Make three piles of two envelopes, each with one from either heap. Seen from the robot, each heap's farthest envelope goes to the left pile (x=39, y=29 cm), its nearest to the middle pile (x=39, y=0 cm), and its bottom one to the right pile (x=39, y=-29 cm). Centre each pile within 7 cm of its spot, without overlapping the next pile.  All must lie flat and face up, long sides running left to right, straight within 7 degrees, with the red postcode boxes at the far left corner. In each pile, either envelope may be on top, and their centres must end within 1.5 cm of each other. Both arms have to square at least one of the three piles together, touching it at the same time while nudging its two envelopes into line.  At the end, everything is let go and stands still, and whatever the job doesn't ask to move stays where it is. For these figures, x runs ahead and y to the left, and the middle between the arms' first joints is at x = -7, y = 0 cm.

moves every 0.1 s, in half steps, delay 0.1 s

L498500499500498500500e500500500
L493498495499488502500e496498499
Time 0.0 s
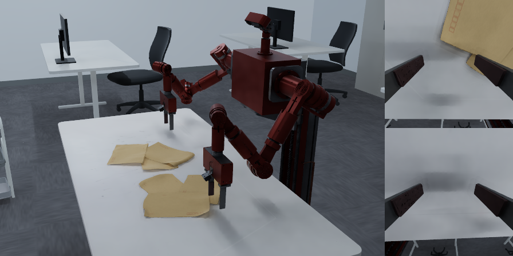C520 R472695799501600503467498594094e495665836 L523693595500600499466501594094e565666607

L487498493499478502500e496496501
L484500492501470503500e491494501
L479500488501462503500e489492502
L475500487501454503500e486490503
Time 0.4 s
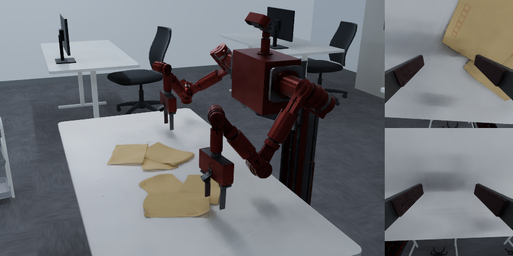C520 R472695799501600503467498594094e495665836 L521694595500600500450500586094e564666608

L472498488503448503500e485488505
L471500487503444503500e483488505
L469500487503442503500e483486505
L469502487504440501500e483486505
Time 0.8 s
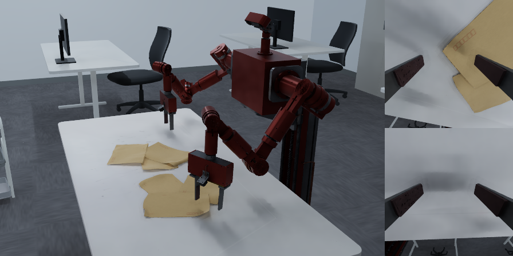C520 R472695799501600503467498594094e495665836 L515694593497600502419496559094e561664609

L469502485504438501500e483486507
L471502485504438501500e483486507
L472502488504440499500e483486507
L472502488504444499500e483484507
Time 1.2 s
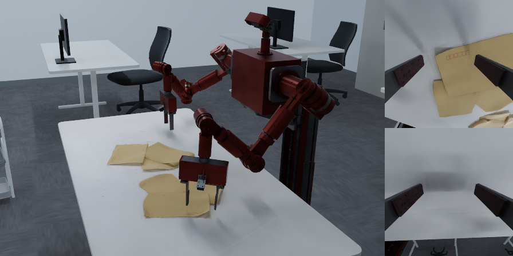C520 R472695799501600503467498594094e495665836 L509695591496600505401495515094e557661611

L474504489504446499500e485486505
L478504490504450499500e488488504
L481502489503458499500e490490505
L484502490503464499500e490490505
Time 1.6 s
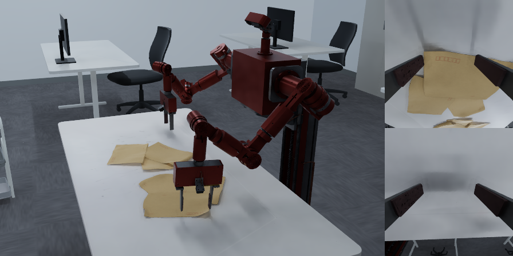C520 R472695799501600503467498594094e495665836 L504697589495600507403496475094e554659613

L487502493502470501500e492492504
L489500494500478500500e495494502
L494498494500486500500e496494499
L498498495e499498497
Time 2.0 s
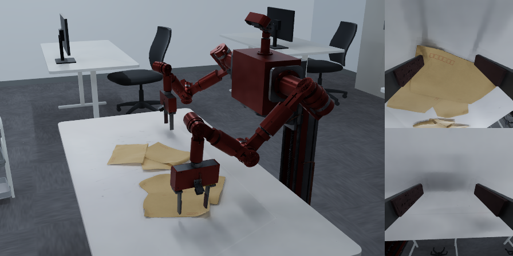C520 R472695799501600503467498594094e495665836 L502698589494600507410498457094e553657614

L499498496
L499498496
L499498496
L498498495
L499498496
hold
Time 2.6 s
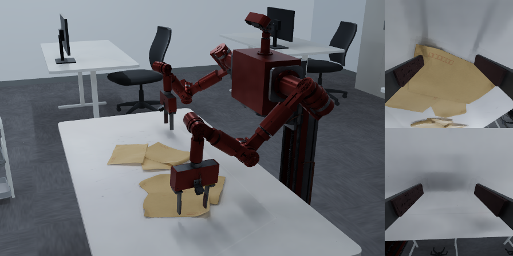C520 R472695799501600503467498594094e495665836 L501698588493600508411497455094e553657614

hold
R493502491499500502500e499500496
R474510467497500509500e499504485
R451516436493502521500e497508471
R433516408490502528500e497508461
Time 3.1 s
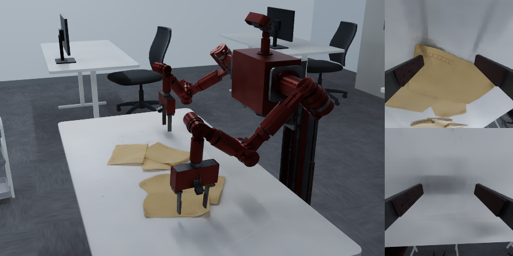C520 R468696794495600501468498595094e495666834 L501697588493600507411497455094e553657614

R422512387488498534500e496508452
R416504372486496540500e496510446
R417492364484494543500e499508442
R425478365483492543500e501506445
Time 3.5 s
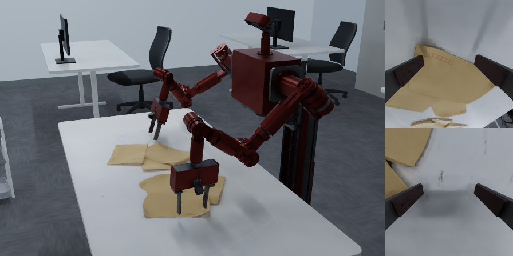C520 R450698769468594491467498595094e494668823 L501697588493600507411497455094e553657614

R440468370483492541500e501504449
R456464386485490535500e501502456
R472466413488490528500e503502467
R487478448492494516500e501500479
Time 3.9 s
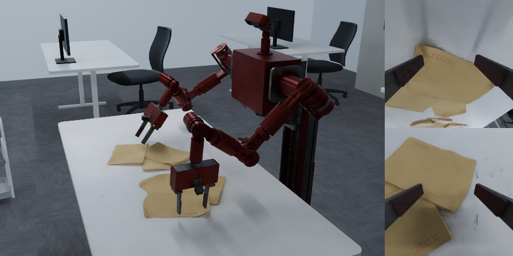C520 R438691743444580477461500592094e495669814 L501697588493600507411497455094e553657614

R496494482e499500491
hold
hold
hold
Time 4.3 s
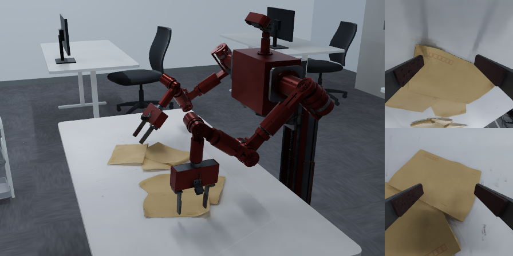C520 R437689738441576474460500592094e495669812 L501697588493600507411497455094e553657614

hold
R500512500 L498506499
R498524499 L498514499
R496530499503502499500 L500518500
R498530499 L500518500
R498530499 L498518499
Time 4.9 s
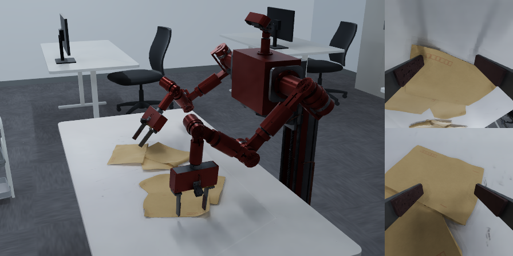C520 R436694738441576475460499592094e497670812 L501700588493599507411497455094e553658614

R496530499 L498518499
R498528499 L498518499
R501520498 L500512500
R500508500 L500504500
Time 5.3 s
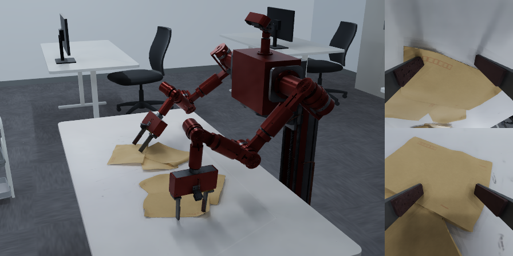C520 R436700737441577475460500592094e499672813 L500703588493599507411497455094e554659614

Le503500491
R497502497 L502500494
R494502494 L504502489
R489502490499498502500 L507502481
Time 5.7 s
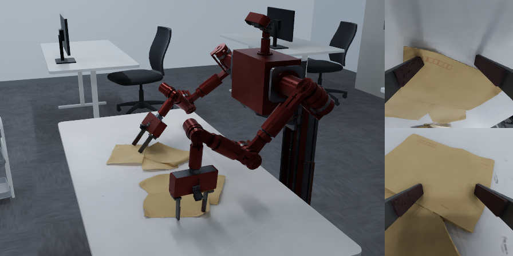C520 R435700737441576475461500592094e499672813 L500703588493599507411497454094e555659613

R486504486 L509500474
R486504486499496502500 L510500472
R486502486 L510500472
R486504486 L509500474
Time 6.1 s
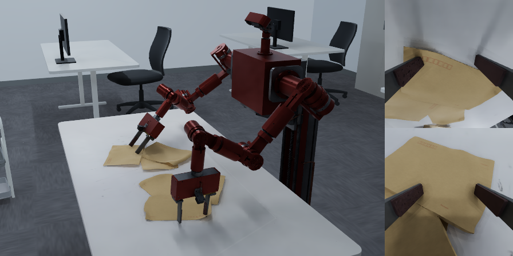C520 R432700734440575473459500591094e498672812 L502703582493599507411497454094e556659609

R485504484499496502500 L509500474
R488502487 L507500479
R491504490502496501500 L507500479
R488504485501494503500 L509500476
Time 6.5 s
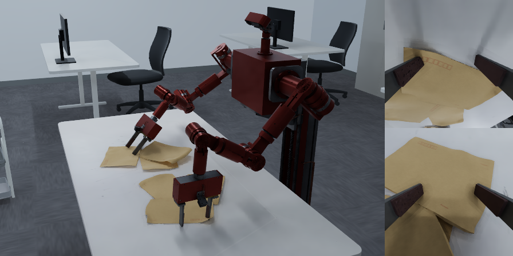C520 R429701731439574471457500590094e497671811 L504703577493599507411497454094e557658606

R487504483499494502500 L509500474
R487504483499494502500 L509502474
R487504483499494502500 L509502474
R488504485500494500500 L509500474
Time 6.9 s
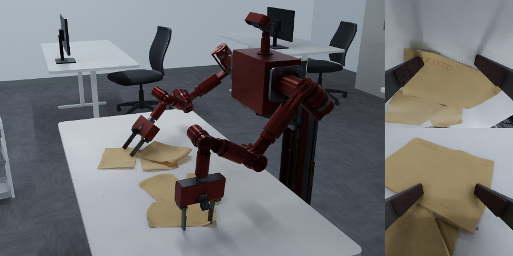C520 R426701727439573468454500589094e496670810 L506703572493599507411497454094e558657603

R488504485500494500500 L509500474
R491504488499496502500 L507500479
R492502487499496502500 L509500480
R492502482500494500500 L509500476
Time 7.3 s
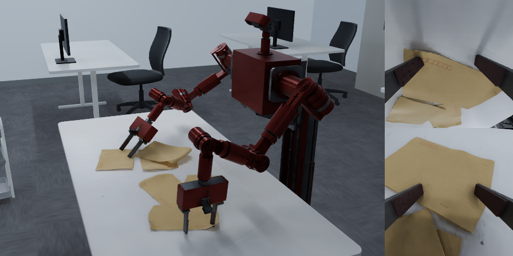C520 R423701724440572466450500587094e495669809 L507703567493599507411497454094e559656599

R492502480500494500500 L509500474
R490502480499494502500 L509500474
R490502480499494502500 L509500474
R492502482499494502500 L509500474
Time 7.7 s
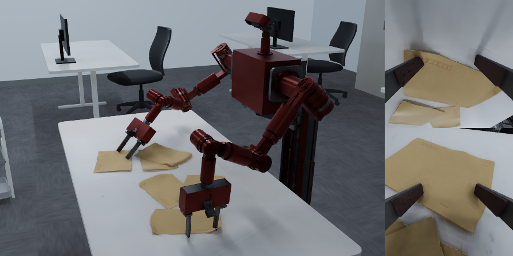C520 R421701720441571463446500584094e494668807 L509703561493599507411497455094e561654596

R492502482499494502500 L510500472
R495502485 L507500479
R495502483500496500500 L507500481
R496502482500494500500 L509500476
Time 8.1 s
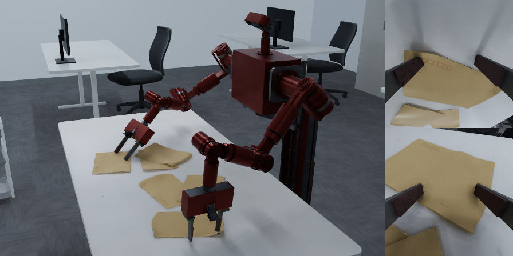C520 R419701716441570460443500583094e493667805 L511703556493599507411497455094e562653592

R497502480499492502500e508504484 L509500474
R497502478499492502500e511506483 L509500474
R497504478498494499500 L509500474
R495502479499494502500 L509500474
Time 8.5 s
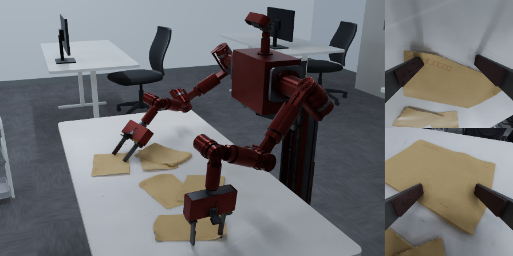C520 R418701711442569456439500579094e494667802 L513703551493599507411497455094e563650589

R497502480499494502500 L509500474
R499502485 L507500479
R499502485500496500500 L507500479
R500502481499494502500 L509500476
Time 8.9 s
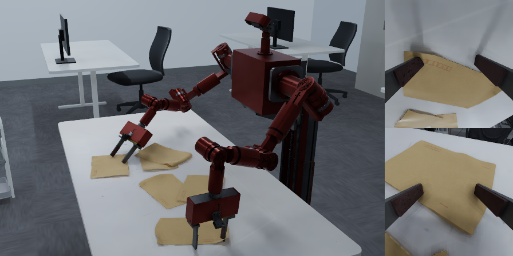C520 R417701707443568454436500577094e493666800 L515703546493599507411497454094e564648586

R501502479499494502500 L509500474
R502504477499494502500e509502482 L509500474
R502504477499494502500e511504481 L509500474
R502502477498494499500 L509500474
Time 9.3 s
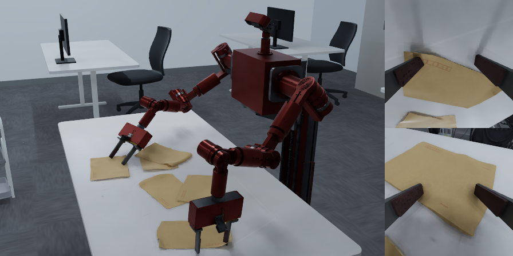C520 R417701702444567450433500574094e494665797 L517703540493599507411497454094e565645583

R501504479500494500500 L509500474
R501502485 L507500479
R504502484499494502500 L507500479
R505504480497492501500 L509500476
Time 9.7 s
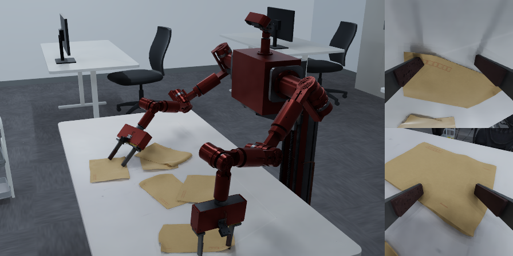C520 R417701698446566448430500572094e494665794 L518703535492599507411497454094e566642580

R505504480500494500500 L509498474
R506502479500494500500e509500480 L509498474
R506502479497494501500e511504481 L508500473
R506504479497494501500 L508500473
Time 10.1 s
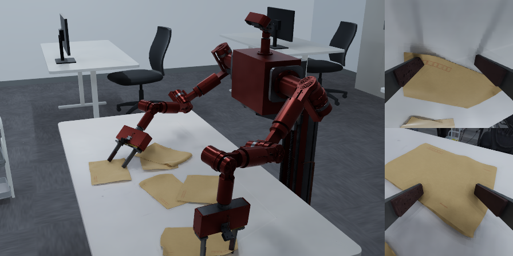C520 R418701693448565444427500568094e495664792 L520703530493599507411497454094e566637576

R506504479 L509498474
R506502483500496500500 L507498479
R503466492 L503478491
R500434500 L501456498
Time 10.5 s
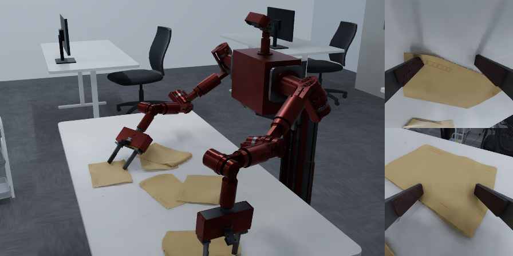C520 R419701690450564442424499565094e495663789 L522702525493599507411497455094e567631574

R498422499 L500452500
R499422497e490480481 L498452499
R498456499e499492485 L498472499
R500492500 L500494500
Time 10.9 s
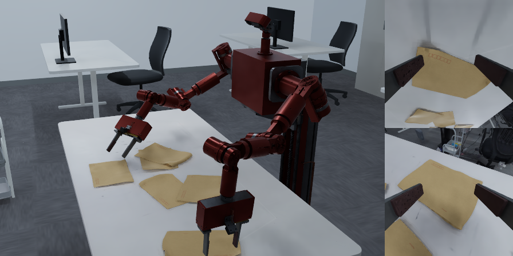C520 R419686690450564442424499565094e492660788 L522693525493599507411497455094e566628573

L502504501
hold
hold
hold
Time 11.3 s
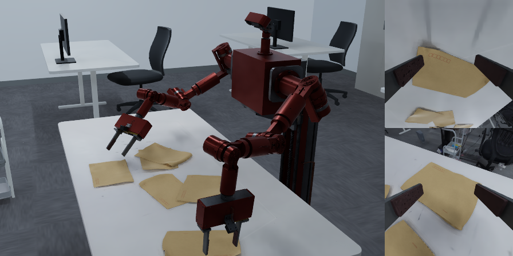C520 R419685689450564442424500565094e492659787 L522693525493599507411497455094e566628573

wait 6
L499512502499502497500
L499526502496506494500
L501530503496506494500
L499530502496506494500
L499530502496506494500
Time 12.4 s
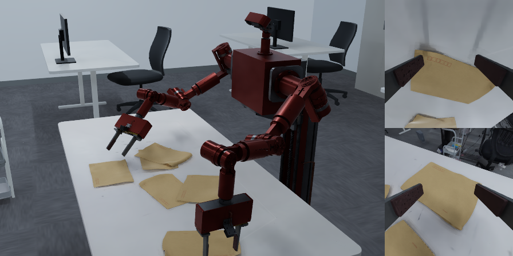C520 R419685689450564442424500565094e492659787 L522698525496600505409499458094e566630574

L499530502496506494500
L501532503496506494500
L501520503
L499506502
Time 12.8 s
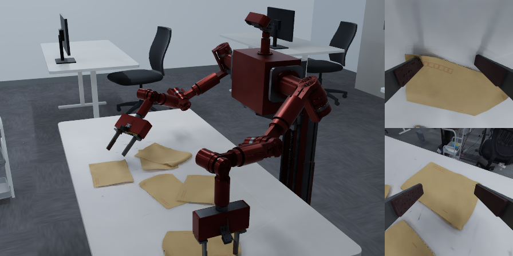C520 R419685689450564442424500565094e492659787 L522704525501600501408501461094e565632576

hold
L495502507500518500500
L493502514500534500500
L495500520500536500500
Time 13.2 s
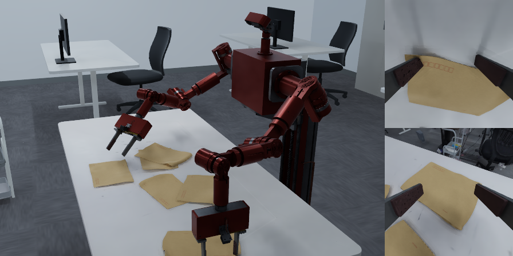C520 R419685689450564442424500565094e492659787 L522704526501600501405501470094e565634576

L496500522500536500500
L498504523500536500500
L500504523500538500500
L502502524500538500500
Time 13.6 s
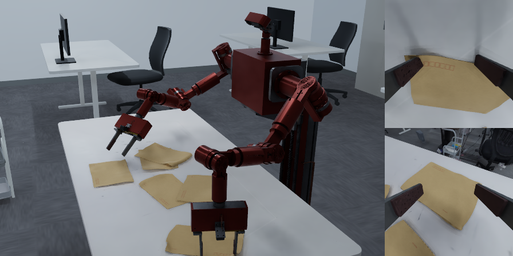C520 R419685689450564442424500565094e492659787 L521704530501600500400501498094e566639577

L504502525501536498500
L506502524501536498500
L506502524500538500500e523522495
L509504522500538500500
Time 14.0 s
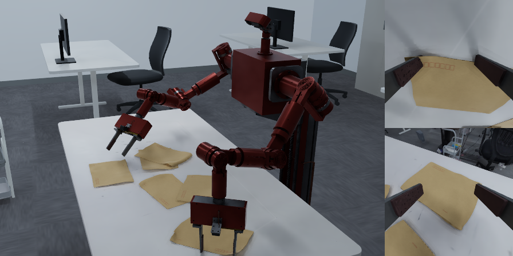C520 R419685689450564442424500565094e492659787 L521704535500600499404501527094e569644578

L511504523501538498500
L513502522501536498500
L514502520500536500500
L517502519500538500500
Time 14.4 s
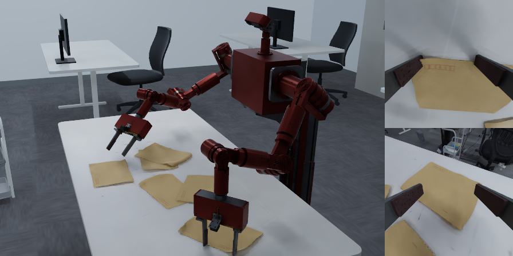C520 R419685689450564442424500565094e492659787 L523704540500600499415501553094e574649577

L519502519501538498500
L517502517501538498500
L518502515501536498500
L520502516501536498500
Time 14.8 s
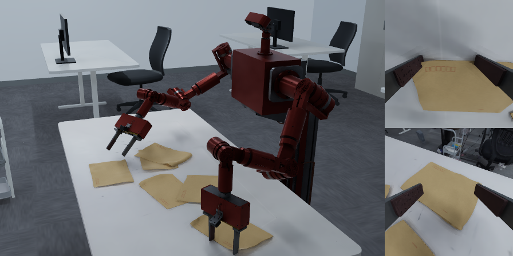C520 R419685689450564442424500565094e492659787 L526703544500600499434501575094e579652577

L521502514500538500500
L513458507500522500500
L506412502
L498398499
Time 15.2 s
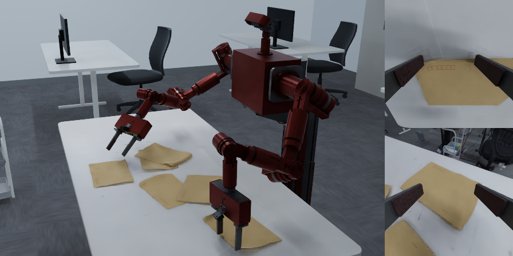C520 R419685689450564442424500565094e492659787 L530698547502600499451501587094e582651575

L498400499
L498398499
L498398499
L498398499
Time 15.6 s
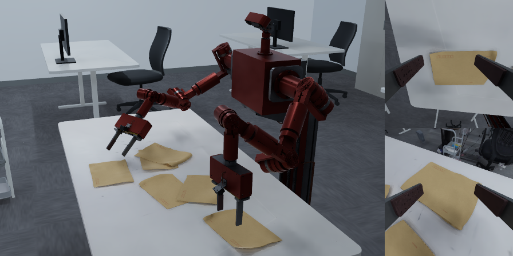C520 R419685689450564442424500565094e492659787 L530676547501600499451501587094e576640571

L498400499
L498442499
L501488498
L500502500
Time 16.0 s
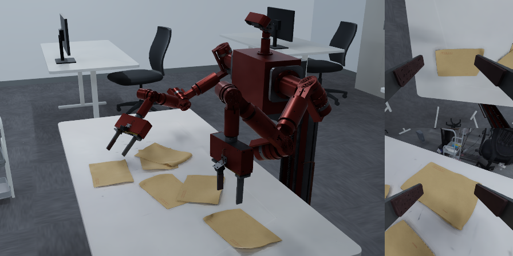C520 R419685689450564442424500565094e492659787 L530660546500600499451501587094e572629569

hold
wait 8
L496522499500494500500e503514503
L492580499500478500500e515550512
L494638500502462501500e529586519
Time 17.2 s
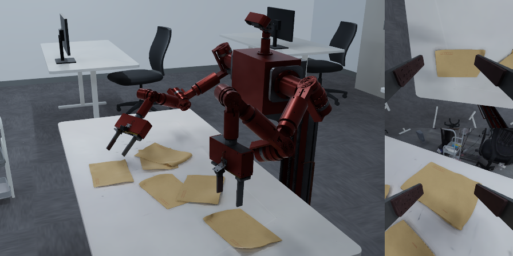C520 R419685689450564442424500565094e492659787 L529665546501600499447502584094e573633570

L503664503502456501500e542598526
L518652504501460498500e546588527
L520602503501474498500e534556518
L509540503501490498500e514522507
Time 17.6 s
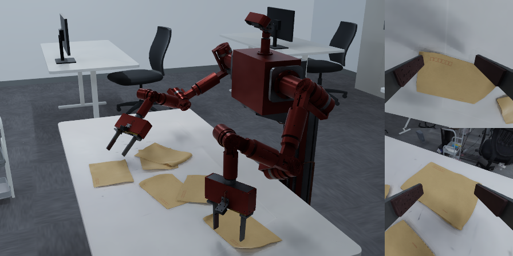C520 R419685689450564442424500565094e492659787 L531696546501600500424501565094e580650575

L502506501
hold
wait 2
L499512502
L499526502498502499500
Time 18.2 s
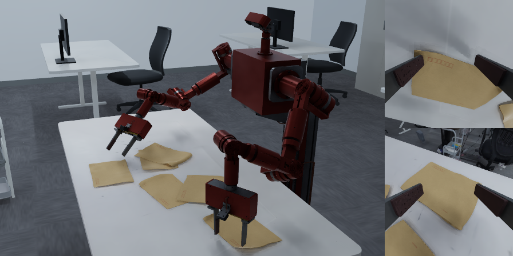C520 R419685689450564442424500565094e492659787 L531699546501600500422501563094e582652575

L500532500
L500526500
L500514500
hold
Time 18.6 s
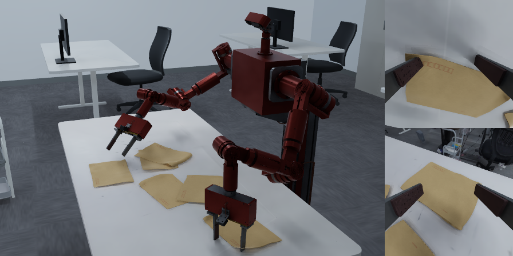C520 R419685689450564442424500565094e492659787 L531704546501600499422502563094e583654576

L502500505499514502500
L505500510499526502500
L509502512501528498500
L513502511501528498500
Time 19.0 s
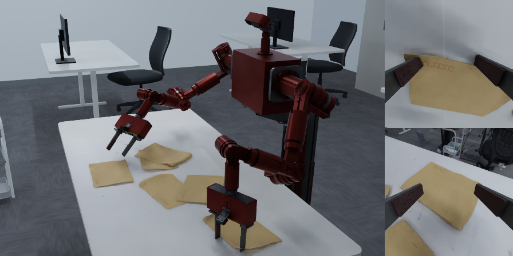C520 R419685689450564442424500565094e492659787 L532704547501600498431502572094e585655576

L513502511502528501500
L513502511502528501500
L508456507500516500500
L503412503
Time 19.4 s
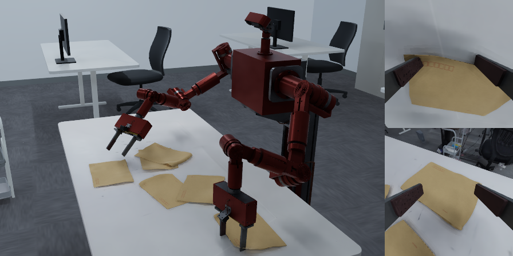C520 R419685689450564442424500565094e492659787 L534703550501600499447501585094e588654574

L498398499
L499398497
L498398499
L498400499
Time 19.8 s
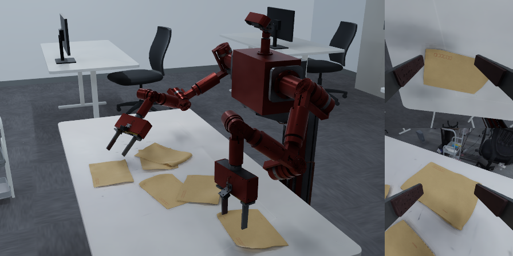C520 R419685689450564442424500565094e492659787 L534682550501600499448501585094e582645571

L500400500
L498398499
L498442499
L498486499e505484491
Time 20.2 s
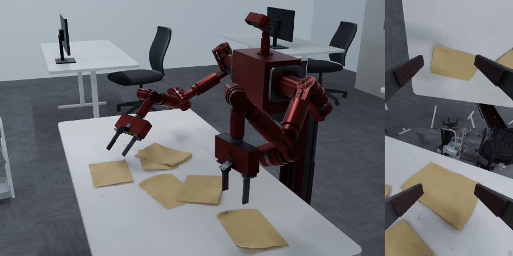C520 R419685689450564442424500565094e492659787 L534662550500600499448501585094e576633568

Le510492491
L503502499
L500500500
L500500500
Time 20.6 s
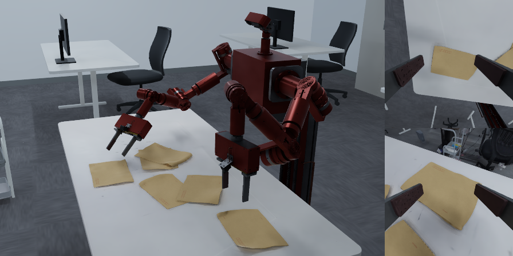C520 R419685689450564442424500565094e492659787 L534661550500600499448501585094e577632567

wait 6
R504502499e500500500
R519508500503500492500e501500498
R539516503505502485500e502500494
R557520508507502481500e504502495
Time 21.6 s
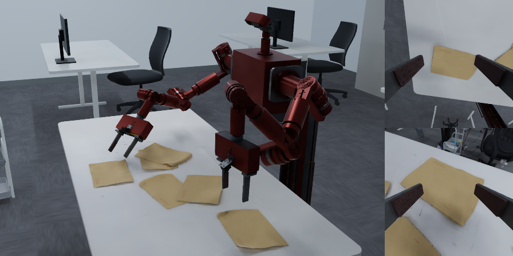C520 R422687690452568444425501566094e492660787 L534661550501600499448501585094e577632567

R570522512509502476500e506502494
R585526518512504472500e505502491
R597528526516504472500e507502492
R602526536519506471500e508502490
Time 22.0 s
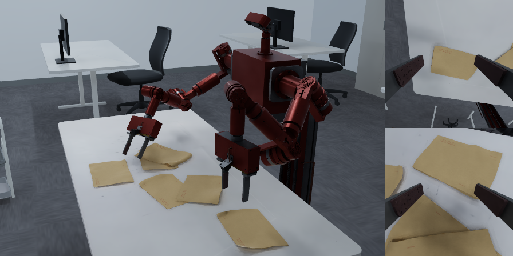C520 R438692694465580451428510568094e493660785 L534661550500600499448501585094e577632567

R605522546522508469500e508502488
R608518556525508471500e508502488
R605512563527508473500e508502490
R598506569527510478500e508502490
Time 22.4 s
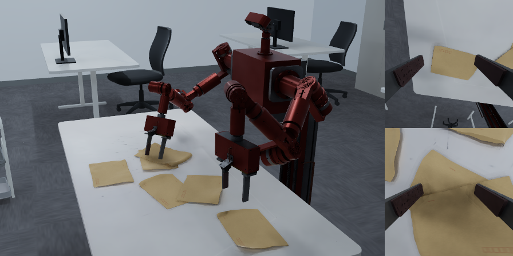C520 R462697705482593468435513575094e495660783 L534661550501600499448501585094e577632567

R591502573528512480500e508502490
R583498572527510484500e508502490
R571492570524510487500e507502492
R556490563522510491500e506502494
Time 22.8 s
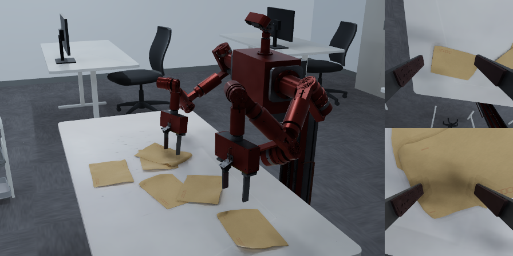C520 R481697721494599489443505582094e497661781 L534661550501600499448501585094e577632567

R544492550519506494500e505500493
R533492537515504495500e504500495
R517494523508504496500e503500499
R506498508e502502501
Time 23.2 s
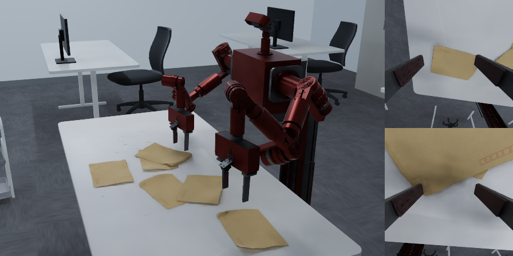C520 R489695731498600502447497585094e498661780 L534661550501600499448501585094e577632567

hold
hold
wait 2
L492504506500502500500e497502503
L465516519501510503500e488506509
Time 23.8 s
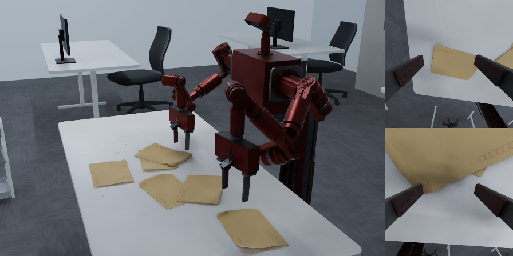C520 R490695732499600503447497585094e498661780 L534661550500600499448501585094e576632567

L433534538504518508500e477514517
L405548564507528511500e466522528
L383560590509534512500e457524536
L366568618509540516500e452528544
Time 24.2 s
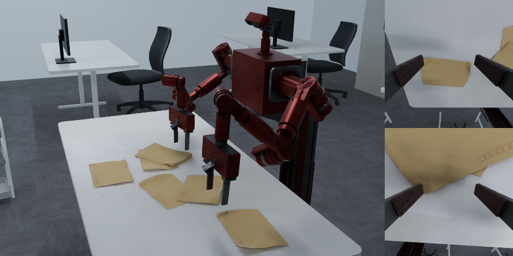C520 R490695732499600503447497585094e498661780 L517669561494600502462496592094e571635572

L361572646510544519500e449532554
L361572673512548521500e445532563
L368568701515550524500e447532570
L380558723517548525500e449528577
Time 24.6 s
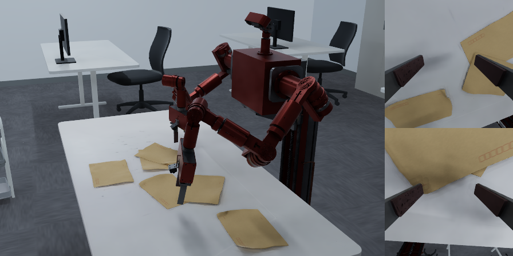C520 R490695732499600503447497585094e498661780 L487684595481597515497484599094e560641584

L397546733516548527500e452524581
L418534740518546528500e458522583
L438522739518542528500e462518582
L457506727518540528500e468514578
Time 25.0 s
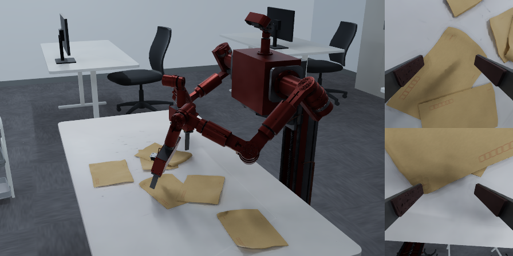C520 R490695732499600503447497585094e498661780 L466694646471589535536476590094e550646601

L474496708517536525500e474510573
L489490679513528522500e480506563
L498486648513524517500e486504552
L502488607510518514500e490502539
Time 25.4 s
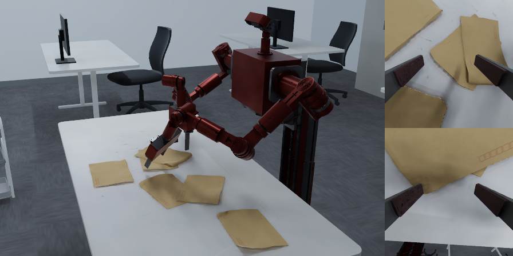C520 R490695732499600503447497585094e498661780 L461693688467578553561475575094e545648615

L502492560506508508500e494502521
L501496522e497500508
hold
hold
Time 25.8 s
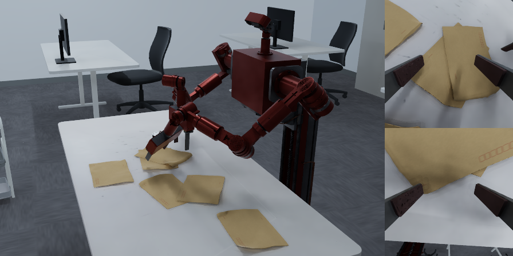C520 R490695732499600503447497585094e498661780 L461691699466574558567476570094e544649620

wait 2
R500512500 L501514498
R501526498 L501526498
R501530498 L502528501
R498530499 L500528500
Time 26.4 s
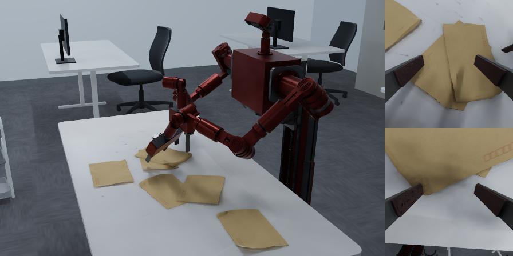C520 R490698731499600502447497585094e499662780 L461694699466574558567475570094e544650620

R498530499 L501528498
R500522500 L500522500
R500512500 L499510502e503508516
Le502506513
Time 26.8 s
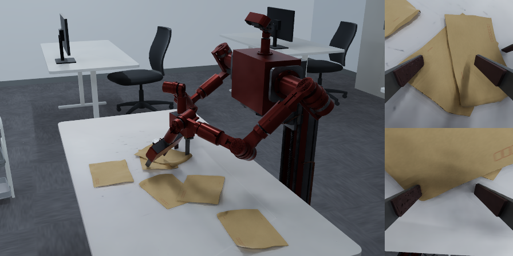C520 R490703730499600502447498585094e500665782 L461699699466574558567476570094e545652621

R500502506
R502500513
R501500522
R501502528
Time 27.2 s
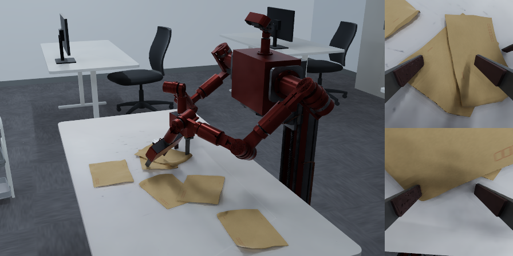C520 R490703732498600501447498585094e500665784 L461699699466574558567476570094e546653622

R503502529 L500502500
R502502530
R502502530
R502502530
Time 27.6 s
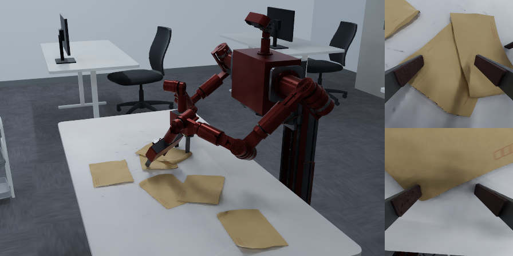C520 R490703737498600501447498585094e500667788 L461699699466574558567476570094e546653622

R503500522
R502500524
R503502529
R503502529
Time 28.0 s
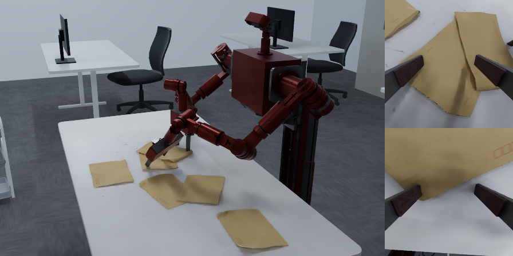C520 R491703743498600501447498585094e500669792 L461699699466574558567476570094e546653622

R503502529e489502530
R502502530e487500531
R499500532
R502500530
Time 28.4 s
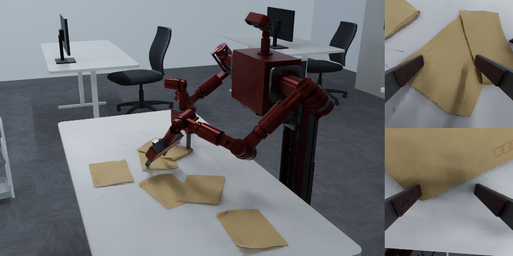C520 R491703749498600501447498585094e499670797 L461699699466574558567476570094e546653622

R501502522
R501502522
R503500527
R502500530e488496534
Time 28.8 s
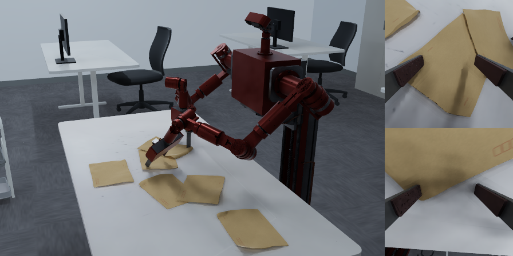C520 R492703754498600501447498585094e499671802 L461699699466574558567476570094e546653622

R502502530e485494537
R500500530
R502500530
R502502530
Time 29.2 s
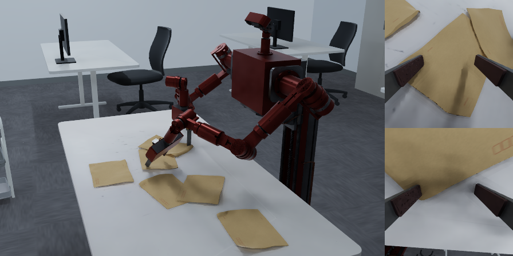C520 R492703760498600501447498585094e497670808 L461699699466574558567476570094e546653622

R501502522 L499502502
R503500522e490492528
R503500527e487490536
R500500530
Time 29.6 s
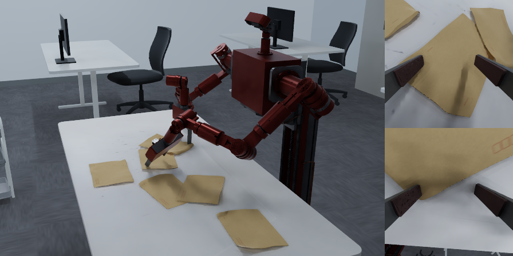C520 R493703765498600501448498585094e496670813 L460699700465574558567476570094e546653623

R501500528
R502502524
R501502522
R501500522e489490530
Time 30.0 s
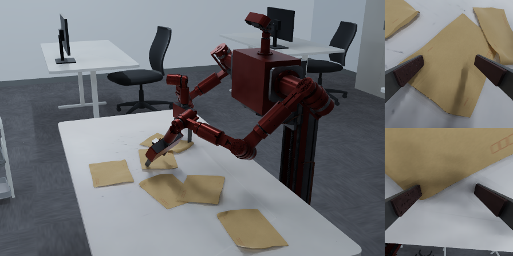C520 R493703770498600501447498585094e496670819 L460699700465574558567476570094e546653623

R501500520e487486531
R500500517
R501502515
R501476509 L500476500
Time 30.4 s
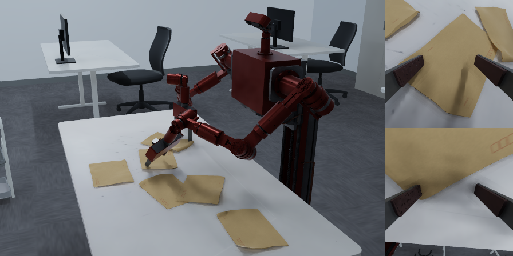C520 R493703774498600501447498585094e494668823 L460699700465574558567476570094e546653623

R501476503e477480498 L500476500e495492502
R499492497e479478512 L498492499e498498506
R497476501 L497476501
R498478499 L499476502
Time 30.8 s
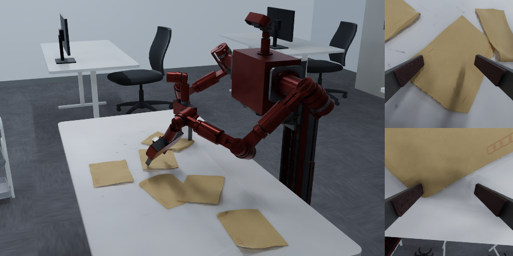C520 R493700775499600503448497585094e491665824 L461697699466574558566475571094e545652622

R499496497 L497492501
L497500501
R500502500
R500500500 L500500500
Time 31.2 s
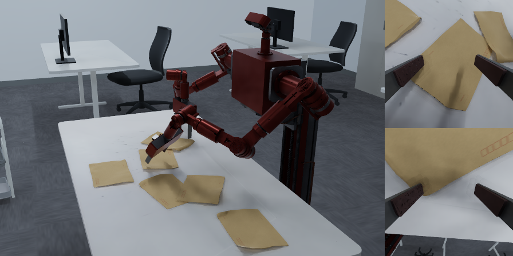C520 R493698775499600503448497585094e490664823 L461695699466574558567476571094e545651622

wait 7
R497514501498496499500 L502510501
R497526501496492499500 L501520503
R497530503495490496500 L502522501
R496530501495490496500 L502520501
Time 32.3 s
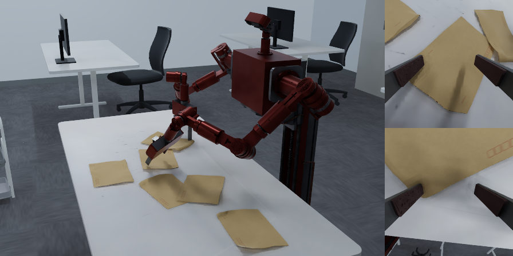C520 R493701775499600500443499582094e491665826 L461697700466574558567475570094e545652623

R497518501 L499512502
R500506500 L499506502
R500502500
R492500497500484500500
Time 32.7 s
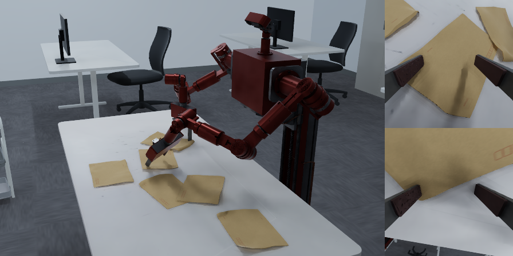C520 R492704775501600498440502580094e492665830 L461699700466574558567476570094e546653623

R487500493500468500500
R484500486499458502500
R477510481502446501500e484486492
R482500479500462500500
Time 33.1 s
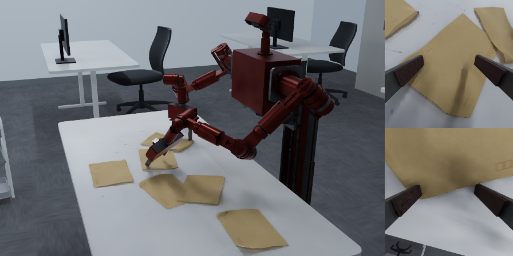C520 R490704772501600498423502564094e490663829 L461699700465574558567476570094e546653623

R488500481500464500500
R490500480500462500500
R491500478500464500500
R493500478501464503500e499504472
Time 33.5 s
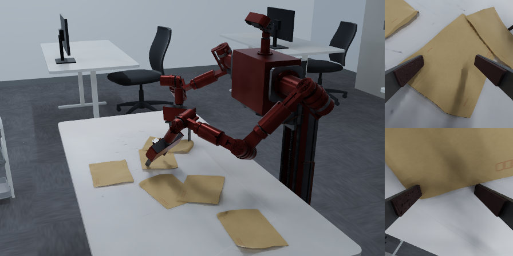C520 R488704768502600499408502540094e487660826 L461699700465574558567476570094e546653623

R495500479501464503500e502508471
R500500477500464500500
R500500477500462500500
R502500477500462500500
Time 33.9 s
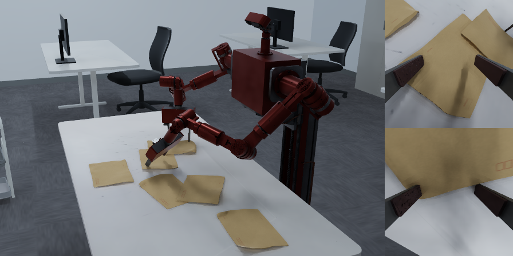C520 R487704764501600500401501512094e486660821 L461699700465574558567476570094e546653623

R504500478500464500500e503506474
R504500478500464500500e508510471
R506500477500464500500
R507500479500464500500
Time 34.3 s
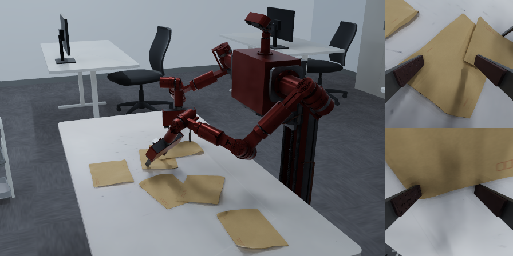C520 R487704759501600500401501483094e486660816 L461699700465574558567476570094e546653623

R509500480500462500500
R512502479500462500500e508508471 L499500502
R512500479500464500500e513512471
R516500480500464500500
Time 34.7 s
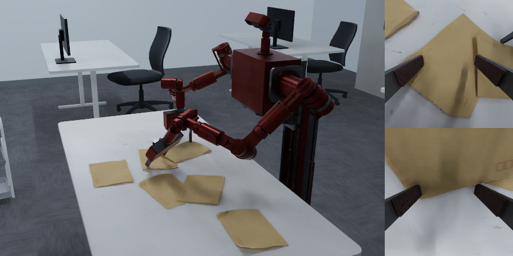C520 R490703754501600500411501455094e485659811 L461699700465574558567476570094e546653623

R515500482500462500500
R514500484500462500500
R516500485500464500500e511510476
R518500485500464500500e516516474
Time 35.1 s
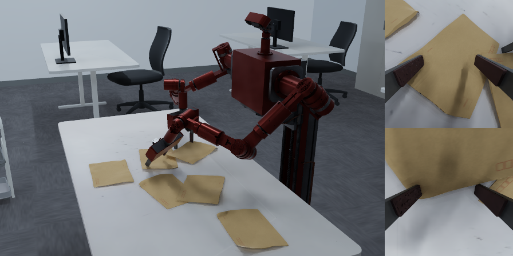C520 R493703750501600501427501431094e485659807 L461699700465574558567476570094e546653623

R522502487500464500500
R521502488500464500500
R520500490502462501500
R522500493500462500500e513510481
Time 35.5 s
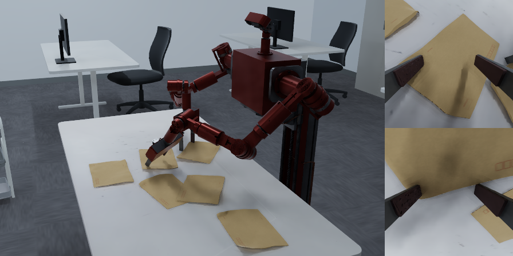C520 R497704748501600501449501414094e487660803 L461699700465574558567476570094e546653623

R522500493500462500500e517516483
R524500494500464500500
R523500495500464500500
R522500497500464500500
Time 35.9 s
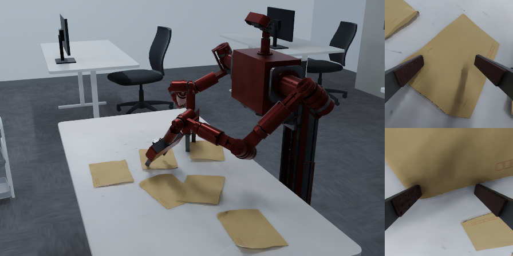C520 R502704747500600502476502403094e489661800 L461699700465574558567476570094e546653623

R523500500500462500500e512510490
R525500502500462500500e517514489
R525502502500464500500
R512472502500480500500 L500456500
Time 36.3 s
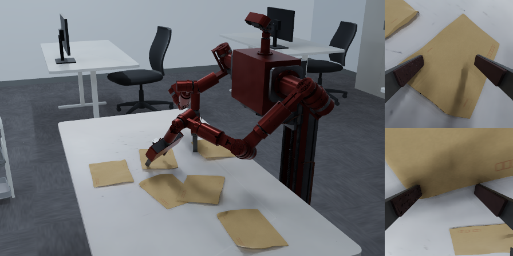C520 R507704747499600502505502400094e490662798 L461699700465574558567476570094e545652623

R502440501 L500412500
R501432498 L496396501
R501434498e496476458 L495396502
R501464498e501488475 L497442501
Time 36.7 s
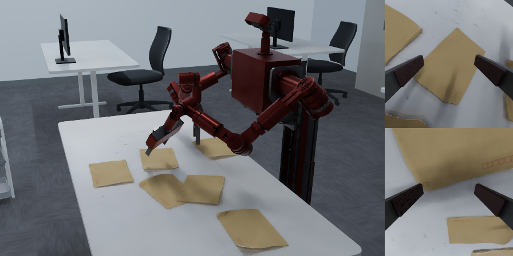C520 R508692747499600502511502401094e488658793 L461683700467575558566475571094e542647622

R501494498 L497486501
hold
hold
L500500500
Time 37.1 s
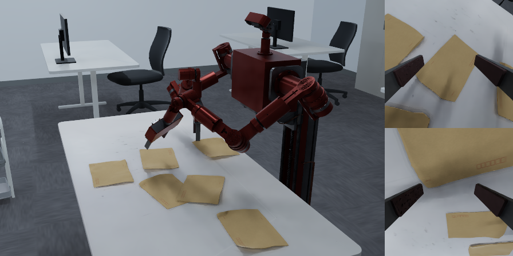C520 R508689746499600501511501401094e488657790 L461678700466574558567476570094e541644622

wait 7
R499500497e500500500
R494500492498496499500e501500498
R489500483496494499500e503502497
R483502475496492499500e506504494
R477502468496490499500e507502492
R472502466494488498500e507502492
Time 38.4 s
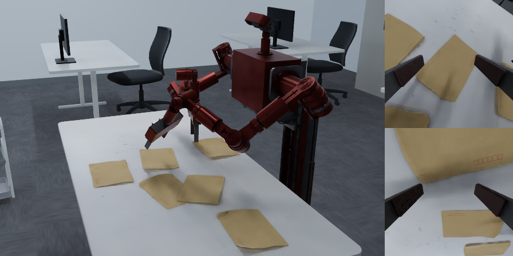C520 R505690743500600499517499401094e489657789 L461678700466574558567476570094e541644622

R466504464494486498500e507504492
R463508466496486501500e508504488
R460510471497484501500e510504489
R458510474498482499500e510504489
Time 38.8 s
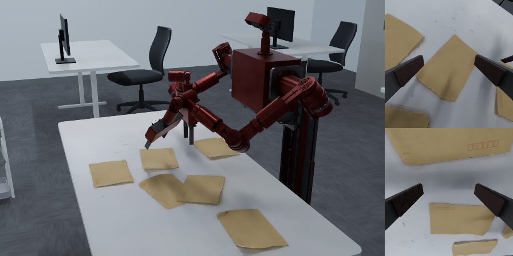C520 R497691735501600496528496404094e491658787 L461678700466574558567476570094e541644622

R459514477498484499500e510504491
R459516483499484502500e510504491
R464516489502484501500e508504490
R467518492502484501500e508502490
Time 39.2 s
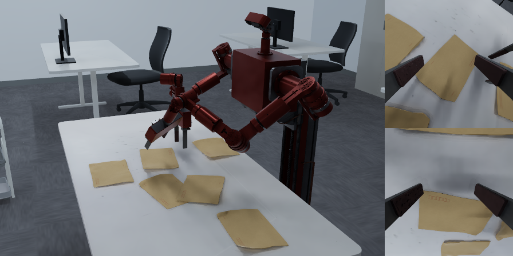C520 R488694731501600495542495409094e493659785 L461678700466574558567476570094e541644622

R470516494502486501500e507502492
R477514498502490501500e505500493
R485510499502492501500e504500495
R492506499e502500494
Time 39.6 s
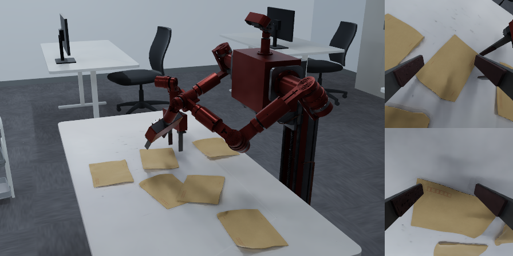C520 R483697730501600497550497414094e494660784 L461678700466574558567476570094e541644622

R496502499e501500496
hold
hold
hold
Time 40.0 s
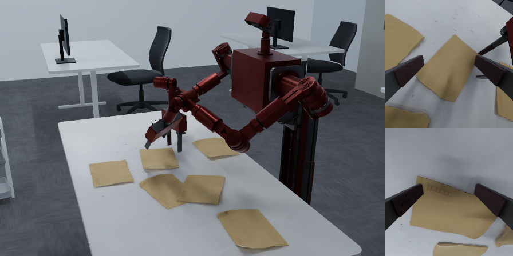C520 R482698730501600497551497414094e494660784 L461678700466574558567476570094e541644622

hold
L504506495497500497500e499498502
L518524479489500490500e499498502
L538544460478498484500e500500500
L551558440469498478500e500500500
L563562420463498474500e499498502
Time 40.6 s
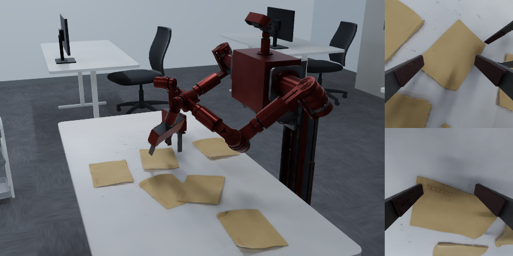C520 R482698730501600497551497414094e494660784 L467685694473583548564478573094e540644622

L570556406460494471500e499498502
L571544396458492470500e499498502
L573532392457492472500e499498502
L565518400459492477500e499498502
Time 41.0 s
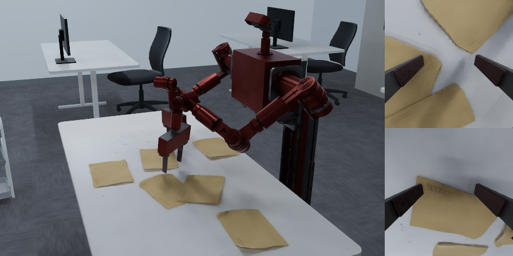C520 R482698730501600497551497414094e494660784 L482697673493598518557489581094e540643623

L556506414464492481500e499498502
L543498435474494484500e499498502
L525498460484496490500e499498502
L509498486494498498500e500500500
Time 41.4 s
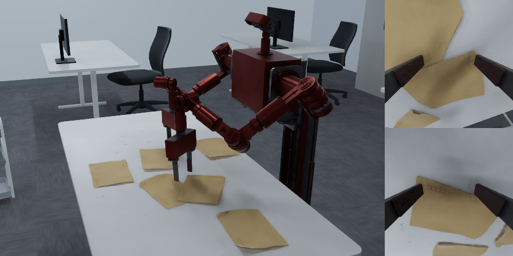C520 R482698730501600497551497414094e494660784 L493698656506600495552501585094e540643623

hold
hold
hold
hold
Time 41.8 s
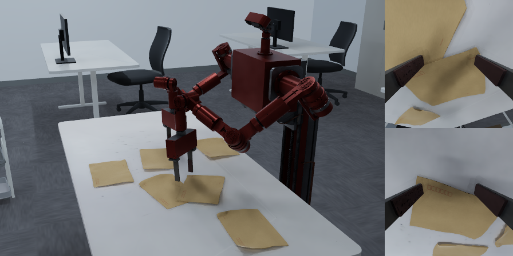C520 R482698730501600497551497414094e495660784 L494698655506600494552502585094e540643623

R499512502 L498512499
R499524502502498501500 L498526499
R501528503 L500532500
R502526501 L500528500
R500516500 L500514500
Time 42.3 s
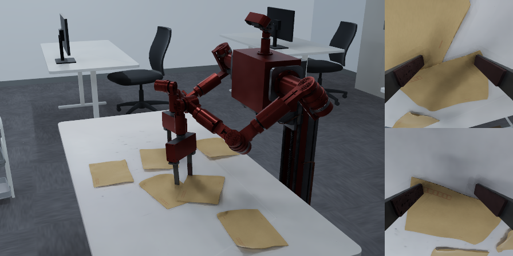C520 R482702729501600497552497415094e496662784 L493703656506600494551502586094e541645623

R500506500 L503506499
R498502506 L502502501
R497502509 L501500503
R493500519 L505502504e505512515
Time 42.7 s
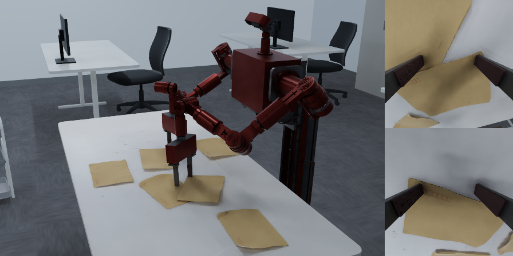C520 R482703729501600497552497415094e496663786 L493703656506600494552502586094e541646623

R491500524 L508502507e505516515
R490502528 L509502510
R492502529 L507500509
R492502529 L508500507
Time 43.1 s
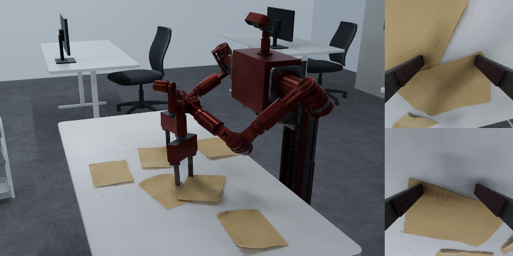C520 R480703734501600497552497415094e495663789 L494703656505600493551503586094e542648625

R491502526 L510502508
R491500526e485496529 L509502510
R494500523e484496526 L506500506
R491502524 L506500506
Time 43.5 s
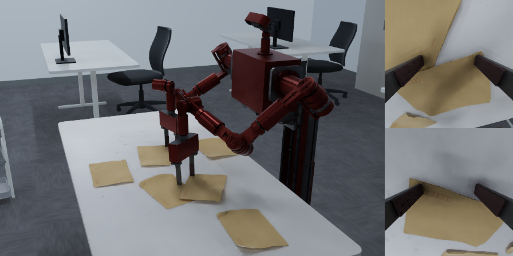C520 R478703740501600497553497415094e493664795 L496703658505600493552503586094e542648626

R491502526 L508502507
R490500528 L508502507
R492500527 L507500509
R492502527 L509500510
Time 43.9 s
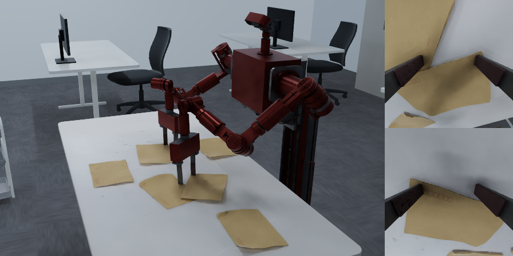C520 R476703745501600497552497415094e492664800 L497703659505600493551503586094e543649626

R490502528 L510502508
R490500528e487494531 L508502507
R494500523e485492529 L506500506e504508512
R492502523504500501500 L506500506e504508512
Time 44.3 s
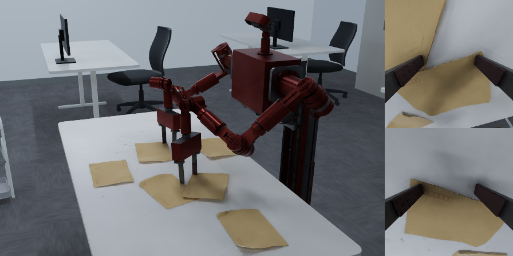C520 R475703750501600497553497415094e490664805 L499703661505600493551503586094e543650627

R491504524508500503500 L507502509
R491504524508500503500 L507502509
R488502509504518501500 L508500507
R485502495500534500500 L508500507
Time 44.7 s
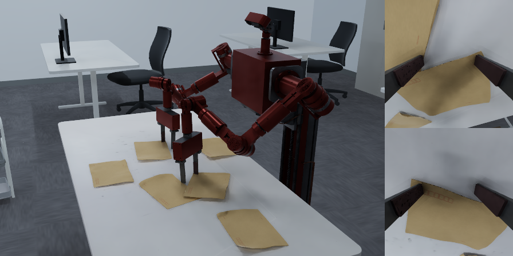C520 R473703755499600501550501413094e489663807 L500703662505600493551503586094e544651629

R483502494500536500500 L507500509
R480500495500538500500 L507500509
R476500496500538500500 L508502507
R477500498500538500500 L508502507
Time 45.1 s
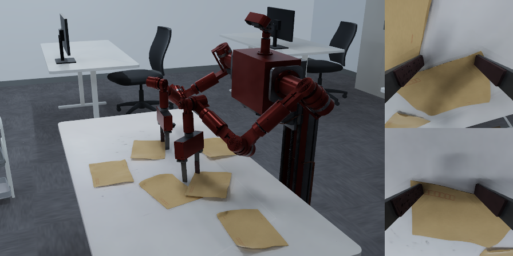C520 R468704754500600501524501403094e489663805 L501703664505600493551503586094e544652630

R477500498500538500500 L507500509
R477500500500536500500 L507500509
R478500503502536501500 L508500507
R477502505502538501500e508502484 L508500507
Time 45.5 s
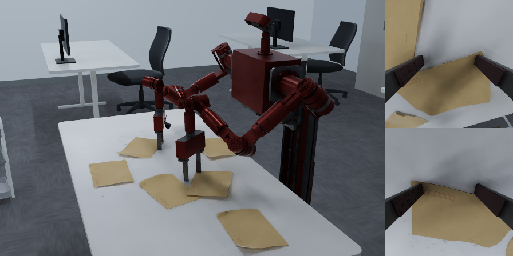C520 R463704754500600501494501400094e489662803 L503703666505600493551503586094e545653631

R477500505500538500500e508504484 L507500509
R480502508500538500500 L506500508
R480500510500536500500 L508502507
R480500510500538500500 L508502507
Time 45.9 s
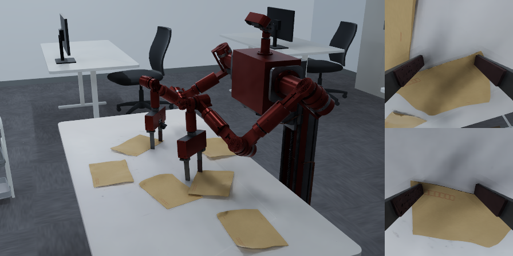C520 R458704755500600502466502406094e490662800 L504703667506600493552503586094e545654632

R481500512500538500500 L507500509
R480500514500536500500 L508500507
R482502515500536500500 L508500507
R484500515500536500500 L506500506
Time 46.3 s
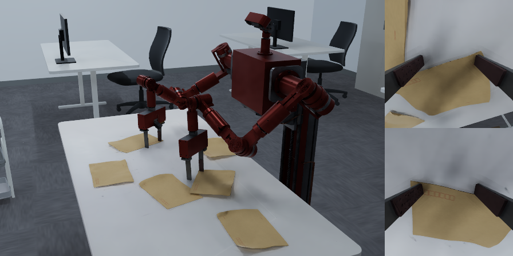C520 R454704758501600501440501420094e490662800 L506703669506600493551503586094e545654632

R490500509500522500500 L504502506
R493502508500518500500e508504490 L504502506
R492500512500526500500e508506490 L504500506
R492500512500524500500 L505500504
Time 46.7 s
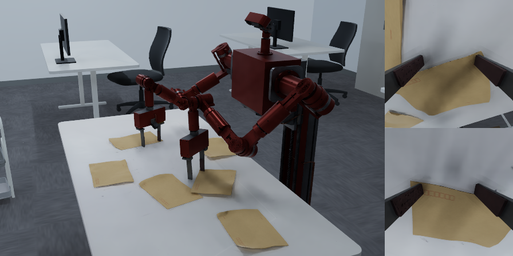C520 R451703760501600501426501433094e490662799 L507703670506600493552503586094e545654633

R495480507500510500500 L504470501
R499460502 L502440501
R500474500 L497460501
R500496500 L499494502
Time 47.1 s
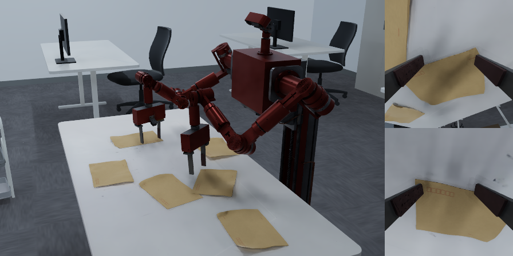C520 R451699762501600501421502439094e489661798 L508697670506600493552503586094e544653634

hold
R500502500
R500500500
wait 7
R501508498500494500500 L501512498503500503500
R501516498500486500500 L501524496507500505500
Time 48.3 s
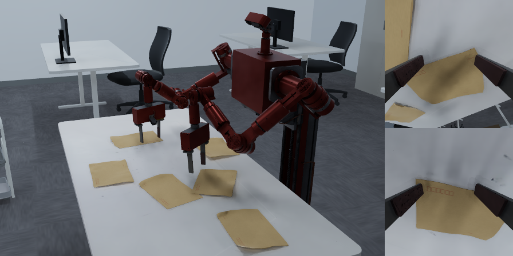C520 R451699761501600501421501438094e489660798 L508697671505600494552502585094e544653634

R503518499500484500500 L502530494509500503500
R503518497500484500500 L501530496509502505500
R503520497500484500500 L502530494509502505500
R500512500500492500500 L501518496
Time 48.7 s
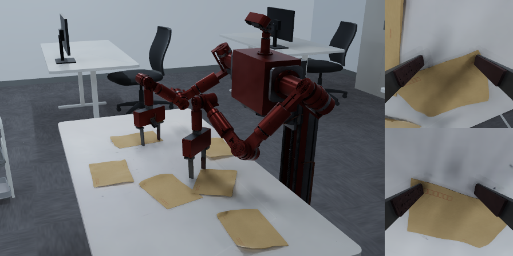C520 R451703760501600501429501429094e490662799 L508703670502600501552499585094e548657630

L501506498
R494502504500516500500
R490502511500532500500
R488500515500536500500
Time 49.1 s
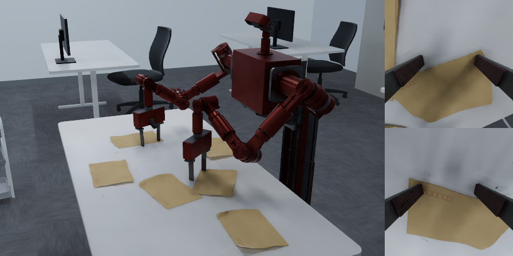C520 R450704761501600500425501434094e490662799 L508704670501600502552498585094e549659628

R487500519500536500500
R491502520500536500500
R493502521500534500500e508506496
R494502523500534500500
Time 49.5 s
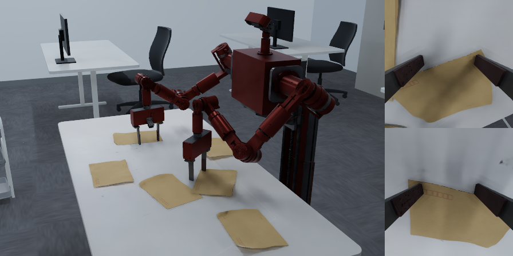C520 R448703765501600499410501457094e491663800 L508704670501600502552498585094e549659628

R494500523500536500500
R496500522500536500500
R498502523500536500500
R500502523500536500500
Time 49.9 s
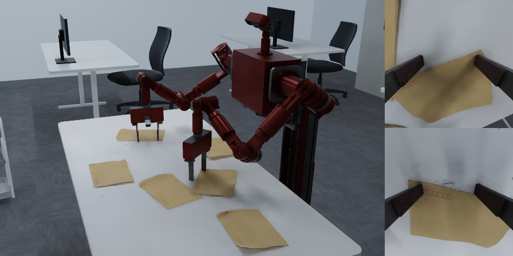C520 R447703769501600499401501484094e492664800 L508704670501600502552498585094e550659628

R502502524503536499500 L500502500
R503500522501536498500 L506502496500482500500e511514510
R503500522500536500500 L513500492500466500500e517520512
R506502524500536500500 L518502492500464500500
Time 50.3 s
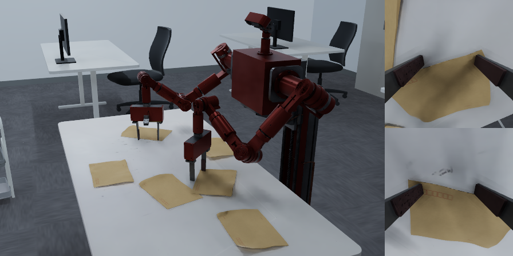C520 R447703774501600499401501512094e494665801 L509704670501600502544498590094e551661629

R507502522500534500500 L519502494500464500500
R509502522500534500500 L521500495500462500500
R512500521500536500500 L521500495500464500500
R512500519500536500500 L520502497500464500500
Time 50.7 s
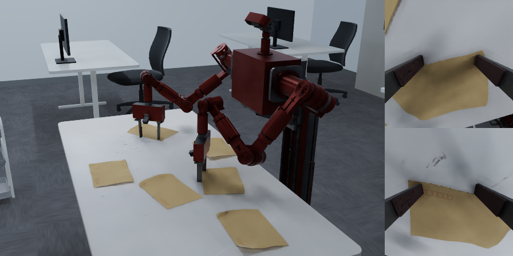C520 R448703779500600498408501539094e496667802 L513704668500600502517498599094e555665632

R512502519501534498500 L522502499501464498500
R515502518501536498500 L523502502501464498500e511510504
R515502516500536500500 L523502502500462500500e511510500
R515502516500534500500 L513498500494480500500
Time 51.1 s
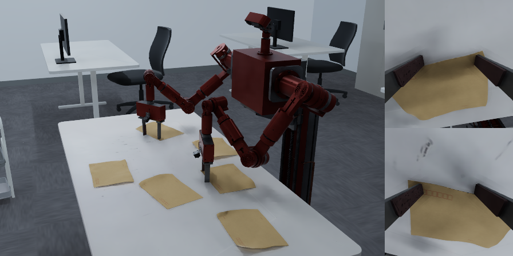C520 R451704784500600498422502563094e498669802 L517704668499600503488497599094e558668634

R518502515500534500500 L504498501489496496500
R515500512500526500500 L489498496492502497500
R510500508501518498500 L477500492
R509502505501516498500 L476500491e482482479
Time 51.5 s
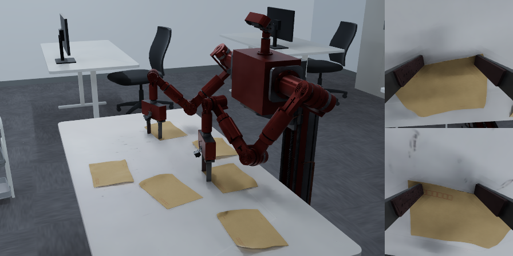C520 R454704787500600498438502579094e501671801 L516704668501600498485502599094e556667635

R509502505500516500500 L476500491e481480476
R509500505500514500500 L479500488
R506468502500506500500 L489478494
R500436500e467472484 L499458497
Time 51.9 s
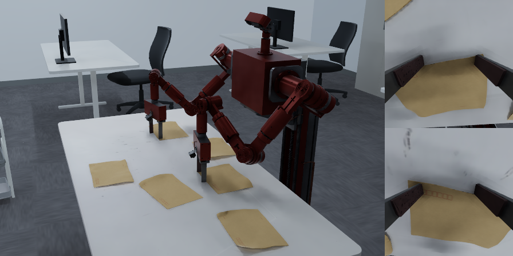C520 R456703788501600498447502585094e501671800 L512703665501600497484503599094e553663632

R496426499e461464484 L499454502
R498428499 L499456502
R498460499 L500474500e483480488
R500492500 L500494500e492488482
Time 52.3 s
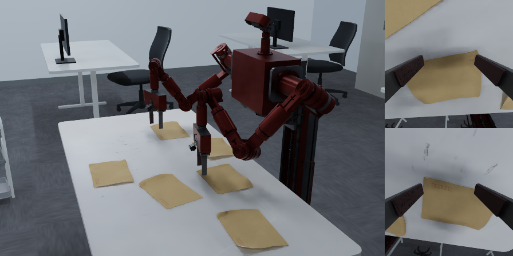C520 R456689787501600498447502585094e495665798 L512695665501600497483503599094e550660633

hold
R500502500 L500502500
R500500500 L500500500
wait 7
R499502502500498500500e501502503
R497506508498492499500e500504513
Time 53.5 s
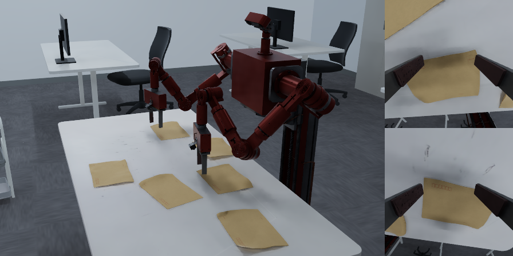C520 R456688787501600498447502585094e494665799 L512694665501600497483503599094e549659632

R496512518496482499500e499506527
R496518528496474499500e500508540
R496520535494468498500e500510553
R496522541492462497500e501508562
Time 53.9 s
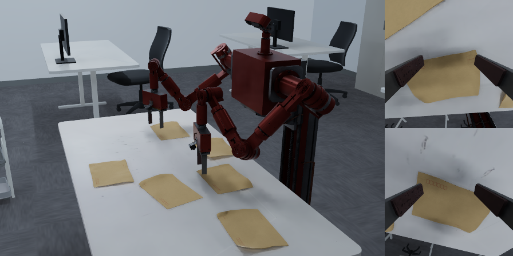C520 R455691791502600495434505575094e494666805 L512694665501600497483503599094e549659632

R500522549491460497500e504508572
R503522552488456498500e508506579
R506518555485454499500e511504582
R509512557483454500500e514500586
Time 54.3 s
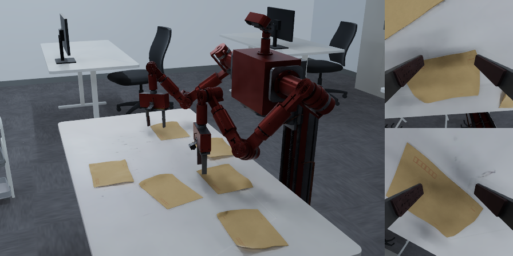C520 R455696801506599488413511548094e495667821 L512694665501600497483503599094e549659632

R513508558482454502500e518496587
R516502557482454504500e520492586
R516494555479456505500e523486585
R520486552479460505500e524482581
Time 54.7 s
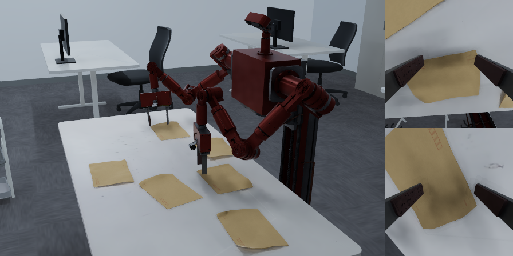C520 R459697813511597477402513511094e499666839 L512694665501600497483503599094e549659632

R519482547480464508500e524480575
R517480542482466508500e524478568
R516476538484470509500e521478559
R514474531484476509500e520480550
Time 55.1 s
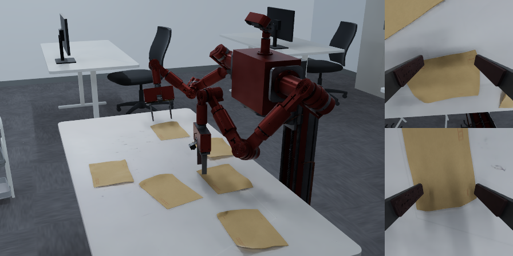C520 R462693822513593466402507481094e504662854 L512694665501600497483503599094e549659632

R513480524487482508500e518482538
R508484520492486506500e513486528
R505490510495492502500e505490515
R503496503e504498506
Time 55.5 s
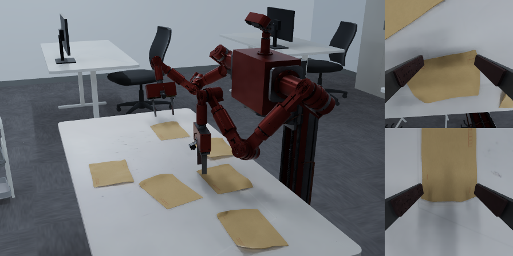C520 R465689827514591460405500468094e507659862 L512694665501600497483503599094e549659632

hold
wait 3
L500502500e500500500
L498502499503502499500e501502498
L495500496504506499500e501502496
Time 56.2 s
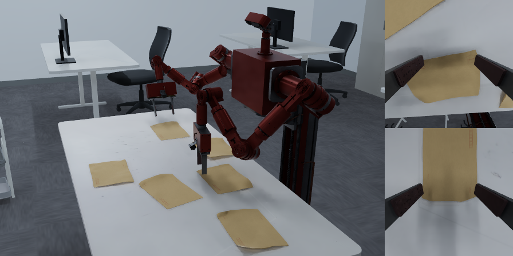C520 R465689827514590460405500468094e507659862 L512694665501600497484503599094e549659632

L496500494504508499500e502502494
L494502492507510498500e504504495
L491502490510514497500e505504493
L491502490510514497500e505504491
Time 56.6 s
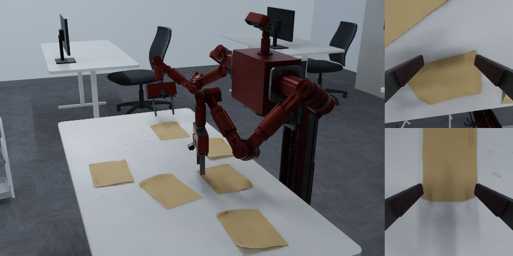C520 R465689827514590460405500468094e507659862 L511694664502600502491499600094e549659630

L490502488511516500500e506506489
L488502485513518500500e508508488
L487502483515518501500e508508488
L485504482516520502500e508508488
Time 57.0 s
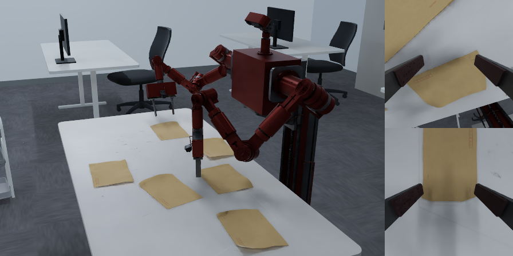C520 R465689827514590460405500468094e507659862 L508694661503599510504490599094e550660628

L485504478516522504500e508508488
L483502475517522506500e510508489
L483502475517522506500e511508487
L482502472516522508500e511508487
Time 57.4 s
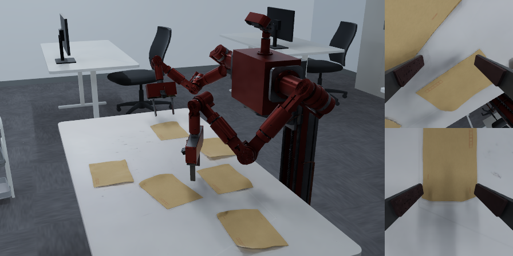C520 R465689827514590460405500468094e507659862 L505695656502598522521478595094e553662626

L482502468517522512500e513510488
L484502467516522514500e514510486
L485504465515522516500e514508486
L484504462515520516500e513508488
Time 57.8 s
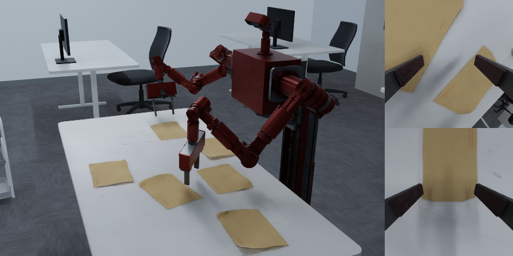C520 R465689827514590460405500468094e507659862 L501695649498594533541470586094e555664623

L484502462513520517500e510506489
L484502460512520521500e512508490
L485502459512518521500e513508488
L488502457510516520500e512508490
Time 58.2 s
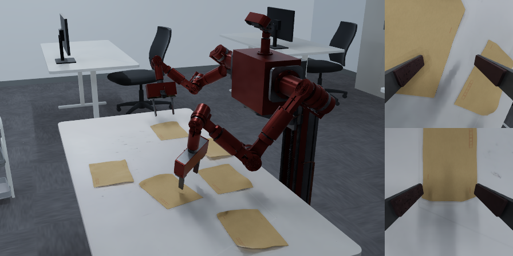C520 R465689827514590460405500468094e507659862 L498695641490590543558470575094e558665621

L490502458509516522500e513508492
L490504458506516524500e513508492
L491504459505514523500e512508491
L493502459505512523500e512506491
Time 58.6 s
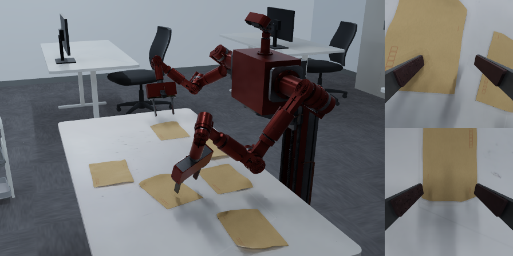C520 R465689827514590460405500468094e507659862 L495696632481584550572477565094e560667619

L495502462503510522500e511506493
L496502463501510520500e509506493
L496502464500508519500e508504494
L496502469498506516500e508504496
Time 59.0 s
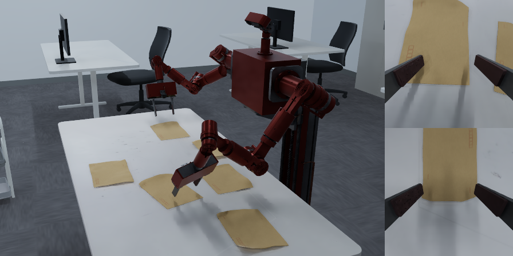C520 R465689827514590460405500468094e507659862 L494696624472580553580489559094e562668617

L499502474499506515500e506504496
L500502477500506513500e506502496
L499502480499504510500e504502495
L498502487499502508500e503502497
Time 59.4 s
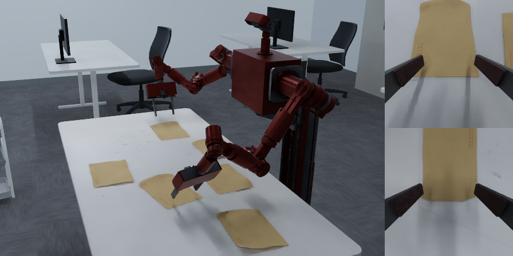C520 R465689827514590460405500468094e507659862 L494697619467577554583498555094e563668616

L501502492e503500499
L499500496e500500500
hold
hold
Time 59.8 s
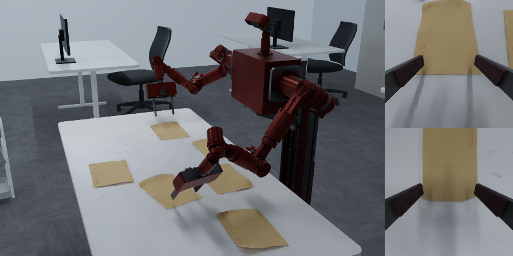C520 R465689827514590460405500468094e507659862 L494697617465576554584500555094e564669616

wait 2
R499512502 L501506498
R497526501 L501510498
R500530500 L500512500
R500530500 L500514500
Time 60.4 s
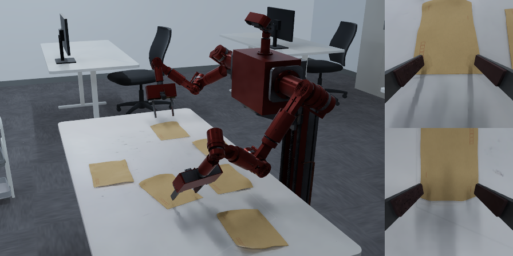C520 R465692828513590460405499468094e509659863 L494698617465576554584500555094e564669616

R500524500 L500510500
R500524500 L501510498
R500530500 L501512498
R500530500 L500512500
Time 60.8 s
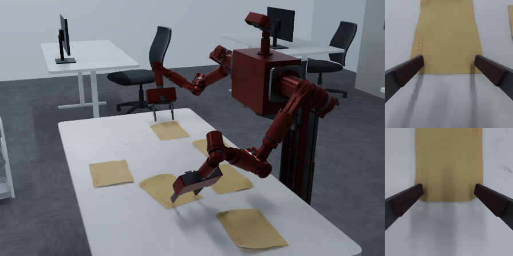C520 R464697828513590459405499468094e511661863 L494700617465576554584500555094e565670616

R500528500 L500512500
R500524500 L500510500
R501512498 L500506500
hold
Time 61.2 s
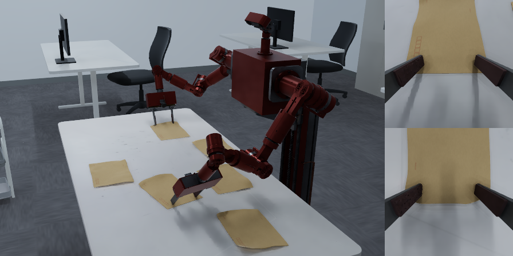C520 R464702828513590459405499468094e513662863 L494702617464576554584500555094e566670617

R498502499 L501504504
R496502499 L501506509500502500500
R491502495 L501504520501504503500
R487502493 L501504526501506503500
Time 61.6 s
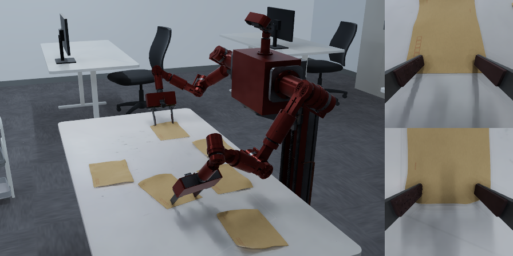C520 R464702827513590459405499468094e513662862 L493702618464576555583500555094e566671617

R486502493 L501506528500506500500e507506505
R485502495 L501504526499506502500e509508503
R485502495 L501506526501506503500
R486502493 L501504526
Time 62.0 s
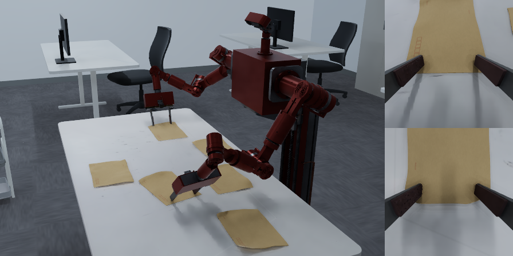C520 R461702826513590459405499468094e510662861 L493702624464574557585500553094e567672619

R486502493 L502504524500506500500
R485502495498498499500 L500504523499506502500
R485502495 L498502525501506503500
R485502495 L500516542500508500500e510510508
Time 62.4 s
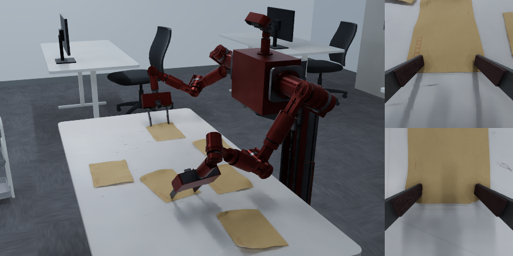C520 R458702824514590458405499467094e507661859 L493702629465573559586500551094e567673621

R487502495 L496506535501506503500e509508503
R487502493 L497504526
R486502493 L497504526499506502500
R485502495 L497504526499506502500
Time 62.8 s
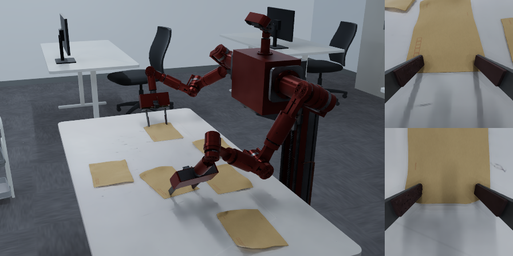C520 R455702823514590458405499467094e504661857 L491702636466572561587500549094e568674623

R487502495 L498504523499506502500
R486502493498498499500 L498504523502506501500e508504490
R486502493 L496504524e509504486
R485502495 L496504524499504502500
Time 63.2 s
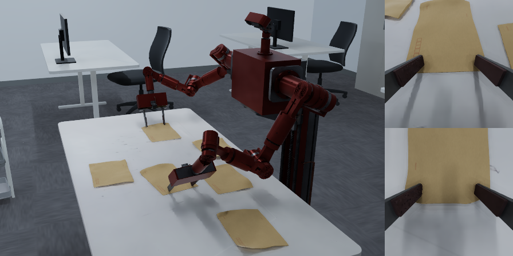C520 R452702822515589457406499467094e502660856 L490702642467571563589500546094e568674624

R485502495 L495504526499506502500
R486502493 L496504524
R486502493 L497514531500508500500
R486502493 L494504530501506503500e503502492
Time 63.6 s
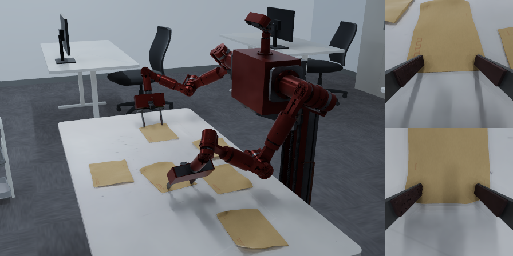C520 R449702820515589457406499467094e499659854 L489702647468570564590500544094e569674624

R487502495 L494504523499504502500e507502487
R487502495498500499500 L494504521501504503500
R487502493 L494504523502506501500
R486502493 L493504525
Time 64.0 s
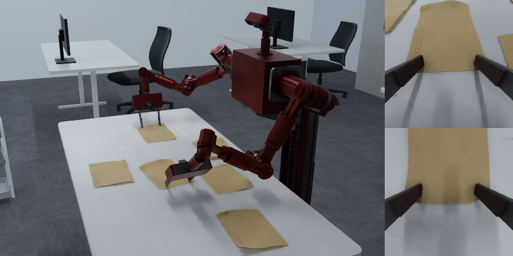C520 R446702819515589456406499467094e497658852 L487702653469568566591500542094e569675624

R485502495 L494504523499504502500
R486502493 L493502525501504503500e503500486
R486502493 L493502525e502498482
R487502493500498500500 L494504523500504500500
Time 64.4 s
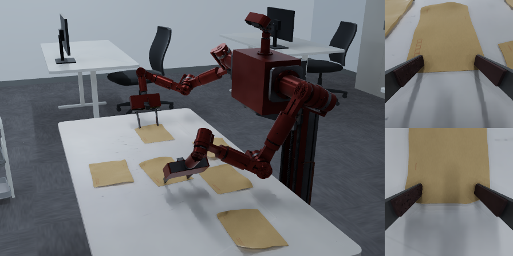C520 R443702817515589456406499467094e494656850 L485702659470567568592500540094e568674624

R487502495 L494506521499506502500
R487502493 L494504521501506503500
R488502492498500499500 L491502524
R489502490 L491504524499504502500e496496488
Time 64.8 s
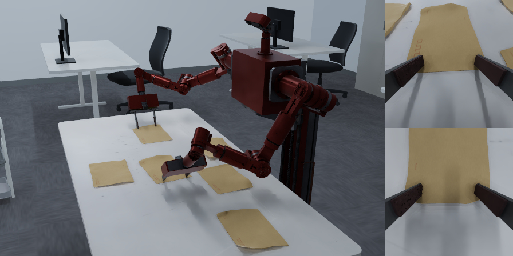C520 R440702815515588456406499466094e492655848 L483702664472566570593500538094e567673625

R489502490 L492504523500504500500e496494482
R489504490 L492502523502504501500
R486502491 L491504524501504503500
R488502492 L491504524499504502500
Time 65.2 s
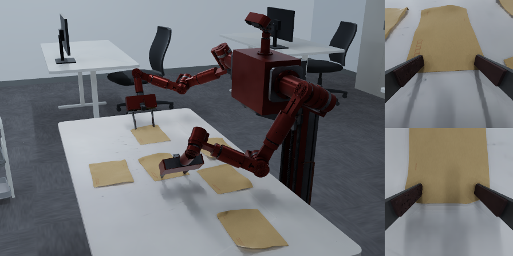C520 R438702813516588455406499466094e490654846 L481702670473565571593500536094e565672624

R490502492 L493502521500504500500e493492489
R491502490500498500500 L493502521501506503500e493492485
R492502487 L492504523
R494502487 L491504524499504502500
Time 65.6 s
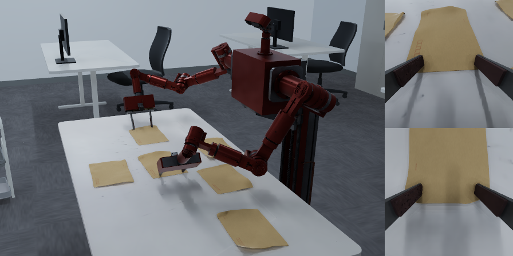C520 R436702811516588455406499466094e488652844 L479702675474563573594500533094e563671623

R494502487498500499500 L491504524502504501500
R494502487 L492502523e491490490
R494502487 L491502524499504502500e490490486
R495502485 L492504523499506502500
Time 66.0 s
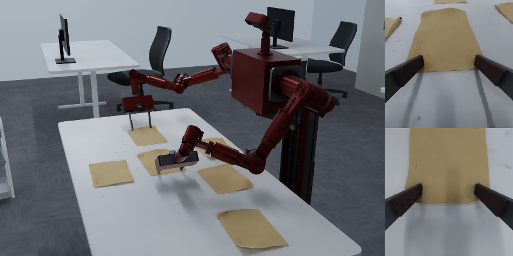C520 R434702808516587454406499466094e486652842 L477702681476562574595500531094e561670624

R494502487 L493504521
R496502488 L492504523501502503500
R499502485498498499500 L491504524e493494495
R501504485 L493504525e493492491
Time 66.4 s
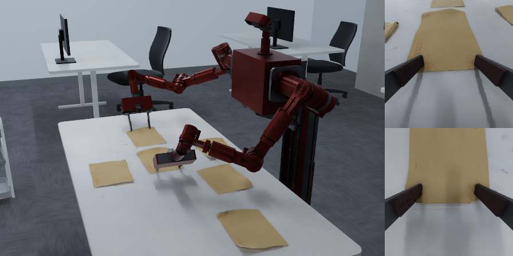C520 R433702805516587454406499466094e485652840 L475702687476561576595500530094e559668625

R501502485 L492504523502502501500
R501502485 L492504523
R501502485 L494502523
R501502485 L493504525499500502500
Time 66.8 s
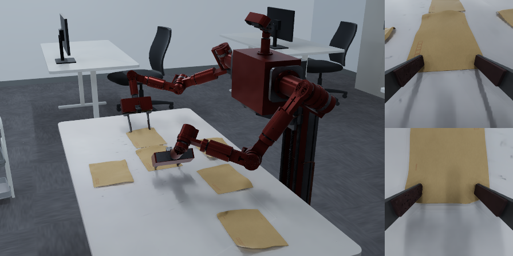C520 R433702802517587453406499465094e485652839 L473702692477560577596500529094e557667626

R501504485 L494504523e494494492
R503502486 L494502523501502503500e491490484
R505502487498500499500 L493504521
R505504485 L492504523502500501500
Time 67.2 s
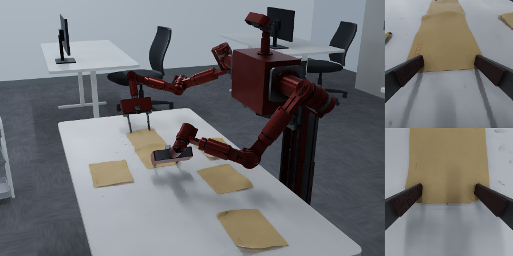C520 R434702798517587453406499465094e485653837 L472702698476559577596500530094e556665626

R505502485 L493504525
R507502487 L493504525e488488498
R505504487 L493504525501502503500e487486493
R505504485 L492504523
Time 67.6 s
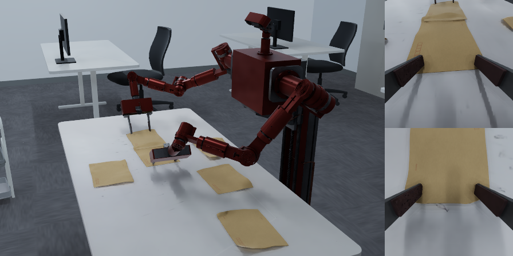C520 R435702795517586452406499466094e486654836 L470702704476557578595500530094e554663627

R505502487 L493502521
R507502487 L493504521500500500500
R507502487498500499500e504510484 L491504524502500501500
R507504486e504510482 L493504525e486484497
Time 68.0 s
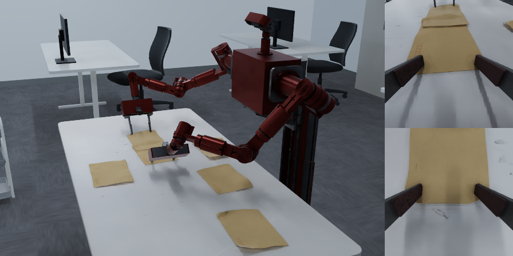C520 R436702792517586452406499466094e486656834 L468702709475556579595500530094e552662630

R507504486 L493504525e483480494
R505502487 L492502523501502503500
R505502487 L492504523
R507504486 L492504523
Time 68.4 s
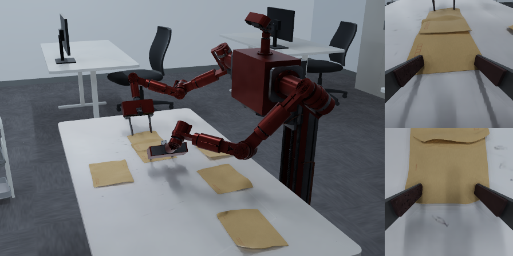C520 R437702789517586451406499466094e487657832 L466702715475555580596500530094e549658631

R507504487498498499500 L494502523502500501500
R505502487 L494504523e486482503
R505502487 L491504524e482476504
R507504487 L490504522
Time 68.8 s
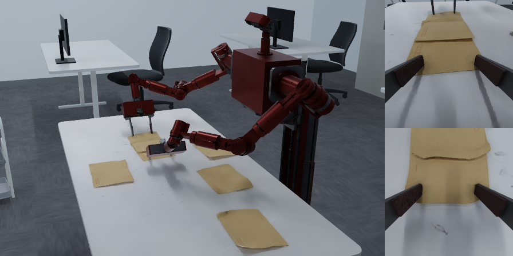C520 R438702786517585450406499465094e487658830 L464702721475553581596500530094e546655634

R507504487 L491504524502500501500
R507502486 L493504525
R507502487 L494502523
R504504489 L495504520501502503500e484476509
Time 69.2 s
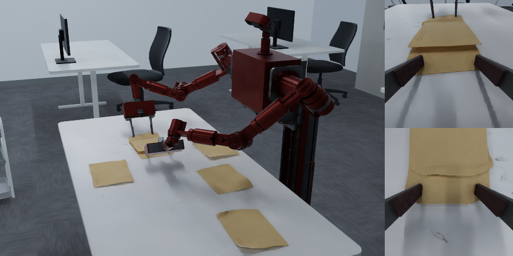C520 R439702783517585450406499465094e488659829 L462702726475552581595500530094e544652639

R504504489498500499500 L496504518e485474507
R505504491 L495502513
R503502497 L498502506
hold
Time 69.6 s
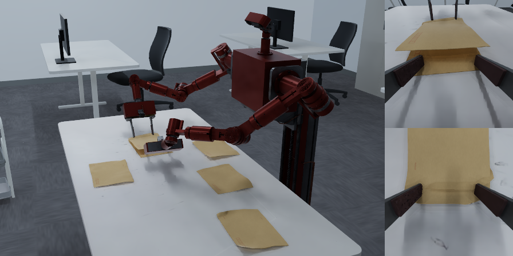C520 R440702781517584449406499466094e488660828 L461702730475551582596500529094e541648641

R502494501 L501490498
R502484501 L501474498
R501476496 L504470489
R503470492 L507472479
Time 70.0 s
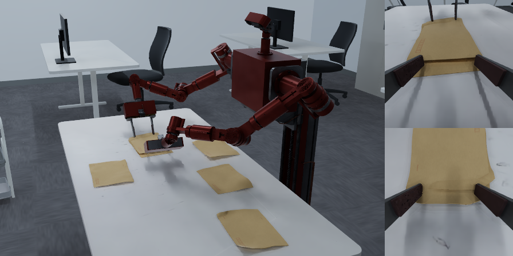C520 R441701781518585450406500465094e488660828 L462699729475552582596500529094e542648639

R502484494 L504486484
L499500496
hold
R501500498 L499500502
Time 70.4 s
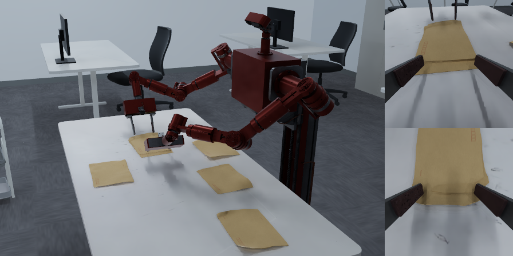C520 R441698780518585450406499465094e487659827 L463697727475553581596500529094e542649635

R500500500 L500500500
L500500500
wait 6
R503508497 L497512497500494500500
R505520491 L496524494500488500500
R506522489 L496530494499486497500
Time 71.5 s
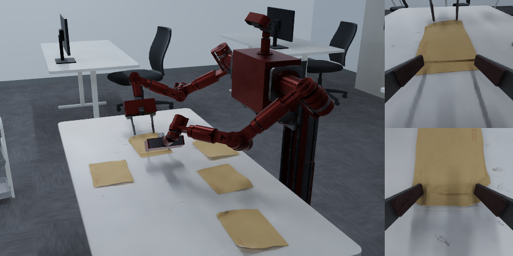C520 R441699780518585450406500465094e488660827 L462698727473552581595501532094e543650635

R505518491 L496526494499488497500
R501510496 L498512499
L499506502
R500500494
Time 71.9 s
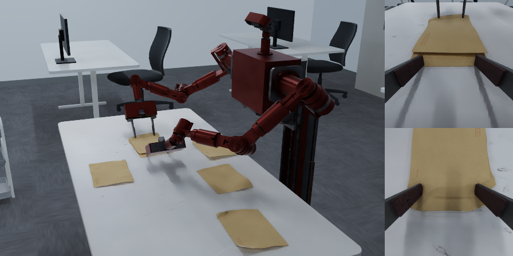C520 R442701778518585450406499465094e489661826 L461702726468553579592500538094e545654633

R501500485
R502500482
R504500482
R504502482
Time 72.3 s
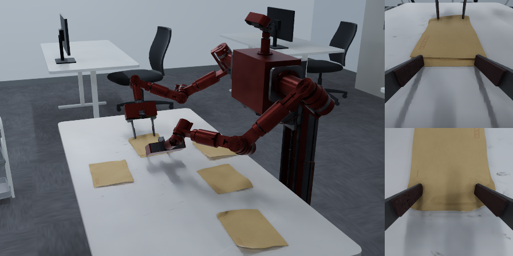C520 R442701775518585450406499465094e489661825 L461702726468553579592500538094e545654634

R504502482
R506502483
R505502485
R503502491
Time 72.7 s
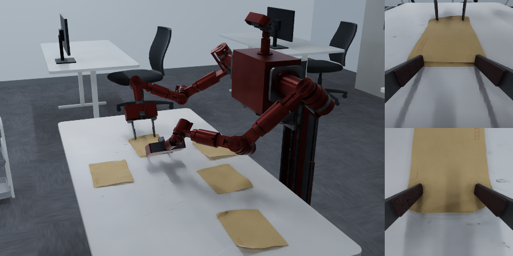C520 R443701772518585450406499465094e489662823 L461702726468553579592500538094e545654634

hold
R500494500 L500490500
R500486500 L500480500
R495462513 L503446491
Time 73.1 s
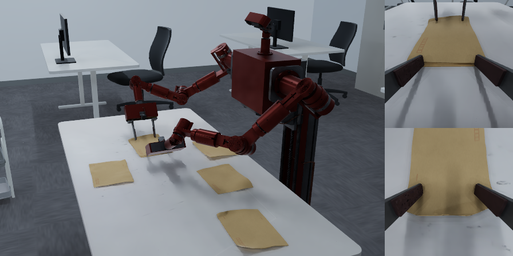C520 R443701771518585450406499465094e489662822 L461702726468553578592499538094e545654633

R491444526 L507414479e501498467
R487440531 L508408473e501494468
R487440531 L508410473
R487440529 L507410475
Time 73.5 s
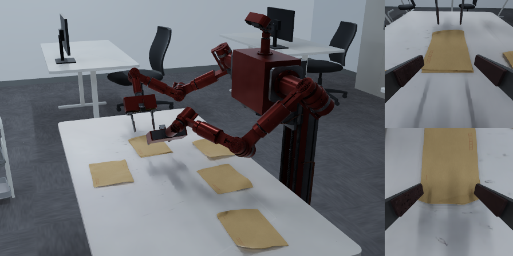C520 R442690776518585450407500465094e485657824 L463684722468553579593499538094e544652626

R487440529 L507408475
R489438532 L507408475
R489440532 L507408475
R492466516 L503446486e494484494
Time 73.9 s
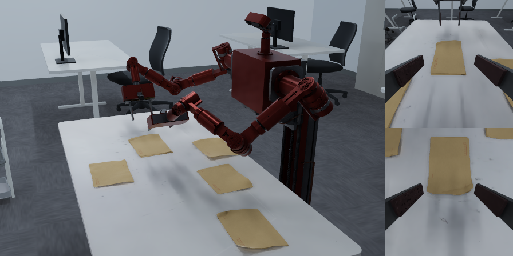C520 R439677783518585450406500465094e480649826 L465664717468553578593499538094e542646620

R497494503 L499488497e500504506
hold
hold
hold
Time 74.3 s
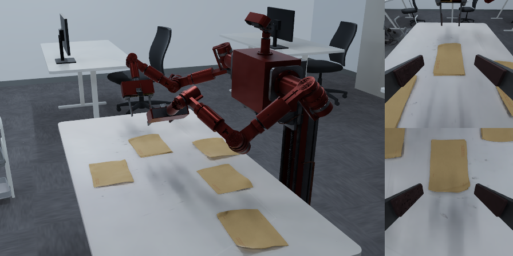C520 R438674784518585450406499465094e479647827 L465660715468553578592500538094e541644619

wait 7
L498506489e501502496
L489520460496498501500e507506487
L480536419489494500500e513512475
L476554377485492499500e522518461
L480572342482492498500e530522451
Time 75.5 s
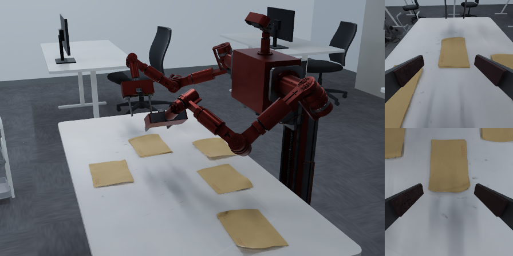C520 R438674784518585450406499465094e479647827 L462666703466557575592502540094e544646615

L492584310478492496500e539524444
L510590283477494494500e548526437
L533592265475494493500e557524431
L564590257476496491500e564524429
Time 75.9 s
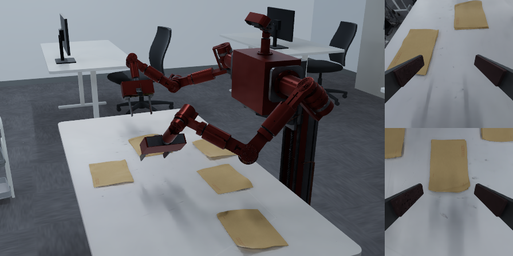C520 R438674784518585450406499465094e479647827 L462684660465570562590507543094e553651602

L594584251477498487500e570518429
L619570256478500486500e574512431
L642554268479502486500e577506434
L658538289484504486500e579502439
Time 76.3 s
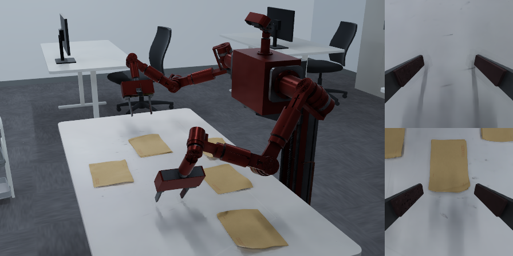C520 R438674784518585450406499465094e479647827 L484700607471582549591508541094e567655588

L670520310488506487500e578494443
L500500500500500500500
L500500500500500500500
L540508478501510498500
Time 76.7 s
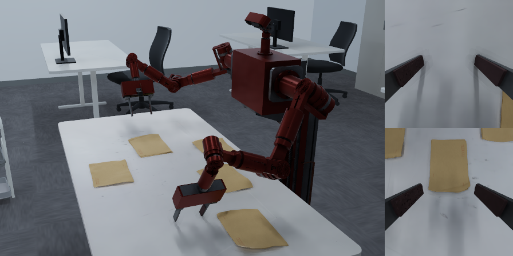C520 R438674784518585450406499465094e479647827 L498702587474585546591506541095e574655583

L519502477
L499502502
Le507498492
Le509498493
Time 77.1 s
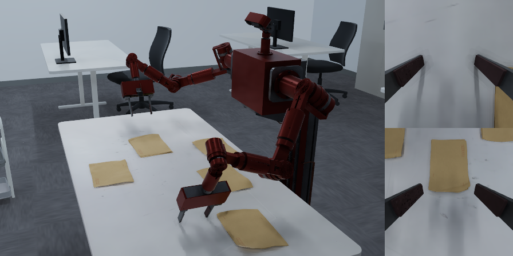C520 R438674784518585450406499465094e479647827 L502702584476586545592505540094e576655581

hold
hold
hold
L506480496
L511460493
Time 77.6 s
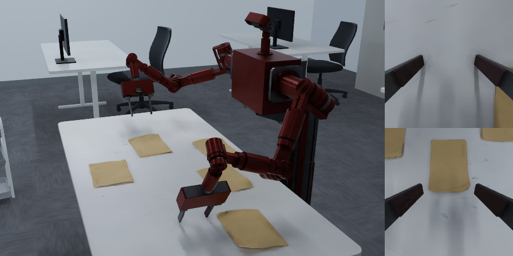C520 R438674784518585450406499465094e479647827 L503702584477586546592504539094e577654580

L516470491
L518482485
L520486486498502499500
L520488486
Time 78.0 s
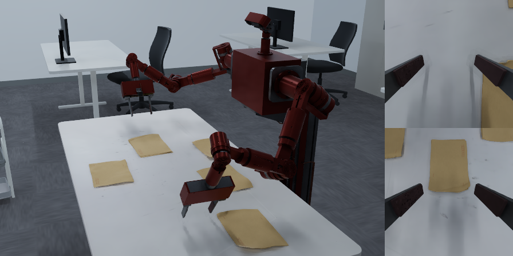C520 R438674784518585450406499465094e479647827 L506697582477586545593505538094e578653578

L520488486
L520488486
L521492484498502499500
L521496482
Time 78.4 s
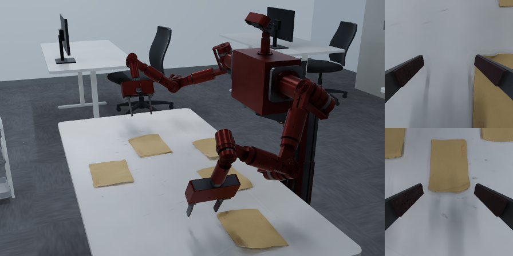C520 R438674784518585450406499465094e479647827 L510694579478587545593504537094e580652576

L523496483
L522496485
L522498485499502497500
L523498483
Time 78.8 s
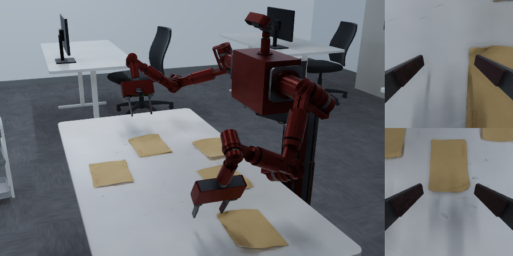C520 R438674784518585450406499465094e479647827 L515693576479587545593504536094e583652575

L523496483
L517496487
L517498487498502499500
L521500484
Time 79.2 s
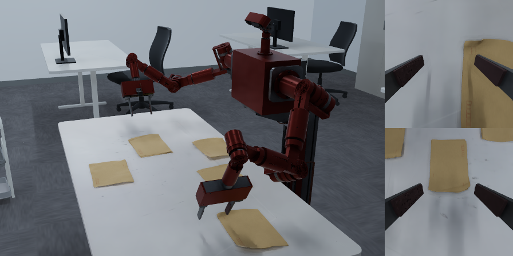C520 R438674784518585450406499465094e479647827 L519693573480587544594504535094e586651573

L522500485
L522500485
L523500483499502497500
L523500483
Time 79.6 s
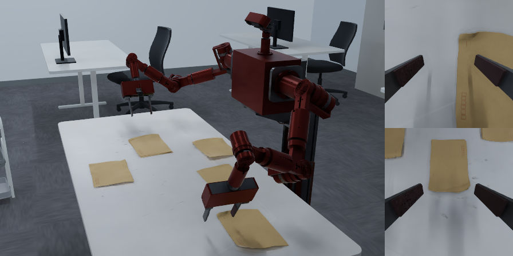C520 R438674784518585450406499465094e479647827 L524693569481588544594504534094e589651571

L522500485
L517500489
L517500487498502499500
L521502484
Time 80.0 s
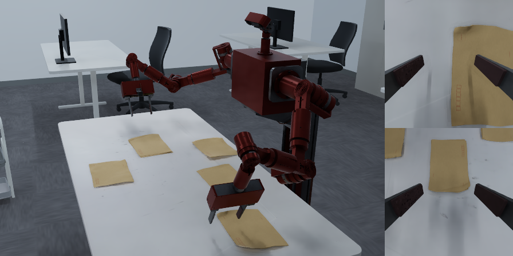C520 R438674784518585450406499465094e479647827 L529693566482588544594503533094e592650570

L523502483
L523500483
L523500483499502497500
L522502485
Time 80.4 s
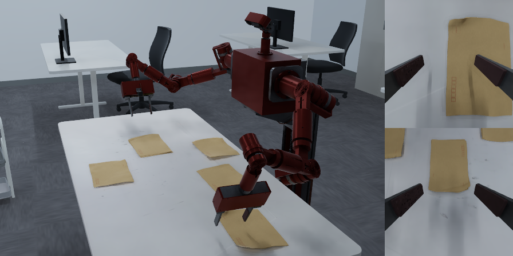C520 R438674784518585450406499465094e479647827 L533693563482588543595503532094e595649569

L522502485
L517502487
L517500487498502499500
L521502484
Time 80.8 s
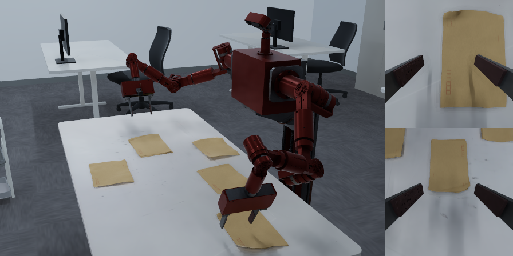C520 R438674784518585450406499465094e479647827 L538694560484589543595502531094e597648568

L522502485
L522502485499500497500
L523504483
L523502483
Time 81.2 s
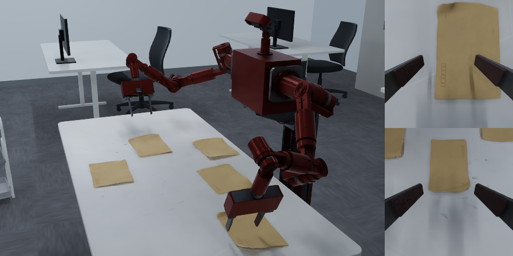C520 R438674784518585450406499465094e479647827 L542694556485589542595502530094e600647567

L522502485498502499500
L513502492
L512502491
L517504487
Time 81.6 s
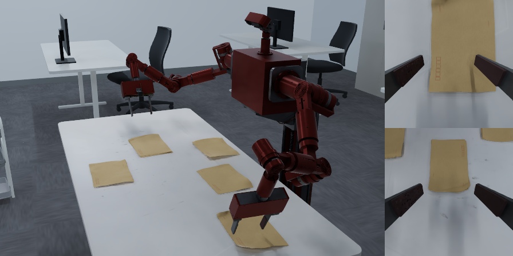C520 R438674784518585450406499465094e479647827 L546695554486590541596502529094e602647566

L517504487
L514504490499502497500
L512502490
L512502491
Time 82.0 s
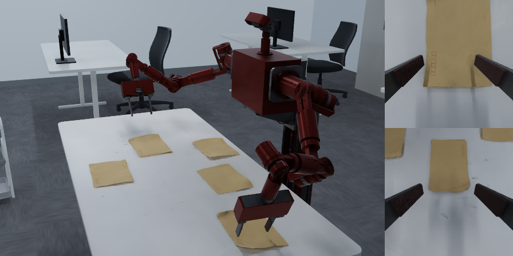C520 R438674784518585450406499465094e479647827 L550696552487590542596501529094e604646565

L512502491
L511502493
L509502493
L508502494
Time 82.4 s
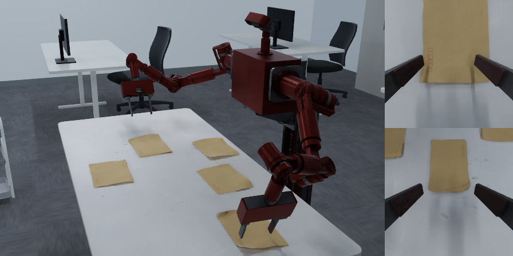C520 R438674784518585450406499465094e479647827 L552696550487590541596501528094e605646565

L506502496
L506502496
L506500494
L506502496
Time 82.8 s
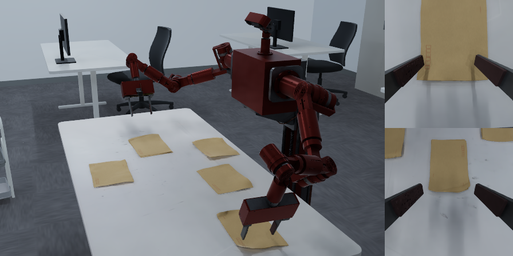C520 R438674784518585450406499465094e479647827 L553697549487590541596501528094e606645565

L503502497
L503500497
L504500495498502499500
L504502495
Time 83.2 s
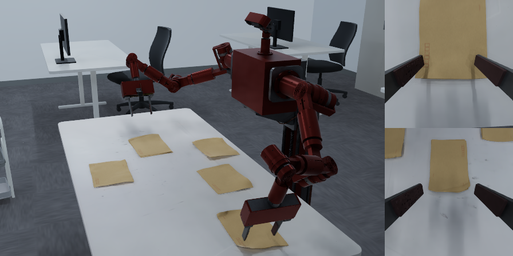C520 R438674784518585450406499465094e479647827 L554697548487590541596501528094e606645564

L505502498
L505500498
L503500497
L503500497
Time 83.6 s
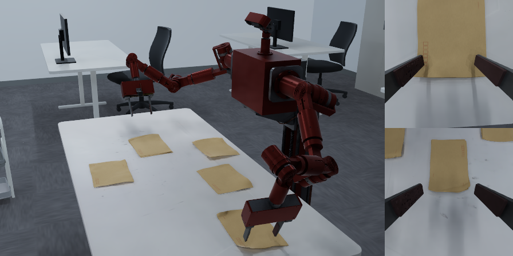C520 R438674784518585450406499465094e479647827 L555697548488590541596501528094e607645564

L503502497
L503502497
L503500497
L503500497
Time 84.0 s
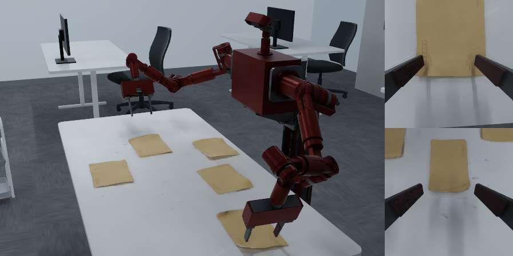C520 R438674784518585450406499465094e479647827 L556697547488590541596501527094e607645564

hold
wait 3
R496502494e501500498
R488508479498498506500e500502494
R476516460496498511500e501508485
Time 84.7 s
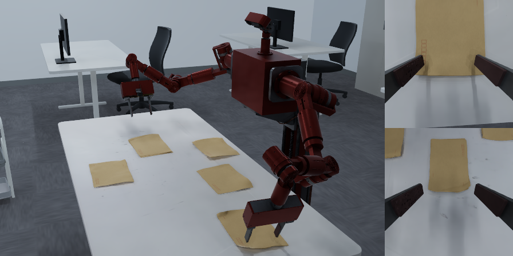C520 R438675783517585450406499465094e479647827 L556697547488590541596501528094e607645564

R465522438493498513500e501508479
R459526419492496516500e501508473
R455530405491496520500e503512469
R454530392489496524500e504514465
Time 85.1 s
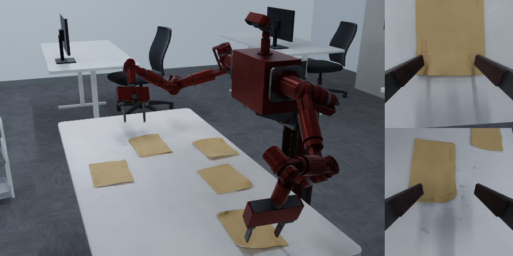C520 R429679768508584446408486464094e479649822 L556697547488590541596501528094e607645564

R455528382487496525500e505514462
R457526376485496524500e506514460
R462524374485498524500e508512460
R468518376485500524500e510512461
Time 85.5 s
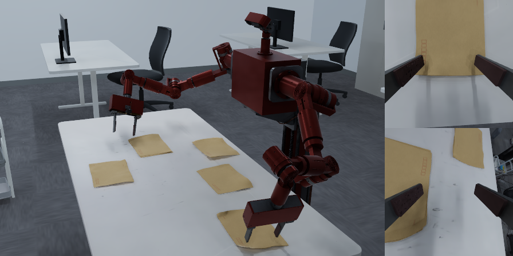C520 R419685742494578437414465464094e481652814 L556697547488590541596501528094e607645564

R473514380486500522500e510512461
R478512388484500520500e509510463
R483506398484502520500e510510465
R487502412488504517500e511510470
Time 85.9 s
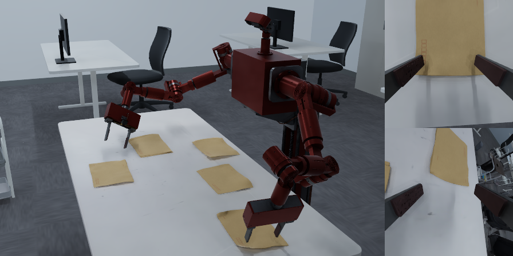C520 R414688717481567429421446470094e483654806 L556697547488590541596501528094e607645564

R490502426490502516500e509506474
R494500440492502512500e507506479
R496500458493502508500e505504485
R498500476496502505500e505504491
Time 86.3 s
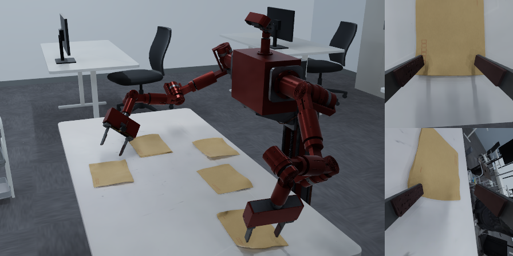C520 R412688702473560424427437476094e485656801 L556697547488590541596501528094e607645564

R501500492e503502497
hold
hold
hold
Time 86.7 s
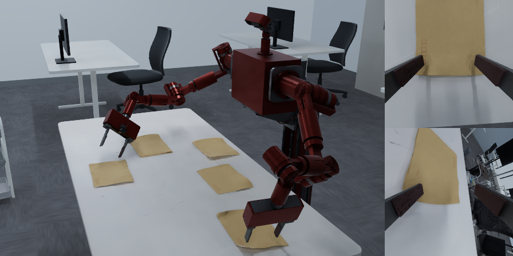C520 R412689700472558424427436477094e485657800 L556697547488590541596501528094e607645564

hold
R500512500 L502512501
R499522502 L502526501
R500526500 L502530501
R500526500 L502526501501498498500
R500514500 L501516503
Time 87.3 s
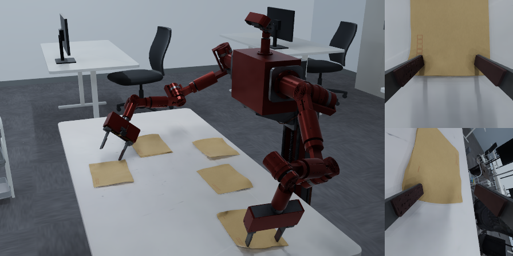C520 R411693700472558424427435477094e486658800 L557702546487591540596501528094e608646565

L499504502
R504504501500498500500 L497502503
R508510503501498498500 L494504504
R518510504500498494500 L487502508
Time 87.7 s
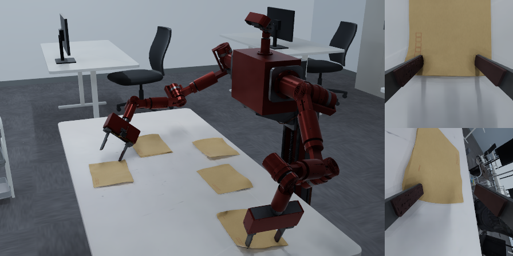C520 R411693700472558423427435478094e487658800 L557702546488591540596500529094e608647565

R527508508501498492500 L480502510502500501500
R528510510501498490500 L478502509
R528510510501498490500e511512498 L478500509
R528510512503498492500e513514498 L480502510
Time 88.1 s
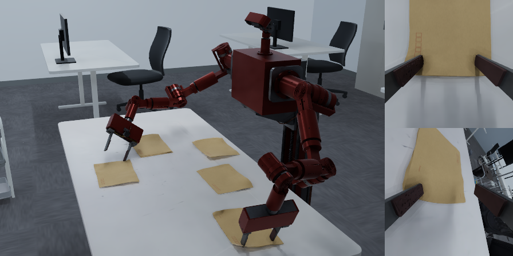C520 R417694701477559422423440477094e487660801 L553702548487590541596500530094e605647565

R528510510503496492500 L480502510501500503500
R521508507502498494500 L485502507
R520508505502498494500 L485502507
R526510505501498490500 L480502510
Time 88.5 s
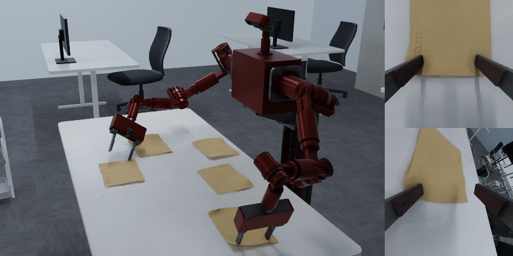C520 R422694702481560422421444476093e489662801 L549702550487590542595500530094e603647566

R530508506501498490500 L477502511502500501500
R530508506503498492500 L477500511
R530510506503498492500 L478500509
R530510506501498492500 L480502510
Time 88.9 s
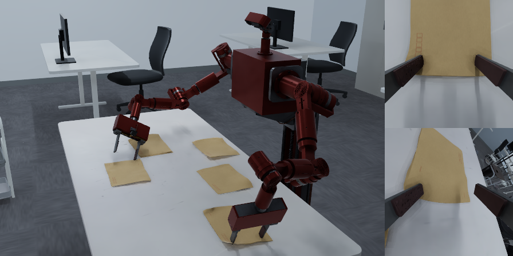C520 R428695703486562422417450475093e490663803 L545702552486589543595500531094e600647566

R528508506501498490500 L480502510
R522508504503498492500 L483502507499500502500
R523506502502496494500 L484502509502498501500
R528508499503496492500 L481502510
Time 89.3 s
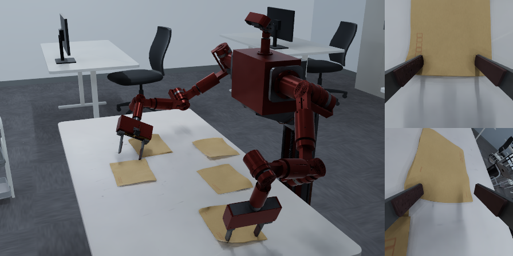C520 R433696703491563422414456474093e491664803 L541702554486589543595500531094e598648567

R529508497503498492500e514510490 L480500510
R530508500501498492500e514512490 L477500511
R530510498501498492500 L479502512
R530510498503498492500 L480502510501500503500
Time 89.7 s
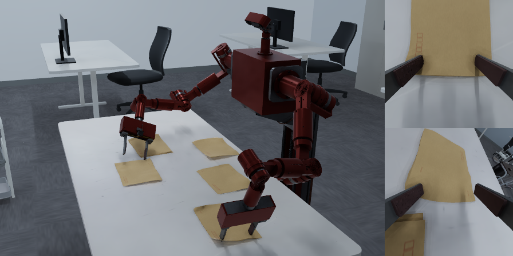C520 R438697704496563423412462473093e493666802 L537702556486589543595500532094e595648568

R530508500503498492500 L480502510
R522508499502498494500 L485500507
R521508495500496494500 L484500509
R526508492501496492500 L481502512
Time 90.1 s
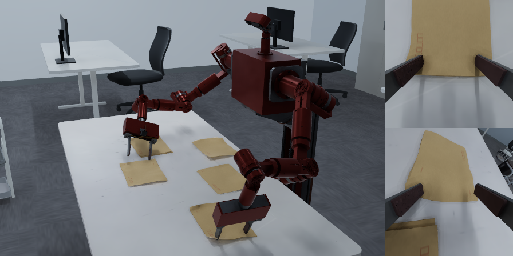C520 R443697703500564423410467473093e494667802 L533702558485589544595500532094e592648569

R528508493503498492500 L481502512502498501500
R529510491503498492500 L481500512
R529510491501496492500 L480500514
R527508490501496492500 L480500514
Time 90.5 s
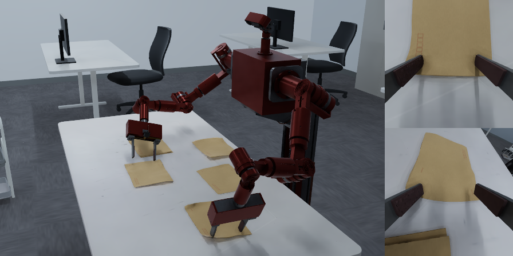C520 R449698701505564423408473471093e495667800 L529702561484588544594500533094e590648570

R526508492501498492500 L481500512
R521508495502498494500 L486502510
R520508492502498494500 L487502512
R522508487502498494500 L486502514502500501500
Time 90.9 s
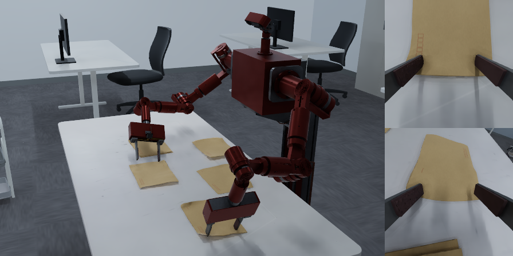C520 R454699699510563423407479470093e496668799 L525702564484588544594500533094e587649571

R522510485503496492500 L484500515
R524510485501496492500 L483500517
R524506485500498494500 L483502517500500500500
R524508485502498494500 L484502515502498501500
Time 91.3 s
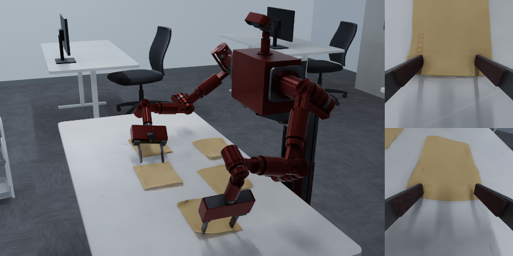C520 R459700695515563424406486469093e497667796 L522702567484588545594500533094e585650572

R522510485503496492500 L484502515
R517508489500496494500 L489500513
R517506487499498496500 L490500516
R519508483501498496500 L489502519
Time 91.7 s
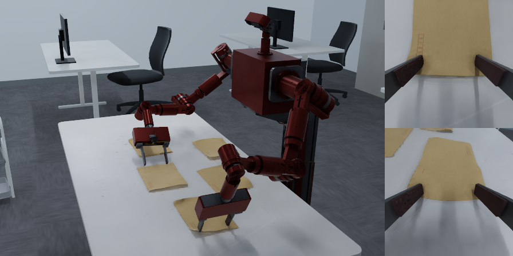C520 R463700692520562424406491468093e497667793 L519702570483587546594500534094e584651573

R519508481501498496500 L487502519
R519506481501498496500 L487502519
R519508481499498496500 L489502519501500503500
R519508481499498496500 L489502519
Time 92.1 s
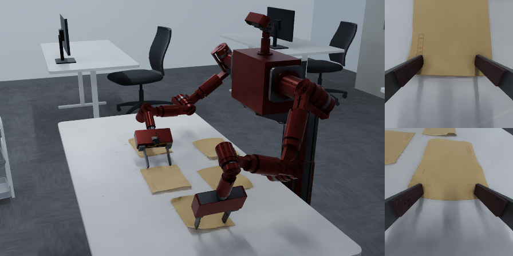C520 R467701687523561424405496468093e498667790 L516702574483587546594500535094e583652575

R519508481502498494500 L487502519
R514506486 L491500514
R512504485500496500500 L493500514
R516504480498498499500 L491502520
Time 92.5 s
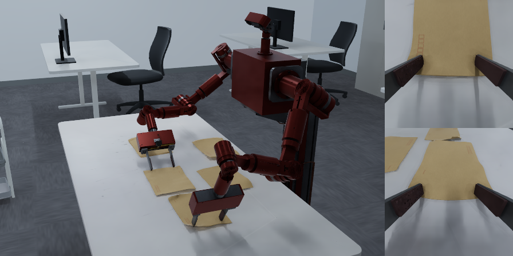C520 R471701683526560424406499467093e499666787 L514702578482587546594501535094e582653577

R516504478 L492502523502500501500
R516506478497498501500 L493502521
R516506478 L491502520e488510517
R518504479 L490502522e486510516
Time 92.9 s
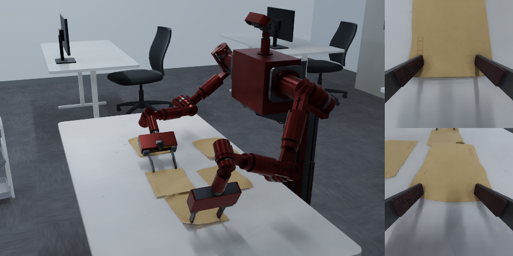C520 R474701678527558423406499467093e501666784 L512702582482586547594501535094e581655579

R516504480498498499500 L490502522502502501500
R512506485 L494500517
R511504483 L494500517
R512504479500498500500 L493502519
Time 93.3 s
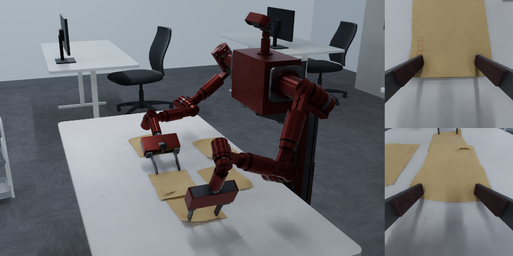C520 R477701673528557422406499466093e502665781 L510702586482586548594501535094e579657581

R514506478 L493502521
R513506477498498499500 L494502523
R513504477 L494502523502500501500
R513504477 L493502521
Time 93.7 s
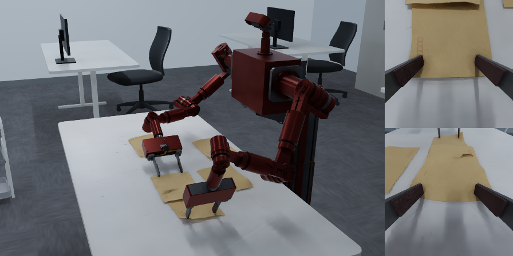C520 R480701668529555422406499465094e503664778 L509702591482586548594500535094e578659583

R513506477497500501500 L493502521
R511506483 L495500515
R511504483 L495502515
R510504478500498500500 L494502521
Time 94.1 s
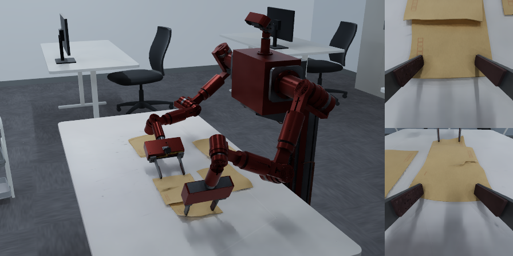C520 R482701663529554421406499465094e505663774 L507702595481585549594500535094e577660585

R511506476 L494502523502502501500
R513504477498500499500 L493502521
R512504479 L493500521
R509506480 L493502521
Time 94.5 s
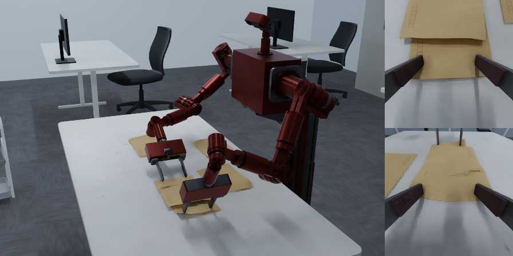C520 R485701658529552420406499465094e505660771 L506702599481585549594500535094e576661587

R509506480500498500500 L494502517
R509504482 L495500515
R506506489 L498502512
R503506499 L498502506
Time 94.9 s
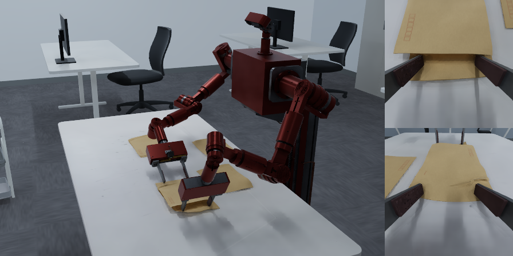C520 R486701654530551420407499464094e506658768 L505702602482585549594501534094e576662588

R501506503 L499500502
R501492503 L499490502
R501476503 L499482502
R501470504 L504472489
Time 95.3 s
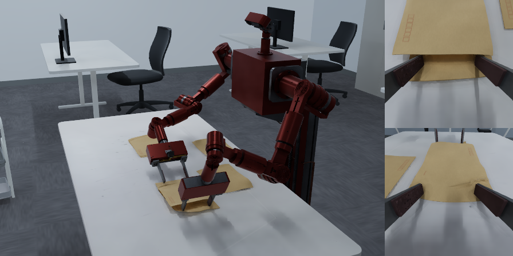C520 R487701654530553420407499464094e506658768 L505702603482585549594500534094e575662588

R498468506 L509466476
R496484505 L506480483
R500498500e495504509 L501498496
Re495504509 L499502502
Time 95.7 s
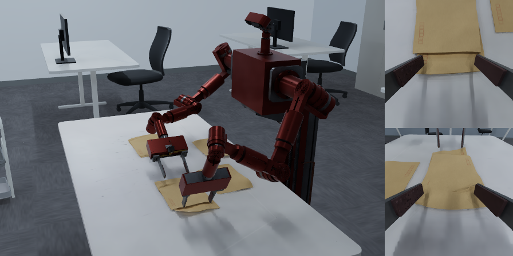C520 R487696655530553421407499464094e505658769 L506697600482585550594501534094e575660587

R500502500
R500500500
hold
hold
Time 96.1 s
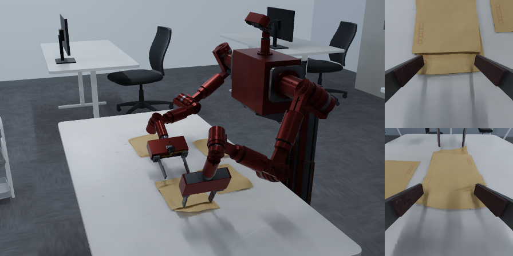C520 R487696655531553421407500464094e504658769 L506697600482585550594500534094e575659586

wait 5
R498504499 L502504488500502500500
R496506499 L506512479500506500500
R496506499 L504514476
R496504499 L504512478500504500500
R499504497 L504510482500506500500
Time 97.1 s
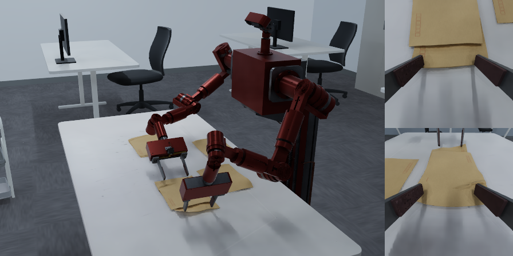C520 R486698655530553421407500464094e504658769 L507700596484585550595500531094e575658585

R500514500 L501518490
R500524500 L501526498
R500514500 L499516502
L500504500
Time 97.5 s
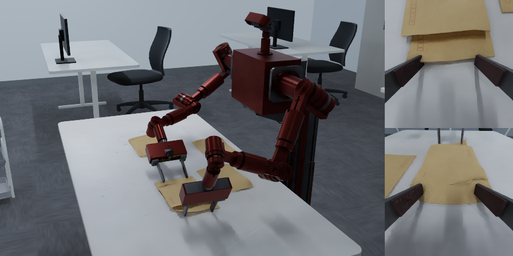C520 R485701655530553421407499464094e504657768 L507703594484585551596500530094e576658584

R506504489
R512506479500502500500
R515502476
R515502476
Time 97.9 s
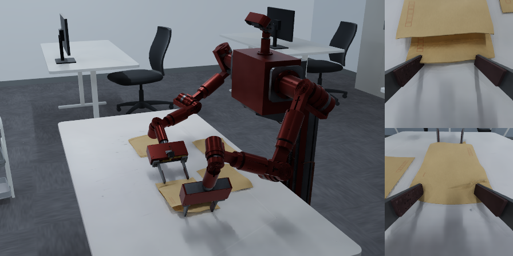C520 R487701652529553420406499465094e505657767 L507703594484585551595500530094e576658584

R507500486
R507500486
R512502479
R507500486
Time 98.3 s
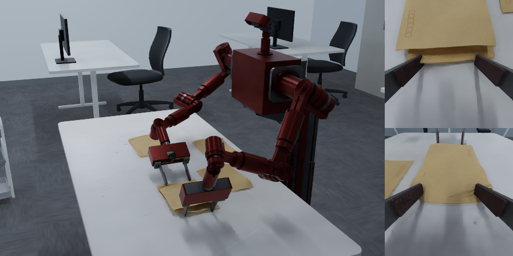C520 R489701647529552420406500466094e506654763 L507703594484585551595500530094e576658584

R507500486
R510500478
R505498485 L500500500
hold
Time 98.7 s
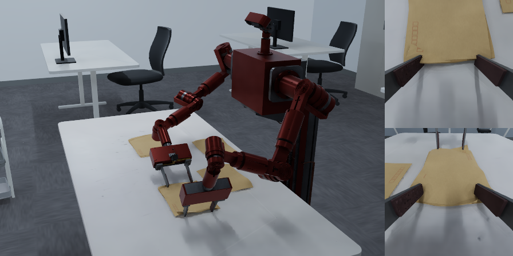C520 R490701644529552420406499465094e507650760 L507703594484585551595500530094e576658584

hold
R500492500 L501492498
R500480500 L501484498
R493462521 L505462485
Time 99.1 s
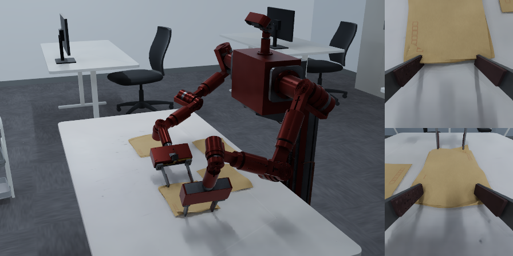C520 R491700643529553420406500465094e507651760 L507703594485585551596500529094e575657584

R487446538 L511444470
R484446543 L511440464
R485446541 L510440465
R483444543 L512438466
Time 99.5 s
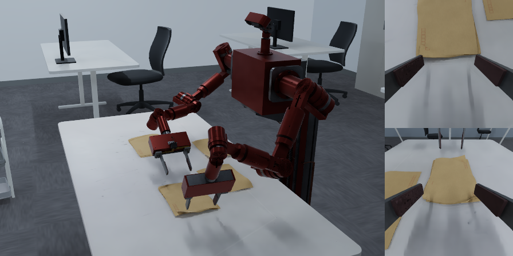C520 R489688650530553420406500465094e504656767 L509692589485585551596500528094e574652580

R482442545 L513438464
R489468524 L506466479
R499496504 L499494496
hold
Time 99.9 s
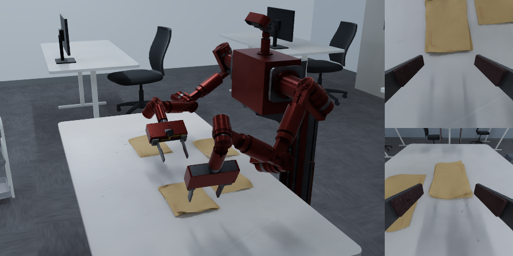C520 R486679657529553420406499465094e501657772 L511682583484585550596500529094e574645576

hold
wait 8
R494500504e498502506
R479502518496504501500e495512520
R459504538493508502500e491526542
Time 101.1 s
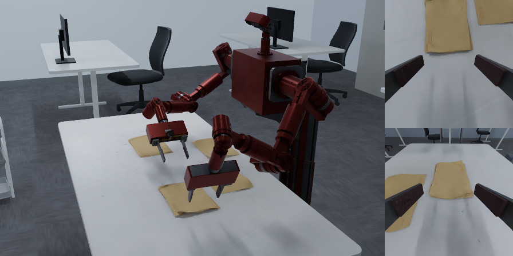C520 R486679658529552420406499465094e500658773 L511682583484585550596500529094e574645576

R442510560491512501500e488532562
R433510580491514501500e488540581
R434516602490514503500e492542599
R440520621490514505500e500546619
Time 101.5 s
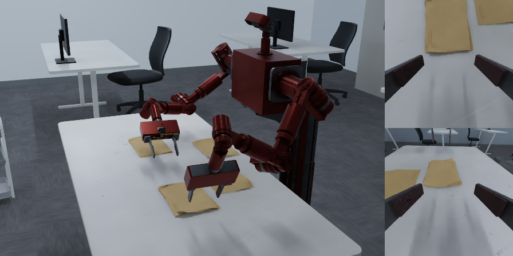C520 R473681672521547414404496474094e499665788 L511682583484585550596500529094e574645576

R453526636494512506500e510542633
R475526646495510509500e519534643
R498526654497506508500e531526656
R525526656500502506500e539510658
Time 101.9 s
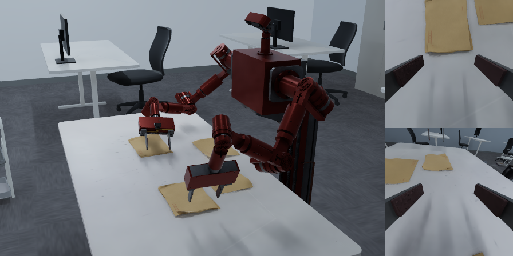C520 R466685702512542410402489482094e501673817 L511682583484585550596500529094e574645576

R550522652502500505500e551496661
R573522645507494505500e557478654
R594516636508490501500e559462644
R607510621510490497500e561448632
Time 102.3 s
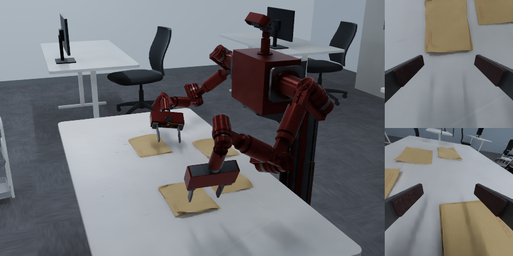C520 R479689733513545411403486479094e512671850 L511682583484585550596500529094e574645576

R616506610510488495500e557438618
R618500598512486491500e551432601
R613496583510486489500e545432582
R599492567508488490500e538436567
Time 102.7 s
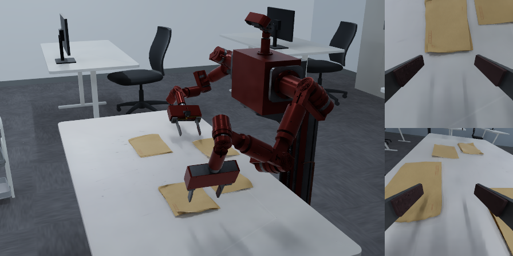C520 R504689756524550417406492468094e523659874 L511682583484585550596500529094e574645576

R583490553508490490500e529444551
R560492539506492494500e520458533
R534496523503496497500e512474519
R512500508e504490508
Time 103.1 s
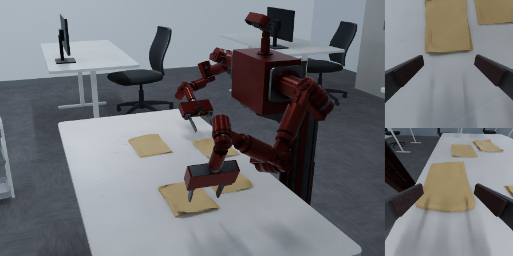C520 R520687766533552421408499461094e529648884 L511682583484585550596500529094e574645576

hold
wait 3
L499502502e499500502
L499506510498500495500e497502503
L498512523493498489500e491504507
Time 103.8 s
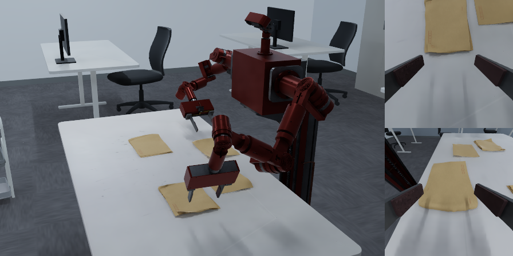C520 R521687767533552421408500461094e530647885 L511682583485585550596499529094e573646576

L497516533490498488500e490508511
L494520540488500487500e486508514
L494526551486500485500e481510519
L495526562483500483500e479510522
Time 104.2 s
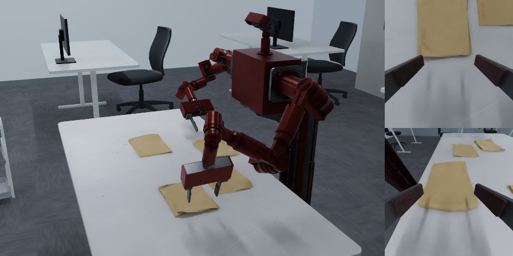C520 R521687767533552421408500461094e530647885 L510686591494590543595492531094e571647579

L498526571480498484500e479512524
L500528578481498487500e477514528
L502528584481500489500e476514532
L504524591479500493500e473512533
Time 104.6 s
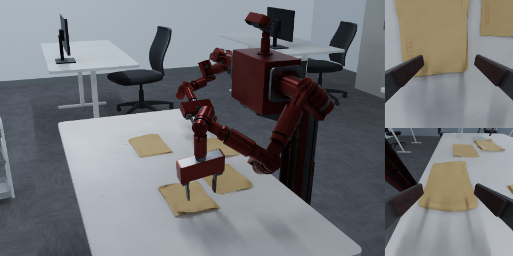C520 R521687767533552421408500461094e530647885 L510692607504596529593486534094e566649584

L508520596480500495500e475514535
L513518600481502500500e476514538
L519516602484502503500e478514539
L523514602488502504500e478512539
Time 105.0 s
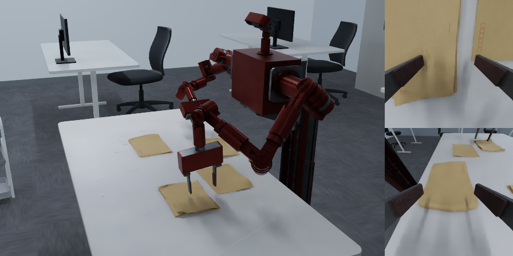C520 R521687767533552421408500461094e530647885 L512697628506599514592489536094e560652592

L528510599492502506500e480510539
L534506595494502506500e482510538
L537504587495502507500e483508536
L537502579498502506500e486508533
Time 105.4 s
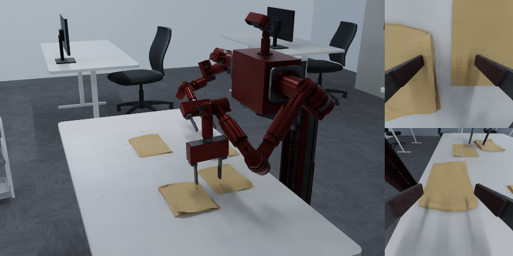C520 R521687767533552421408500461094e530647885 L519699649502600508593495537094e556654600

L536500570500502506500e487506531
L532498558501502504500e491506526
L528498546501502503500e493504521
L522498533e495504513
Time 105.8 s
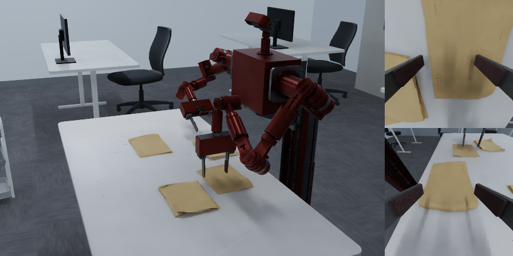C520 R521687767533552421408500461094e530647885 L526699663499600507593498536094e553656606

L513498517501500503500e499504508
L504500506e502502501
hold
hold
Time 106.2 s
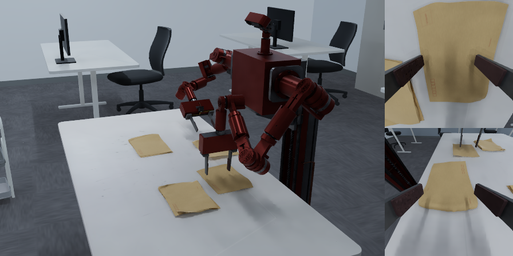C520 R521687767533552421408500461094e530647885 L529698667498600508593499536094e553656608

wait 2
R500512500 L500504500
R500524500 L500508500
R499528502 L500510500e517532523
R500528500 L499512502e523540530
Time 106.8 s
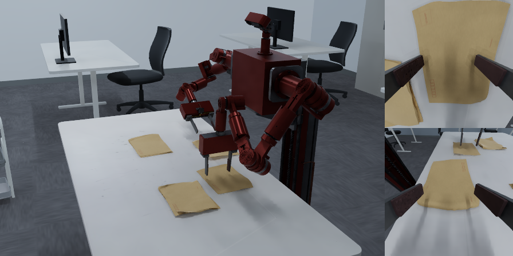C520 R521690767533552421408499461094e531648884 L529699666497600508593500536094e554658609

R500524500 L501512503
R500524500 L500510500
R500526500 L500512500e521530525
R502528501 L500512500e526538533
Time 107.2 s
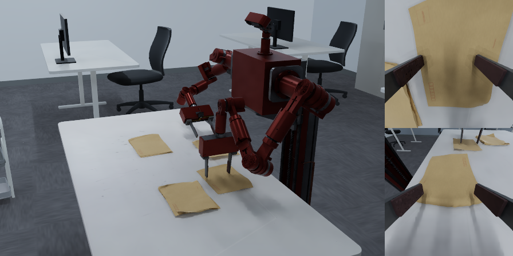C520 R521696767533552421408499461094e532650883 L529702667497600508593500536094e557663613

R502528501 L503514503
R501524498e510518491 L501512503502500501500
R501512498e507516492 L500506500e514518515
Le510514520
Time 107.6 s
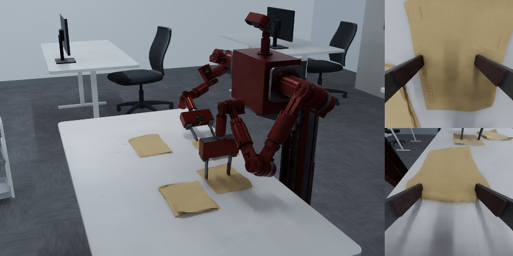C520 R521701767533552421408500461094e533653882 L529704667497600509593500536094e560667616

R497504497 L496500511
R494508494 L491498520
R492506493 L489500526502502501500e501510539
R489502494 L490500528e505514544
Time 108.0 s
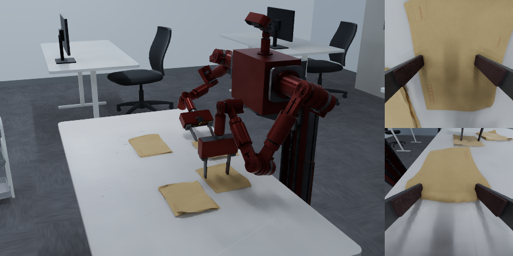C520 R520701766533552421408500461094e533654881 L527704669497600509594500535094e560669621

R489502494 L491500526
R489504494 L491500526
R489504494502502501500 L491500526502500501500
R489504494 L489500526e501504528
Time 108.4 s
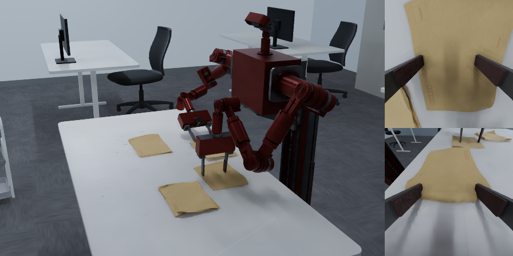C520 R518701764533551421408500461094e531656879 L525704675496599510594500535094e560670628

R491504495 L490500522502500501500e503504529
R491504495 L491500524
R491502495 L489500524
R489502496 L489500526502502501500
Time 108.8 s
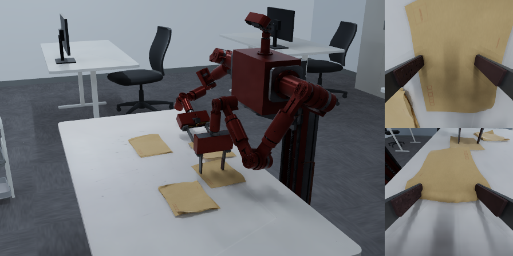C520 R516701762533551421408499462094e530657878 L523704680496599511594500534094e559670633

R489504496 L489500526
R489504494 L489500526
R489504494 L489500526502500501500
R491504495502502501500 L490500522
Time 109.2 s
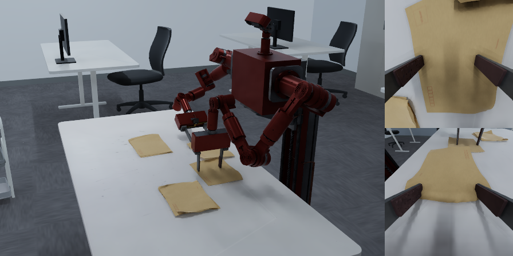C520 R514701761533551421408500462094e528659876 L520704686496599512594500533094e557668637

R493504495 L490500522
R491504495 L491500526502500501500
R489504496 L489500526
R489504496 L489500526502500501500
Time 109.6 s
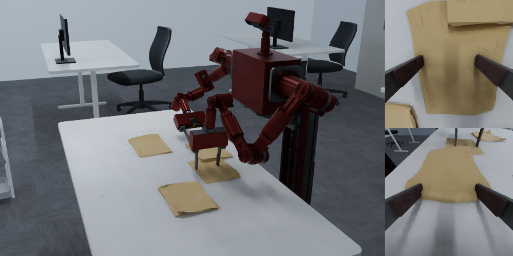C520 R512701759532552421407499462094e527660875 L518704691496599513594500533094e556667640

R489504494 L489500526
R489504494 L489500526502502501500
R491506497 L490500522
R491504495500502500500 L490500522503500499500
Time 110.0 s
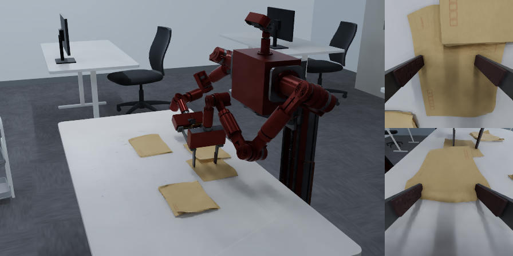C520 R510701758532552420407499463094e525661873 L516704696495599514594500533094e555665643

R491504495 L489498524504500495500
R491504495 L491498526504500495500
R489506496 L491498526504500495500
R492506497 L495498515
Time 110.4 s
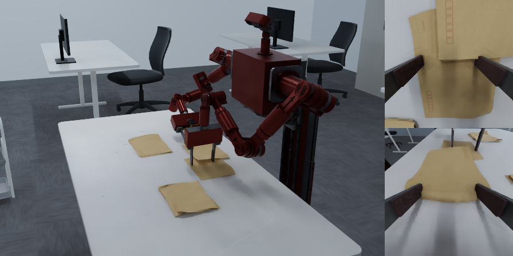C520 R508701756531551420407499463094e524662872 L513703701498599517594497534094e553662646

R492504497 L493498514501502496500
R491504495 L490498522504502495500
R489504494 L489496526504500495500
R489506496 L489496526504500495500
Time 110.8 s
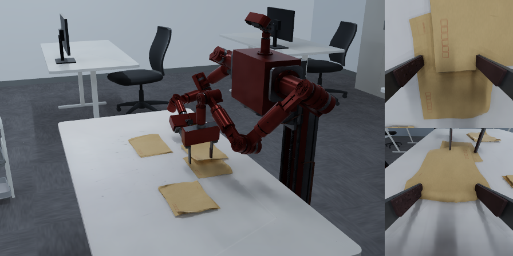C520 R506701755531551420407499463094e523663870 L511703706501598519594492533094e549658646

R494506498 L493498514
R504504489502502501500 L497498503502500494500
R507506479 L499498502505500493500
R508506477 L500498500505500493500
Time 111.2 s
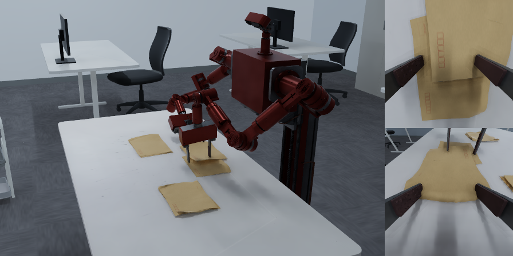C520 R505701753530551420406499465094e522663869 L510702709505598521594488533094e545654645

R511506476 L500498500505500491500
R509506482 L500498500505500493500
R509506482
R510506478502502501500
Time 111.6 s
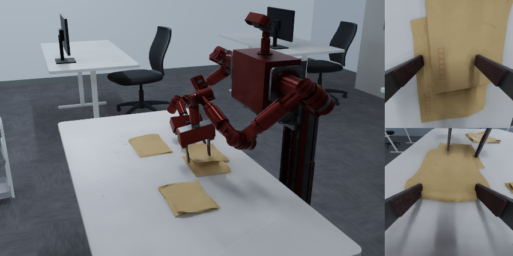C520 R507701748530551420406499465094e521666866 L510701709509596525593483532094e545653644

R511506476 L500500500502500501500
R511506476
R511504476 L501502498502500501500
R510504478
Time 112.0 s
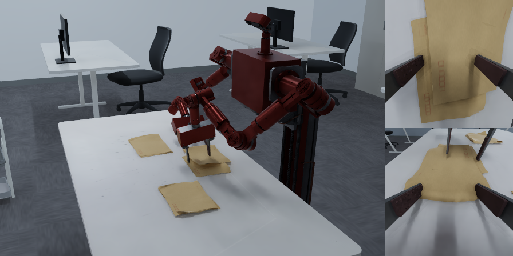C520 R510701742529552419406499466094e520668862 L510701709509596526593483532094e545653644

R511506476 L500500500502500501500
R510506478
R510506478 L502502501502500501500
R510506478
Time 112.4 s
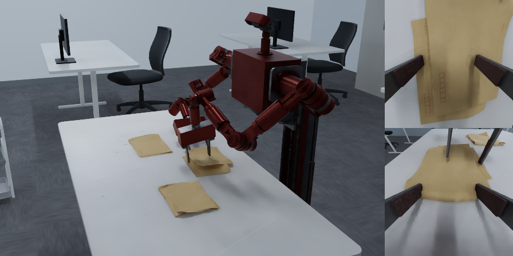C520 R512701737529551419406499466094e518670859 L510701709508596527593483532094e545654643

R509504476 L501500498502500501500
R511506476 L501500498504500501500
R511506476e505514480
R511506476
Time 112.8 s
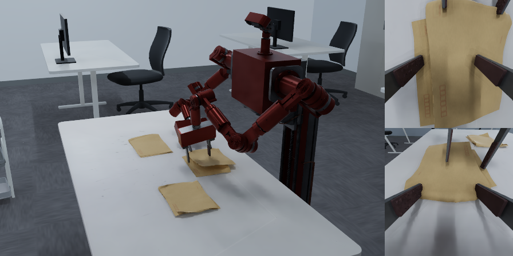C520 R514701731529551419406499465094e517672854 L510701709508595529593483532094e546655642

R511506476 L500502500502498501500
R509506480500502500500
R505494493
R501502504507504498500 L502502501503500499500
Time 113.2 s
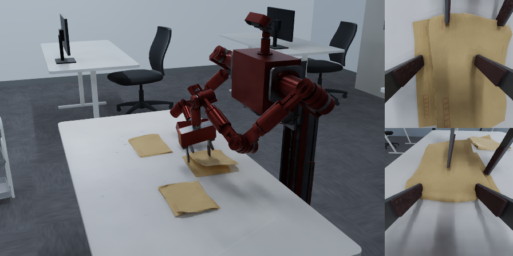C520 R516701727529551419406499465094e517674850 L510701708507595530593483532094e546656641

R499480504
R499474504
R500486500
R490498492 L489500494
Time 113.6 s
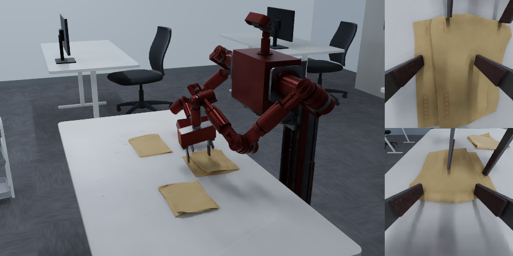C520 R516698728529553420406500466094e515674850 L510701709507595531593483532094e546656641

R479498486 L480500491502500501500
R476498485 L474502491
R478498486 L474502491
R478498486 L474500489502498501500
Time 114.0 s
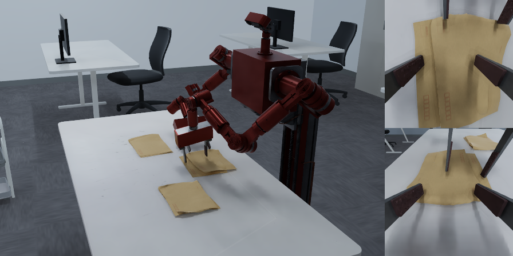C520 R511697725528553420406500467094e513674848 L506701708507594532594483531094e545654640

R476498485 L474500489e489484483
R478498486 L474502489e486482485
R479496486 L474502489502500501500
R478496486 L476502489
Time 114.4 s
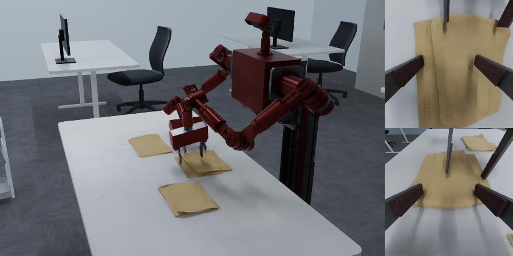C520 R506697722528553420406500467094e509674844 L500701706506594534594483531094e543651638

R476498485 L474502489
R478498486 L474502489500498500500
R478498486 L474500489
R478498484 L474500489502498501500
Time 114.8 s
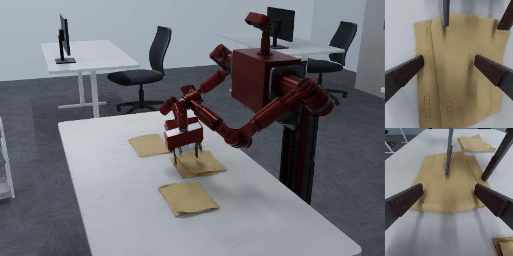C520 R501697719528553420406500467094e506673840 L495701704506593535594483530094e541648638

R478498484 L475502487e490482486
R478496486 L474502489e488478487
R478498486 L474502489502498501500
R478498486 L476502489
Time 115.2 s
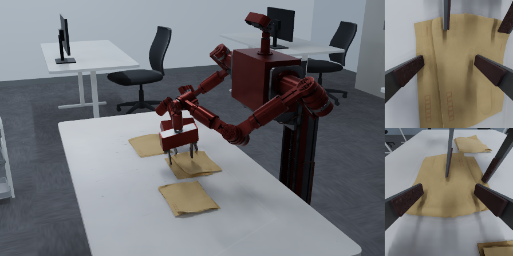C520 R496696716528553420406500467094e503672836 L489701702505593537594483531094e539643637

R478496486 L476502489
R478496486 L469512478e488474498
R477498487 L469502485500498500500
R479498488 L477500487
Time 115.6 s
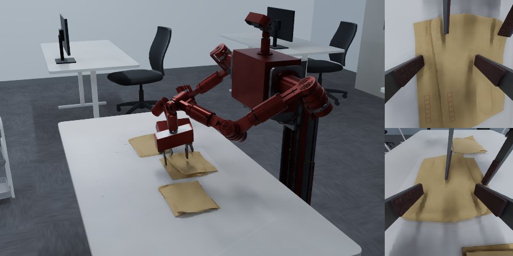C520 R491696713528553420406500467094e500671832 L484701700505592538594483530093e537639637

R483498488 L480502491502498501500
R485498488 L482502491
R484498490 L484502490
R486498491 L486502493
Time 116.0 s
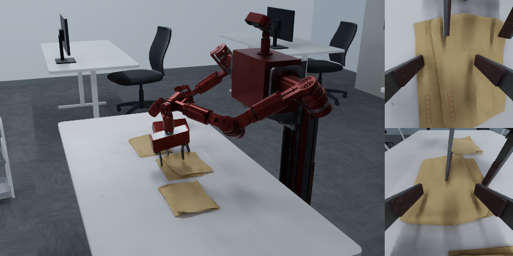C520 R487695711528553420406500467094e498670828 L480701699504592539594483530093e536636638

R488500492 L486502493
R494500494 L491502495e495486496
L497500497e497494490
R501500498 L499502496
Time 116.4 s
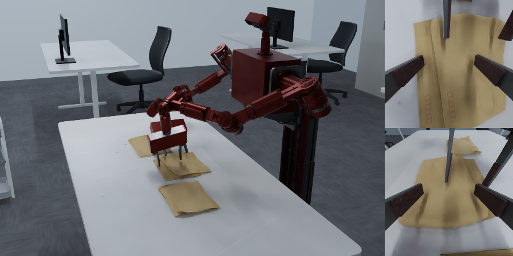C520 R485695709528553420406500466094e497670826 L477701698504592539594483530093e535632639

L499498496
L501492498
R501502498 L501492498
L500492500
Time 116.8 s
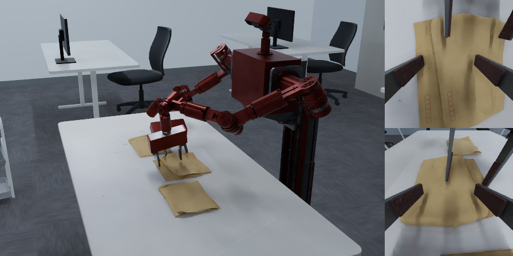C520 R485695709528553420406500466094e497670826 L477701697505592538593482531093e534632639

L500494500
R500486500 L496484492
R501472498 L494472487
R499482497 L496482492
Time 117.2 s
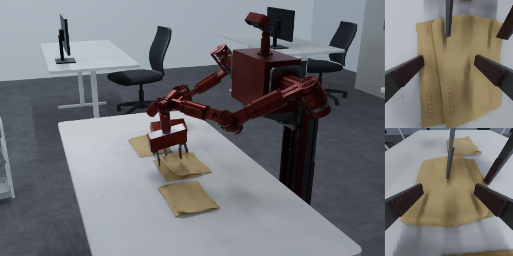C520 R485694709529553421406500466094e496670826 L477698696505592538593482531093e534631638

R499498497 L499498497
hold
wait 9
R505502498500498500500 L502500488
R508504494500494500500 L504500478499500502500
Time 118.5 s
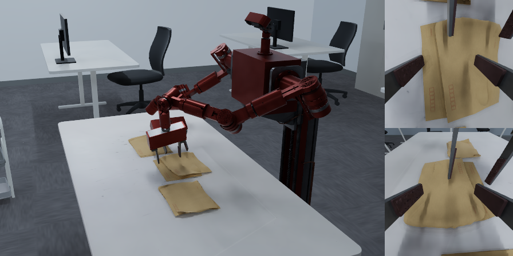C520 R485692708529553420406500466094e495669825 L477697695505593538593483531093e534630637

R509506493500494500500 L503502474
R509506493500494500500 L504504472499500502500
R509506493 L503502474
R510506491500496500500 L505502474499500502500
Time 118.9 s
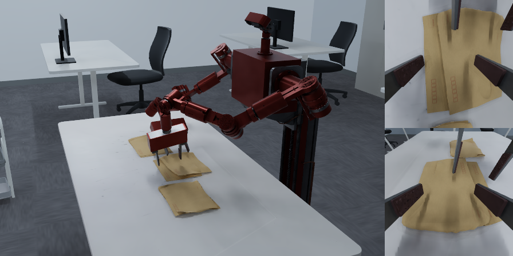C520 R487694707532553422407500462094e495669823 L477697689503593538594484531094e535633631

R509508493502494501500 L505502474
R509506493502494501500 L504504472499500502500
R509506493499494502500 L504502472499500504500
R511506493500494500500 L505502474
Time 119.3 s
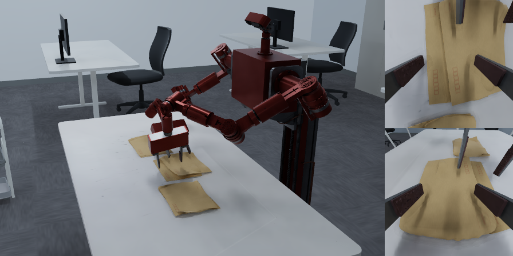C520 R489695705535554423409499459094e495669821 L478697684501593537594486531094e536636626

R505514498 L503514486
R501524498 L499524496
R501528498 L500526500
R502514501 L500514500
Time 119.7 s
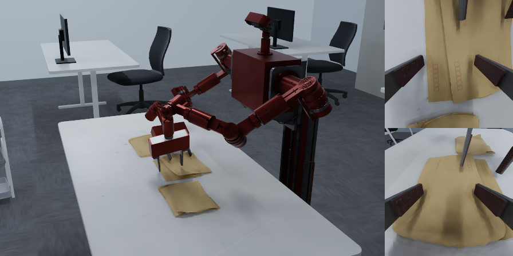C520 R490699705536554424410500456094e495669820 L479700681501593537594486532093e538638624

R503504499 L500504500
R489504494499504502500 L499502502
R479504488499508502500 L499502502
R478504486500510500500 L500502500
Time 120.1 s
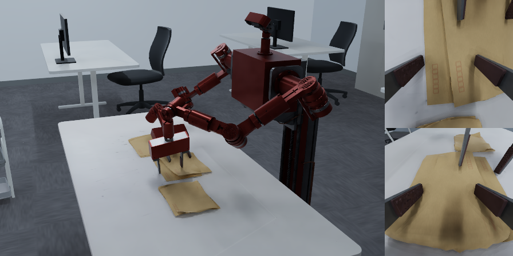C520 R489700704535554423409499458094e496670819 L479702681501593537594486532094e538639624

R478502484500510500500
R480500484500508500500
R480502484500508500500
R478502484500506500500
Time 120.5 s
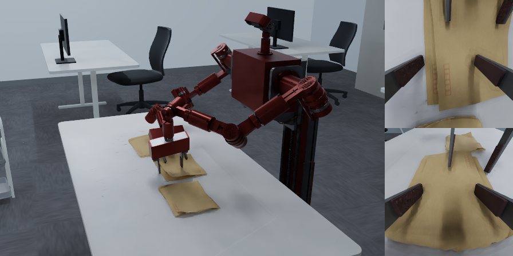C520 R484701700529554421406499465094e496670818 L479702681501593537594486532094e538639624

R478502484
R488502492
hold
R500490500 L500494500
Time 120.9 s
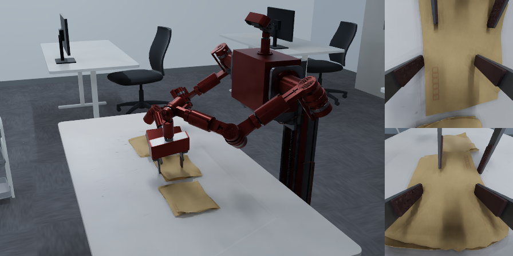C520 R481701697528554420406499467094e495669815 L479702681501593537594486532094e538639624

R500482500 L500486500
R493462519 L505462480
R487444536 L508444460
R481440540 L506442453
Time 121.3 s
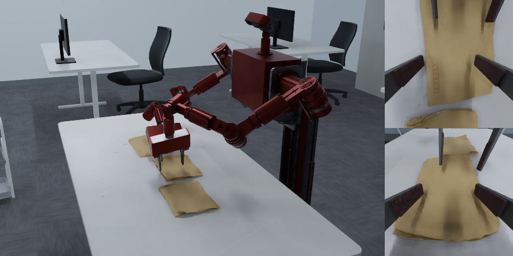C520 R480695700528554421406500466094e493668817 L480697679501593537594486531094e538637621

R483442541 L507442456
R483440543 L508440454
R483440543 L508440454
R489466524 L503466474
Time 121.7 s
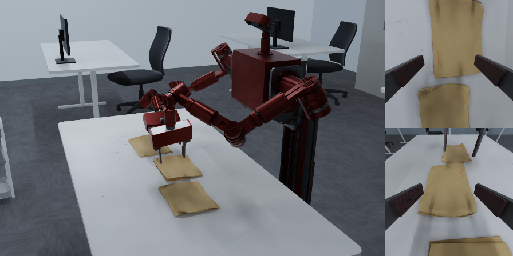C520 R477682709528554421406500466094e489663823 L481684669501593537594486531094e538633614

R496492505e504504499 L500494494
Re506508496
hold
hold
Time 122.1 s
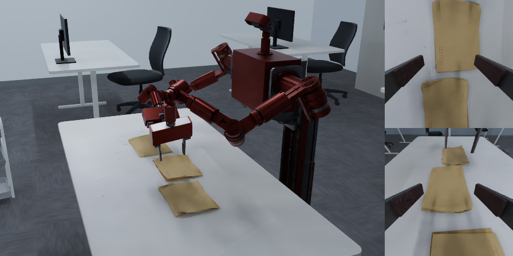C520 R476679711528554421406499467094e489662824 L481681666501593537594487531094e538631612

hold
hold
hold
hold
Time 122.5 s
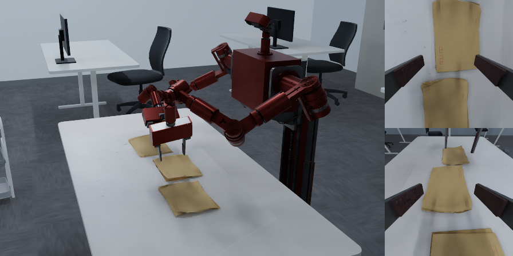C520 R476679711528554421406499467094e489662824 L481681666501593537594487531094e538631612

hold
hold
hold
hold
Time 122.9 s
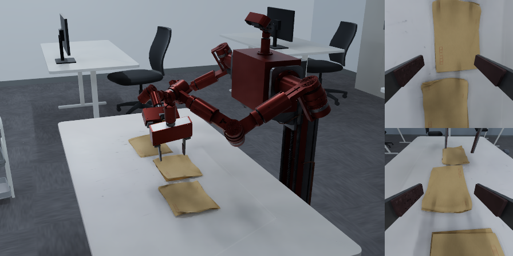C520 R476679711528554421406499467094e489662824 L481681666501593537594487531094e538631612

hold
hold
hold
hold
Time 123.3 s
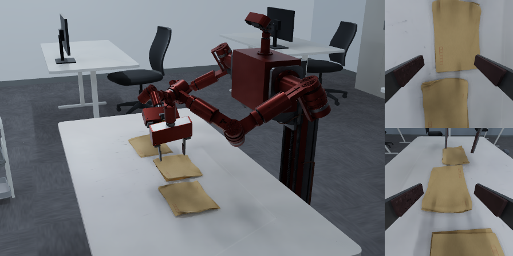C520 R476679711528554421406499467094e489662824 L481681666501593537594487531094e538631612

done
